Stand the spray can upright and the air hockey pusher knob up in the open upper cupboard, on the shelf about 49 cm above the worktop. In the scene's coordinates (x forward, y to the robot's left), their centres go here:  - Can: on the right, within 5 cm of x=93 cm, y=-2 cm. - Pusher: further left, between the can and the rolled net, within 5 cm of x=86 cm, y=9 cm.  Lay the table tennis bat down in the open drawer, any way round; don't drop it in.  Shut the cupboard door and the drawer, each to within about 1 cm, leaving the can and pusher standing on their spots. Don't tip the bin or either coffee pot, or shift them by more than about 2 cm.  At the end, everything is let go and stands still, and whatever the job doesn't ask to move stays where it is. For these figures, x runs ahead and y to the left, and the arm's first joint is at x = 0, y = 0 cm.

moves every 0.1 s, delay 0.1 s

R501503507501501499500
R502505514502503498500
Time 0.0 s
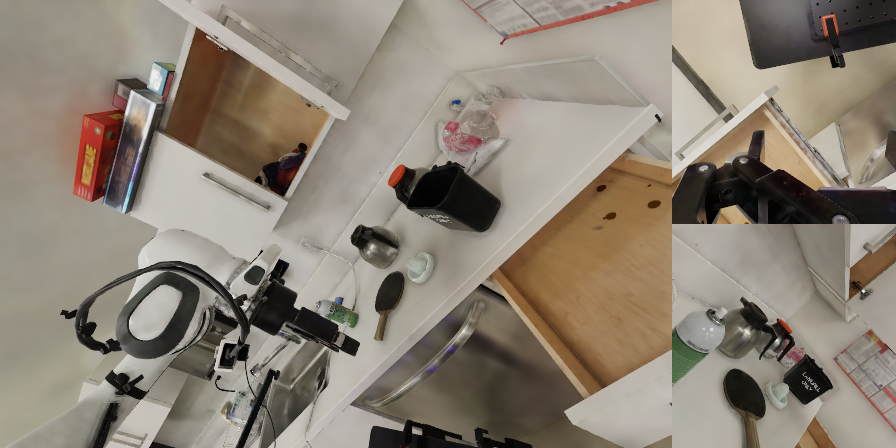C514 R425561327505598482425516564088e334494257

R504511528504506495500
R505515540505508494500
R504518544506509494500
R504519547506509494500
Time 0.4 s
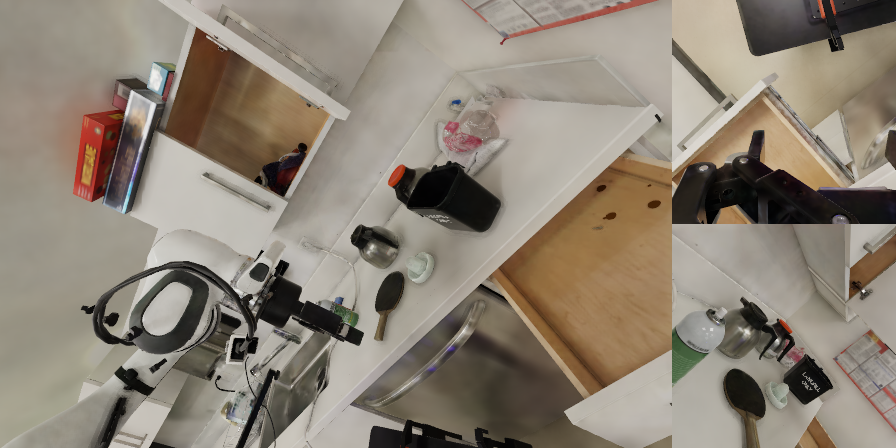C514 R427564334509598484429517568088e335493259

R505519548507510493500
R506519549507510493500
R503514537505508495500
R503514537505508496500
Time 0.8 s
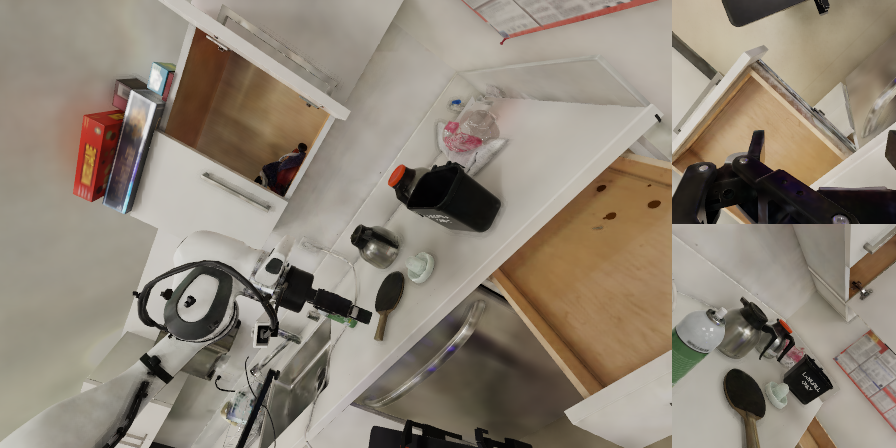C514 R429569347516598489436519574088e339489265

R504515541507509495500
R505516546508510494500
R503514536506508496500
R502515537505507496500
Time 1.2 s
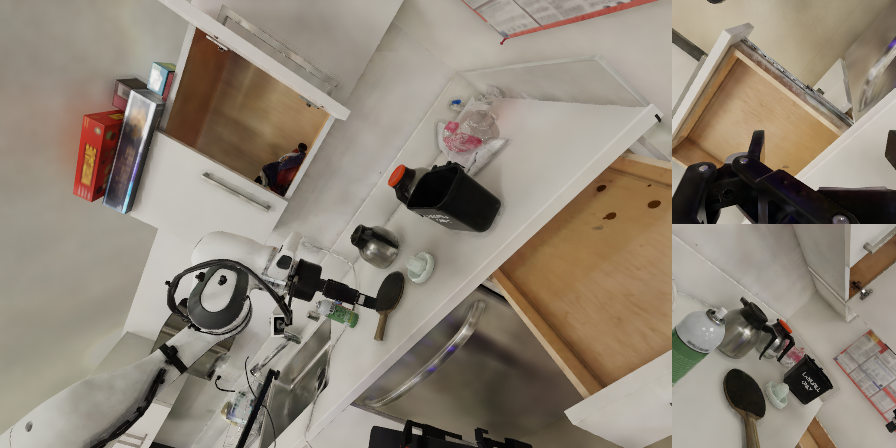C514 R430573358521597492443519580088e342487270

R503516540506508495500
R504516546507509493500
R504512535505507495500
R504513535505506494500
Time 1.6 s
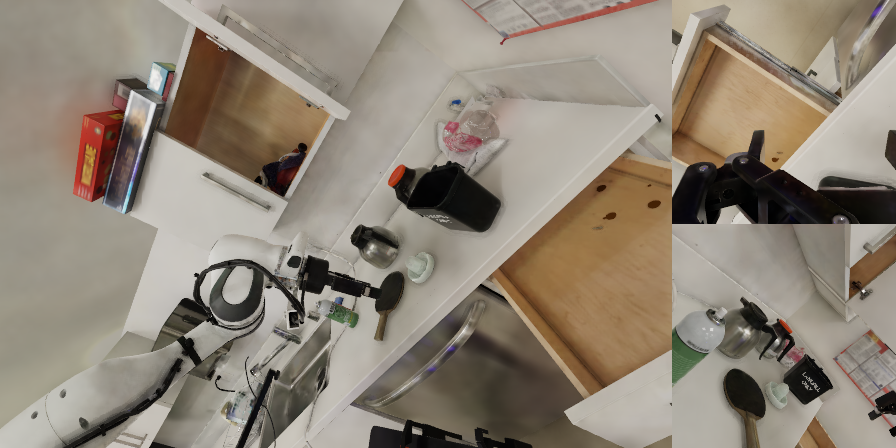C514 R430578369525597497449516585088e345485276

R506513537506506493500
R506513542506506491500
R503516544506506490500
R501517546507505490500
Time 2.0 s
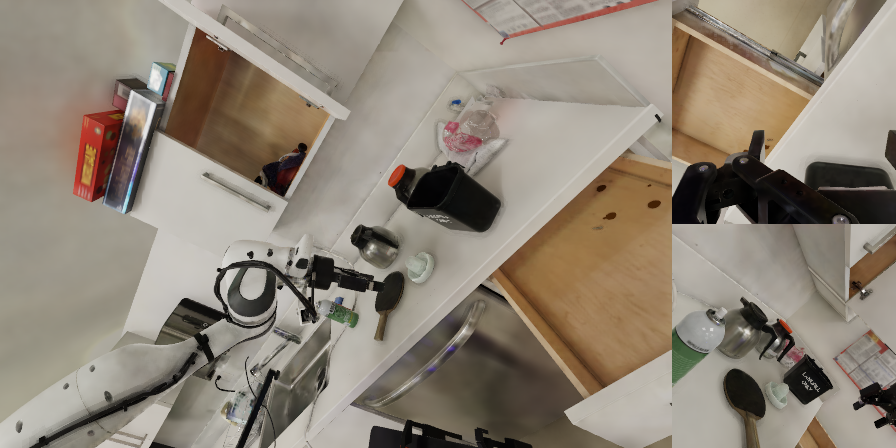C514 R429583380531595501455514588088e348483283

R500517546507505491500
R498517546508504491500
R496517546508503491500
R494517546508502491500
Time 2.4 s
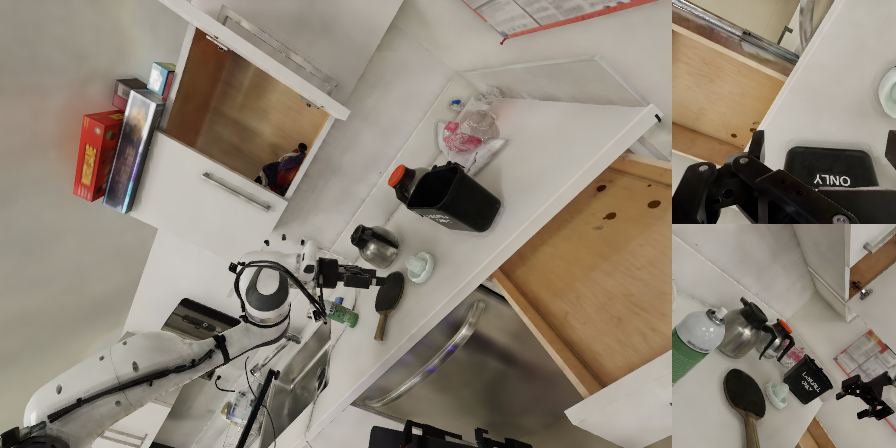C514 R427588392540591506459512590088e351483291

R491518546509501491500
R488518546509500491500
R487518546509500491500
R492512534507500494500
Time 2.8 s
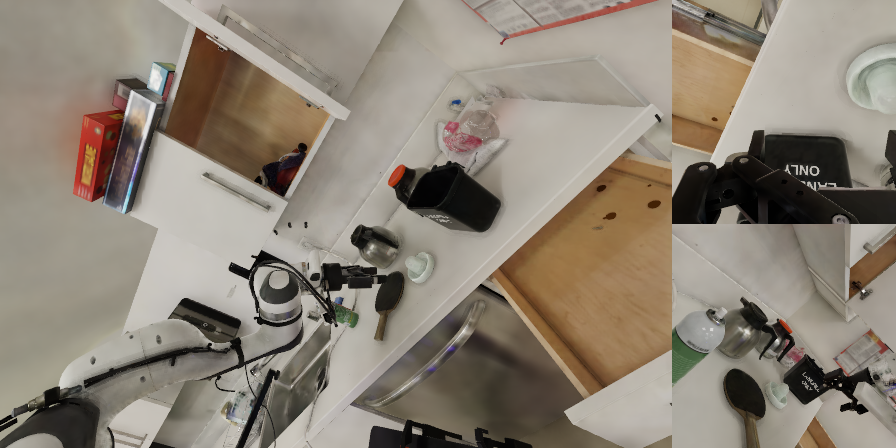C514 R422594404550586513460509591088e355483299

R491513535507499494500
R490513537508498493500
R486516541509498492500
R491523541509498493500
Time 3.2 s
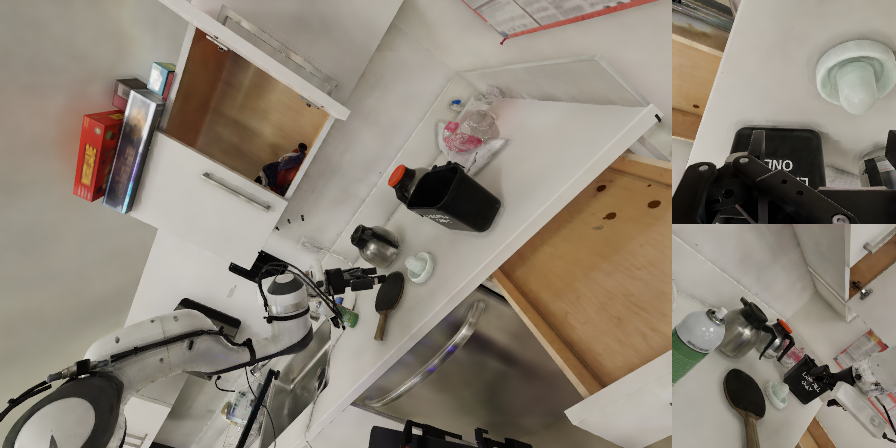C514 R417599413556580520459507591088e360483305

R499526537508500494500
R507526532507501495500
R509521526505501496500
R510517521504502497500
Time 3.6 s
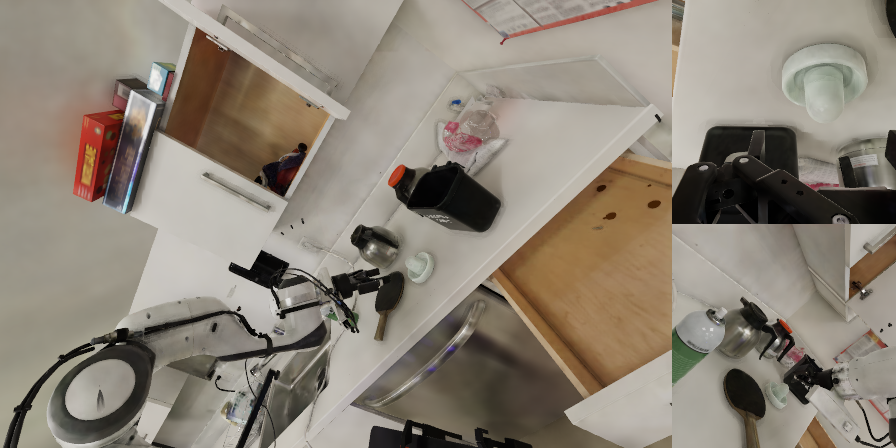C514 R416607422561575527457503590088e368486314

R510513517504502497500
R510509514503502497500
R509507512503501498500
R509506511502501498500
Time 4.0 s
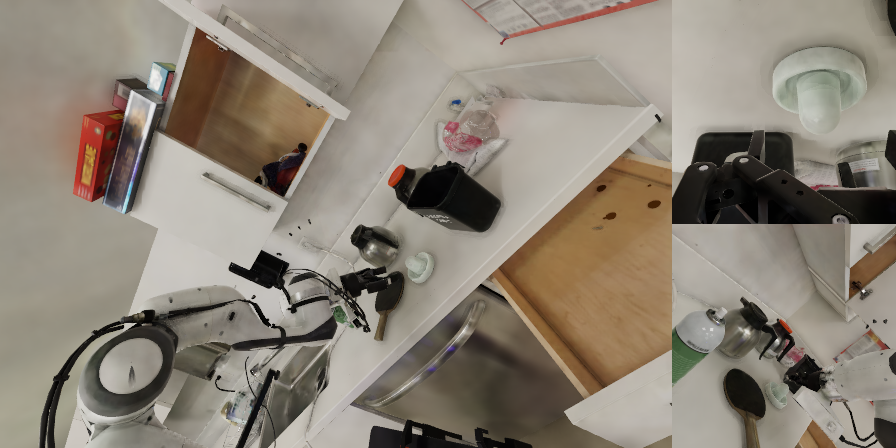C514 R418611425562573527458501591088e374488319

R509505509502501498500
R510505508502501497500
R510505508502501497500
R508503507502501498500
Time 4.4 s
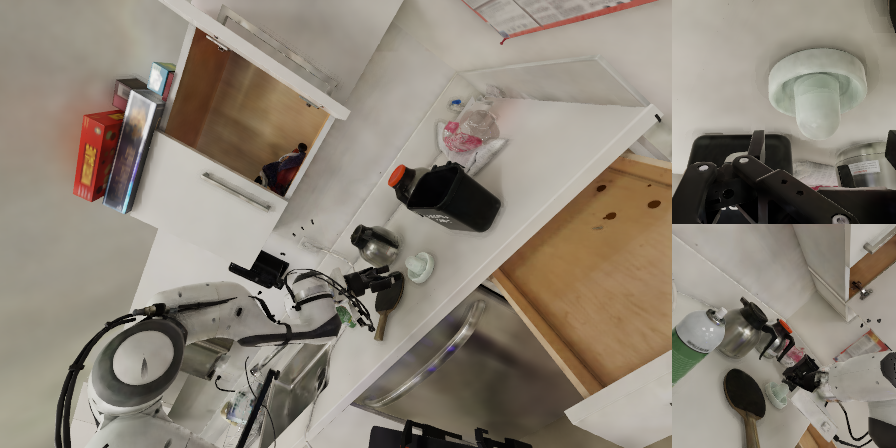C514 R419613426563572528459501591088e376489321

R506501506
R505499506
R505498505
R505497505
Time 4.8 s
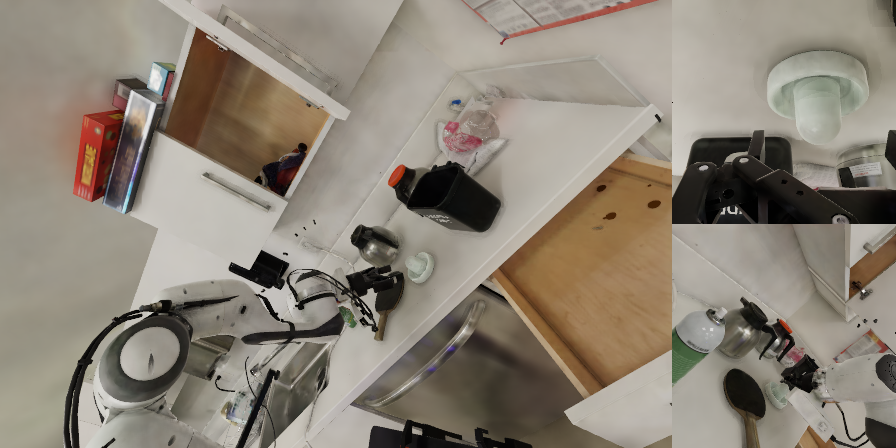C514 R419615427563572528459500591088e378490322

R505497504
R504498504
R502499503
hold
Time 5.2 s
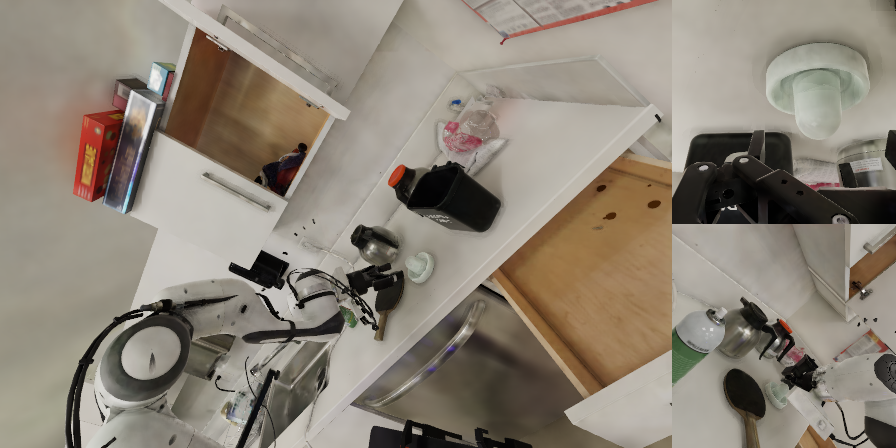C514 R421614428564571529460500591088e378490322

hold
hold
hold
hold
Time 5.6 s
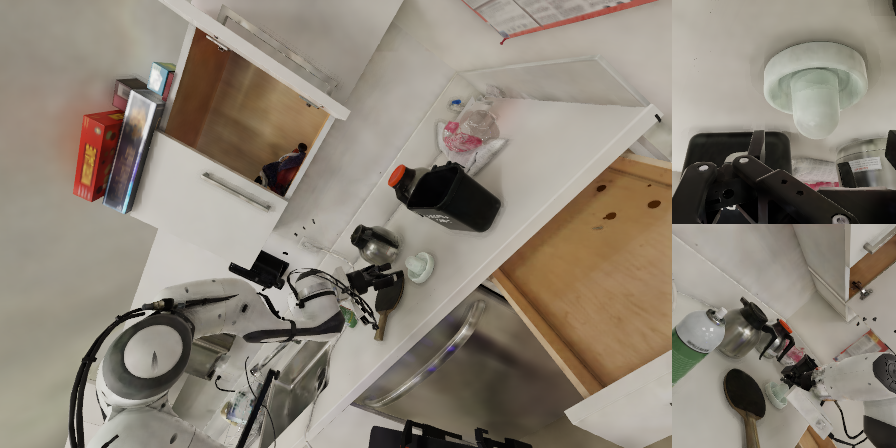C514 R421614428564571529460500591088e378491323

R504504501500500499500
R508509504501500498500
R514516507501500497500
R517521510
R518524511501500499500
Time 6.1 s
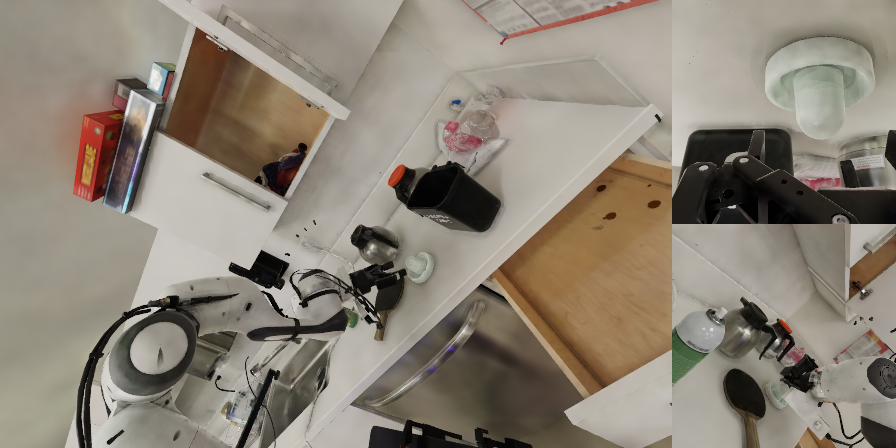C514 R424616429567569529459500591088e380492324

R519524512501500499500
R515520511
R511516509
R505509507
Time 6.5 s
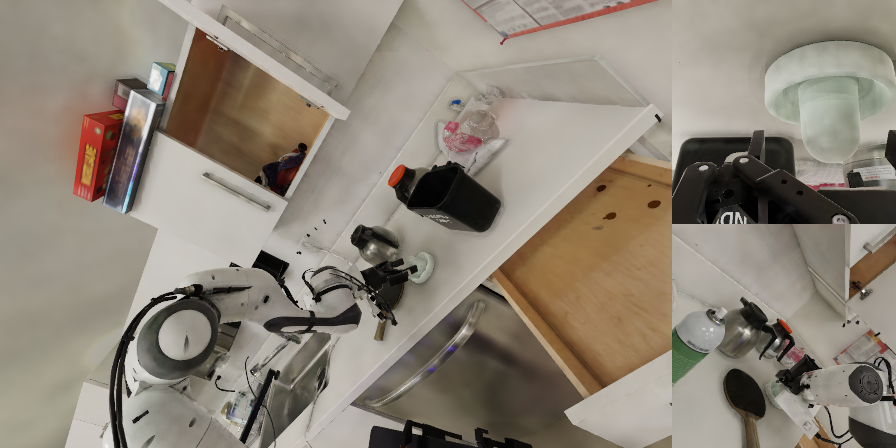C514 R429622431568567530459500591088e386496329

R502504505
R500500503501500500460
R499499502501500500460
R499499501500500500460
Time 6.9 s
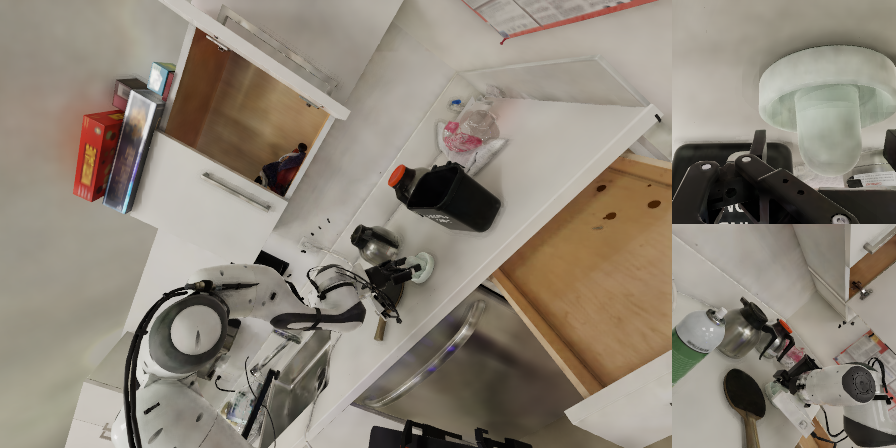C514 R430624432568567530459500591081e388498331

R499499500500500500460
R500499500500500500460
R500500499500500500460
R500500499500500500460
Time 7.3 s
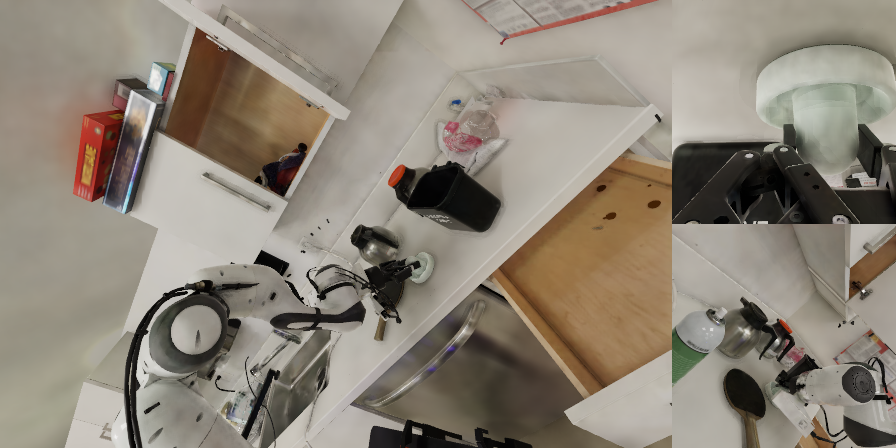C514 R430624433568567530459500591046e388498331

R500500499500500500460
R500500499500500500460
R500500499500500500460
hold
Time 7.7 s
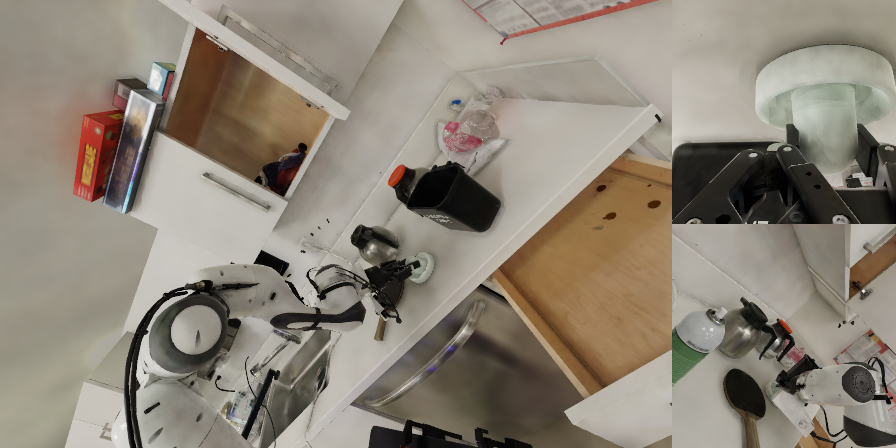C514 R430624433568567530459500591044e387497330

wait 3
R500494499
R500489499
R500473499
R499457499
R499451499
R497451498
R496465495
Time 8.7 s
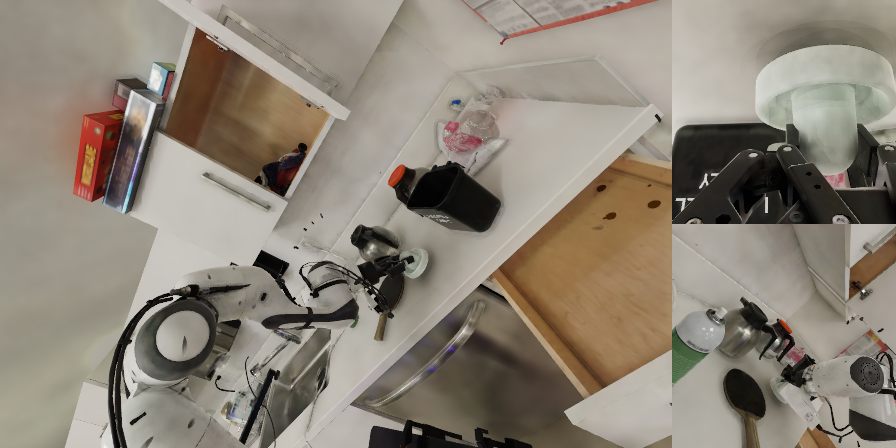C514 R431614434569566530460499592044e384494327

R495480492
R495492491498499502490
R495498492497499502490
R496498493498499502490
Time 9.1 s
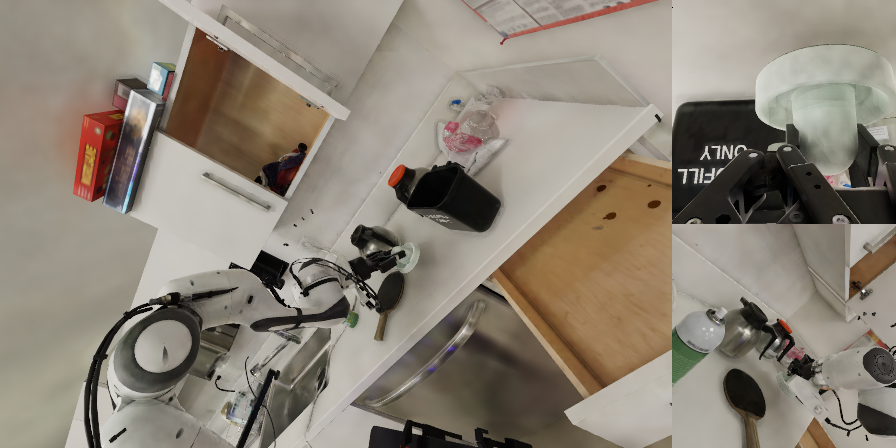C514 R431610434569565531460499592044e381492325

R497497494
R499496496
R500496497
R500498499
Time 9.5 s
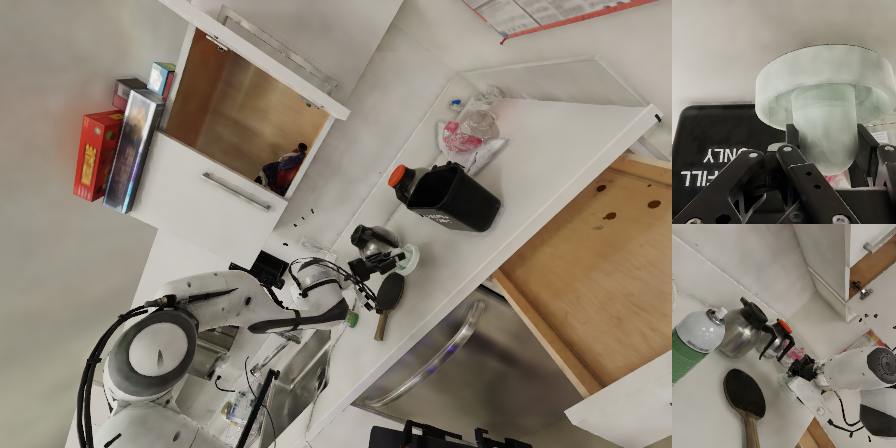C514 R430609433568567530460500591043e380491324

hold
hold
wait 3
R501493502
R502486504
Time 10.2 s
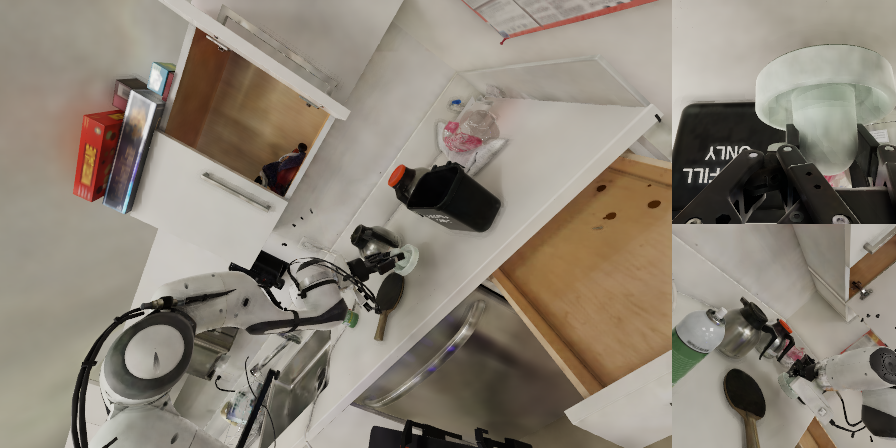C514 R430609432568567530460500591043e379491322

R504465507
R506445511
R508428515
R509419515
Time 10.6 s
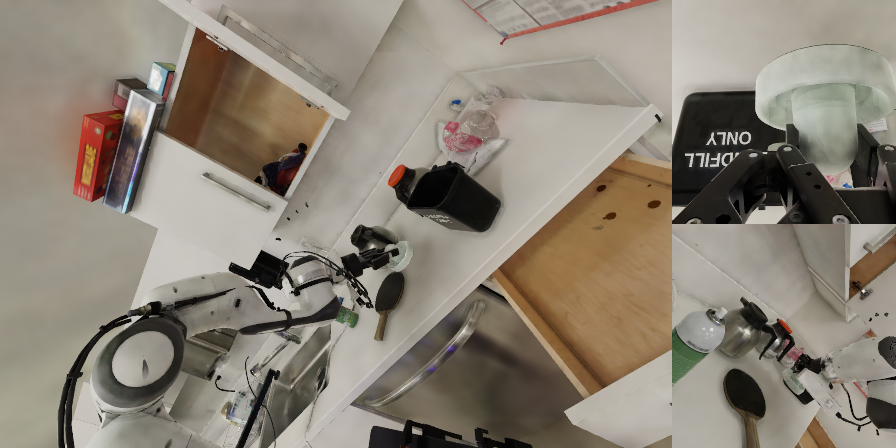C514 R431601433567568529460500592043e377489320

R509417515
R508419514
R508421514
R509423514
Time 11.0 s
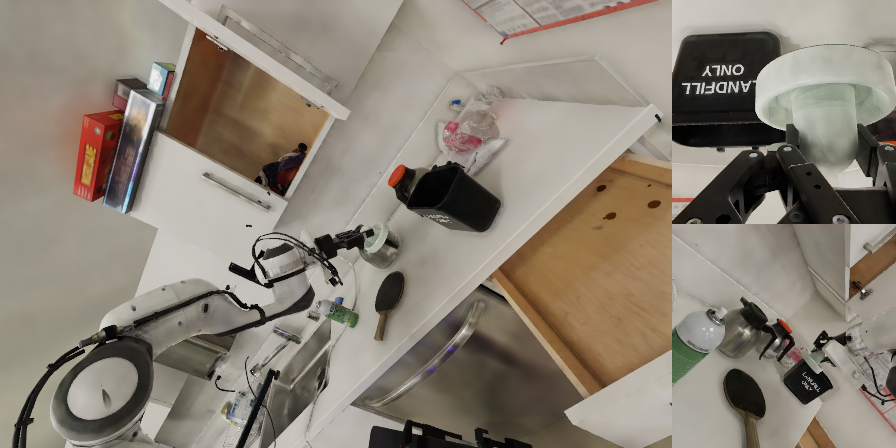C514 R433573438567567531459499591043e368485312

R510424513
R512424513498500499490
R512425514498499499490
R511425515498498499490
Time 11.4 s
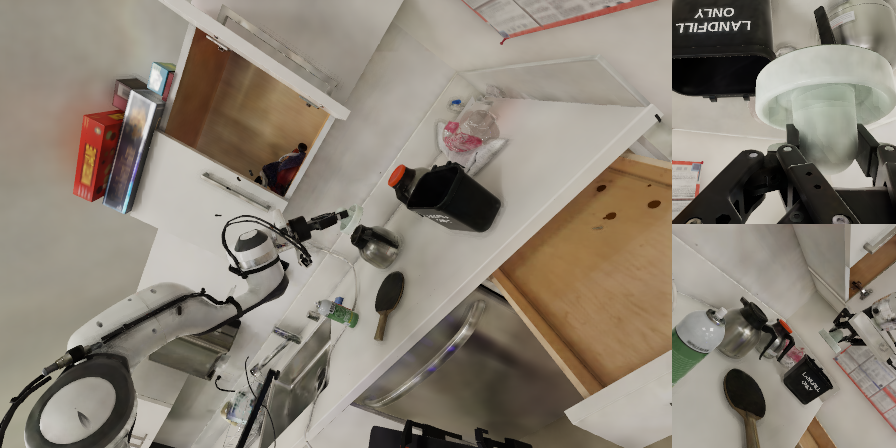C514 R434552442567567533458498591043e364484309

R511426517498497500490
R510427518498496500490
R509428519497494501490
R508429521497493501490
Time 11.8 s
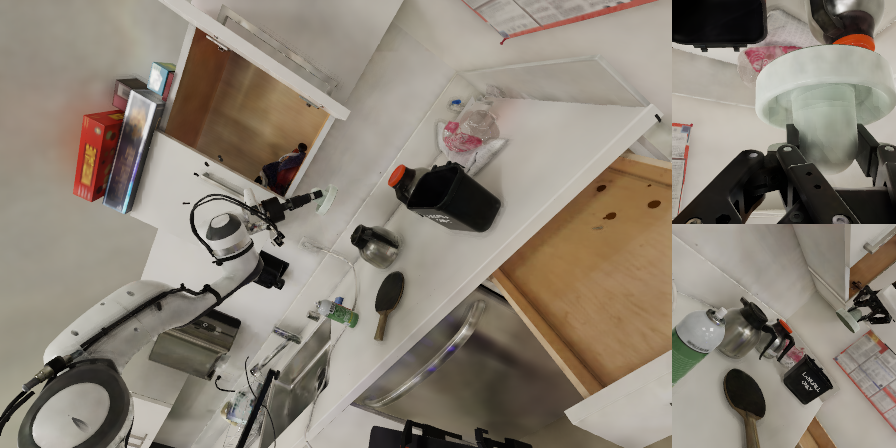C514 R437526447566565537453499588043e363484308

R507431524497492501490
R507433528498490502490
R508444535497488503490
R509452540497486503490
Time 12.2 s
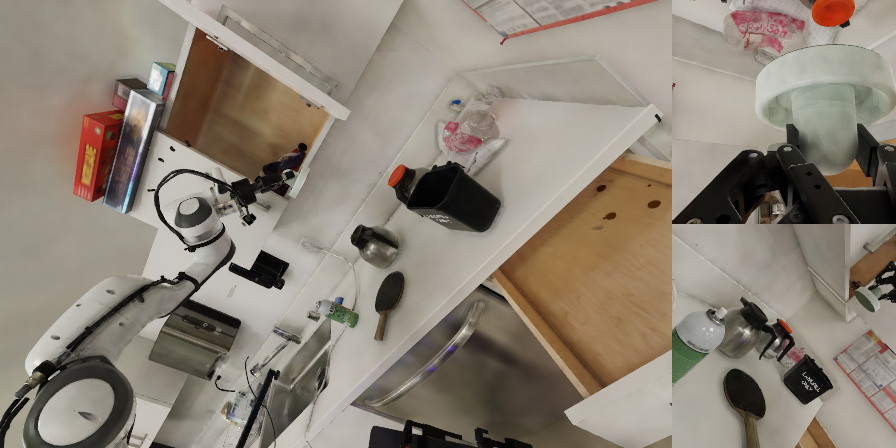C514 R436502451563564543444500583043e365484310

R511468548497484503490
R511480554497483503490
R511494546497487504490
R510505549497486504490
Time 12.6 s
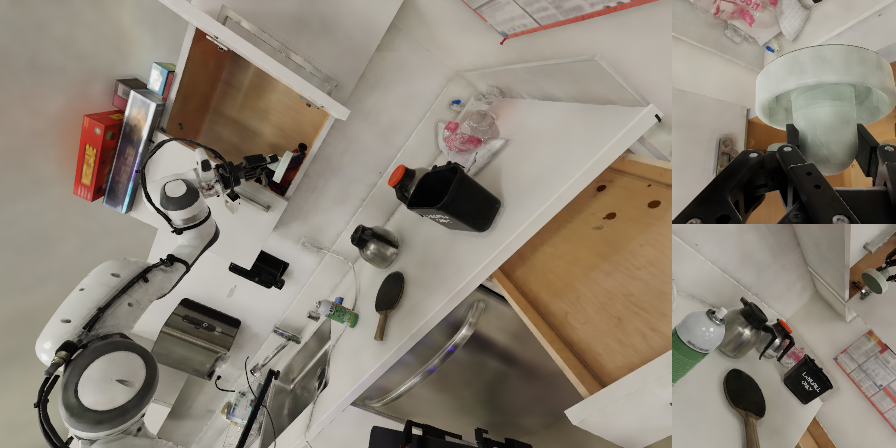C514 R438490462556564552431501572043e372487317

R508511552498484504490
R507512551498485504490
R507514553499484503490
R508516553499484503490
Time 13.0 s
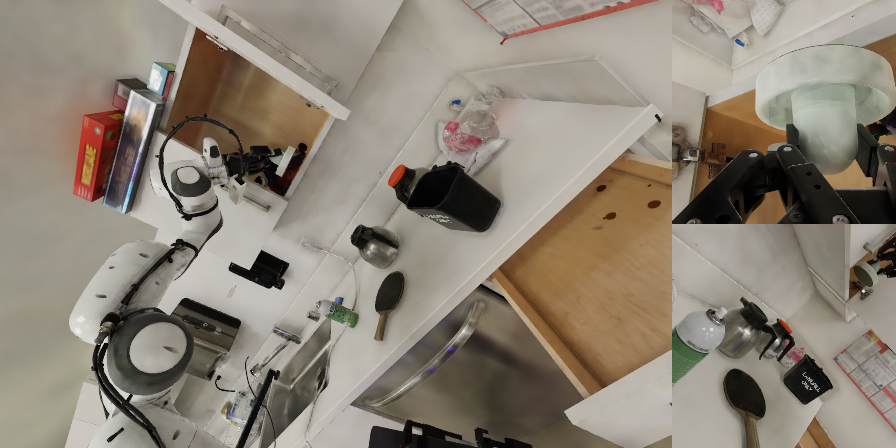C514 R439491471548566558422501563043e379492325

R507517550499485503490
R507517544499488503490
R507518537499491503490
R506519531498493503490
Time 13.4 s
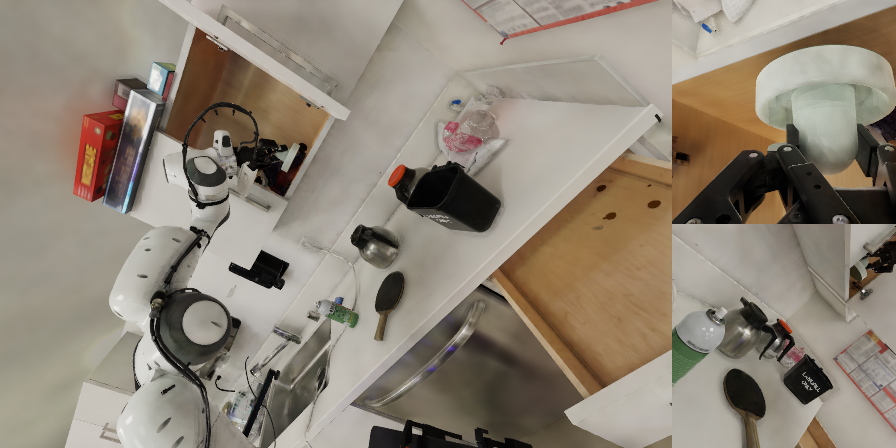C514 R440493484538565565413501550043e385500335

R505518526498495503490
R504518521498496503490
R503519517498498502490
R503520514498499502490
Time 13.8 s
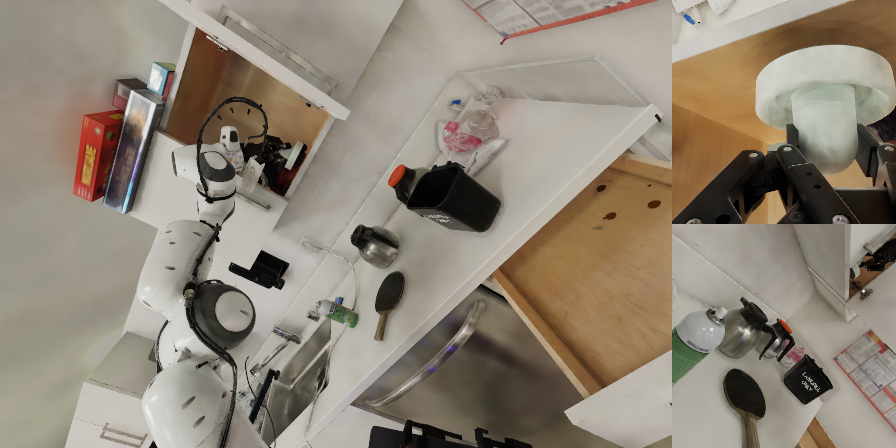C514 R441495488535565567411501546043e387505341

R503521513497500502490
R504521512497500502490
R504521511497500502490
R504520509497501501490
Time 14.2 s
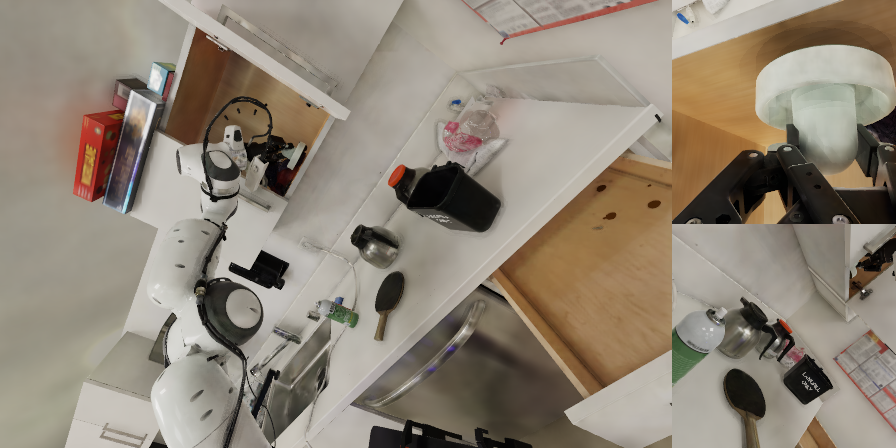C514 R442496491533565568410500544043e388507343

R503518507497501501490
R502516506497501501490
R502515506
R502515505
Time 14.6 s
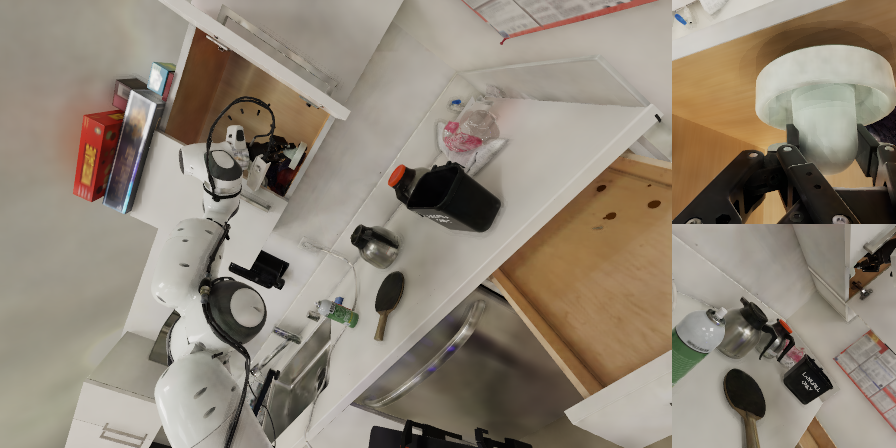C514 R442498491533566568410499544043e388509344

R503513505
R504509504
R504503501
R503501499
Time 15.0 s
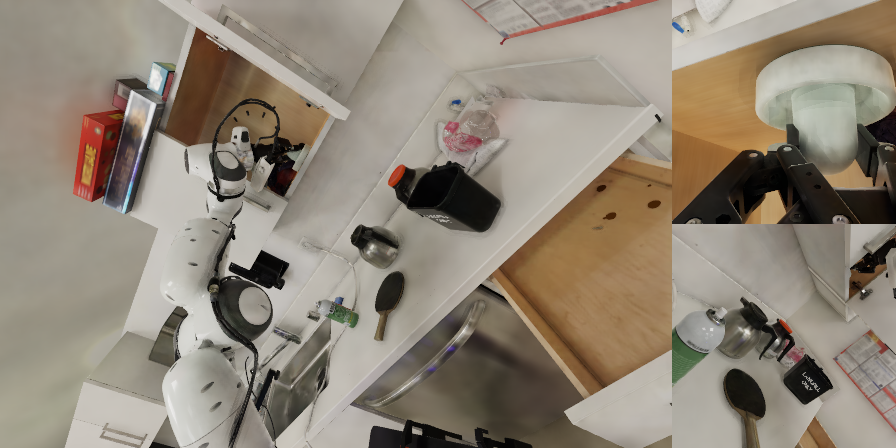C514 R442501493532567567410499544043e388511346

R502500498
R502500498
hold
hold
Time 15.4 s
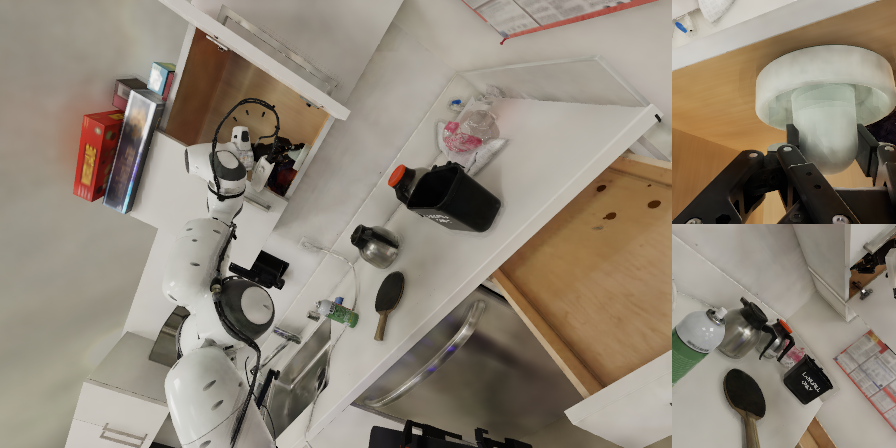C514 R442501493533567566411500545043e388511347

hold
hold
R499500500500500500527
R499500500500500500527
R499500500500500500527
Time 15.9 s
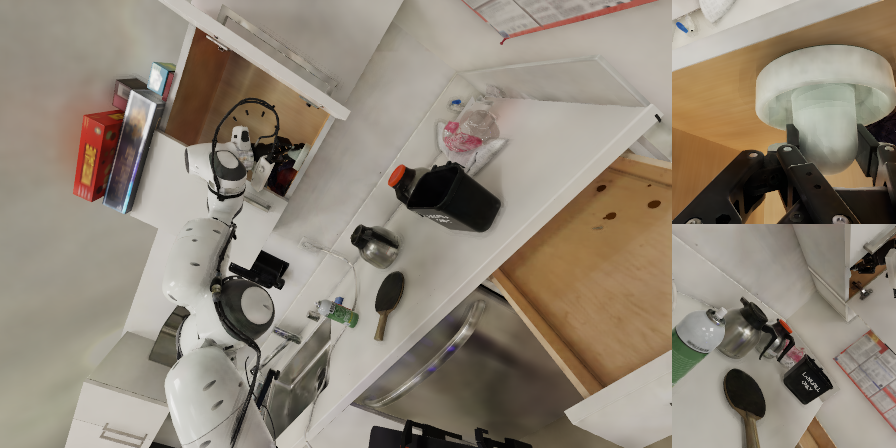C514 R443501493533567566411500545047e388511347

R499500500500500500520
R499500500500500500511
hold
hold
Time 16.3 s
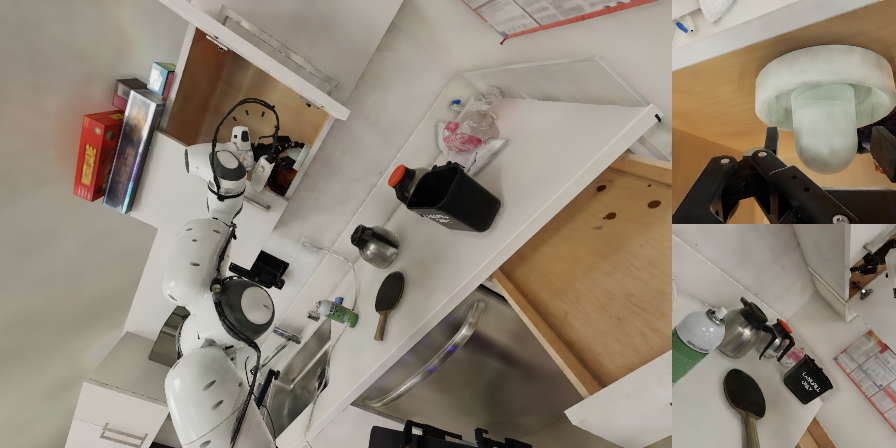C514 R442501493533567566411500545070e388511347

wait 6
R498497494
R495493489
R490486477
R486481466
R485482464
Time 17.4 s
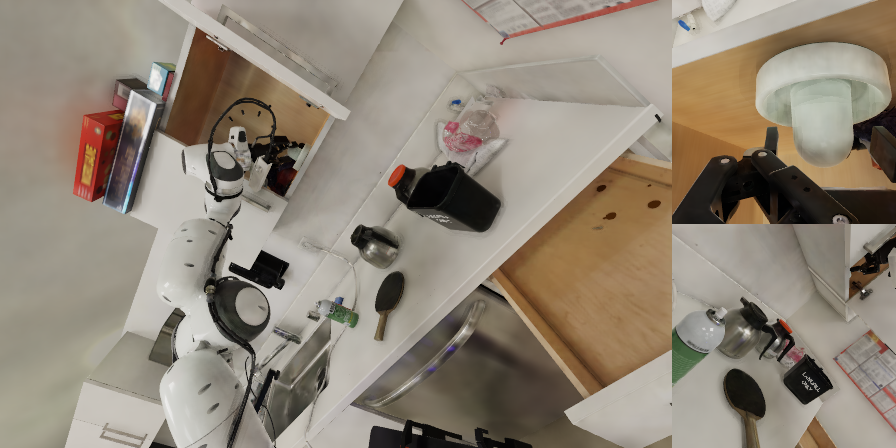C514 R441497490534567566411501545070e388507343

R484488455
R483495451
R484500448
R483508445499499500500
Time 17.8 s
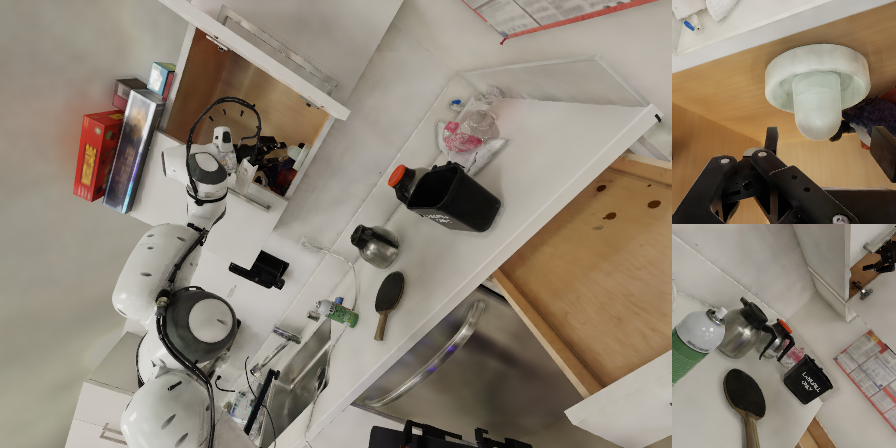C514 R438491480533566567411499545070e384497330

R481513443499497500500
R482516448499497499500
R479524451499495499518
R475529455500493498518
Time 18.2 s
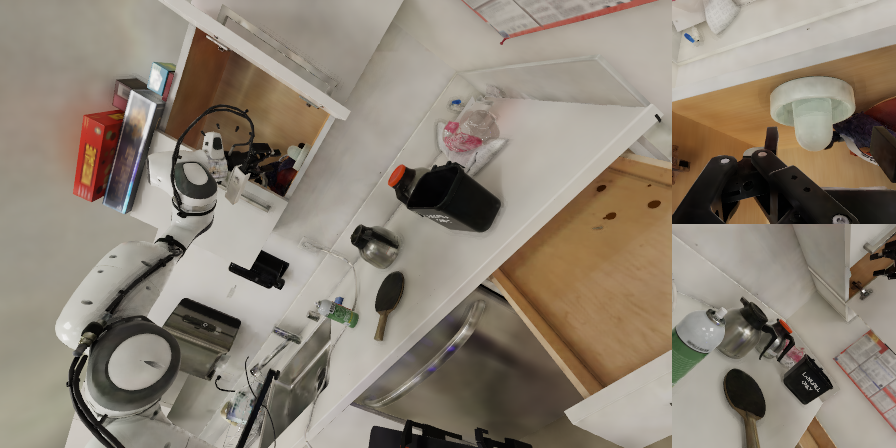C514 R433492469529567568409498541071e376488318

R477528463501493498515
R477532468502491498506
R476535473502489498500
R475536477503488498500
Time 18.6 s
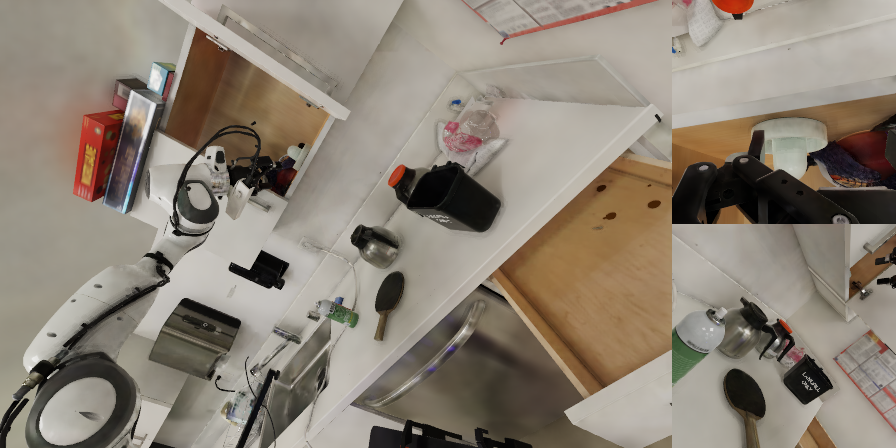C514 R425499461521567571405497532088e365484309

R472538482503487498500
R469538485504486499500
R467538487504485499500
R477527489504490498500
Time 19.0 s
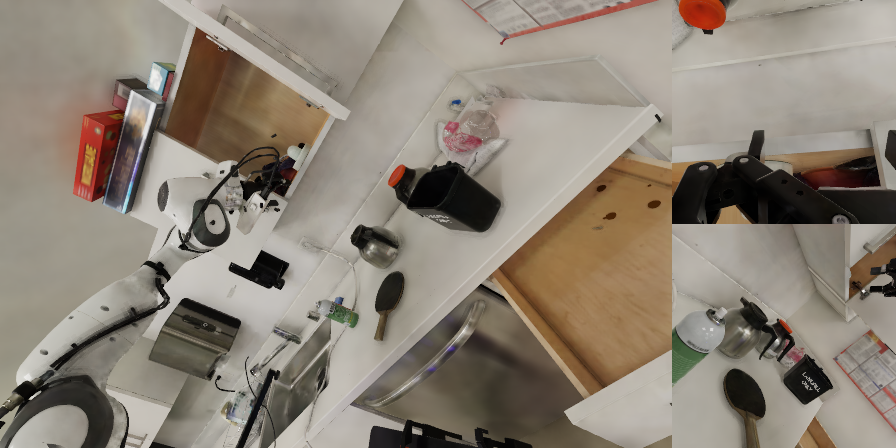C514 R417511457510566574402496517088e359483304

R478526489504490498500
R475528490504489499500
R470532490504486499500
R478525492504490499500
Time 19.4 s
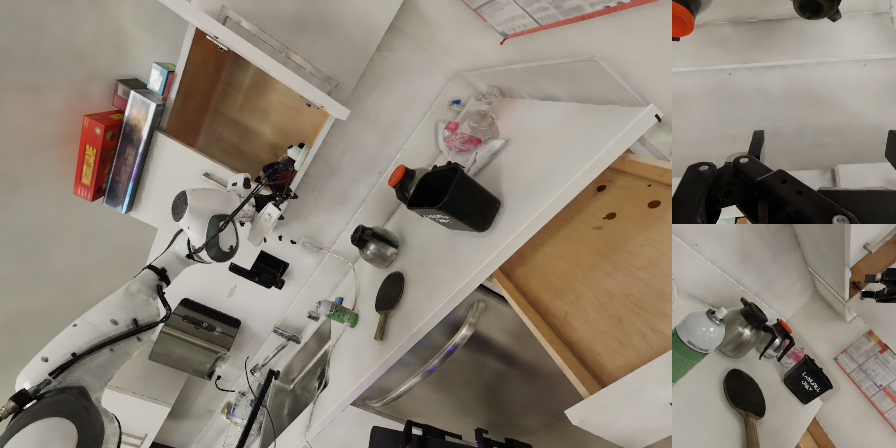C514 R410520455500565576400495504088e356483301

R477526492504490499500
R475528491504489499500
R471532491505488499500
R478525492504491499500
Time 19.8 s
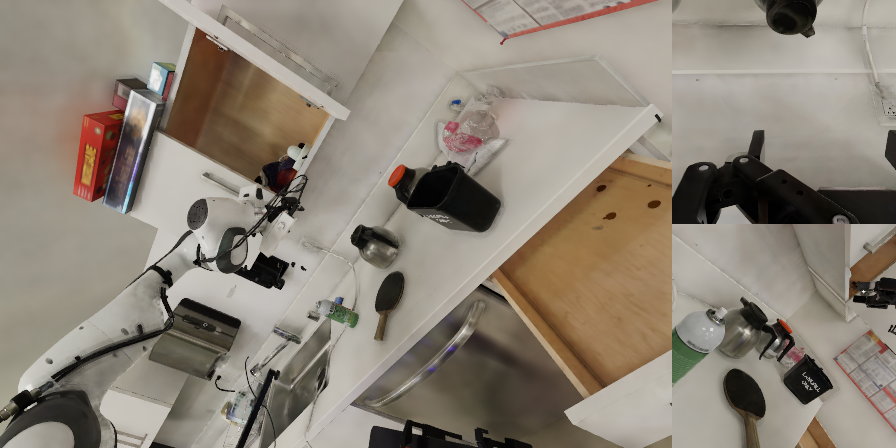C514 R401530453489563577401495490088e356483299

R477526491504491499500
R476527490504490500500
R471532490504489500500
R477525491503491500500
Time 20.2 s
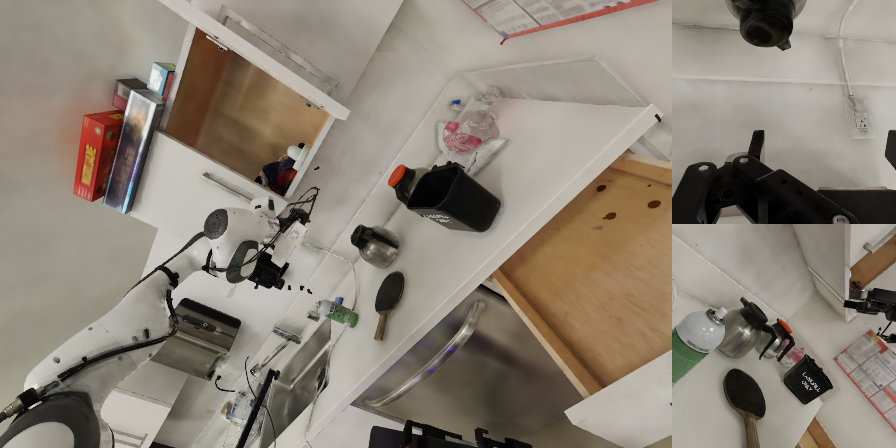C514 R396538452482561577402495481088e356482299

R476526491504491500500
R474527491504490500500
R471533490504488501500
R477525492503491501500
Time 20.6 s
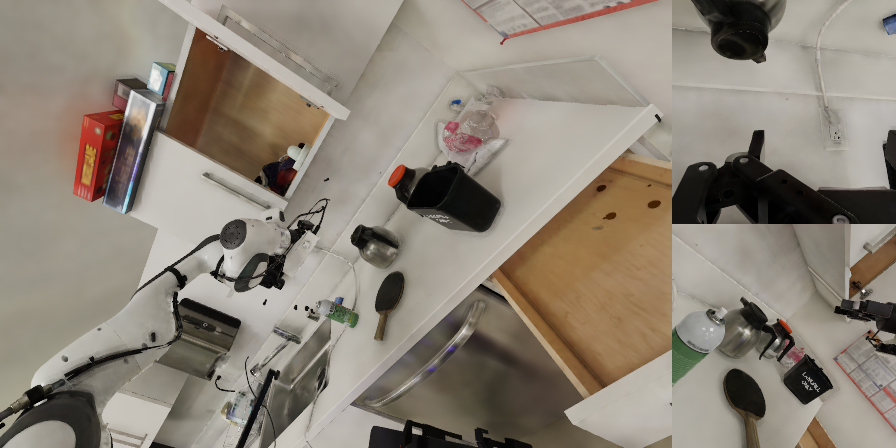C514 R389547450474559576404495471088e356482298

R478527493504491501500
R476529494505491501500
R472535494505490501500
R479528496503492501500
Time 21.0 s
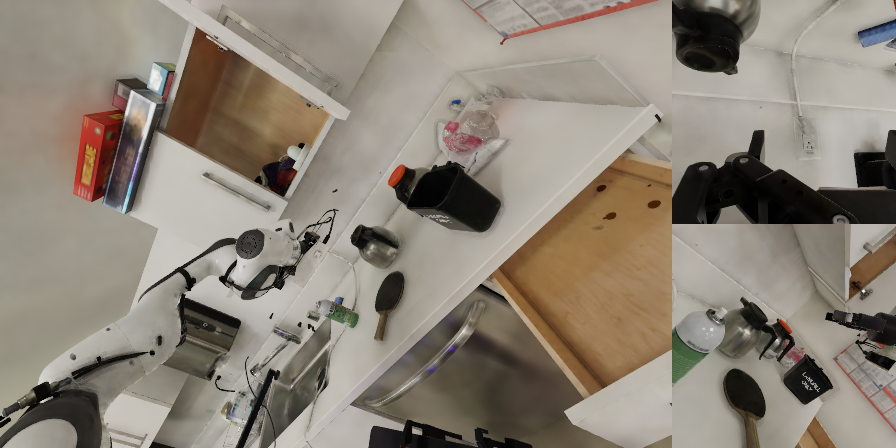C514 R382556447466557575408495462088e356482298

R478530496503492501500
R477530496504491501500
R473535495505490502500
R480528497504493501500
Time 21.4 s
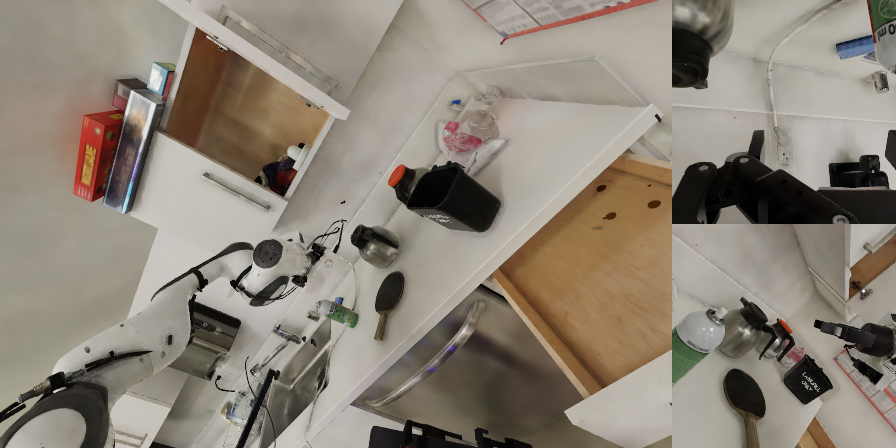C514 R375565445459555573411495454088e358483300

R480529497504493501500
R478530497505492501500
R473535495505491502500
R480528497504493501500
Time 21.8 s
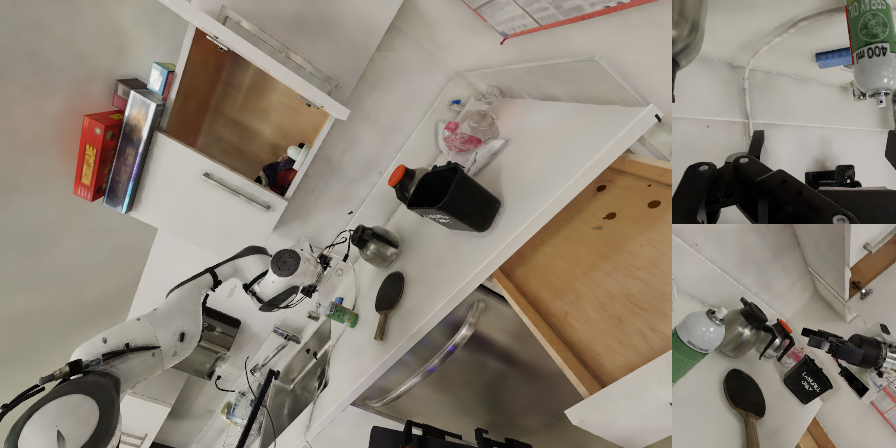C514 R368574443452552571416496446088e360483304

R479530497504493501500
R478530497504492501500
R473535496505491502500
R480528498504494502500
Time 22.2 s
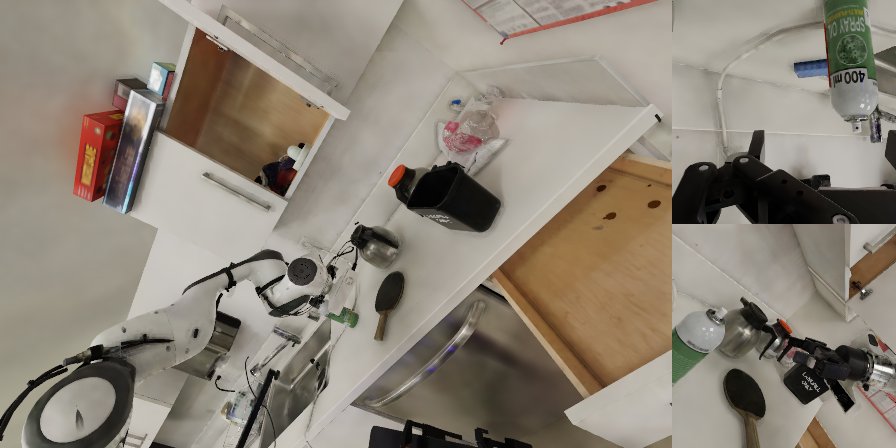C514 R362583441446550567421497439088e362484308

R478529501504493502500
R475530503504493501500
R471533505504492501500
R469533511504492501500
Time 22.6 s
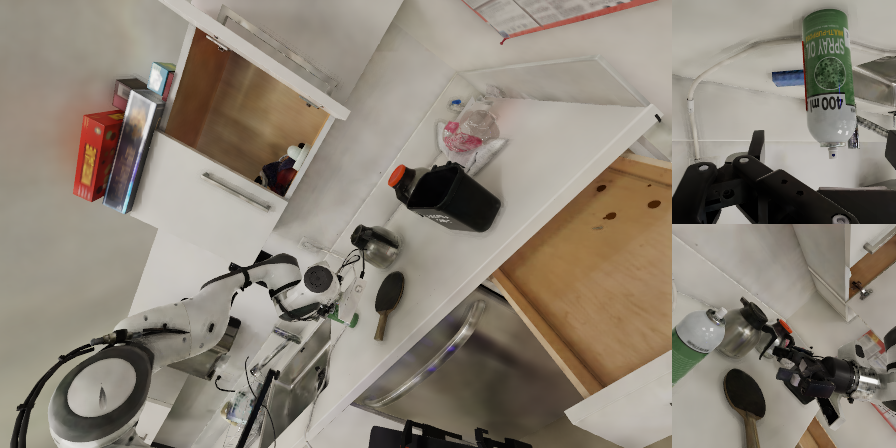C514 R355593440440548564426497433088e366485314

R469530516504493502500
R473525521504494502500
R477520522504495502500
R483514520504497501500
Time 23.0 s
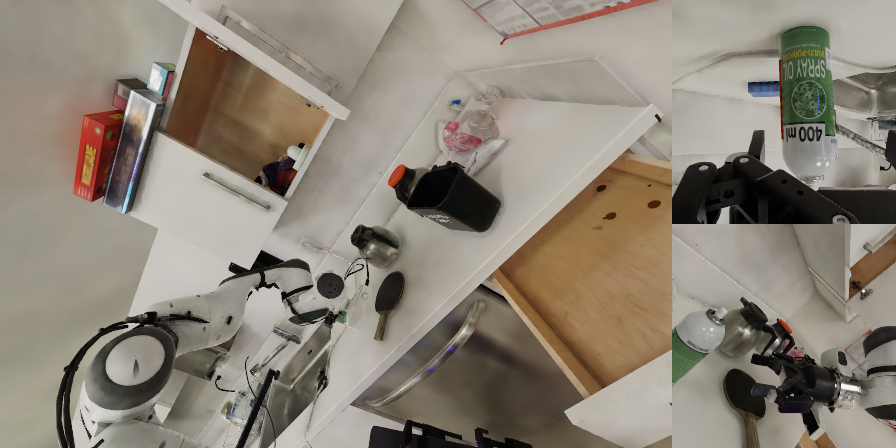C514 R347602441434547559432498426088e369488321

R486510519503498501500
R488507518503499501500
R489506517503499501500
R489506516
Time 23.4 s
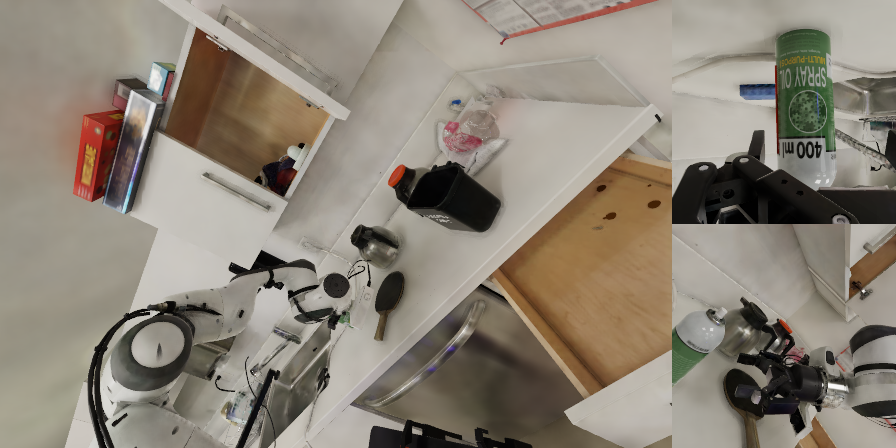C514 R343605444432545557435498424088e371491327

R490506515
R490506514502500501500
R491506514
R492505513502500500500
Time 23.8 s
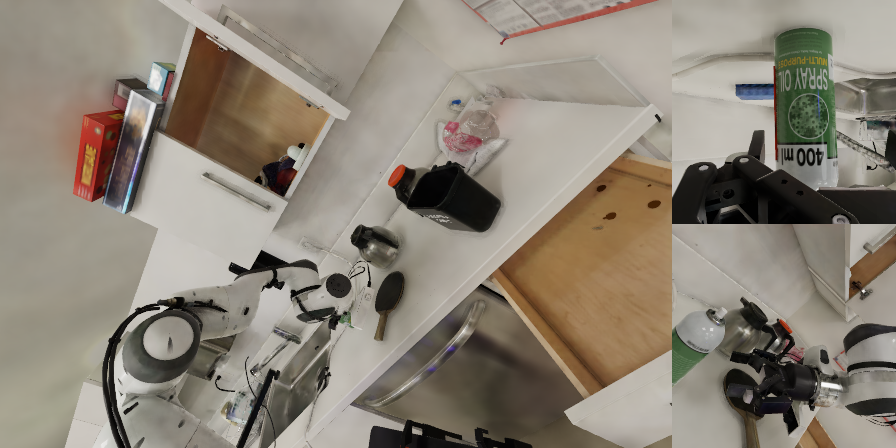C514 R341607445431545556436498423088e372492329

R494503512
R496502510
R497501509
R497501508
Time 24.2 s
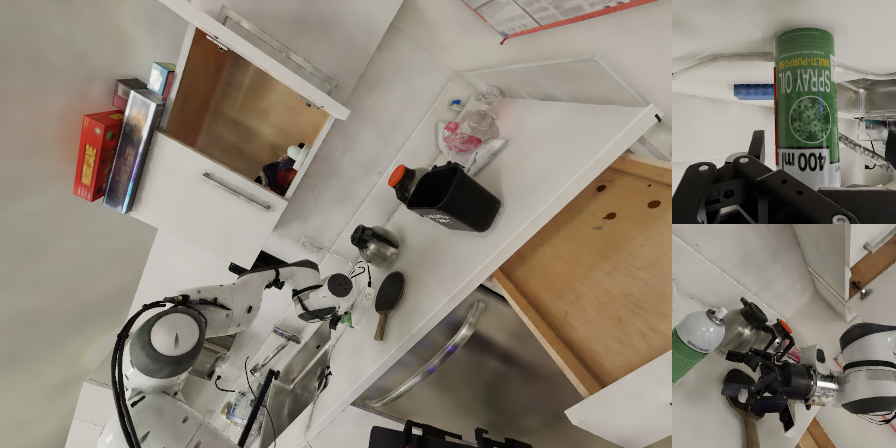C514 R340608447430544556437499422088e372493331

R497501508
R498501507
R499502505
R501502503
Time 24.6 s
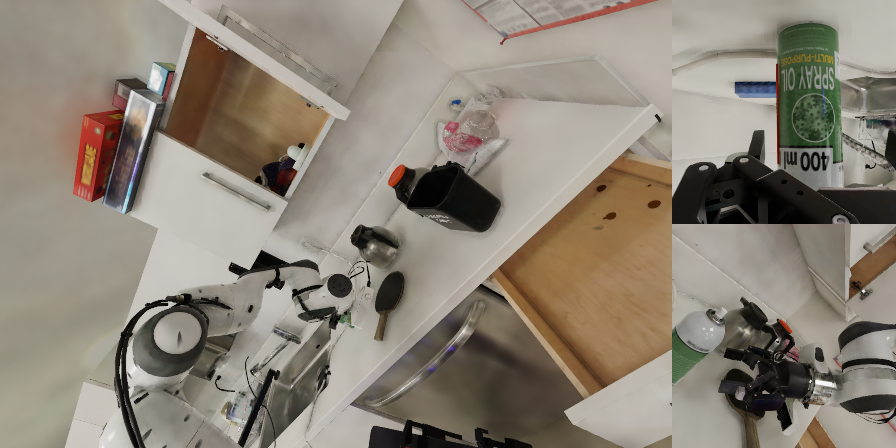C514 R339608448430544557437500422088e373494331

R501501501
hold
hold
hold
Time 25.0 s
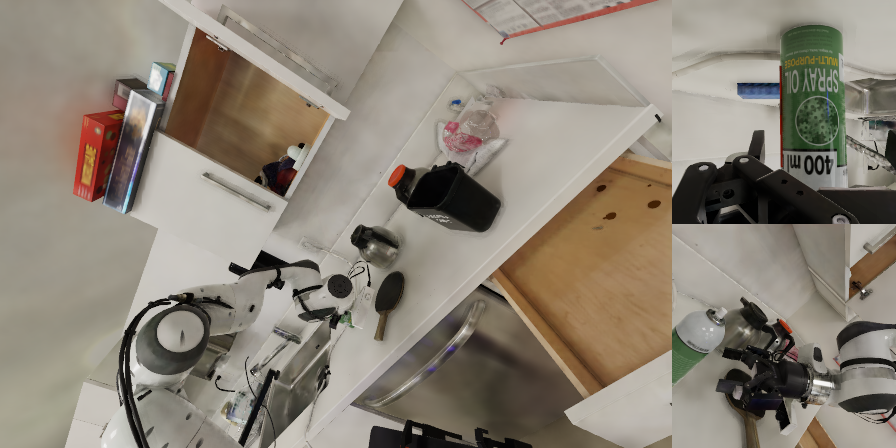C514 R339608449431544557436500423088e373494332

hold
R497499502501500501500
R494500505
R486502512503500503500
R480504517504500505500
R476507520503499505500
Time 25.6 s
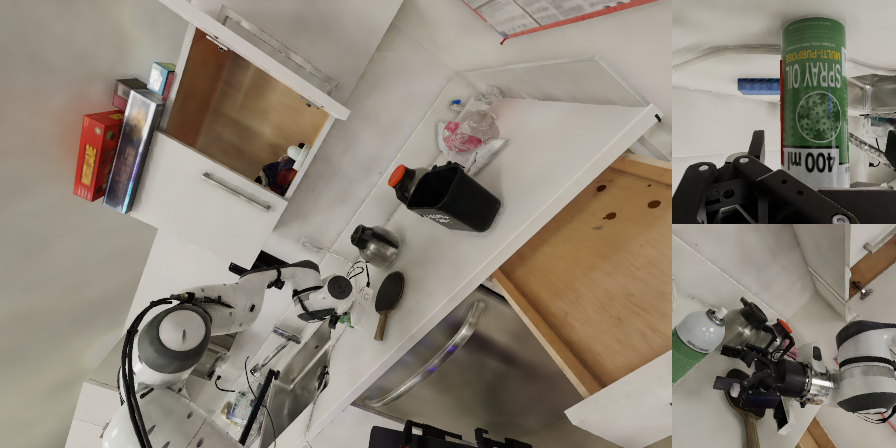C514 R337608450430542558436500423088e373495333

R475509521503499505500
R476508521503499504500
R478507521503499504500
R482506518502500503500
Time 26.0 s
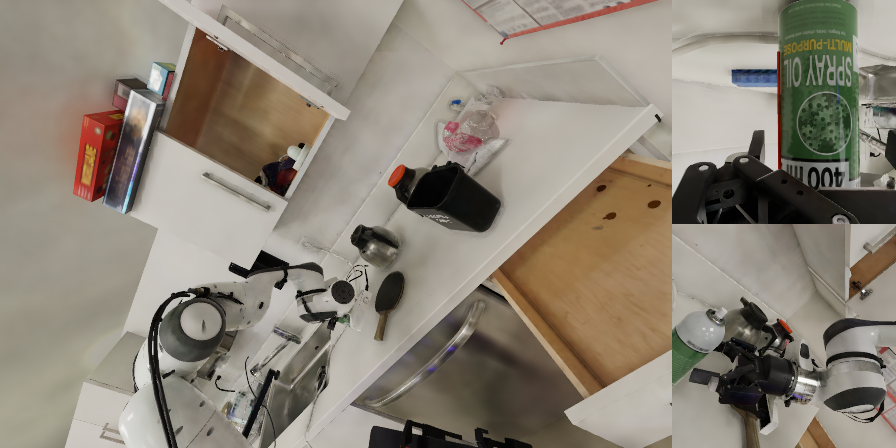C514 R329609456428536559436500423088e374499339

R487505515
R492504510
R496502506
R498501503500500500460
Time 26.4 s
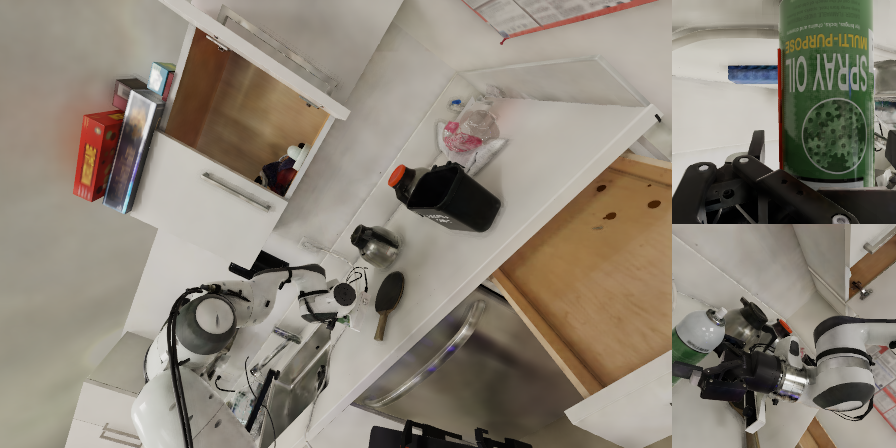C514 R326610459428534560436499423088e374501342

R499501502500500500460
R499501501500499500460
R499501501500499500460
R499501500500499500460
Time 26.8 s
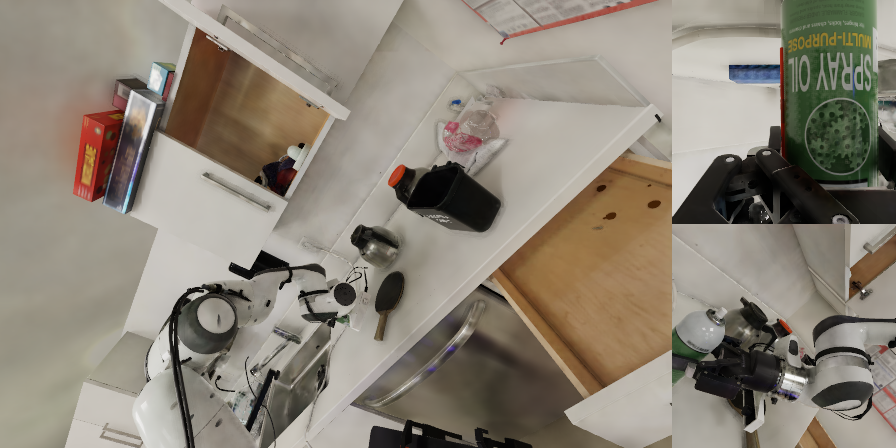C514 R326610460428534560436499423065e374502342

R499501500500499500460
R500501500500499500460
R500501500500499500460
hold
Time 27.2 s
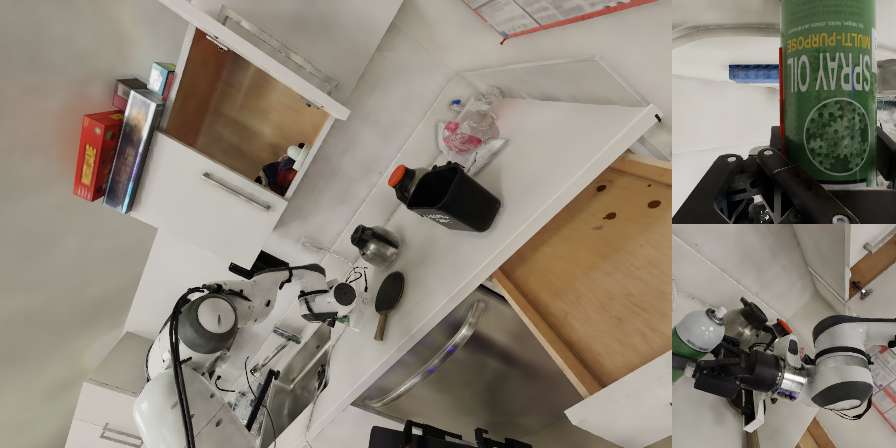C514 R326610460428534560436500423064e374502342

hold
hold
hold
R500496499
R500490499
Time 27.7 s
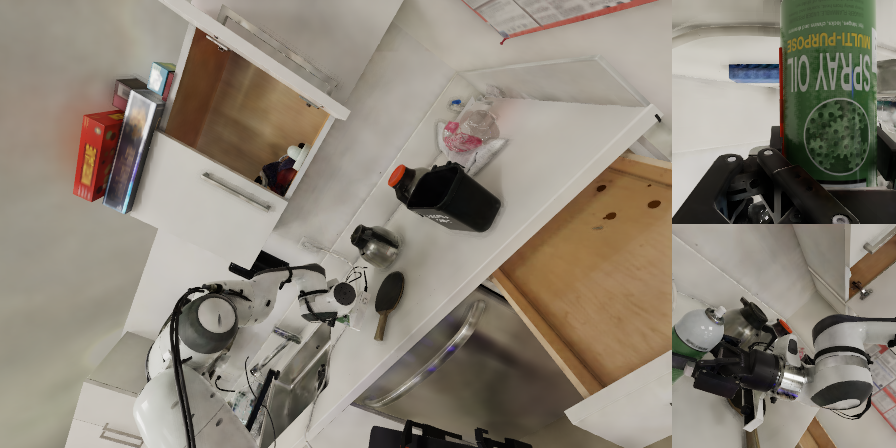C514 R326610460428534560436500423064e374502343

R501474499
R501458499
R501450499
R500445498
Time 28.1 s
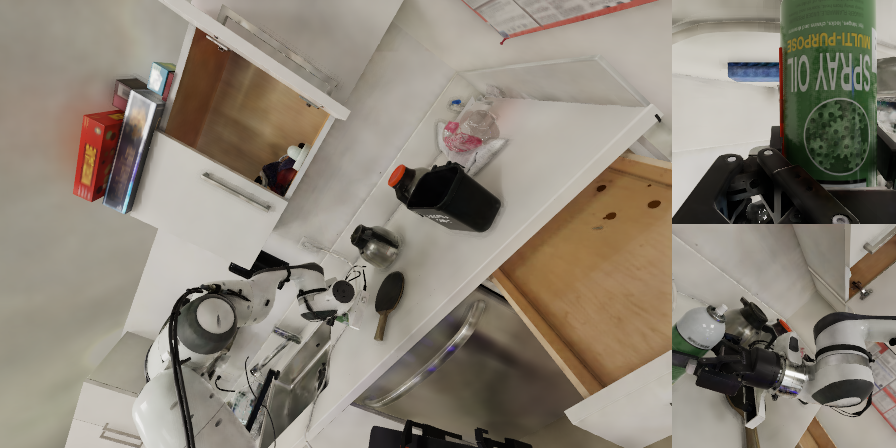C514 R326607461427534559437500422064e373501341

R500455496
R499467493
R498479491
R498485490
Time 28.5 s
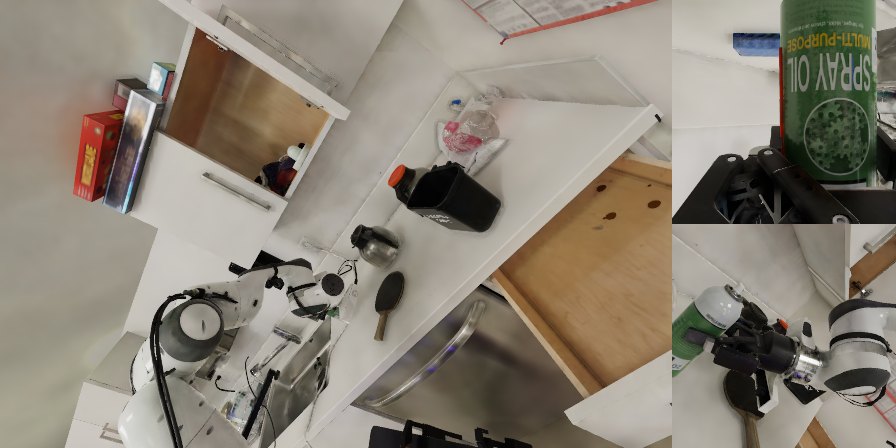C514 R326599462427534559437501422064e372498338

R499487490
R499486491
R499486492
R499487494
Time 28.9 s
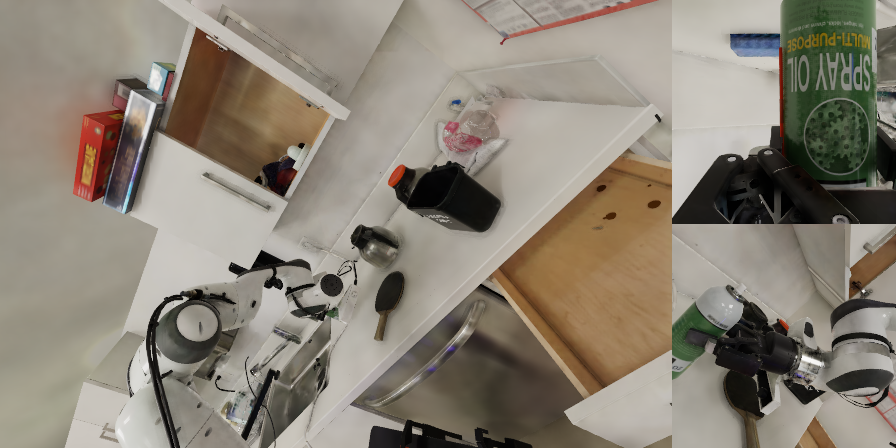C514 R326598461427534559437500423064e371497337

R499491496
R499496498
hold
R501502501
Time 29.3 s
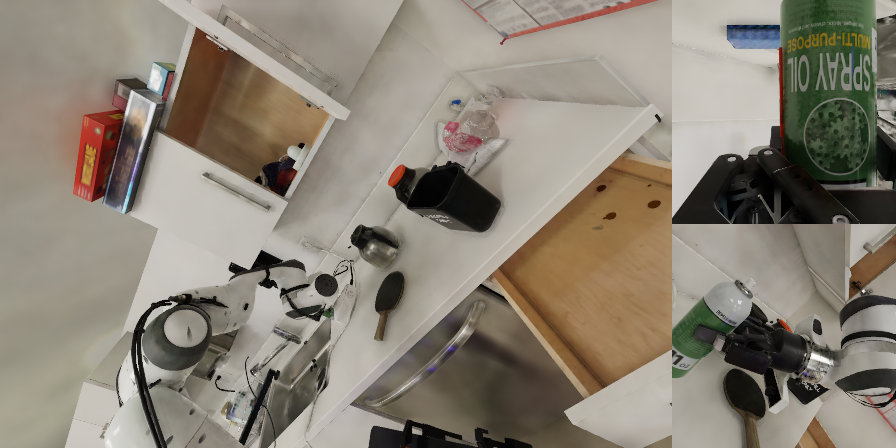C514 R326595459427535559437500423064e370495334

R502502503
R502501503
R501501504
R500501503
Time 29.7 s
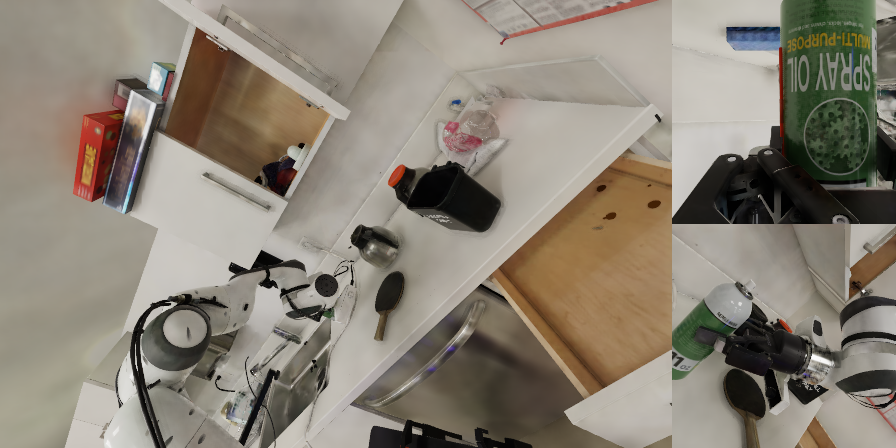C514 R326595459427535559437500423064e370495334

R499501503
R499502503
R499502503
R500501503
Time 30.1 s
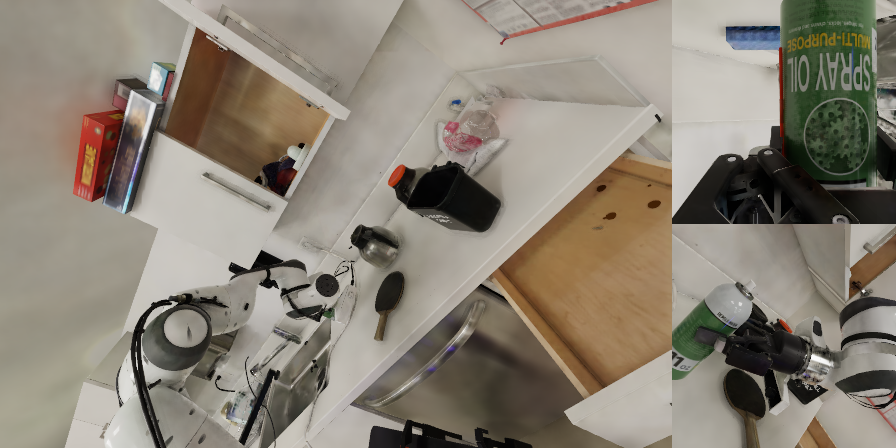C514 R326596459427534559437499423064e370495334

R500500504
R501499504
R500499503
R500499502
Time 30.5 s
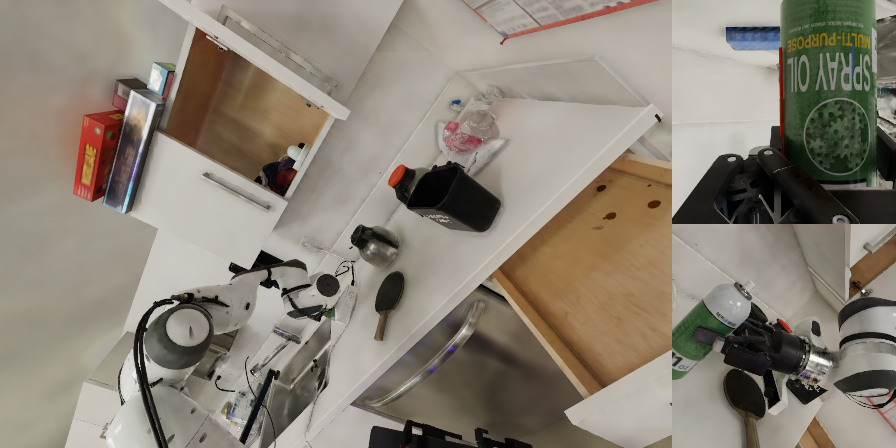C514 R326596460427534559437499423064e370495334

hold
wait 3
R506496500500502500490
R512492500500504500490
R528479500500508500490
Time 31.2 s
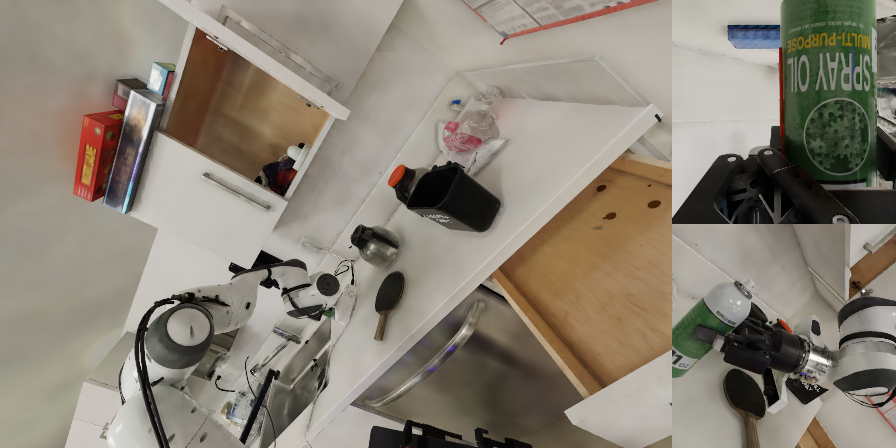C514 R326595460427534560437499423064e371495334

R542467499500512499490
R554455497500515499490
R561449493499517499490
R563447488498518499490
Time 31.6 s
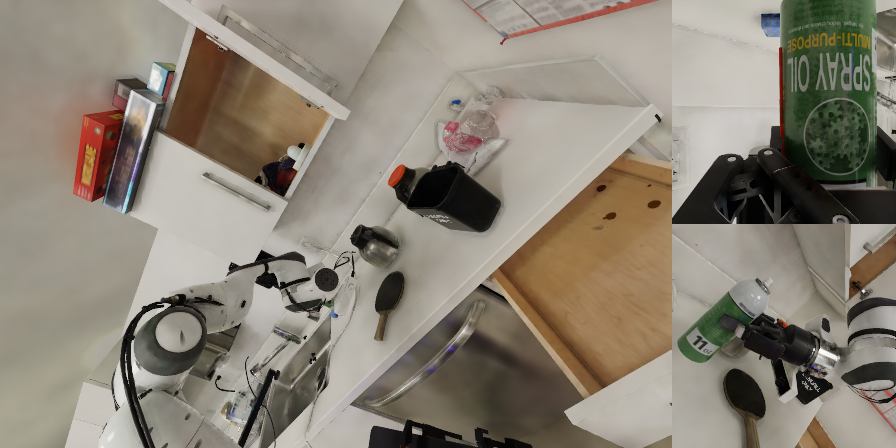C514 R337588463433532567430501429064e371493330

R562448485497519499490
R561449484497519499490
R560450485497519500490
R561450485497519500490
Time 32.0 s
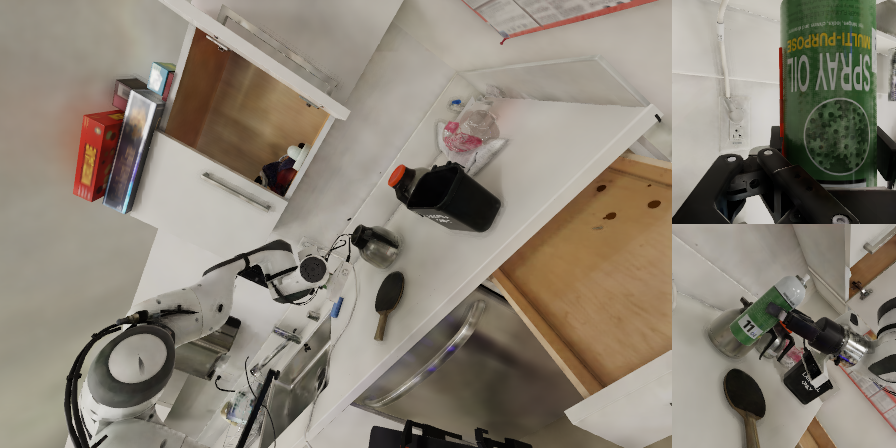C514 R356573464445532577419501442064e368488320

R561451486497519501490
R561451487497519501490
R560451487497518501490
R559449488498518500490
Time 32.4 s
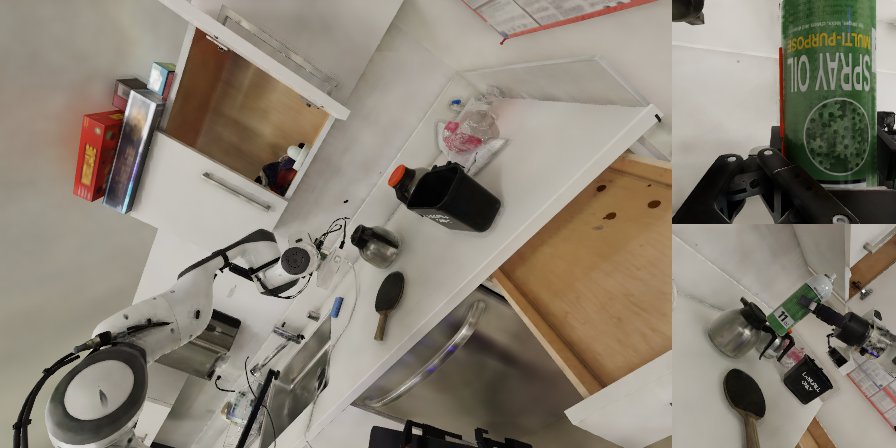C514 R377557462461533586409500459064e364484310

R559447491498517500490
R558445493498517500490
R558444494498517500490
R558443495498517500490
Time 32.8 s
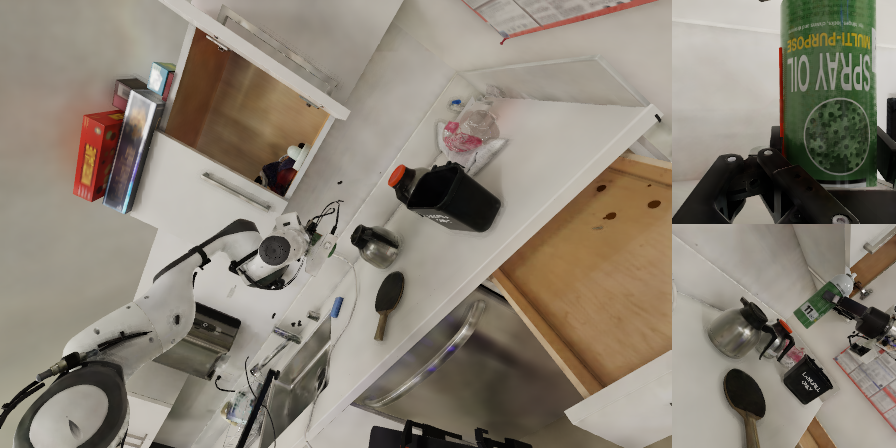C514 R391544461473533590404500472064e362483306

R558442496499516501490
R558440496499516501490
R558440497499516501490
R558439497499517501490
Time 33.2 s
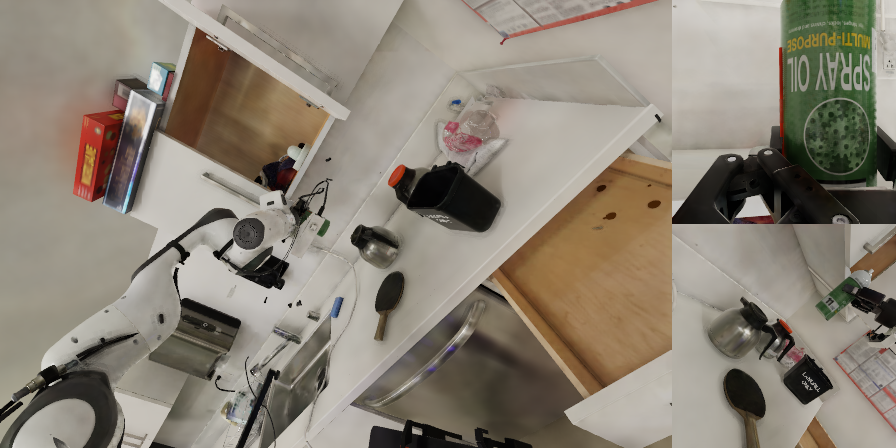C514 R408528460486534593401500485064e362483303

R557439498500517501490
R557438499500517500490
R557439500501516500490
R558439501501516501490
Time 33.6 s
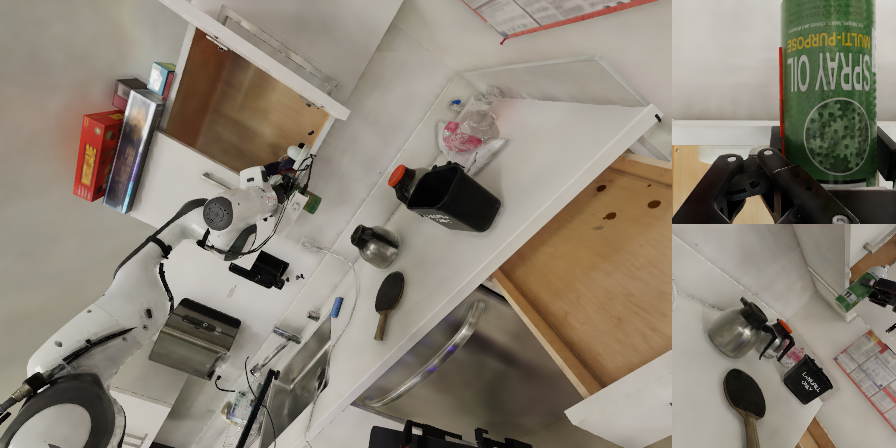C514 R423512459500535594400501500064e362483303

R560440503501516501490
R561442506501517501490
R561443509502517501490
R559449518502518501490
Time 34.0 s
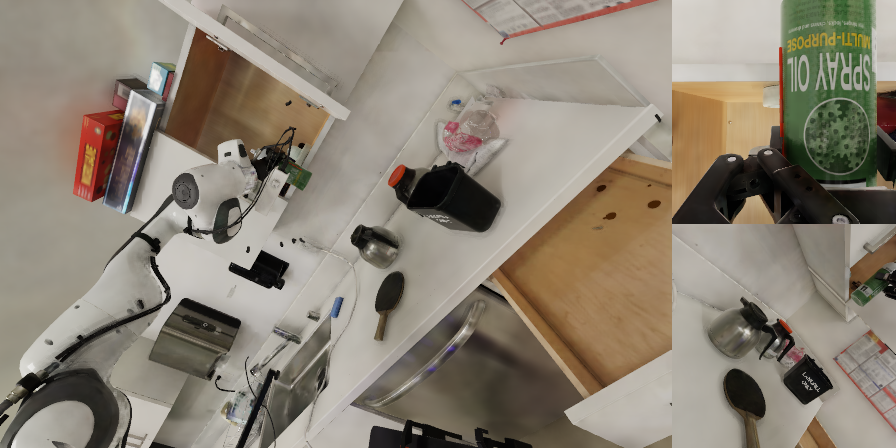C514 R440493458515536592401501516064e366484306

R556455525503518501490
R551465534504518501490
R546472541504517500490
R536479538504514500490
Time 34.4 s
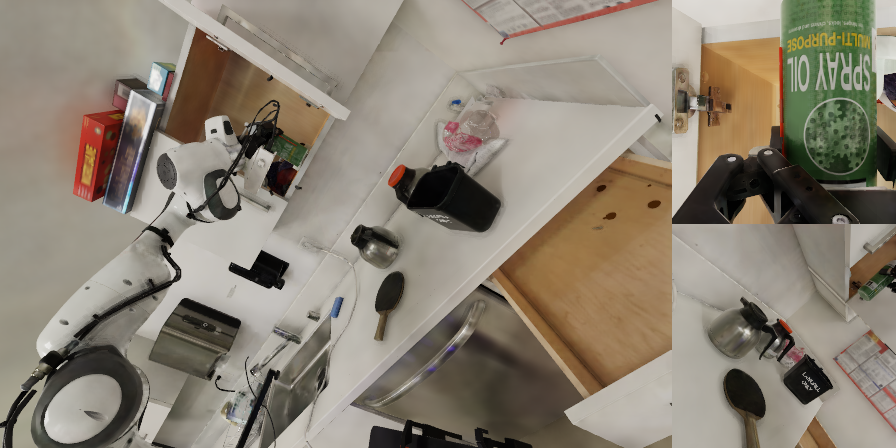C514 R452485462529538588405501530064e372486312

R530484544505513500490
R525486548505512499490
R522487550505512498490
R520490553505512498490
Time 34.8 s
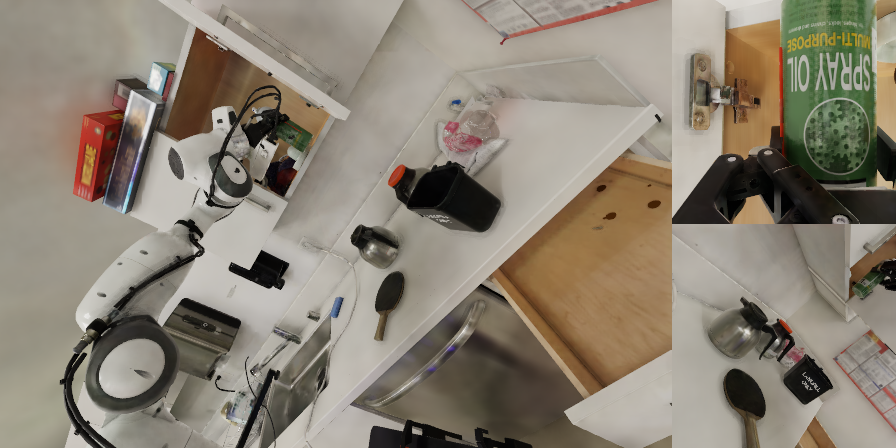C514 R463484473541538583410500544064e380492324

R518492552505511498490
R515493548504510498490
R512491542503509498490
R509491536503507497490
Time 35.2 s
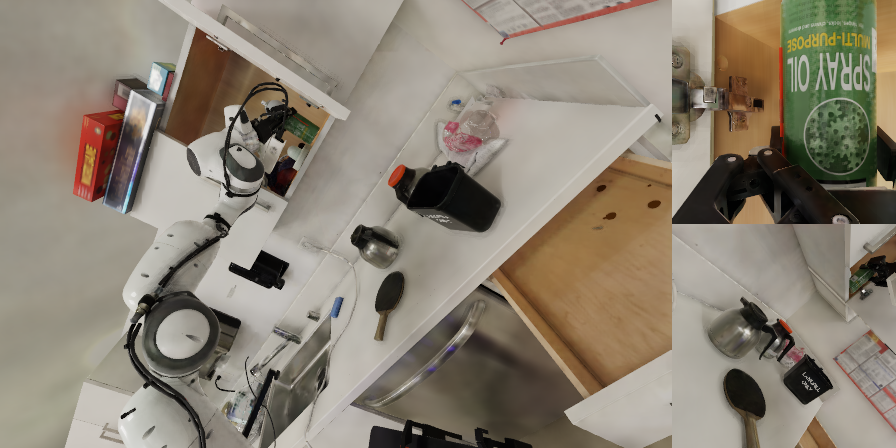C514 R468487485549538579415499553064e385501337

R506490530503506496490
R503490525503505496490
R501491520503504496490
R499493517503503496490
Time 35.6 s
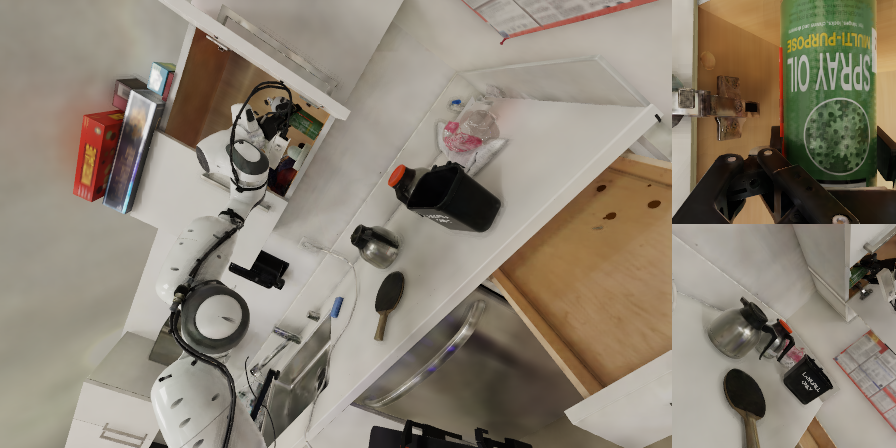C514 R471487490552538577417499556064e388509345

R499495514503502497490
R498497512502501497490
R498499511502501497490
R498500510501501497490
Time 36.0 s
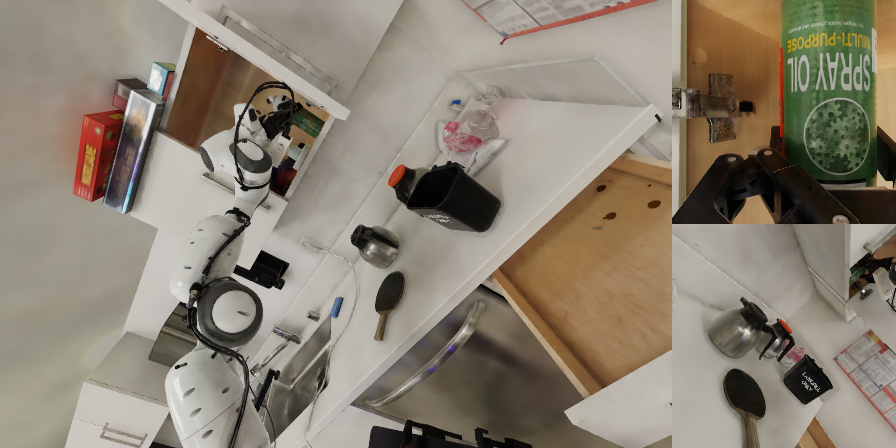C514 R472487493553536577418499557064e390513348

R497500509
R497500508
R496500507
R496500506
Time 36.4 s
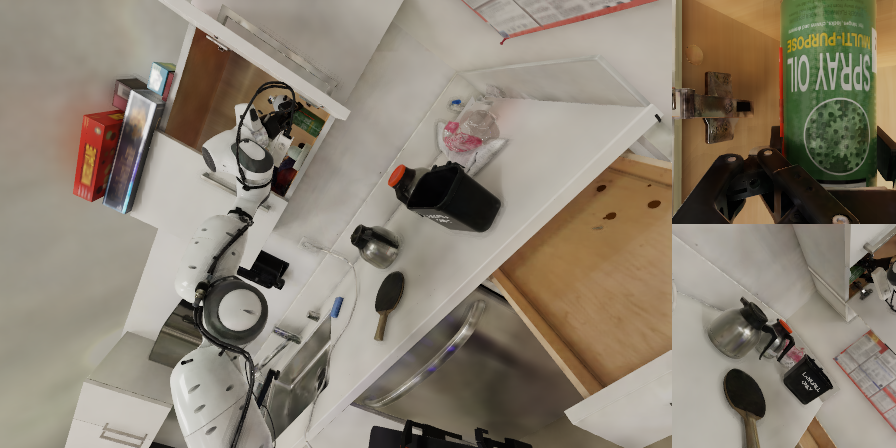C514 R472487494553536577418499557064e390515349

R496500505
R496500505
R496500505
R496500504
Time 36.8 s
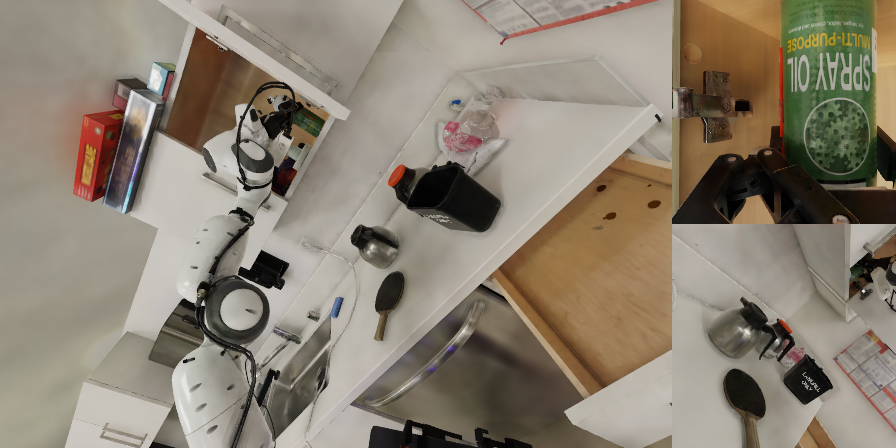C514 R472487494554535577418500557064e390516350

R497500503
R498500502
hold
hold
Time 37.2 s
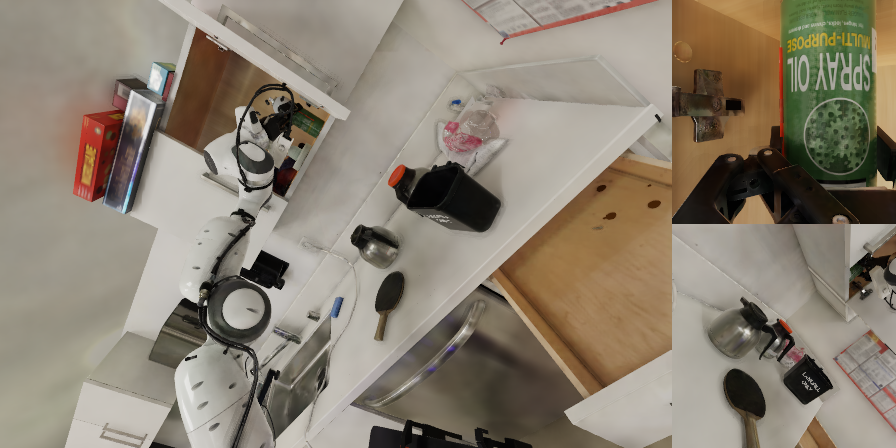C514 R471487495554534576418501558064e390516351

hold
hold
R501500499500500501524
R501500499500500501524
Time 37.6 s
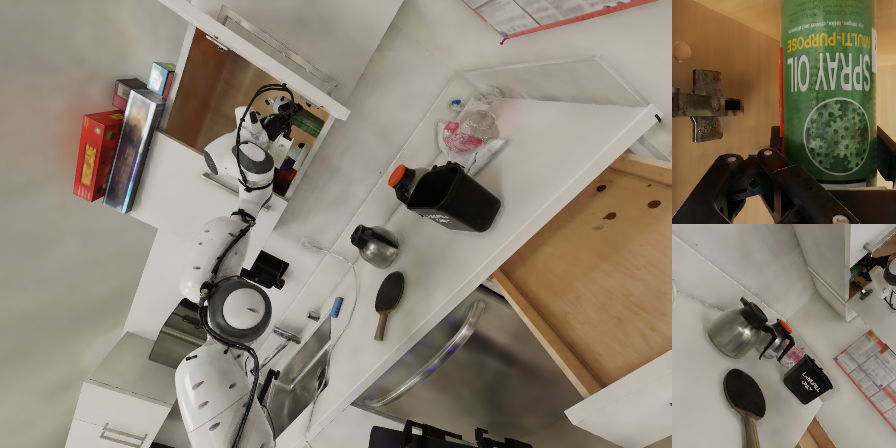C514 R471487495554534577418500558064e390517351

R501500499500500501524
R501501499500500500517
R501503499500500501508
R501503499
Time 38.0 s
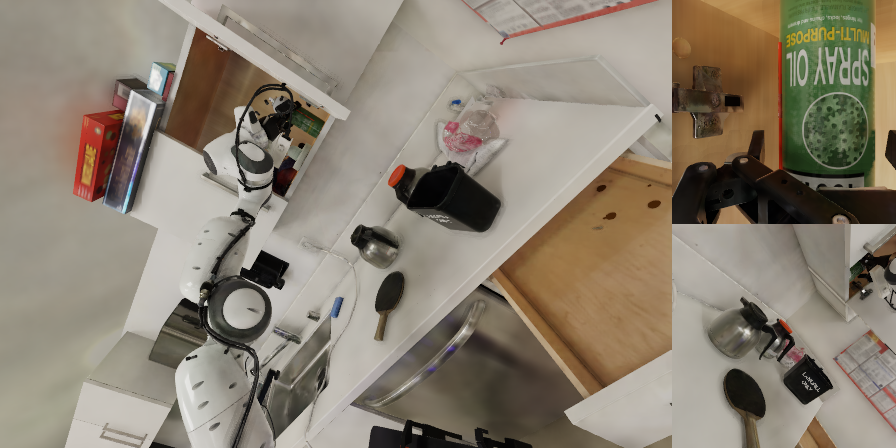C514 R471486495555534577418500558088e390517351

R501503499
R501503499
R501503499
R501502499
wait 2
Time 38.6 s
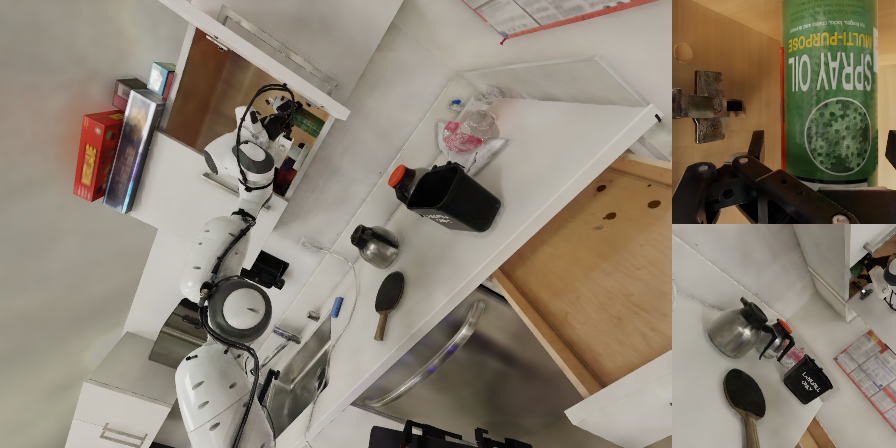C514 R472487495555534576419500558088e390517351

R495499495
R491498490
R483497478
R474496467
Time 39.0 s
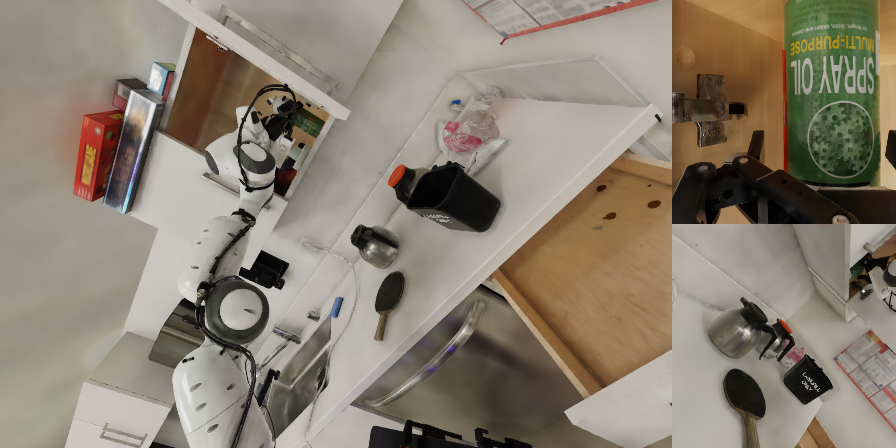C514 R472487494554534577419499558088e389514349

R475497467
R474500458
R475502451
R477504449
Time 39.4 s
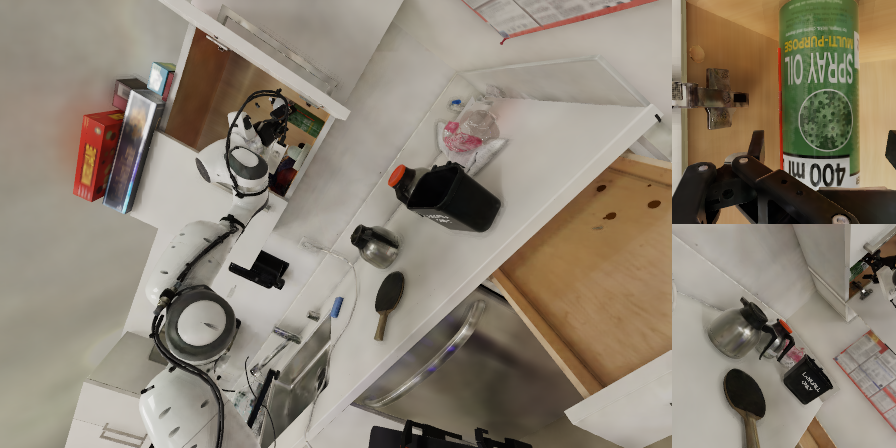C514 R466485488554533577418499558088e384503340

R480505444
R482506442497500501500
R483506440
R485505453
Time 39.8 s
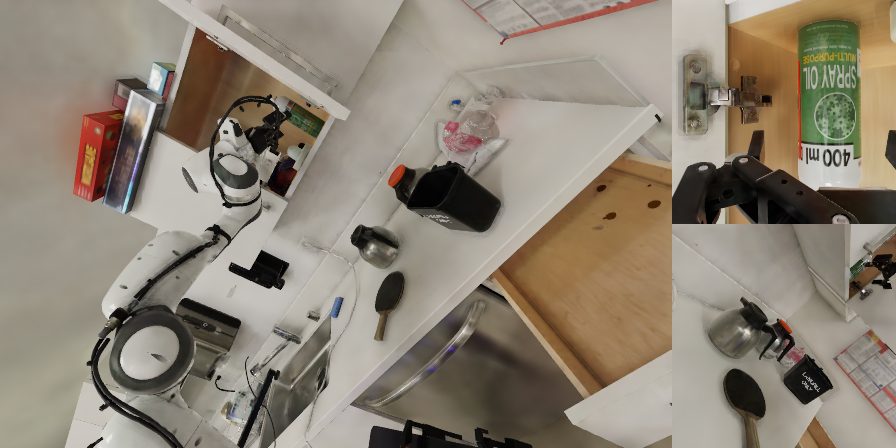C514 R463485475555534576419499559088e378493327

R489504454498499500460
R493503453499499500460
R498501450499499499460
R498500461499499498460
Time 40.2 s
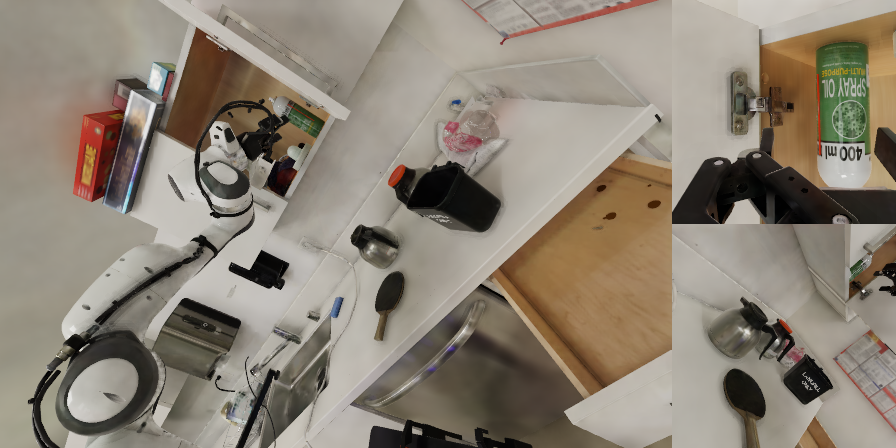C514 R462486462555536575420498560071e374487316

R502499460499499498460
R505498459499498499460
R510497455500498499460
R508496463500498498462
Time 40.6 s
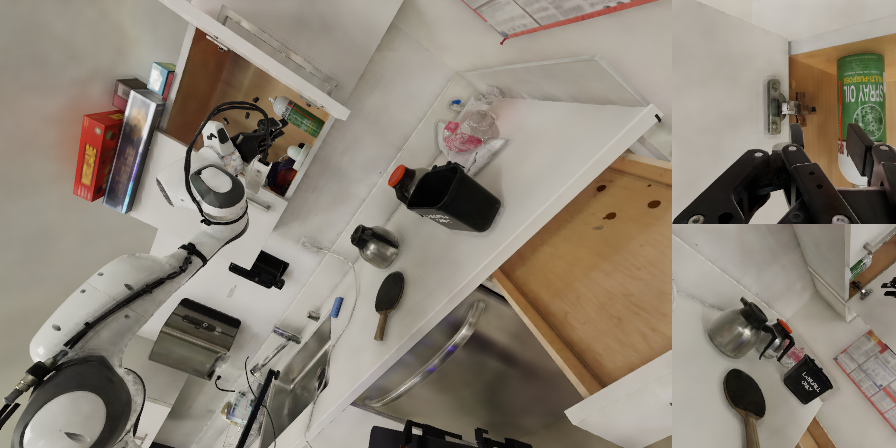C514 R465486450555537575420499560033e371484307

R508496461500498498471
R508496460499498498481
R510495457499498498490
R507495465
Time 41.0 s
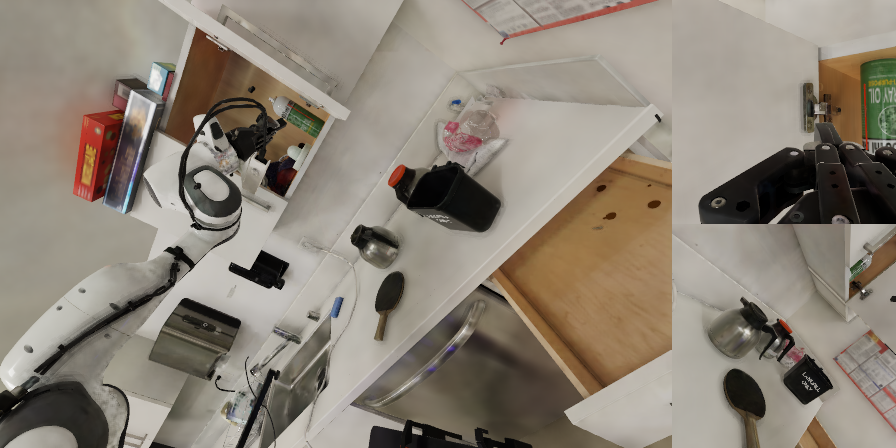C514 R470485437556538574420499560000e369483299

R506495465
R505495464
R507495460
R504495468
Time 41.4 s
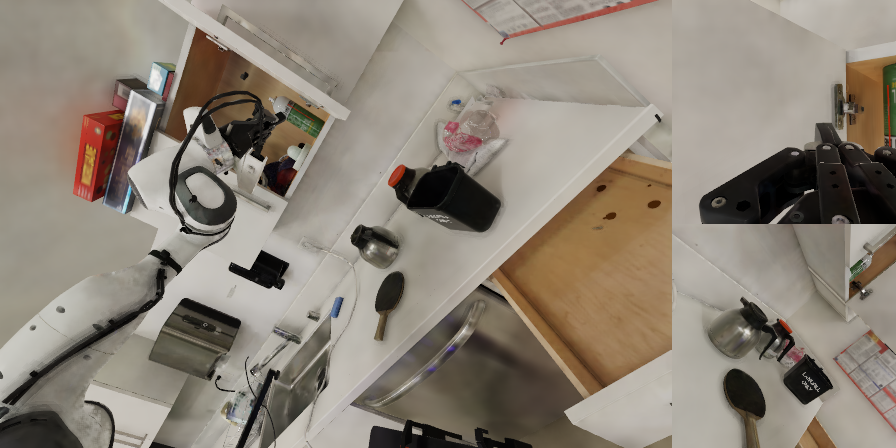C514 R474485427556537574421499561000e368482293

R505495466499498500500
R505495465
R507495461
R504495469499497500500
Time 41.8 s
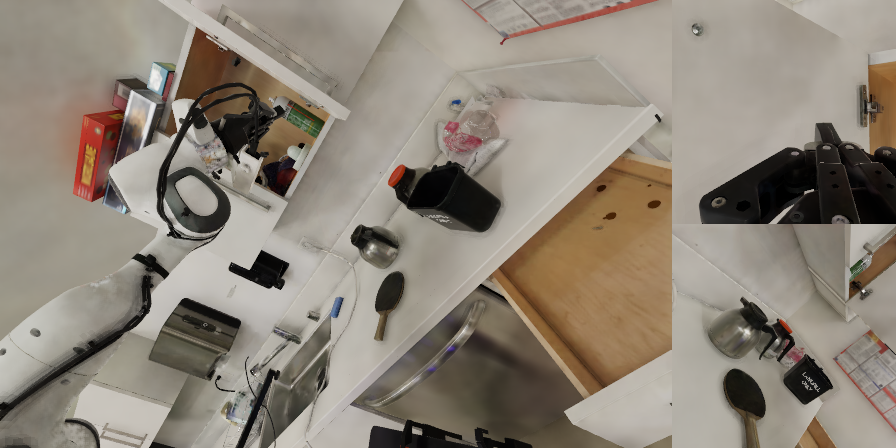C514 R479484416557538573421499562000e367482286

R504495467499497500500
R505495466499496499500
R508495461499496499500
R505495469499496499500
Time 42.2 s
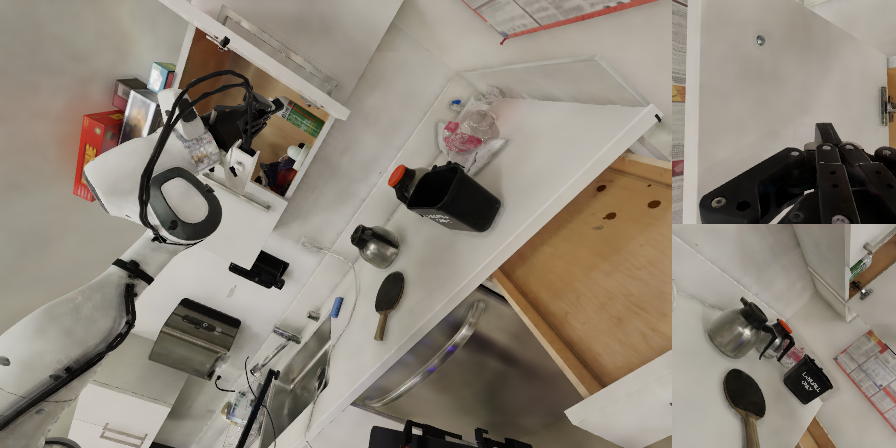C514 R483484404557538573422499562000e366483279

R505494468499496500500
R505493467499496500500
R508493463500497499500
R505493471500497499500
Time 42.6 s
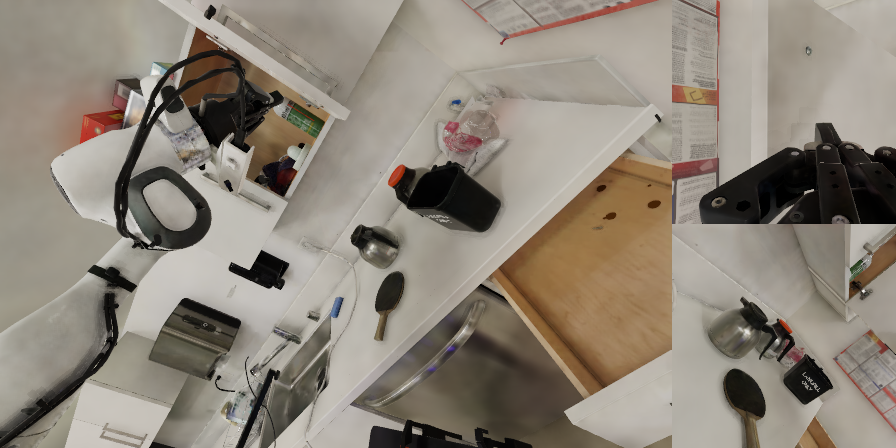C514 R487484393557539572422499562000e366484273

R508493471500496499500
R511493470499496499500
R514493470499496499500
R524491476500497499500
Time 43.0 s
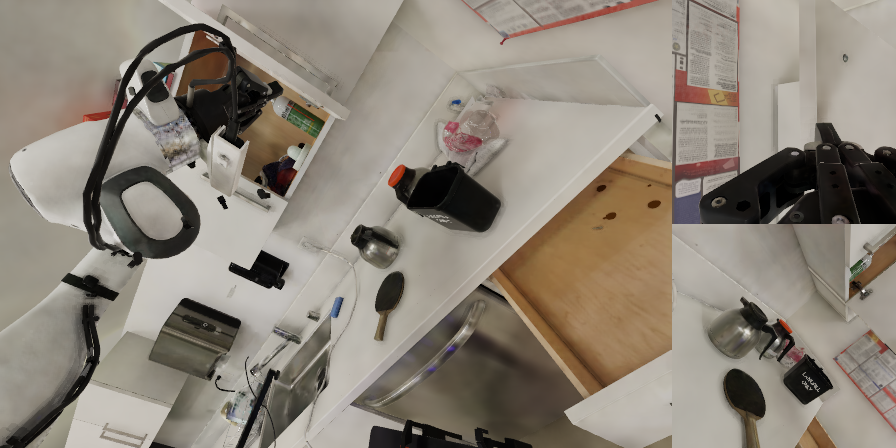C514 R491484382557540572422499562000e366486267

R532489483500497499500
R526488494500497498500
R531486508499497498500
R536486520499497497500
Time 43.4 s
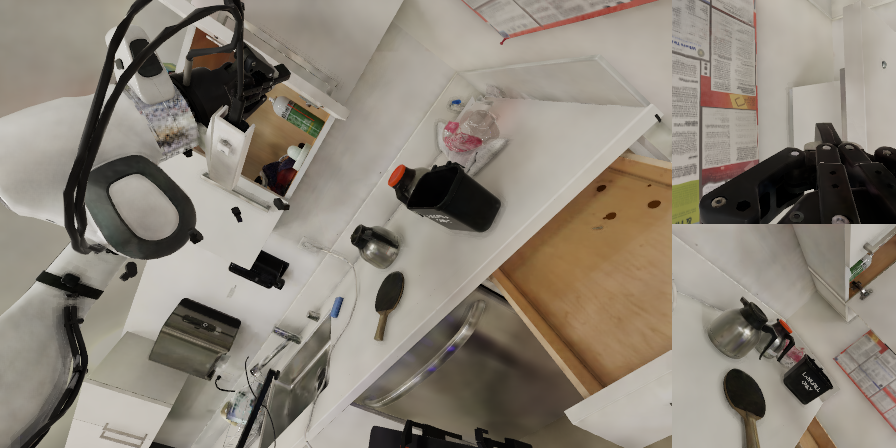C514 R499485374556540573421497562000e370487266

R536485524499498497500
R526485532498499497500
R513483538498499496500
R491482535498498496500
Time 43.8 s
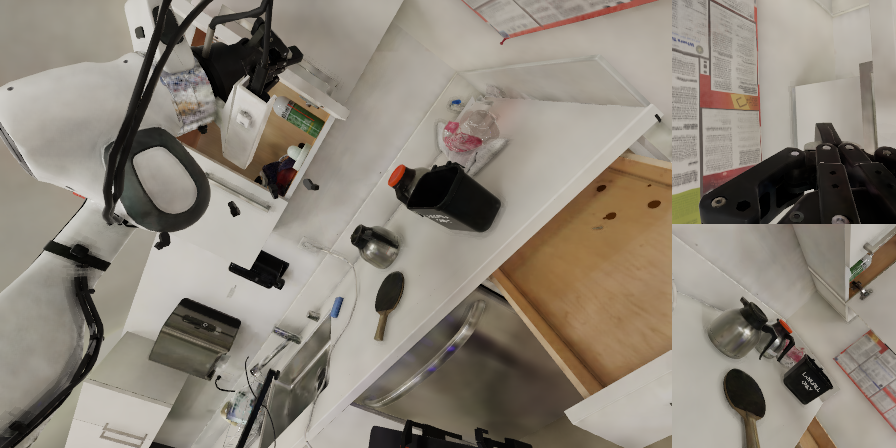C514 R506486381554540574420496560000e375486271

R475483528498497496500
R464484519499497497500
R458486511499498497500
R460489508500497497500
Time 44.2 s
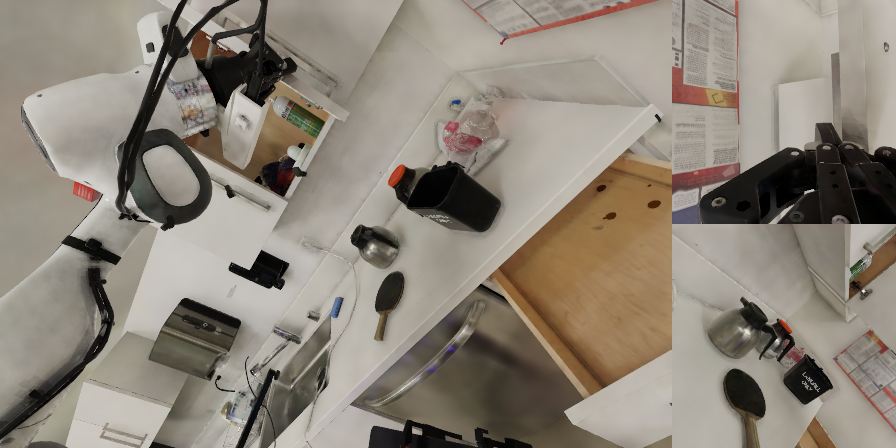C514 R500484387553541574419498559000e374485273

R454490509500496497500
R451491506501495497500
R451492503501496497500
R450492504501496497500
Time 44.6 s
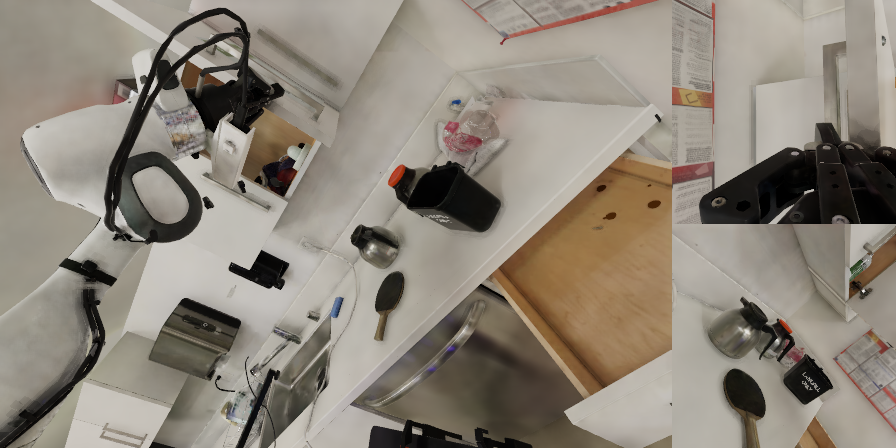C514 R488483391550541576417498555000e370486269

R449493506501496497500
R450493507501496497500
R451493509501496497500
R452493511500496497500
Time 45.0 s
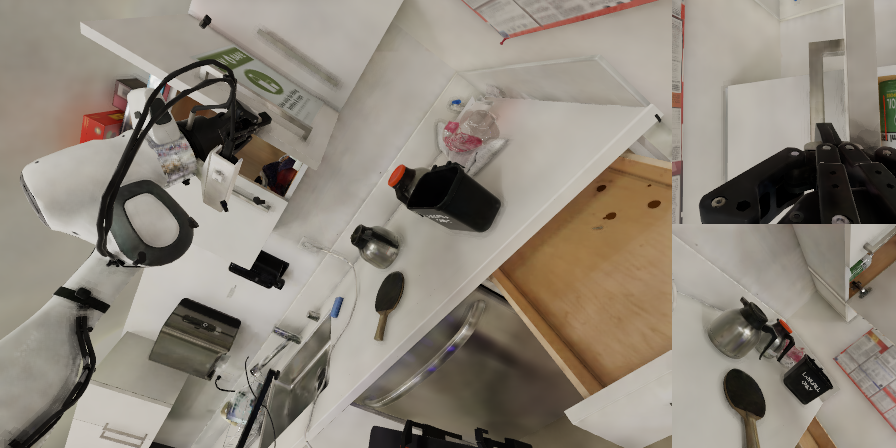C514 R473483394546541579414498551000e365487264

R454494511500496497500
R456494513500497498500
R456494515501497498500
R458494516501497498500
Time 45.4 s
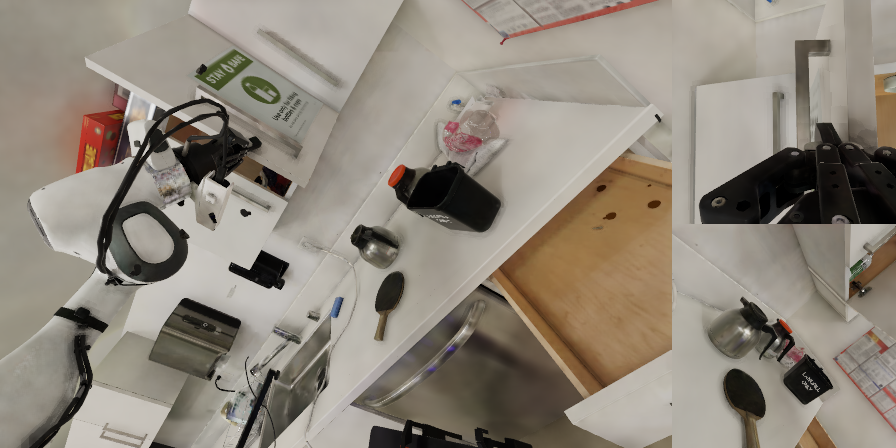C514 R457483400541541582411498545000e361488260

R459494519501497497500
R461494522500497497500
R463494523500497497500
R465493526501497497500
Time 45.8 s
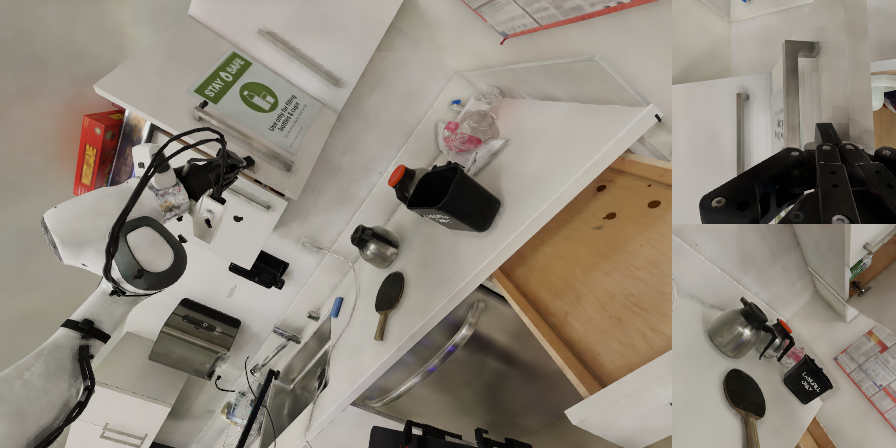C514 R444483407536541584409498541000e359488260

R467493528501497497500
R469493531501497497500
R470493536501497497500
R471493541501496498500
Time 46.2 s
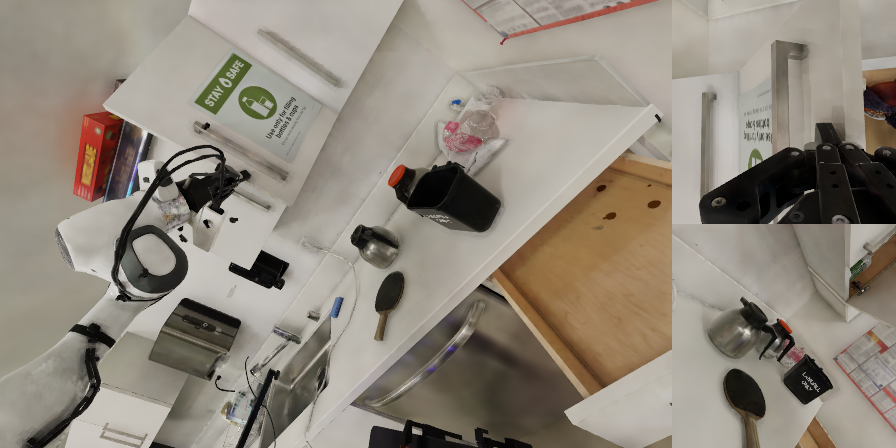C514 R433483414533541585407499537000e358487262

R473492544501496498500
R475490547501495498500
R477487550502495498500
R479486552502496498500
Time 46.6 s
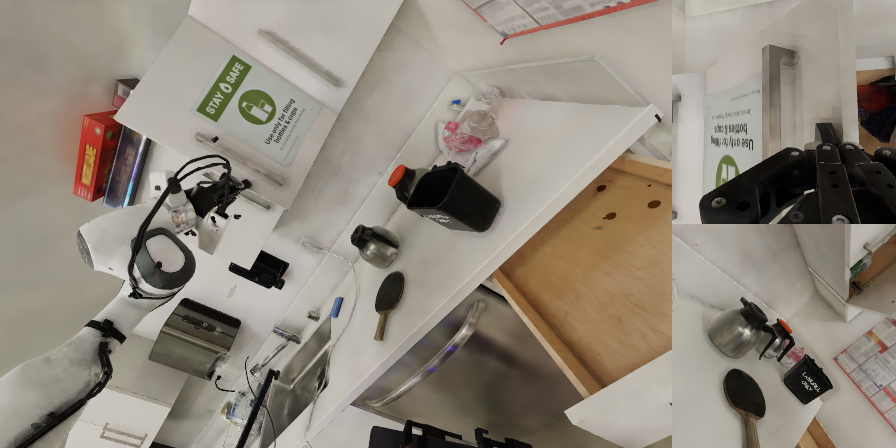C514 R425485423529541586405499533000e358486266

R480486555502496499500
R482486557502495499500
R483486558502495499500
R486486559503495499500
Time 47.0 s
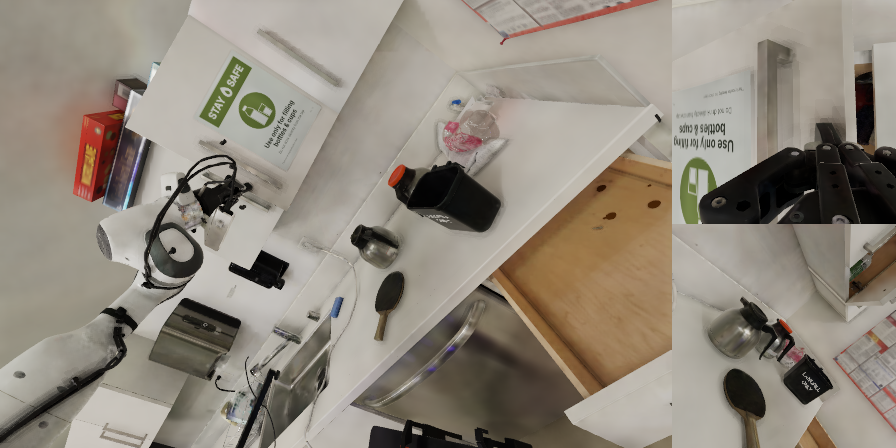C514 R419485435525542587404500528000e361484274

R488486561503495499500
R491486561503495499500
R493486558502494498500
R496486554502495497500
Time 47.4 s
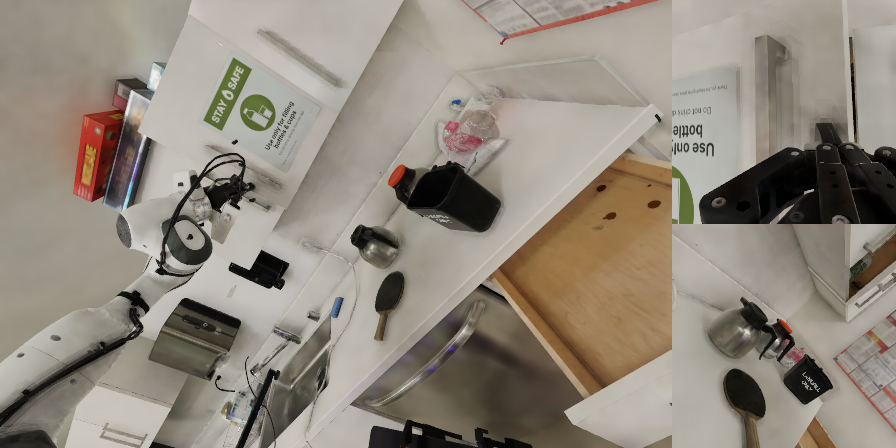C514 R414485450520542589403498523000e364482286

R498485547502495497500
R498486539502496497500
R499486533502496497500
R499487528502496498500
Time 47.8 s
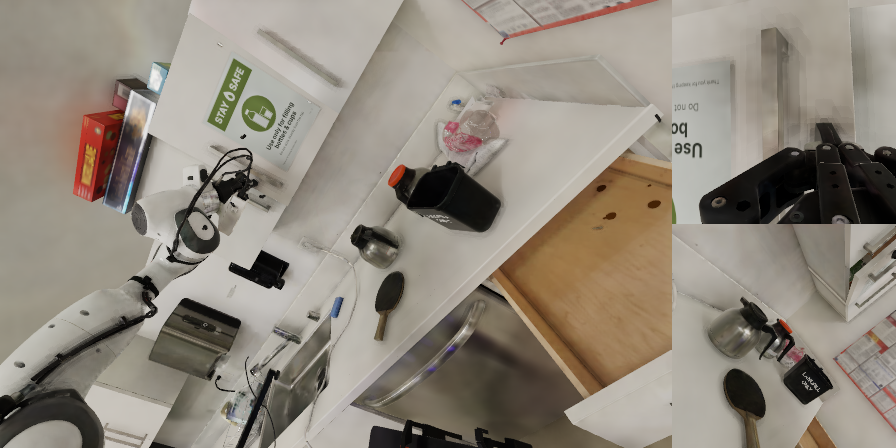C514 R413485460518541589402498520000e365482295

R499487523502496498500
R499488519501497498500
R499488517501498498500
R498489516501498498500
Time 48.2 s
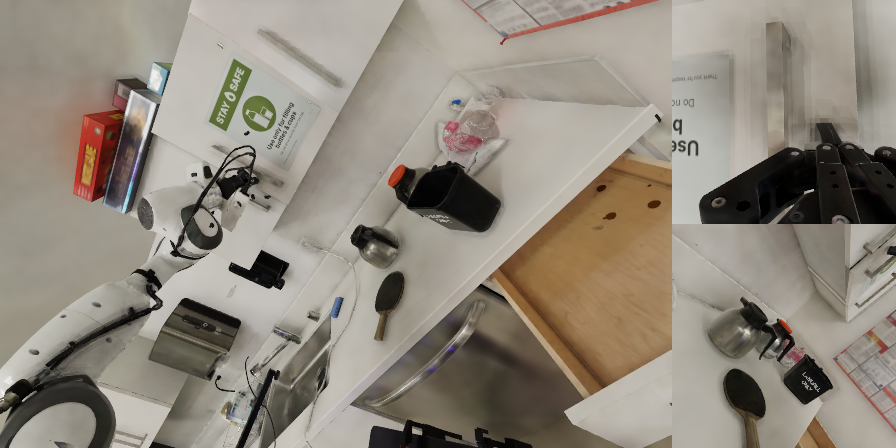C514 R413484463517540590402498519000e366483299

R498490516500498498500
R498490516500498498500
R498491516
R498491516
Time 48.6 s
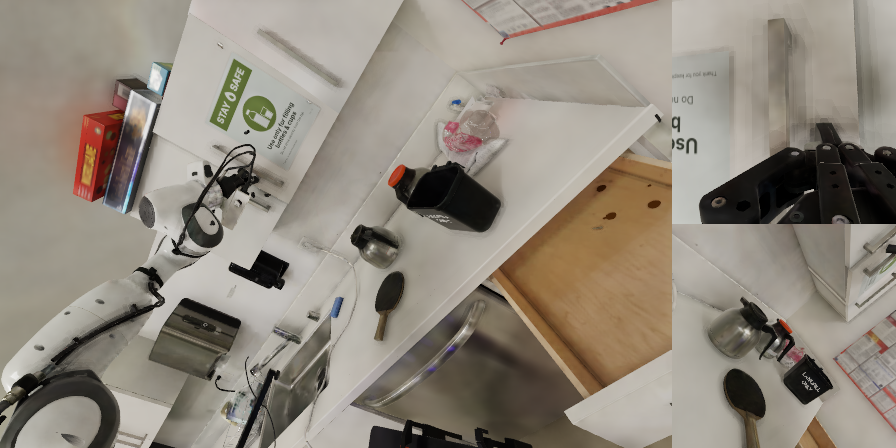C514 R413484465517540590402499519000e366483301

R498491516
R498491515
R498491514
R498491512
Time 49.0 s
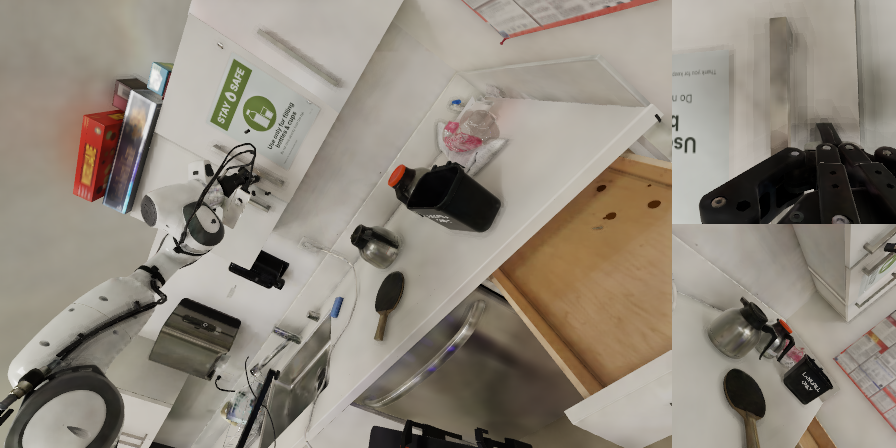C514 R413484467517540590402499519000e366483302

R498491511
R498491510
R498491509
R498492508
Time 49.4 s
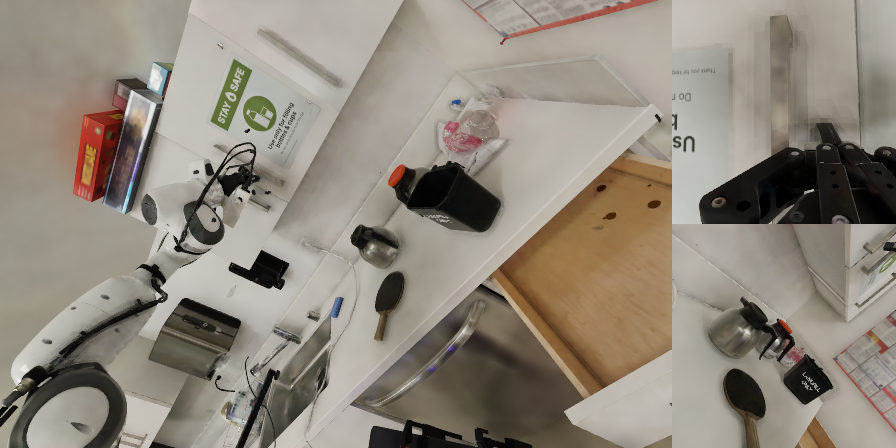C514 R413483468516540590402499518000e366483304

R499495506
R500497504
R500497504
R500497504
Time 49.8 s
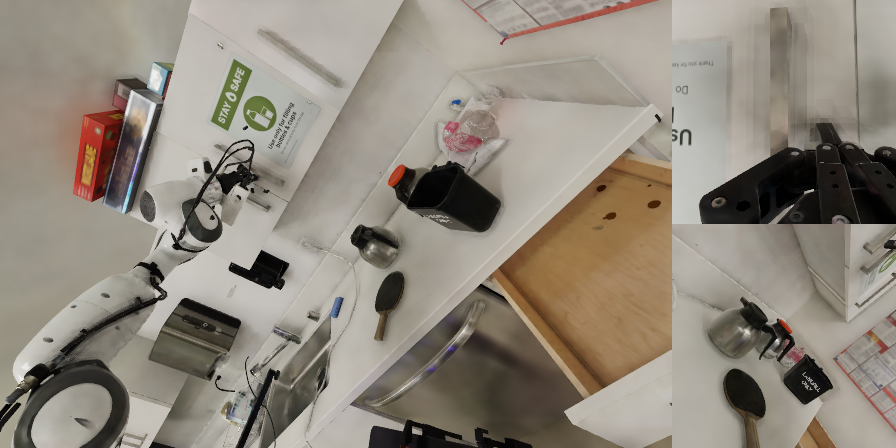C514 R413482468515541590401500517000e366483304

R500497504
R498500492
R496503479
R493513468499500501500
R490523457496500502500
R488530451494501502500
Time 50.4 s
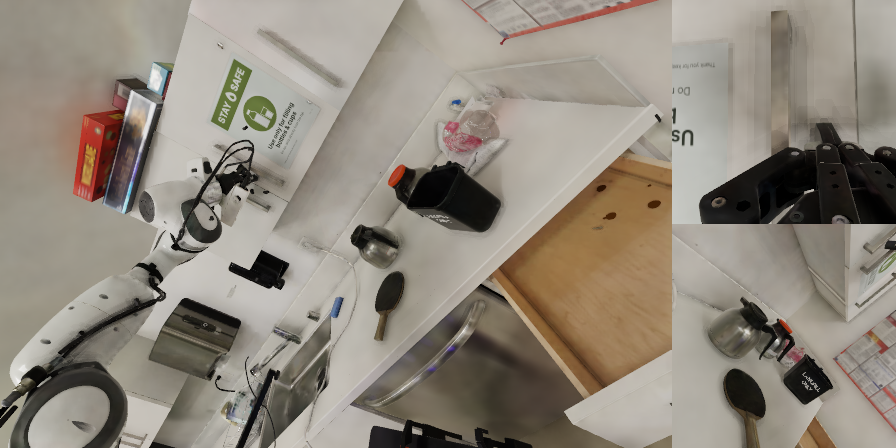C514 R413483466515542590401499517000e366483302

R485539452490501503540
R484547455487502505540
R484552459484502506540
R489541467488503504540
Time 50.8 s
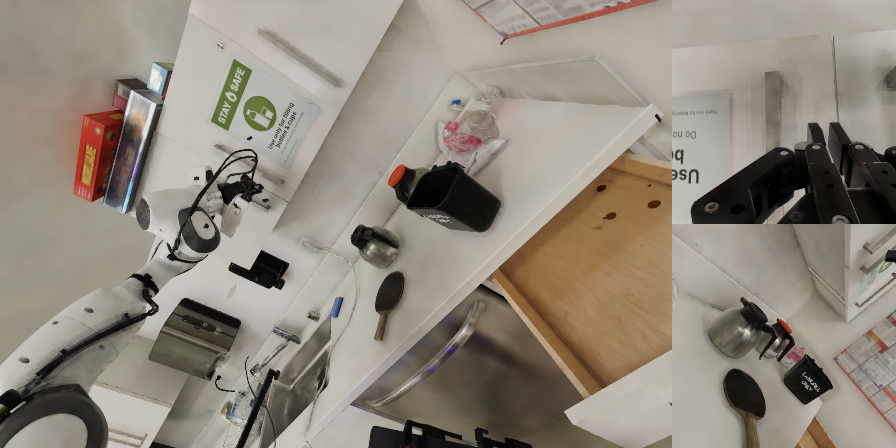C514 R409492458513550586401497516016e365482295

R490541469488504503540
R490544469488504503536
R488550467486505504528
R491540471489504503519
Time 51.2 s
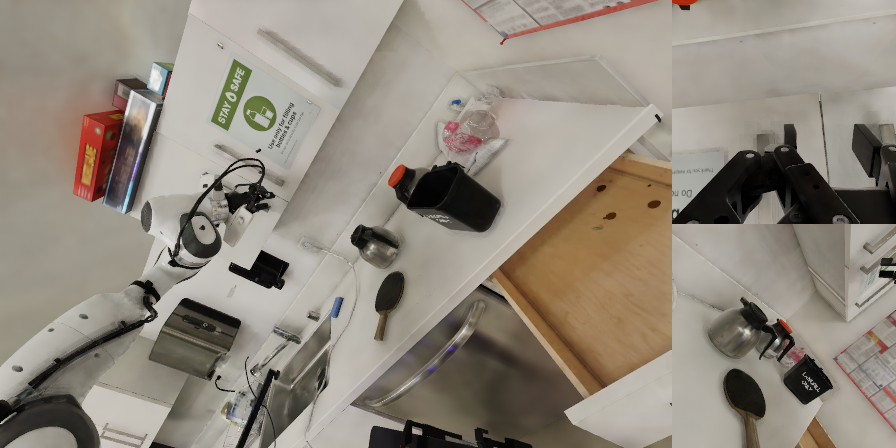C514 R406503454511560579402494518051e365482292

R490540470489505503510
R489542469489506503500
R487547468488507503500
R490538471490506502500
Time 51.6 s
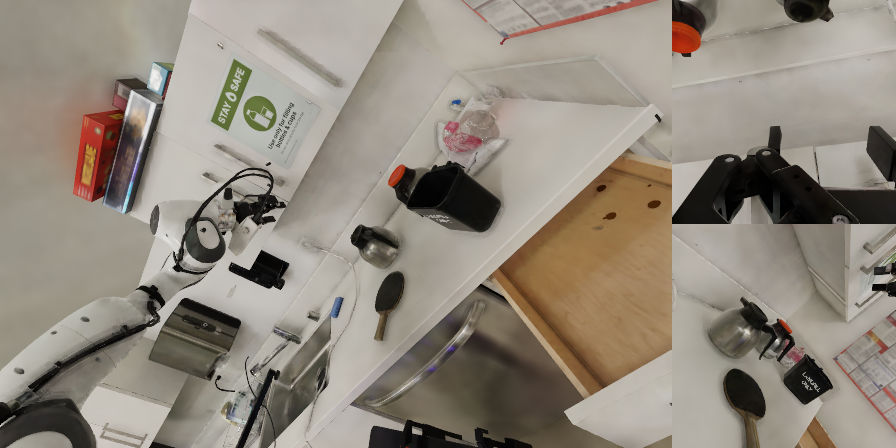C514 R403514450509569572403492521066e364482291

R490540471490506502500
R489542470490507502500
R488547468489508502500
R490538471492507501500
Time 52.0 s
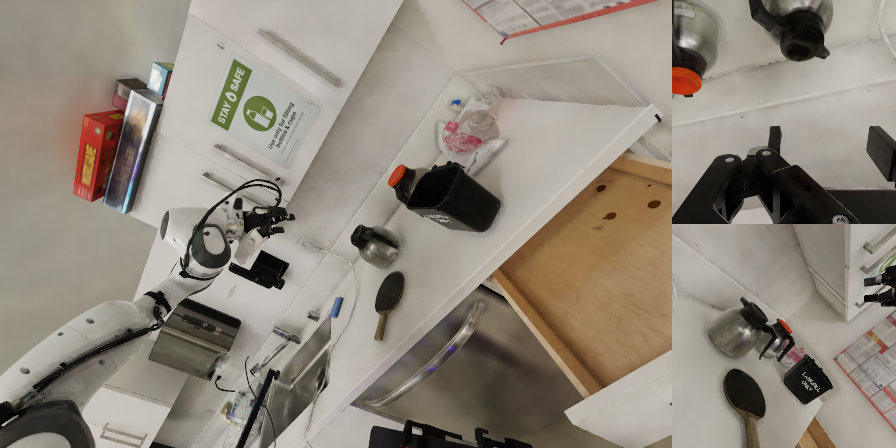C514 R399525447508576564404490525066e363482291

R489539471492507500500
R489541470491507500500
R487546468490508501500
R490538471492507500500
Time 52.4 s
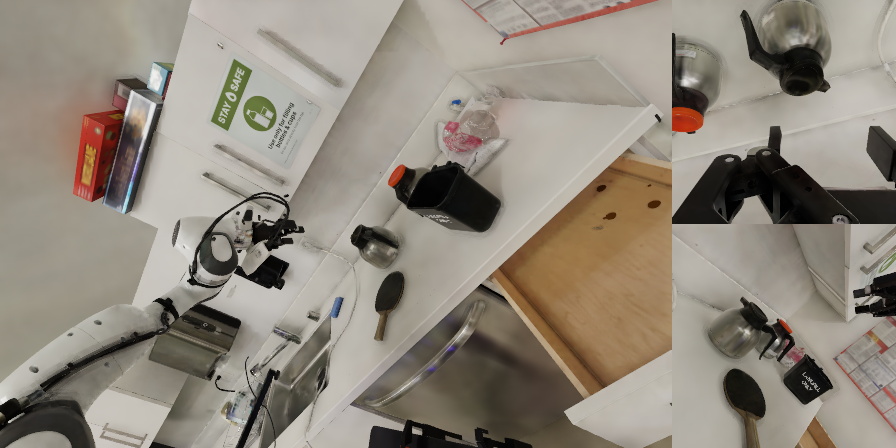C514 R395536444508581557405489530066e362482291

R491539471492508500500
R491541470491508500500
R489546470490509500500
R492538473492507500500
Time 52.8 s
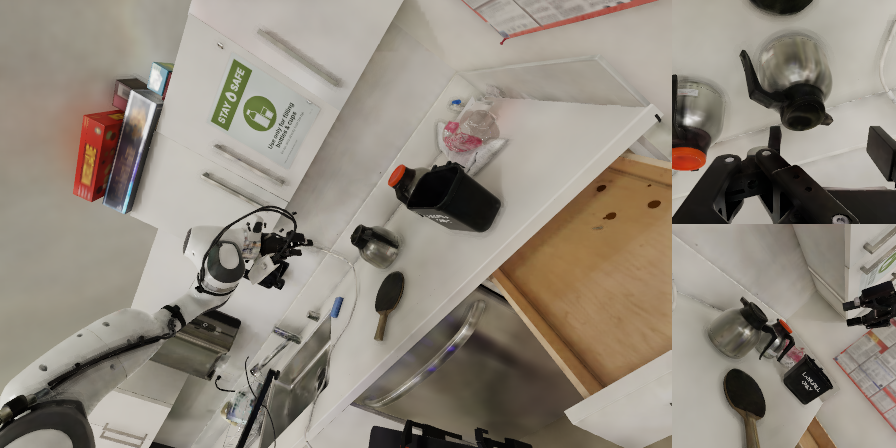C514 R391547440508586550407488535066e361482292

R492540474492507500500
R493542474491508500500
R491547474490509500500
R494539477492507499500
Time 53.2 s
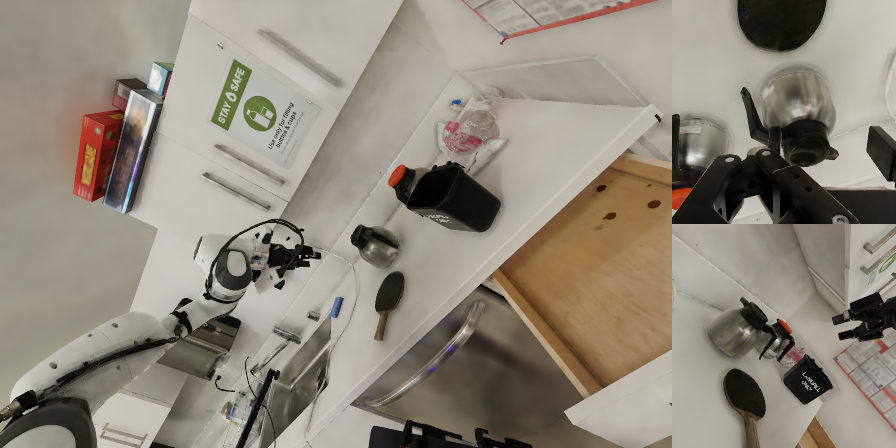C514 R386558436507590543409488540066e361482292

R493541477491507499500
R493543476491508499500
R492547475490508499500
R494539477492507499500
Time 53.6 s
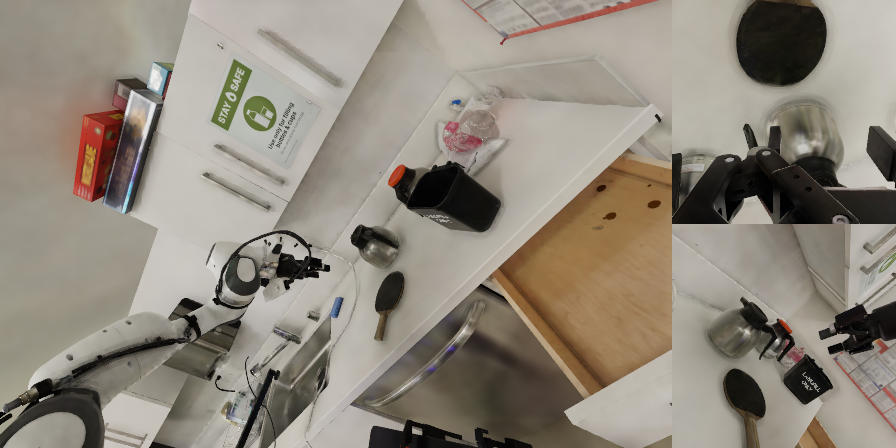C514 R382569433506594534411489545066e360482295

R494540477492507499500
R494541476491508499500
R492545474490508499500
R495538477492507499500
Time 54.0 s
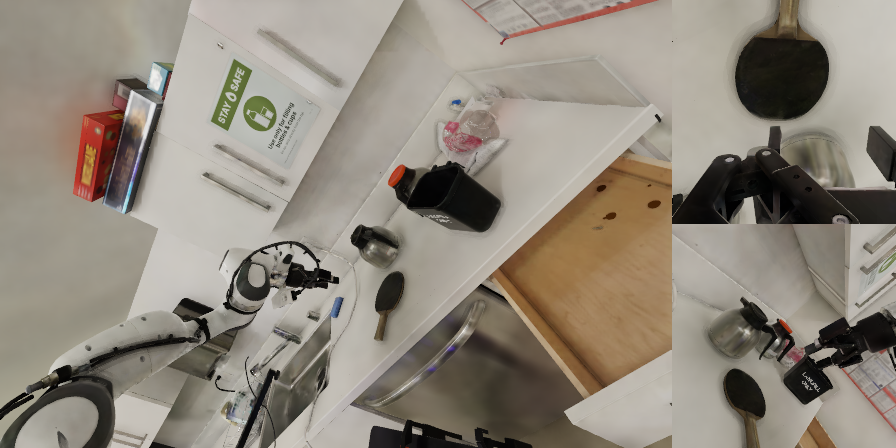C514 R378580430504596526414490550066e361482299

R495539477492507499500
R494541477491507499500
R492545475490508500500
R494537478492507499500
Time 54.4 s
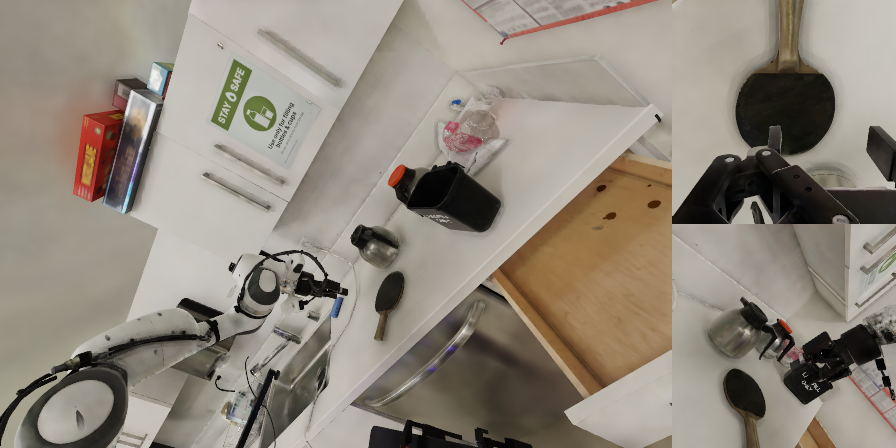C514 R374591426503598518417492555066e361483304

R496539480492506499500
R497540481492506499500
R498540482492506500500
R499537483493506500500
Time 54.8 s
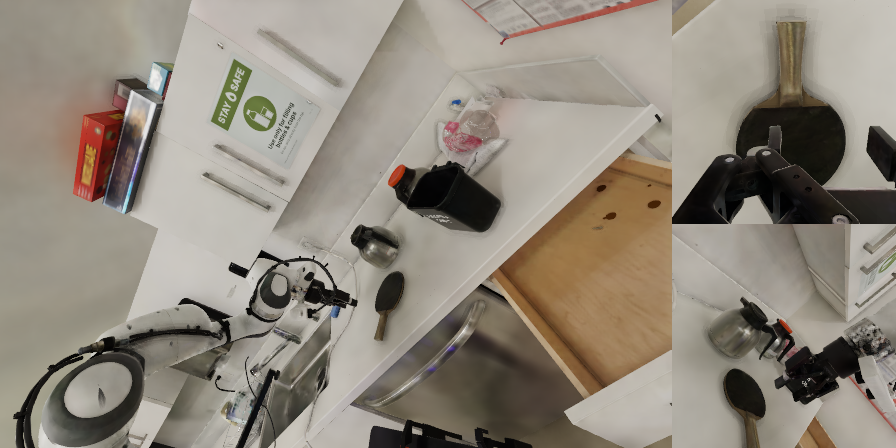C514 R371602423501600510419495559066e362484311

R500526486495505499500
R501521490497504499500
R502517493498504499500
R502515494498504499500
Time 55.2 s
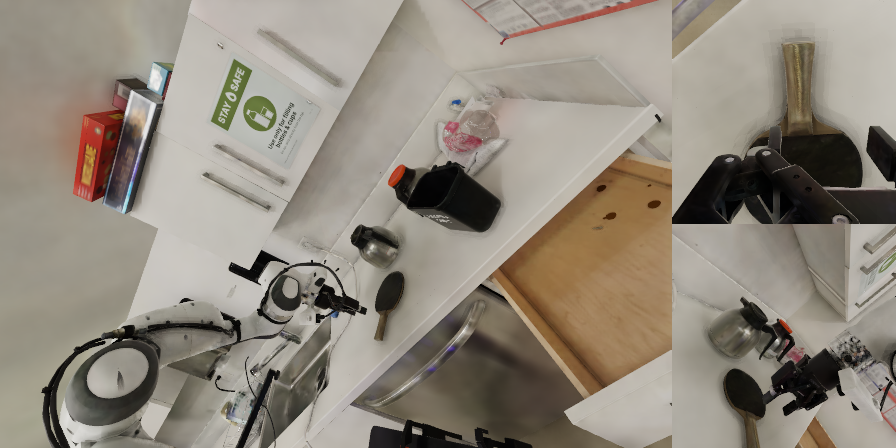C514 R370611421500600503421498561066e363486316

R502514494499504499500
R502513495499503499500
R503512495499503499500
R503512495500503499500
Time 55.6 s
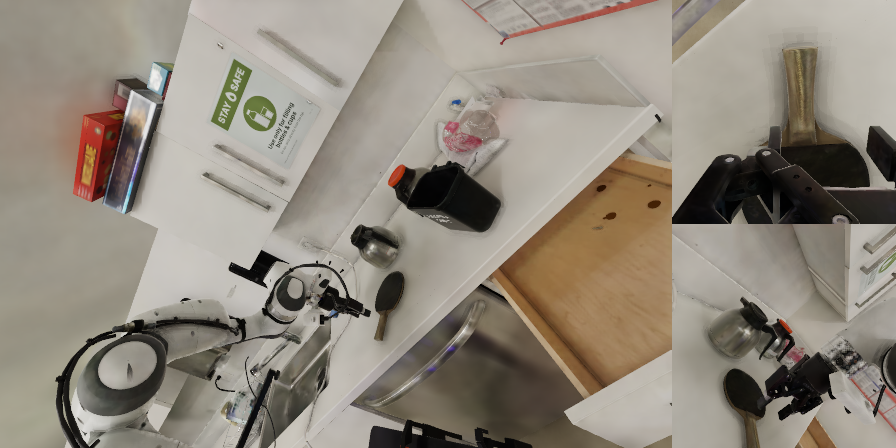C514 R370615421499600500421499561066e363487319

R503512495500503499500
R503510495500503499500
R503507495500503499500
R503504495501503499500
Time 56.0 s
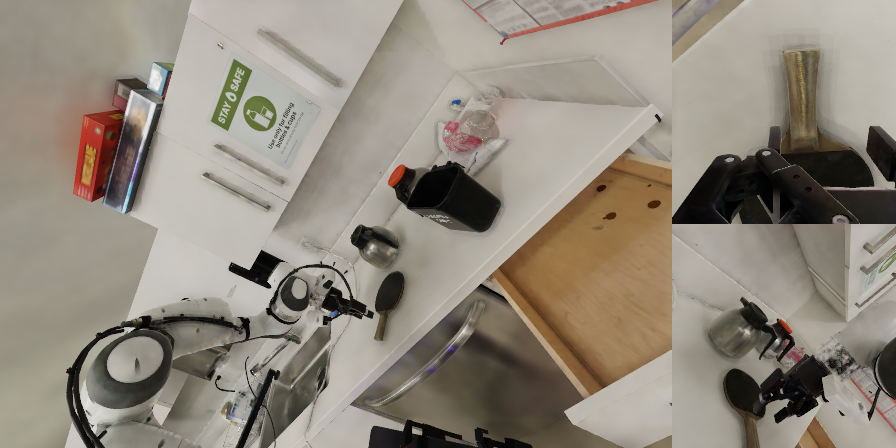C514 R370618421499600499421500562066e364488321

R503502495501503499500
R503501494501503498500
R502500494501503498500
R502501494501502498500
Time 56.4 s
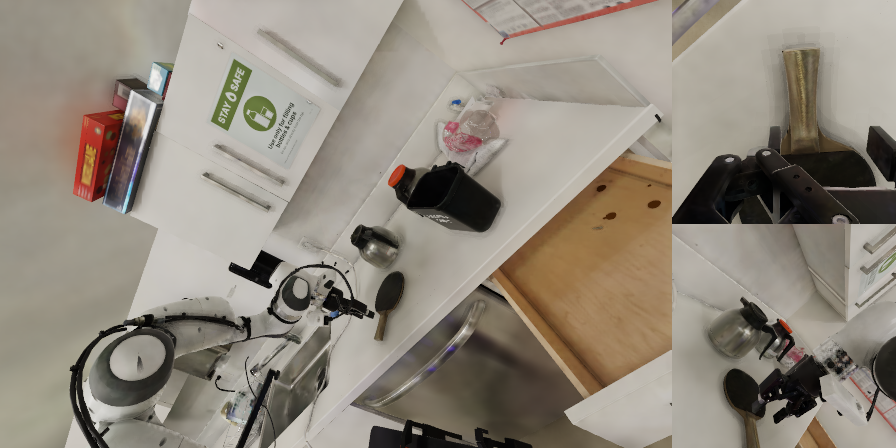C514 R370618421499600499422499563066e364488322

R502501494
R503500493
R502499494
R501497495
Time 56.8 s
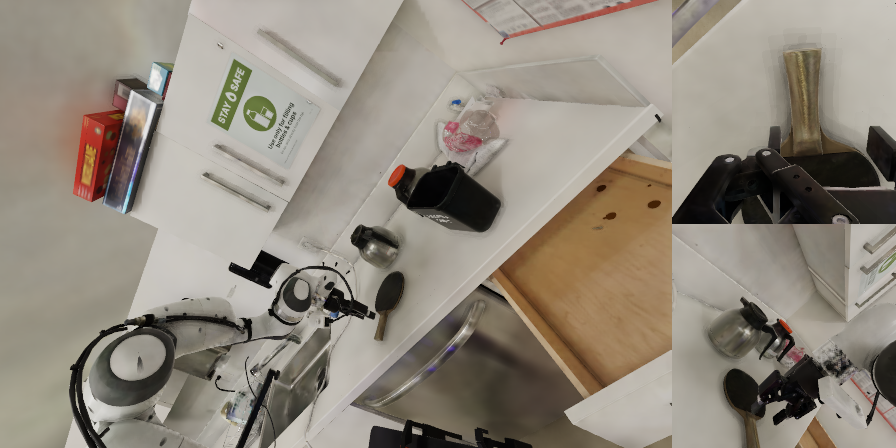C514 R370619420500600499423500564066e364488322

R501496497
R500496498
R500497499
hold
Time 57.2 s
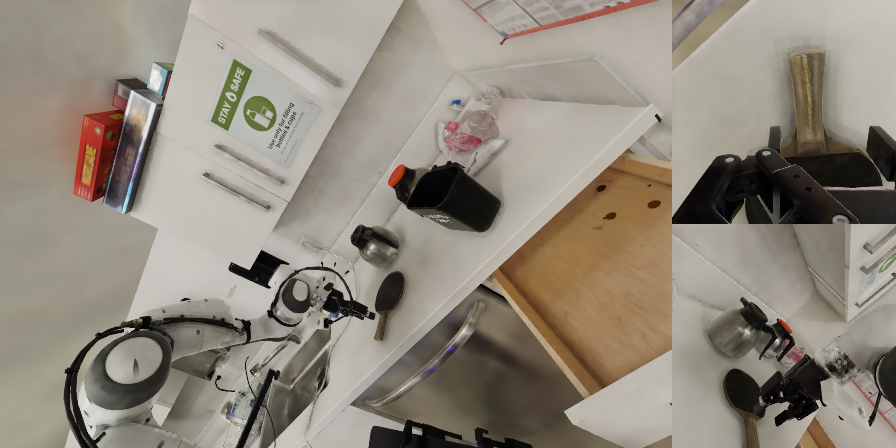C514 R371618419500600500423500564066e364488320

hold
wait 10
R500507499500498501500
R501513498500496501500
R501523496500493501500
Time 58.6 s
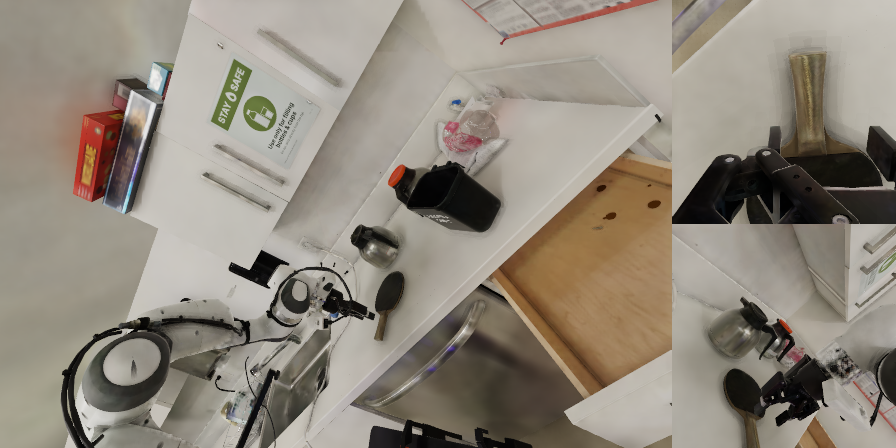C514 R371619419500600500423500563066e364487320

R501531495500491501500
R501535496501493500500
R500535497501495500500
R500528499501497500500
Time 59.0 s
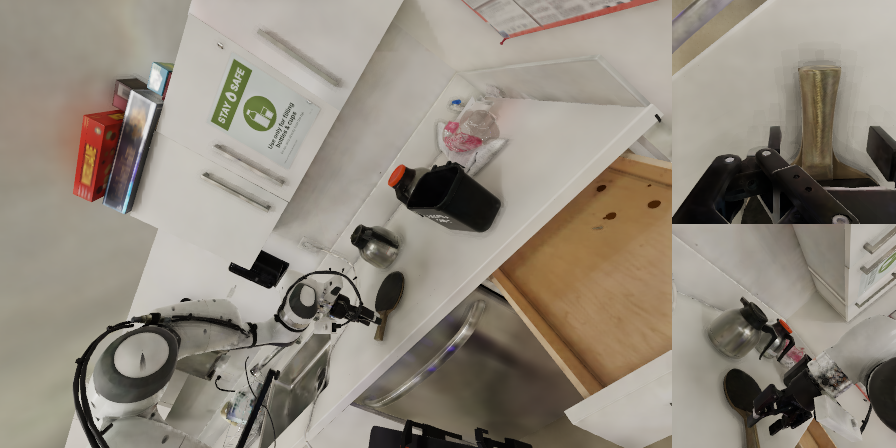C514 R370626417500600499419501559066e365489323

R500522500
R501513502
R501506503
R502503503502499500460
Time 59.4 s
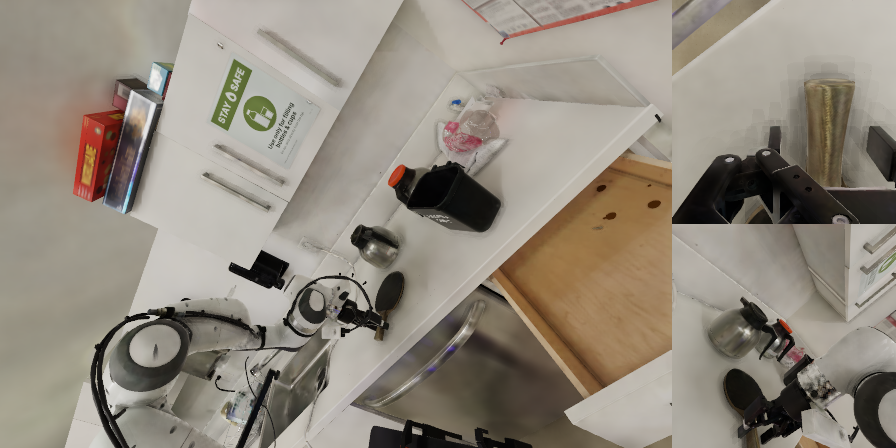C514 R370632415500600498418501558066e365491327

R502501503502499500460
R502501503502499500460
R502501502502499500460
R502501501501499500460
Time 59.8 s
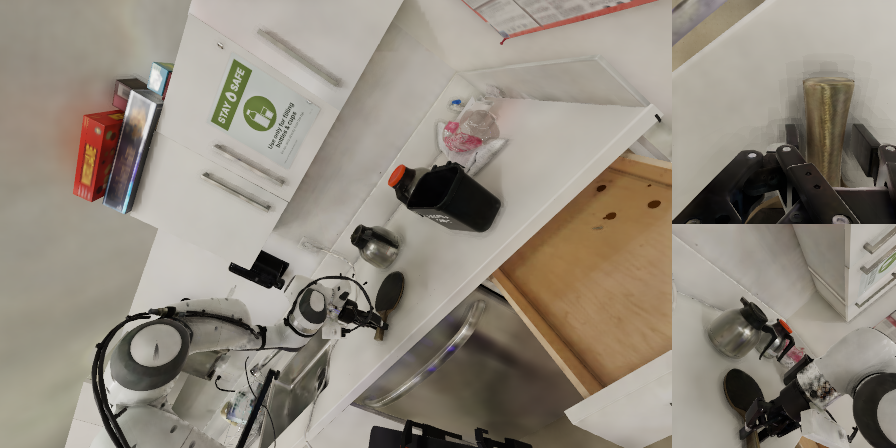C514 R370633416500600499418501558040e365491327

R502501501501499500465
R501501501501499500468
R501501501501499500468
R501501501501500500468
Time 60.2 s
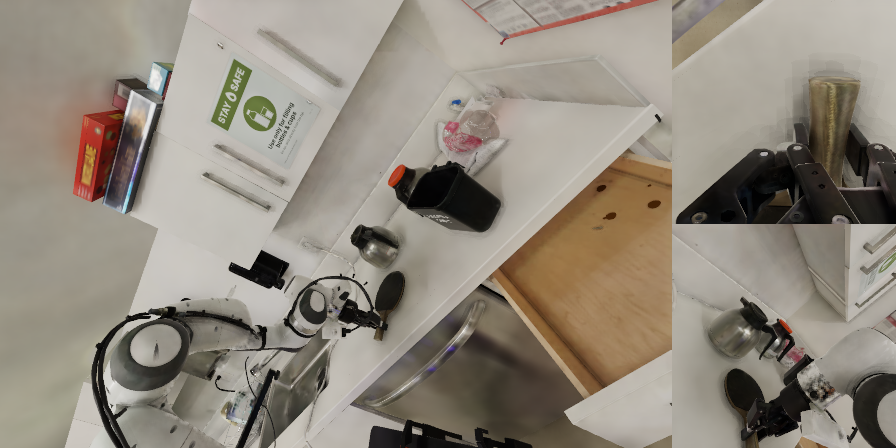C514 R370633416500600499418500557032e365491327

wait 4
R501495501
R501490501
R501474501
R501458501
R501451500
R500449498
R499461497
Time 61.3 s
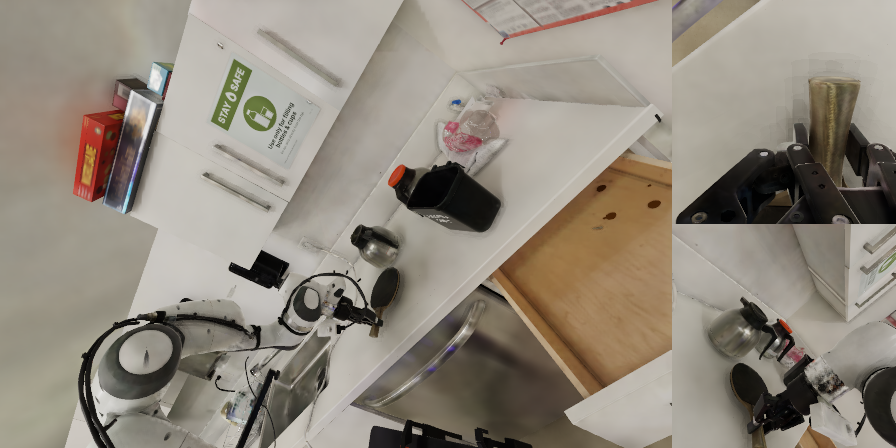C514 R371624417501600501418501557032e364489323

R497474497
R497485497
R496491497498500502490
R496492497498500502490
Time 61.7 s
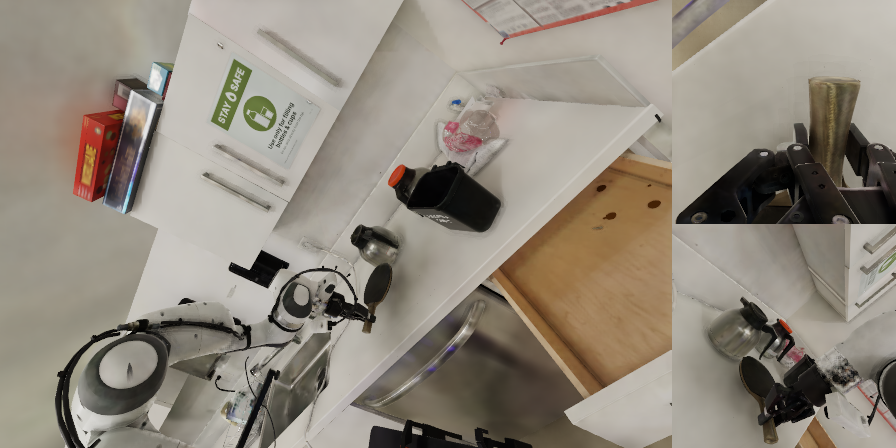C514 R371620417502600502418501557032e364487319

R496492497498501502490
R496491499
R497492500
R499494501
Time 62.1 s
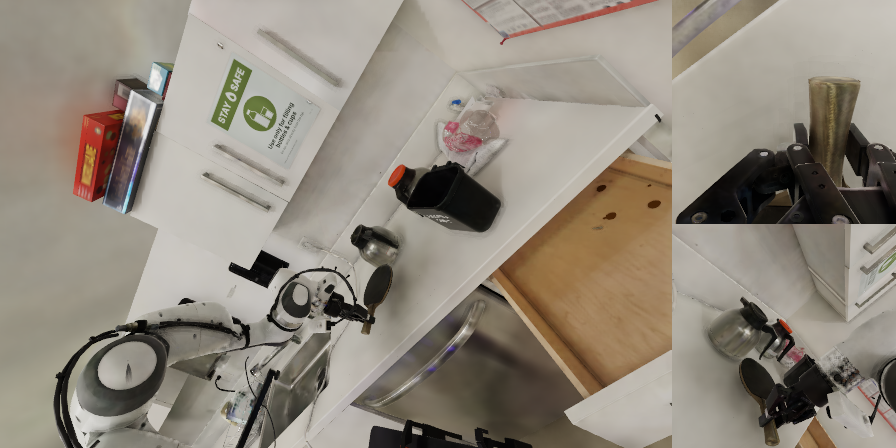C514 R370619416501600500418501557032e363487318

R500497501
hold
hold
hold
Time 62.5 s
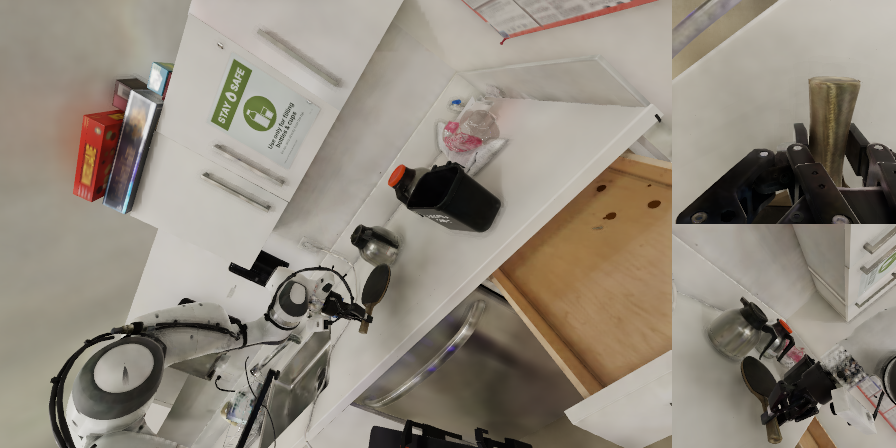C514 R370618416500600500418500557032e363486317

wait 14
R506500496
R512501490
R523502480500502500490
R531503471500503500490
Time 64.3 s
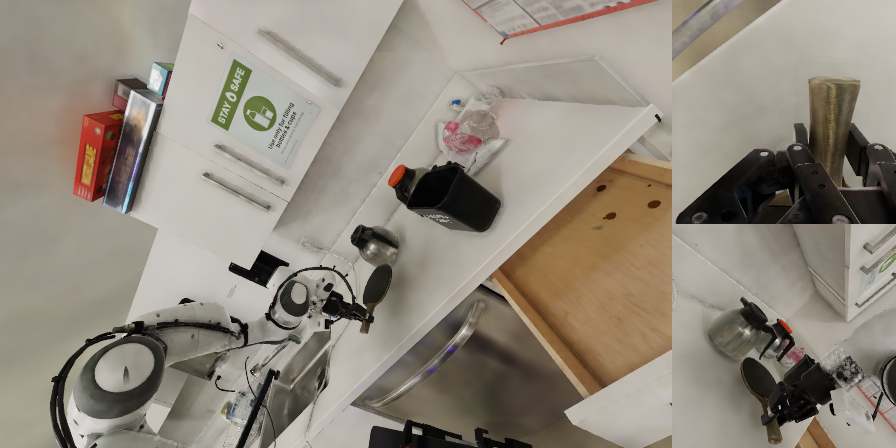C514 R372618416500600499418501557032e364486317

R535502464501504500490
R537500461502504500490
R536498459503504500490
R535497458503503500490
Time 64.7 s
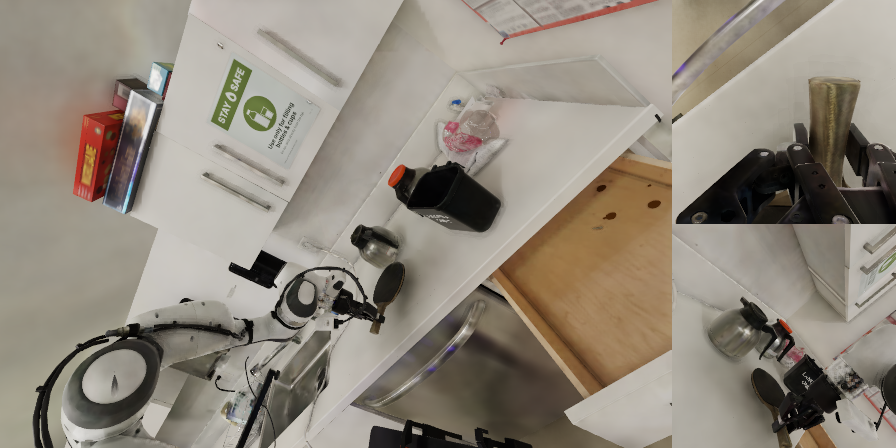C514 R382621408500600497420501560032e365486315

R525496466503502499490
R525496467503502499490
R526497466503503499490
R530498463503503499490
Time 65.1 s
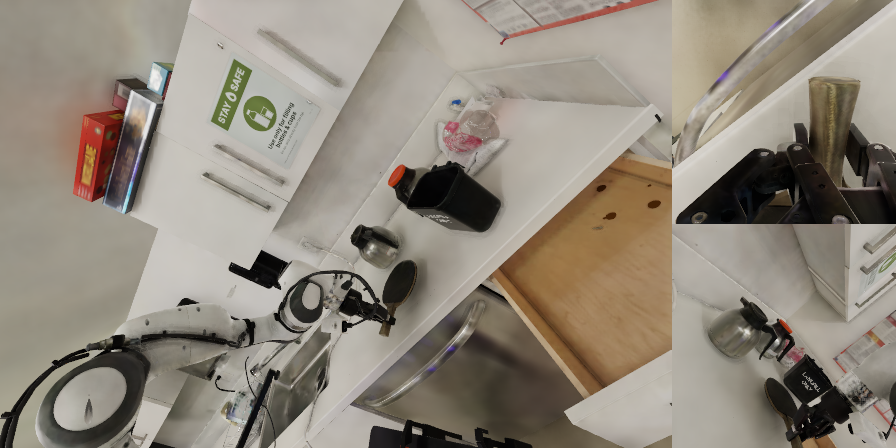C514 R392621398499600497422501563032e366484309

R525498468503503499490
R526497468503503499490
R527497467503503499490
R531498464503503499490
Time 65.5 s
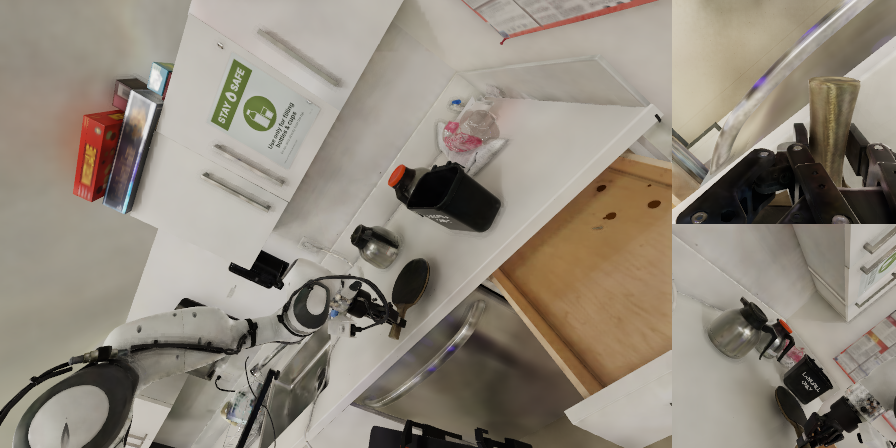C514 R400622390499600497424501565032e366484306

R525498469503502499490
R526498468503502499490
R527498468503502499490
R531499465503503499490
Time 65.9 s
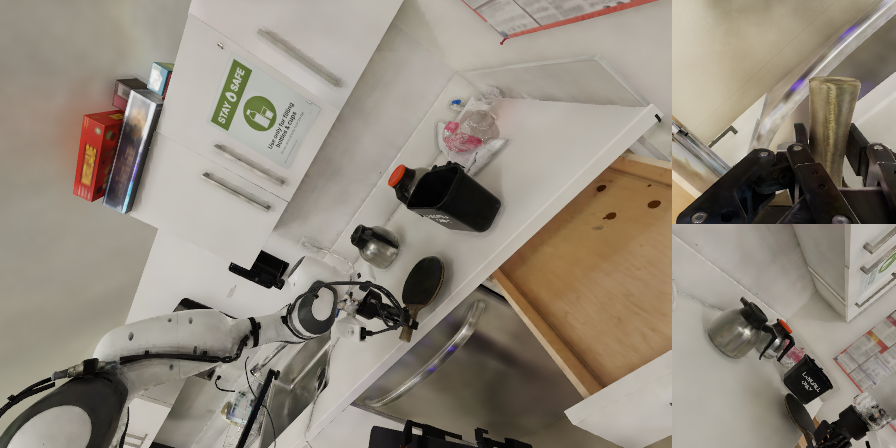C514 R410623381499600498426501568032e367483302

R525498470502502499490
R526499470502502498490
R527499470502502498490
R532500467502502498490
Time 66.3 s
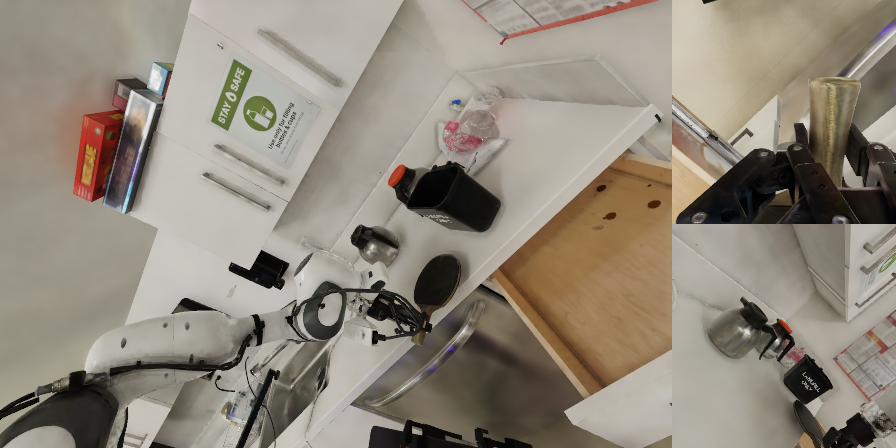C514 R418623374498600498429500570032e368483300

R526499471502501498490
R528500471502501497490
R530501471502501497490
R534502469502501497490
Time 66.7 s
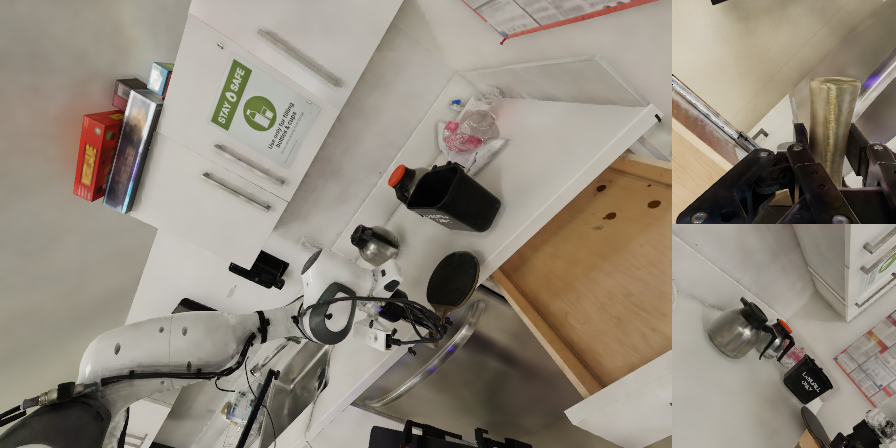C514 R427624366498600499431499572032e369483299

R528502474
R530504475
R532506475
R538507474500500498490
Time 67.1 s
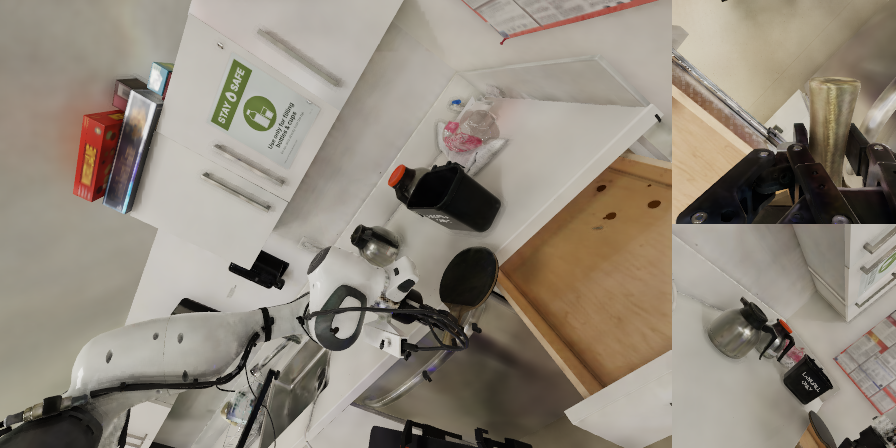C514 R436624359498600500432499573032e371483298

R533506479
R536507481
R539507482
R543508481
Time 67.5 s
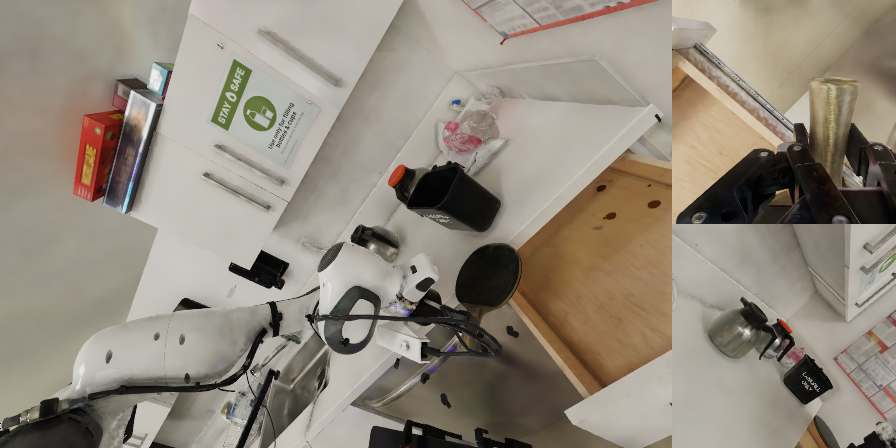C514 R446626351499600500432499573032e374484300

R536508485
R538510485500501499490
R540513485
R544515484
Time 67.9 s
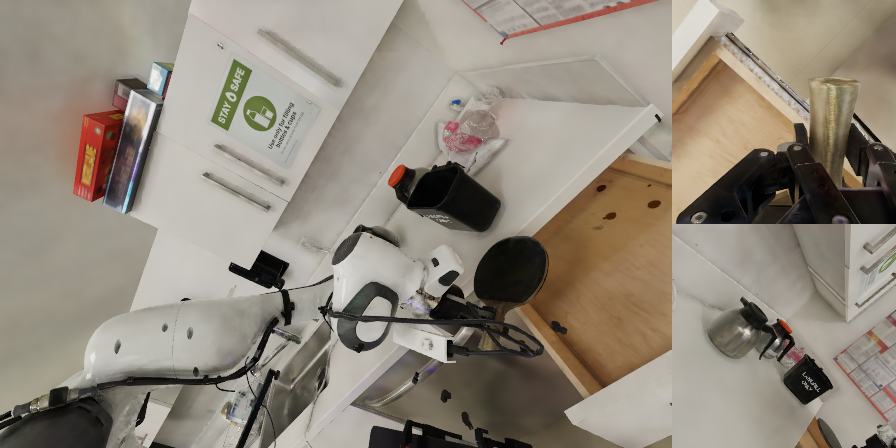C514 R456627346498600500432499574032e380485304

R546522485
R546528486500501498490
R542530489
R538536493
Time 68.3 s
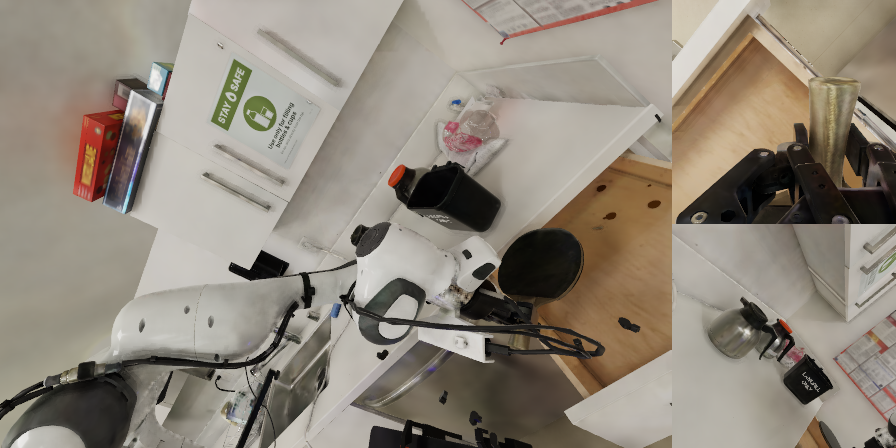C514 R466632341498600500433499574032e386489309

R534540497
R531543500500501498490
R529546502
R527548503
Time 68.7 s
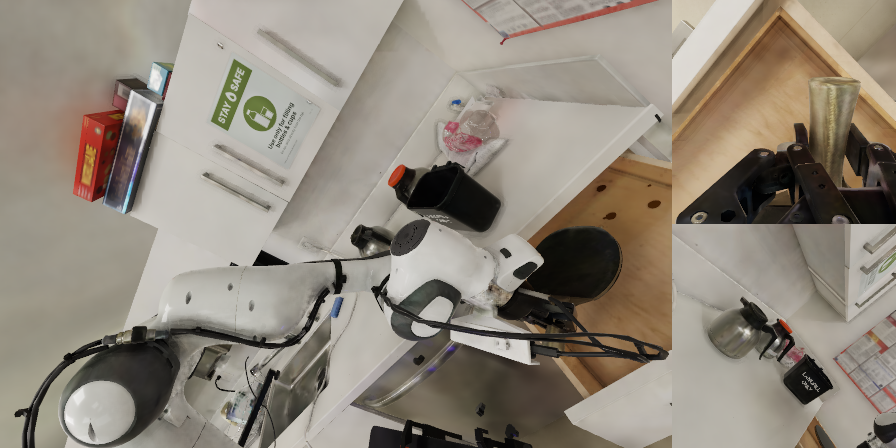C514 R475645340498600500434499575032e398496318

R526549504
R521538503
R520537503500501498490
R518534503
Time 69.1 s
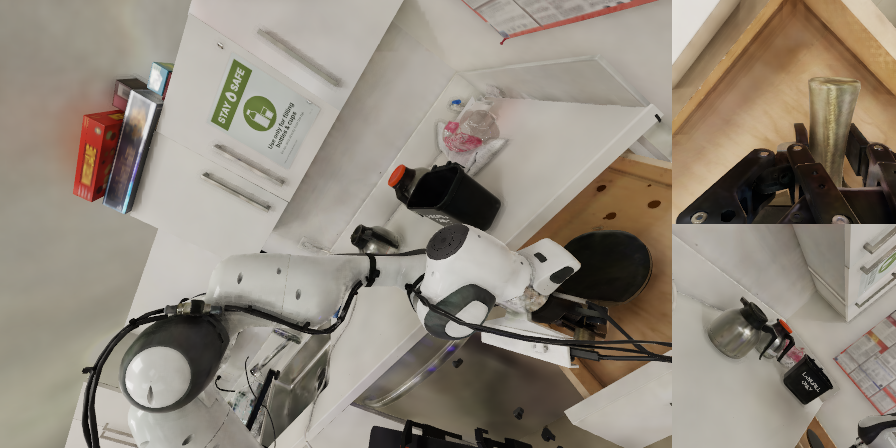C514 R480657340498600500434499575032e407505323

R517531503
R515526502
R512523501
R510519501
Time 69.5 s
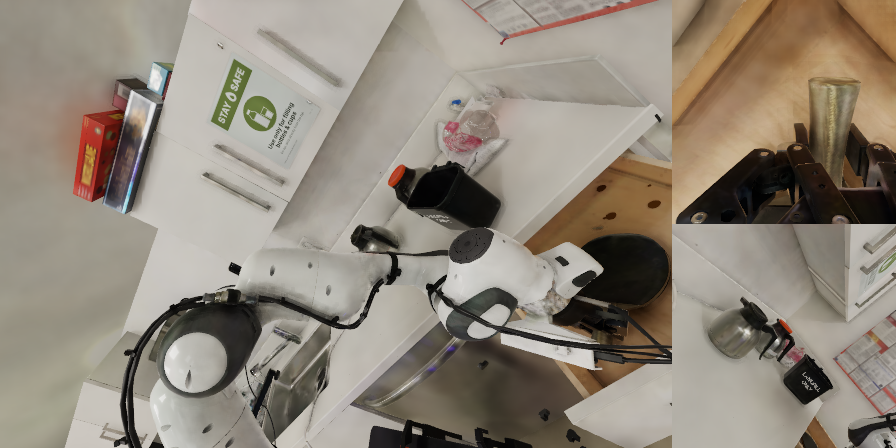C514 R482665341498600500435499576032e412511325

R508516500
R507513500
R506508500
R506507500
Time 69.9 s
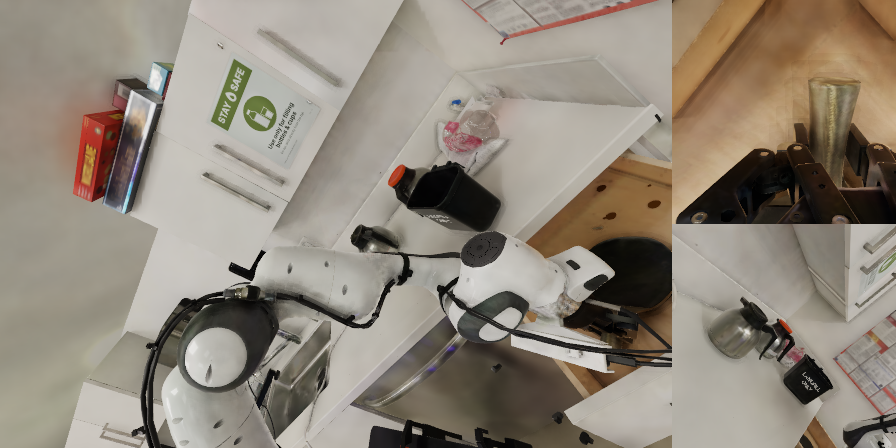C514 R483670341498600500435499576032e415515326

R505507499
R505507499
R505507499
R505506499
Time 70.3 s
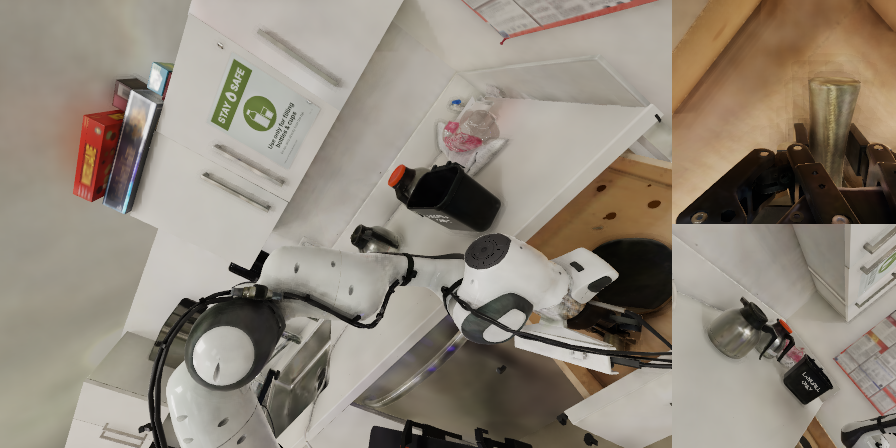C514 R483672342498600500435499576032e416516327

R505505499
R505504499
R505503499
R504503499
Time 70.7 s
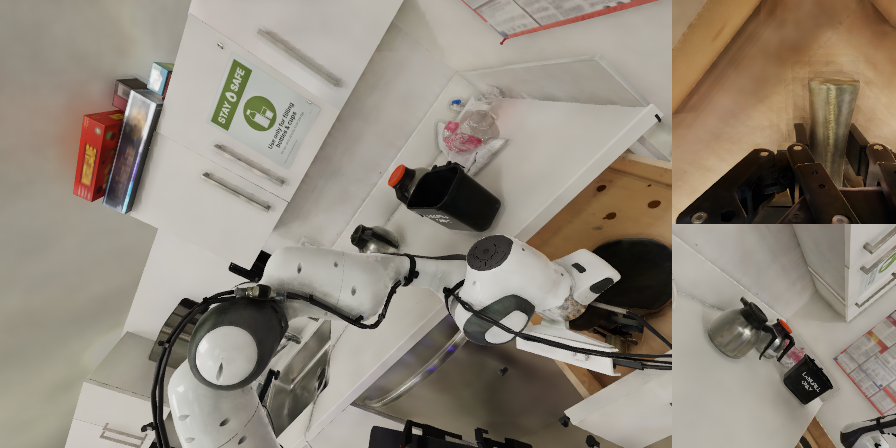C514 R483673341498600500435499576032e417517327

R504502499
R503502499
R502500499
R502500499
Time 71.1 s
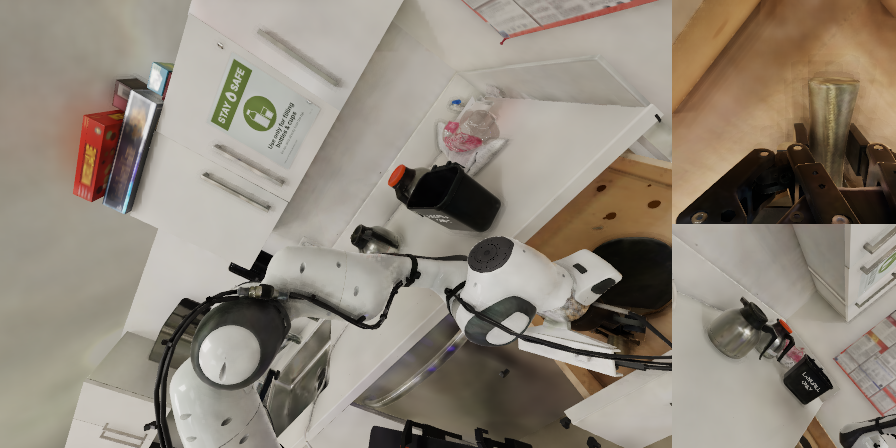C514 R484674341499600500435499576032e417517327

hold
hold
hold
hold
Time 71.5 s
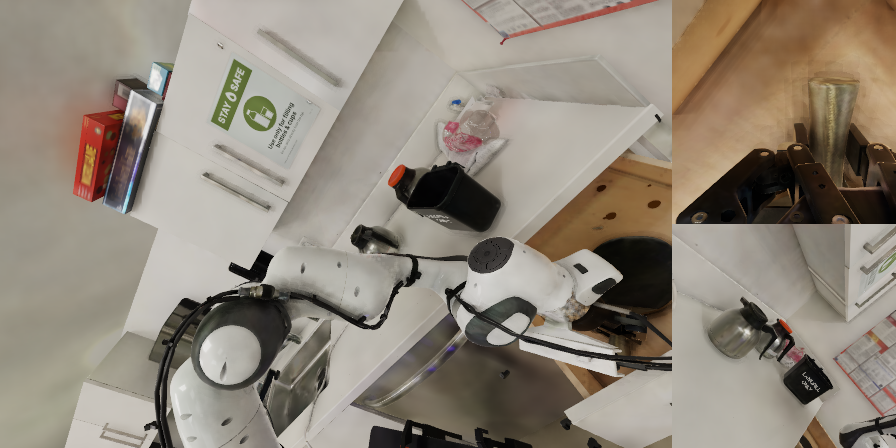C514 R484674341500600500435500576032e417517327

R500499500500500500540
R500499500500500500540
R500499500500500500540
R498500500500500501540
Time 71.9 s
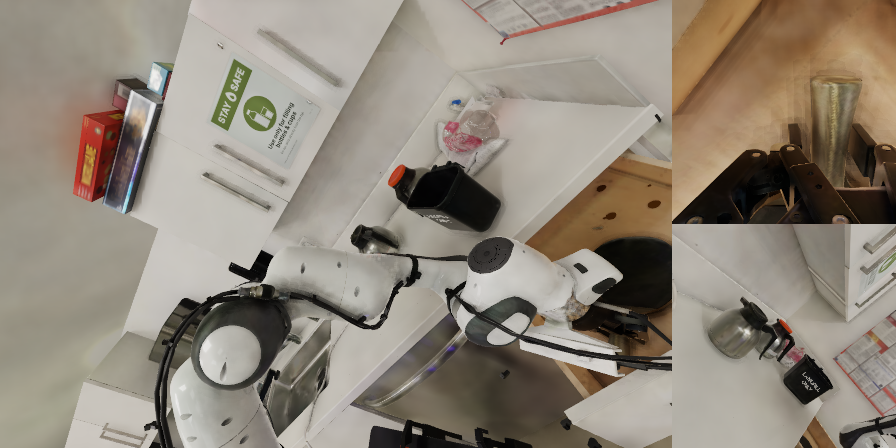C514 R485674341501600500435500576045e417517327

R497500500500500501539
R497500500500500501530
R497500500500500501521
R497500500499500501512
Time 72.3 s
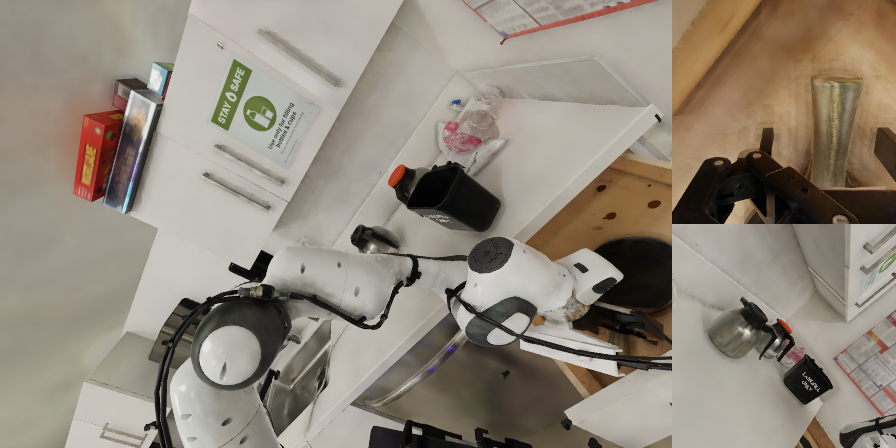C514 R485673341501600500435500576080e417517327

R497500500
R497500500
R497500500
R498500500
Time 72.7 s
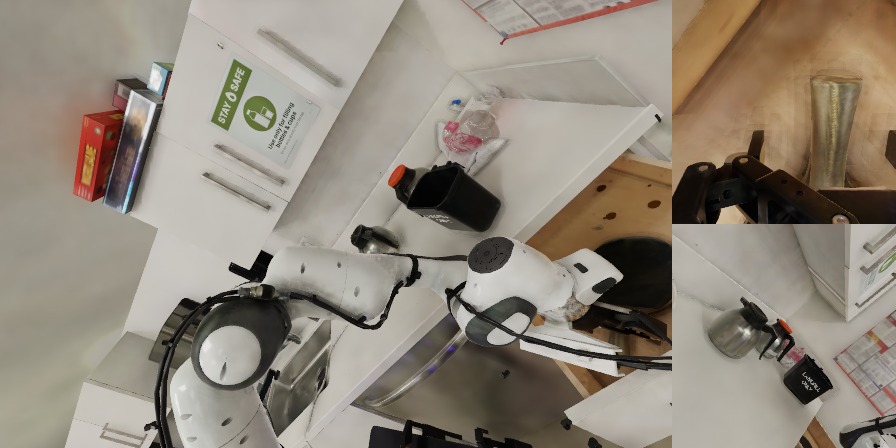C514 R485674341500600500435500576088e417517327

hold
hold
hold
hold
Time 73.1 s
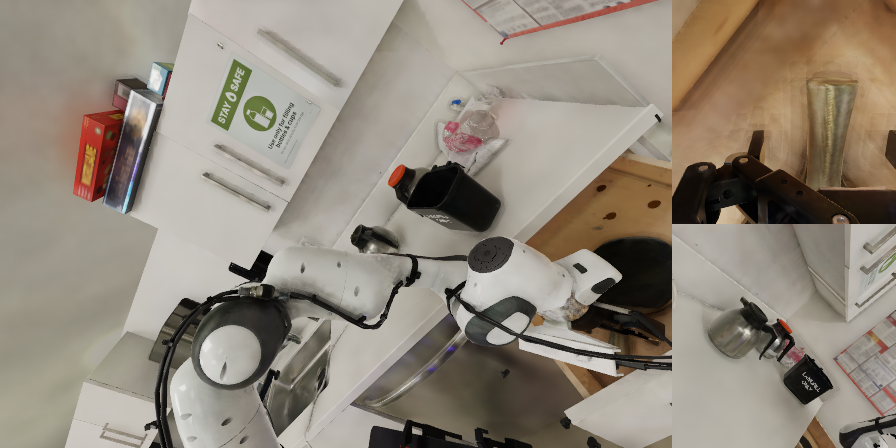C514 R484674342500600500434500576088e417517327

R501488498500499500500
R501477498501498499500
R504455497503494499500
R505435494505490498500
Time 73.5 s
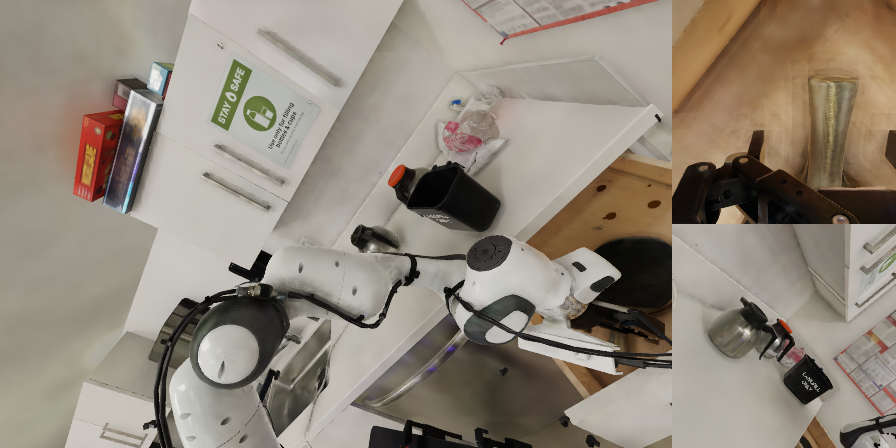C514 R485672342500600500434500575088e416516326

R511423486508485497500
R515418477509482497500
R518422467510480497500
R520429462511479496500
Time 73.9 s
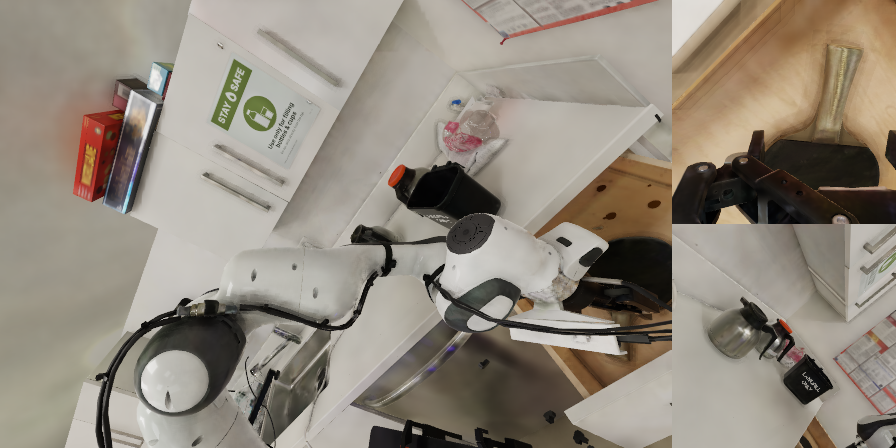C514 R492653339503600506425498566088e411506319

R515445459510480496500
R509458459509482496500
R504471466508485497500
R499482466508486497500
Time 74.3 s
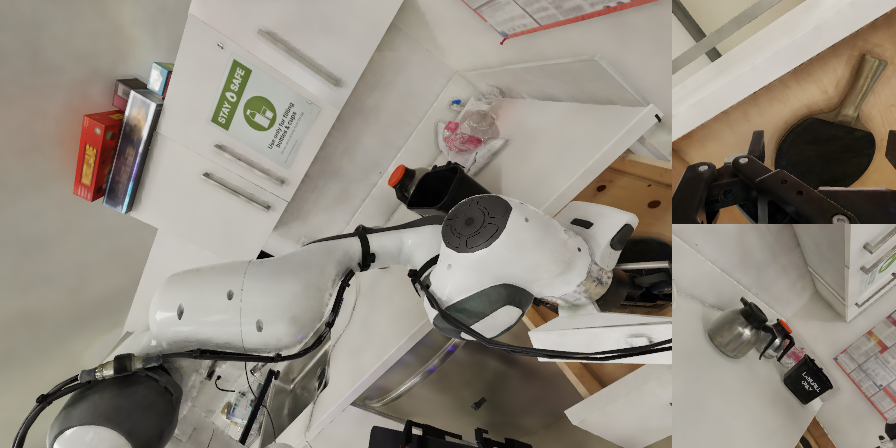C514 R499636324504599516414495550088e407498305

R497488464508486497500
R496491459508486496500
R496492470507490497500
R496494469507491497500
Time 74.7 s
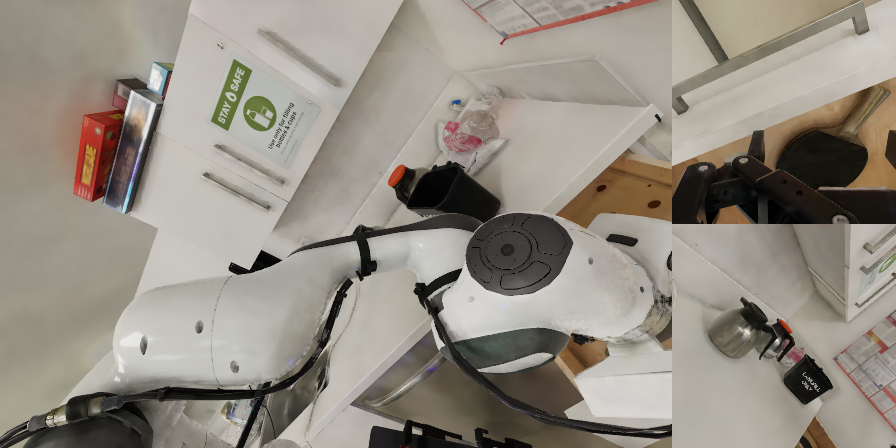C514 R499635314504598522409494540088e406497300

R496495468507490496500
R497496463507488496500
R497505460508487495500
R499513460508487495500
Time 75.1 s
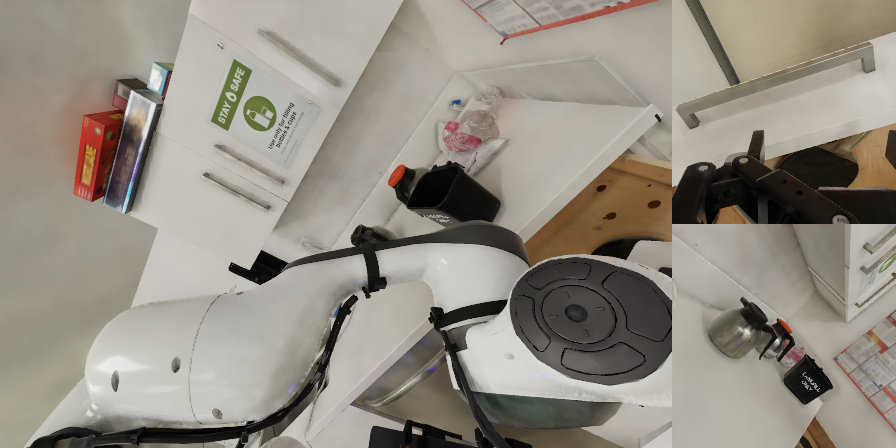C514 R498635301503596528405494530088e407497294

R501516470507489496500
R502528480507490496500
R506538489507490496500
R508542493507490496500
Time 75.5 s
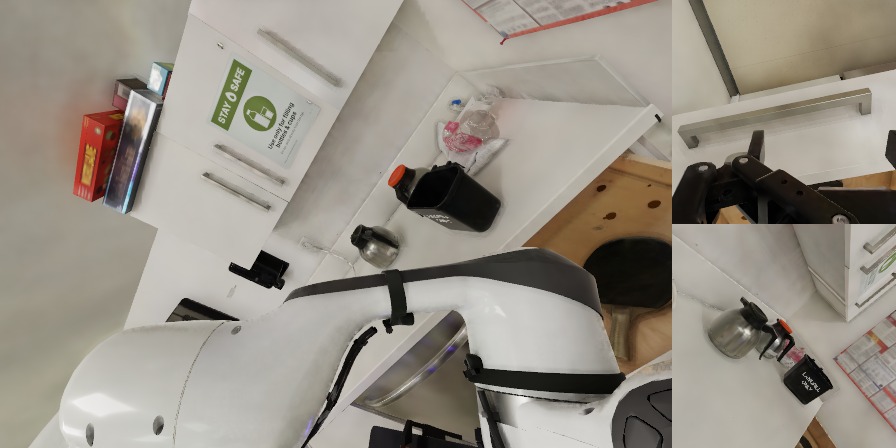C514 R496639293502594533402495521088e410499290

R509547495506491496500
R511550495506491496500
R512551496506492495500
R513540497504494495500
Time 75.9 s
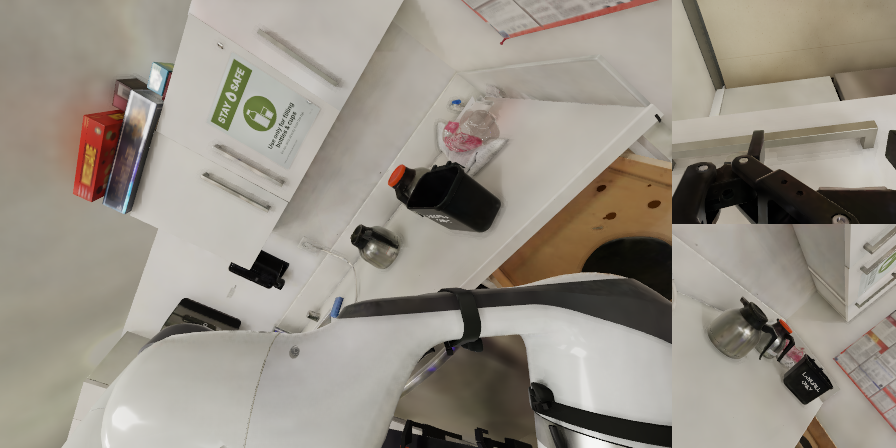C514 R495652291499593538401494511088e417506286

R514541501504494494500
R514542506505494494500
R513537507505495494500
R513530518505497495500
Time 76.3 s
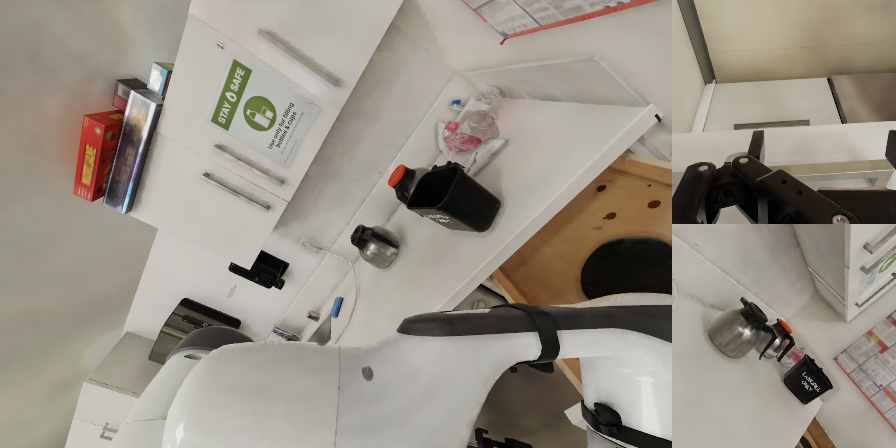C514 R495664292497591541400495504088e424513284

R513522529505498495500
R513513529504499495500
R512507535504500495500
R511503538503500495500
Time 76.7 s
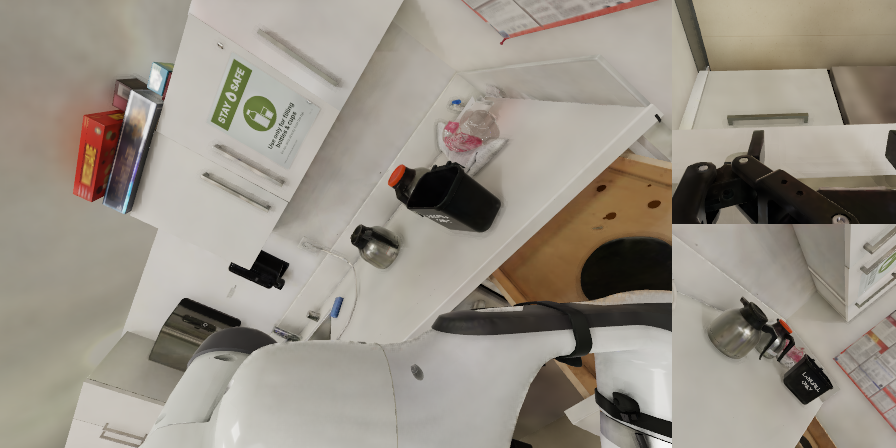C514 R495671300496589546400496500088e428519283

R509502537503501496500
R508501544504501496500
R507500552504501497500
R507500552504501497500
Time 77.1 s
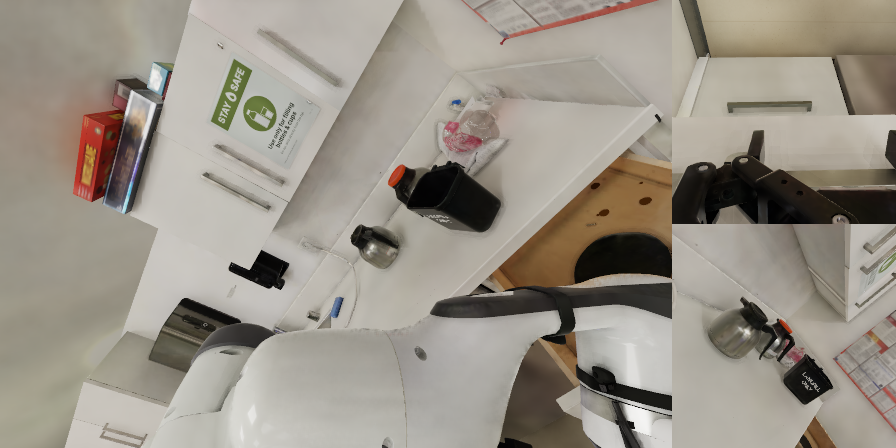C514 R496671311498588548400497500088e429520285

R507499554504501497500
R507499555504502498500
R507499551504502498500
R507499552504501498500
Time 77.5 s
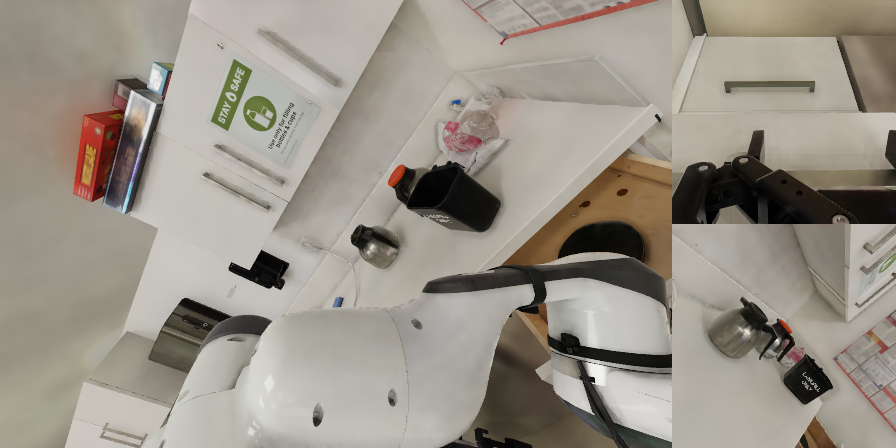C514 R496671323498586551400498500088e430521288

R507499554504502498500
R507499551504502498500
R507499553504502498500
R507499555504502498500
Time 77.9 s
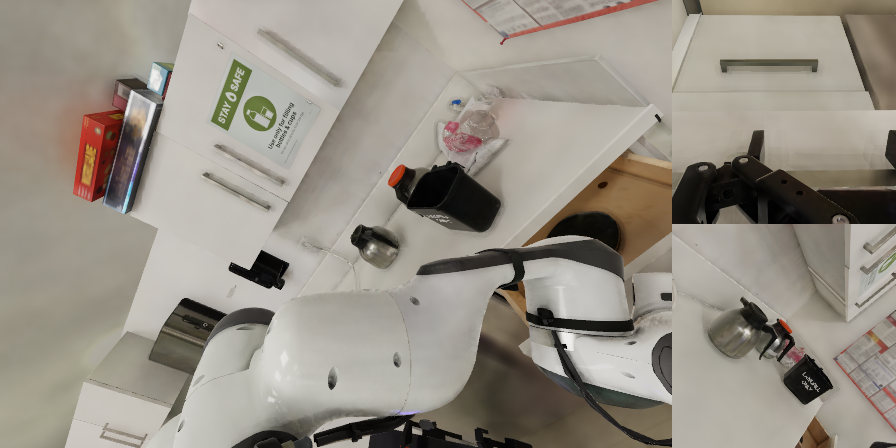C514 R496671336498584553400498499088e431522292

R507499551504502498500
R507499553504502498500
R507499555505502498500
R507499552505502498500
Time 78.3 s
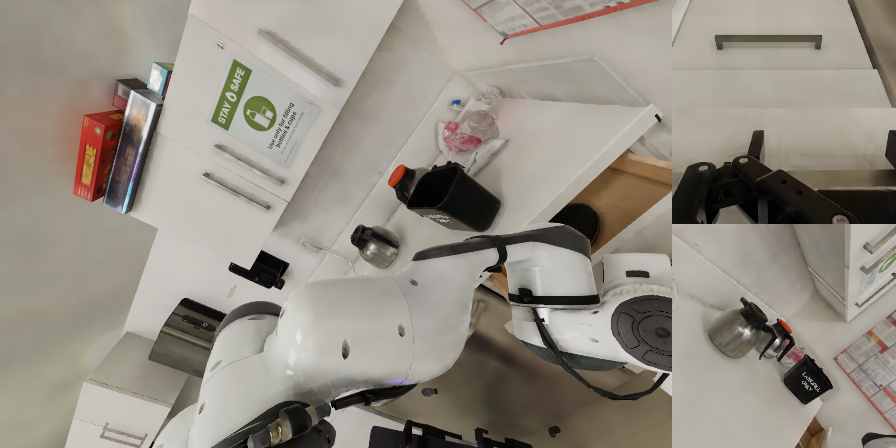C514 R497671350498583556400498499088e432525296

R507499553505502498500
R507499555504502498500
R507499551504502498500
R508499553504502498500
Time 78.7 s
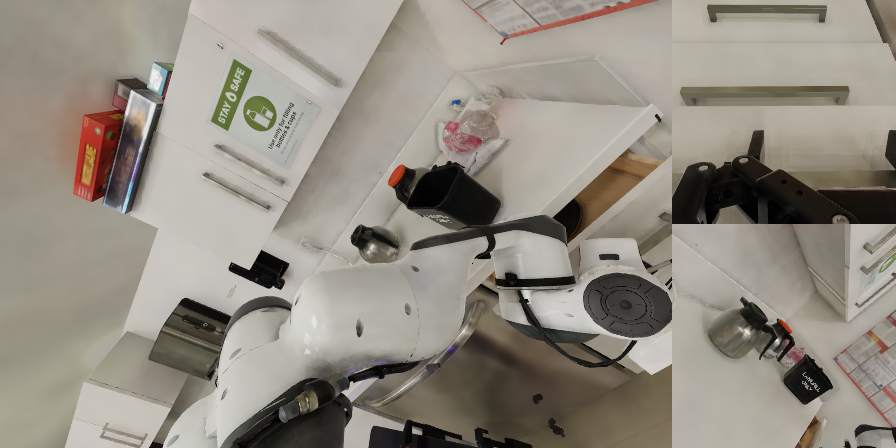C514 R496671363498581559400498499088e433527299

R508499555504502498500
R508498544503502498500
R508498541503502498500
R509498539502502498500
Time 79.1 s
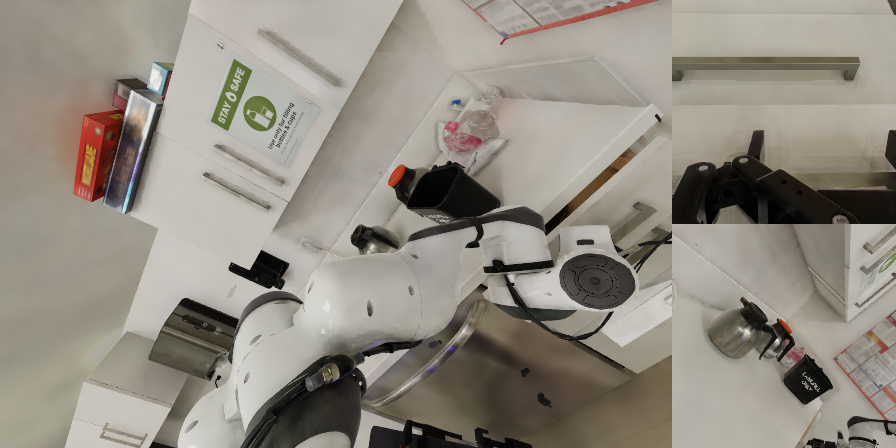C514 R496672375497579561400498499088e434531304

R509498535502502498500
R509498533501503497500
R509498528501503497500
R509497525501503498500
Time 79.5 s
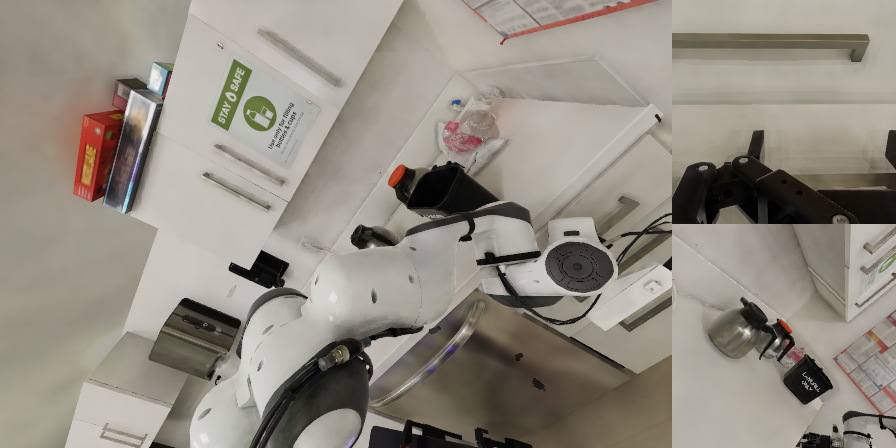C514 R496672383497579562400498499088e434533308

R509497522501502498500
R509497520501502498500
R509497519501502498500
R509497519501502498500
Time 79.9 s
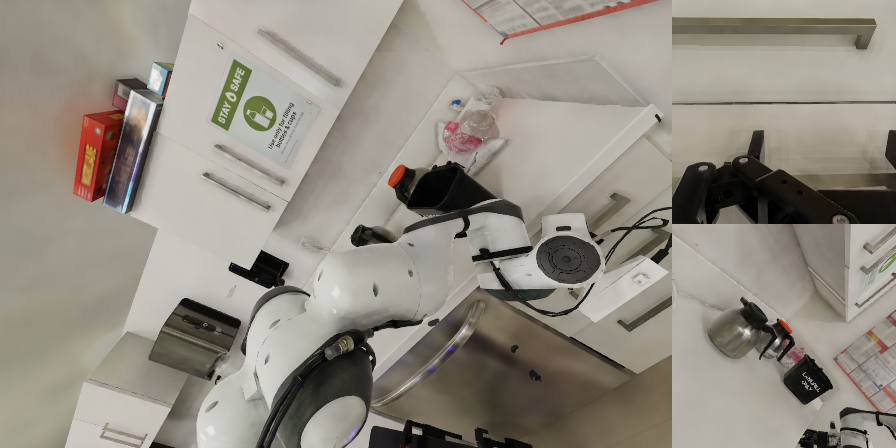C514 R496672388497579562400498499088e434534310

R509497518501502497500
R509497516501502497500
R509496515501502498500
R509495515501502498500
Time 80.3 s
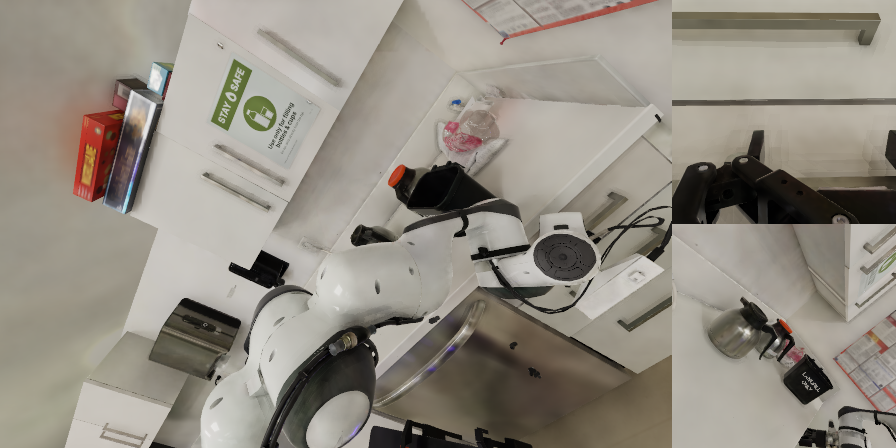C514 R496673389498579562400498499088e434535311

R509494509501502498500
R509494503501502498500
R509489488501502498500
R509484474501502498500
R508484474
R504470461
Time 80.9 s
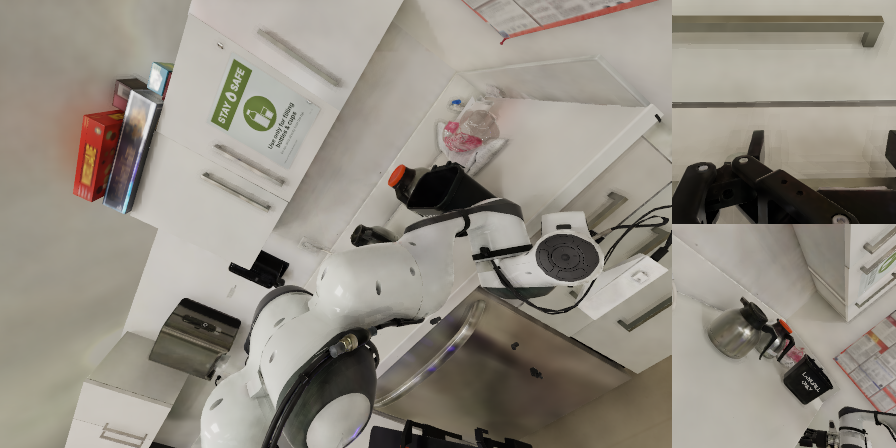C514 R498672387499579562400498500088e434534310

R499457452
R495452453
R493453456
R491465469
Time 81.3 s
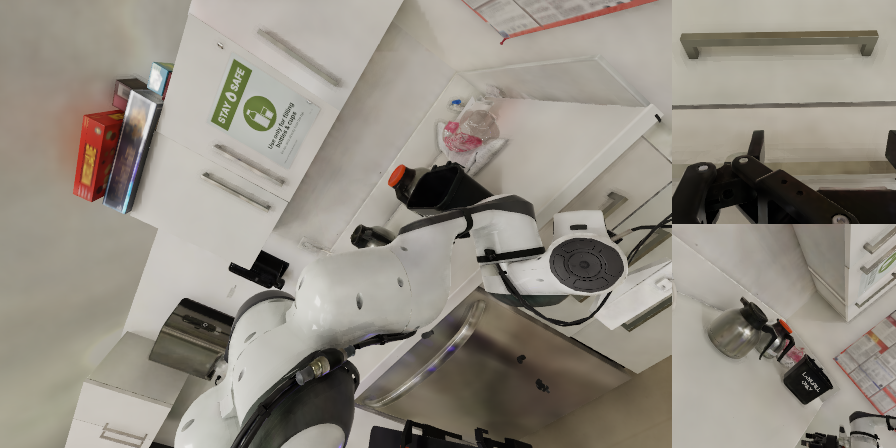C514 R501663375500578563400499502088e432527303

R489478481
R489489489
R490494493
R493495494
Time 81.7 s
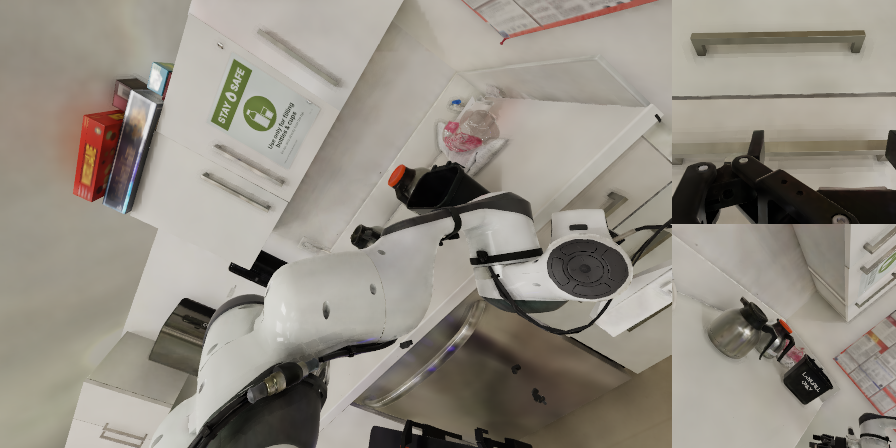C514 R499659372500578563400498502088e430522301

R496494495
R499494495
R501495496
R501497498
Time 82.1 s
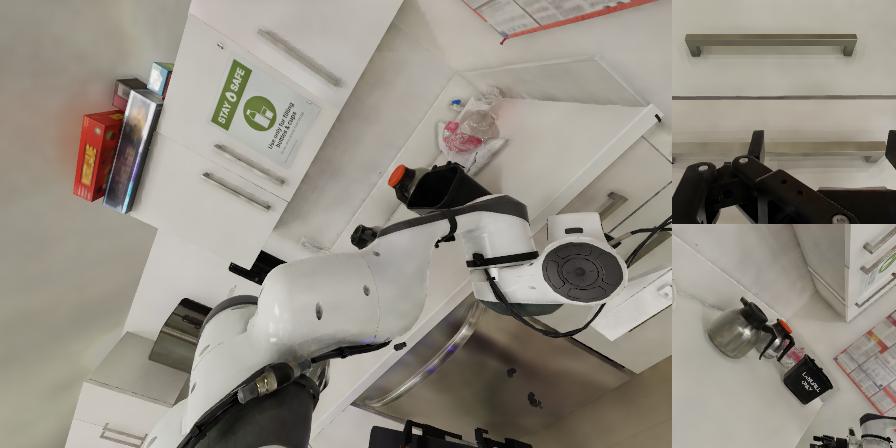C514 R498658371500578562400499500088e429520300

hold
R501501502
R501502503
R502502502
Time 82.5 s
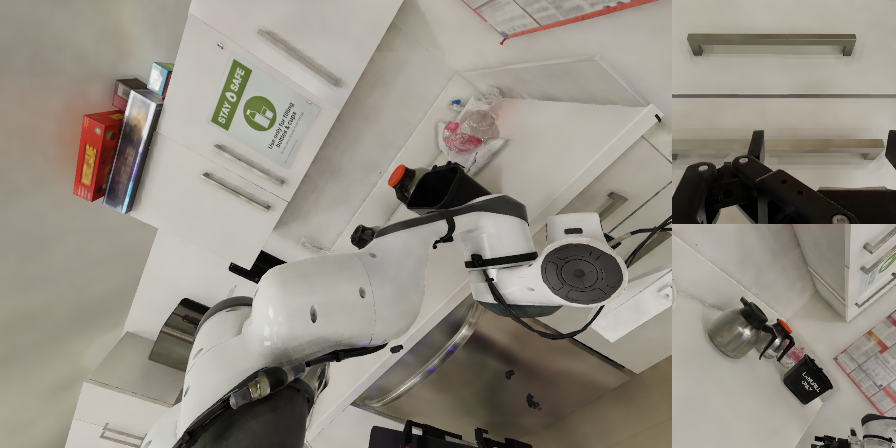C514 R498657370500578562400499500088e428519300

R502502501
R502502501
R502502501
R502502501
R502502501
R502502501
R502502501
R502502501
R502502501
R502502501
R502501501
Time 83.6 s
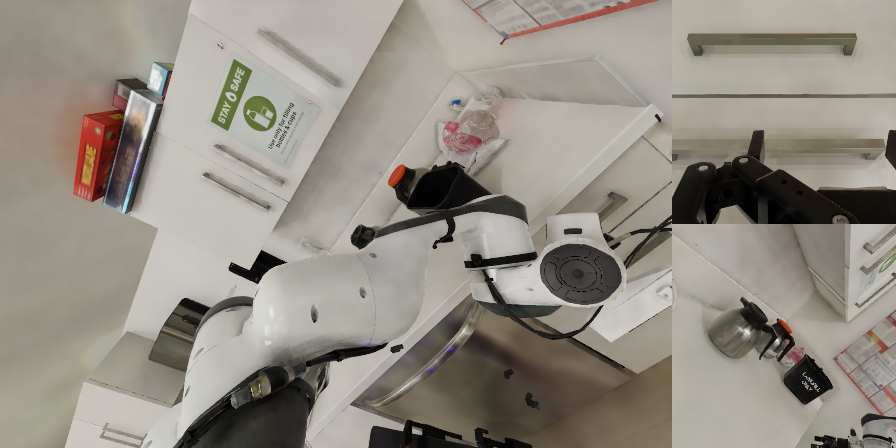C514 R498657370500578562400499501088e428520300

R502501501
R502500501
R502500501
hold
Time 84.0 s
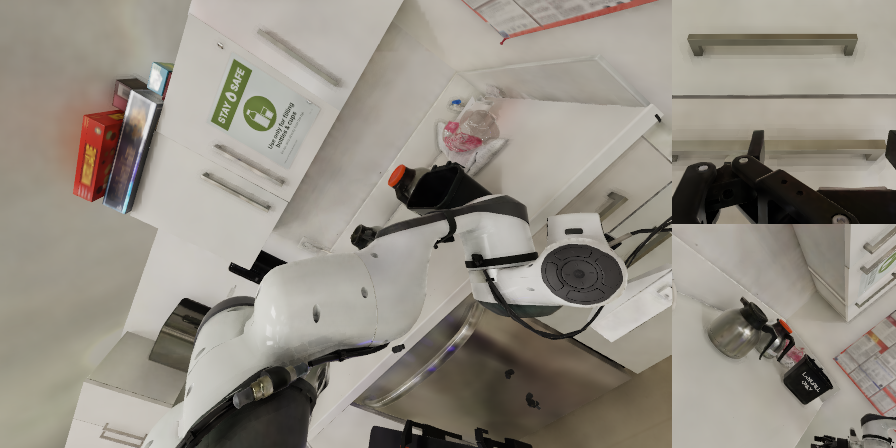C514 R498657370500578562400499501088e429520300

hold
hold
hold
hold
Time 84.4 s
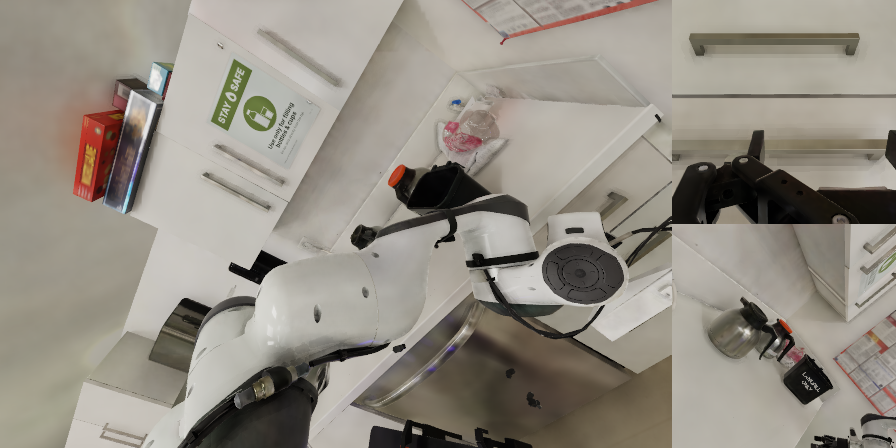C514 R499657370500578563400500501088e429520300

hold
hold
hold
hold
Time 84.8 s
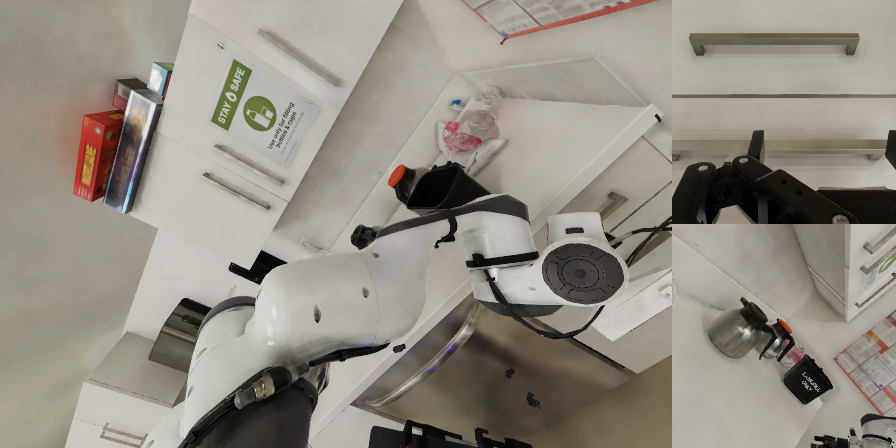C514 R499657370500578563400500501088e429520300

hold
hold
hold
hold
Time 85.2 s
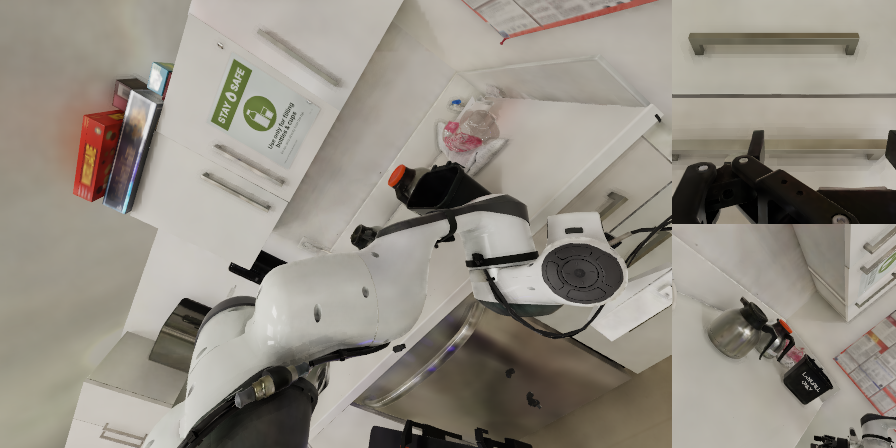C514 R499657371500578563400500501088e429520300

hold
hold
hold
hold
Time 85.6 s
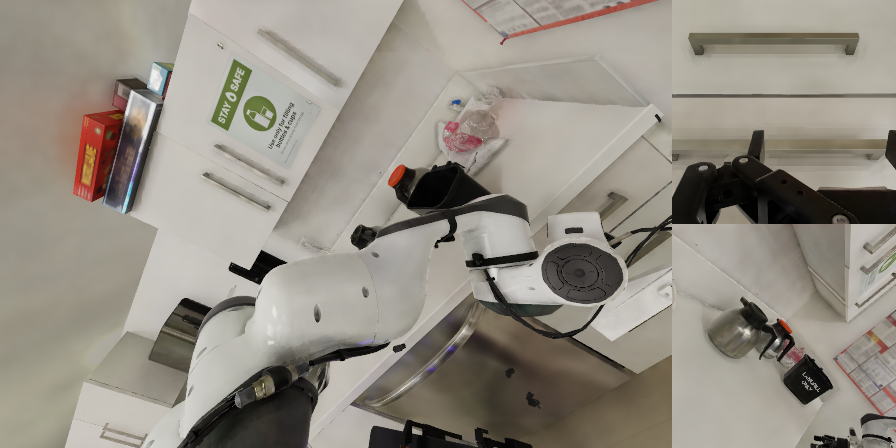C514 R499657371500578563400500501088e429520300

done
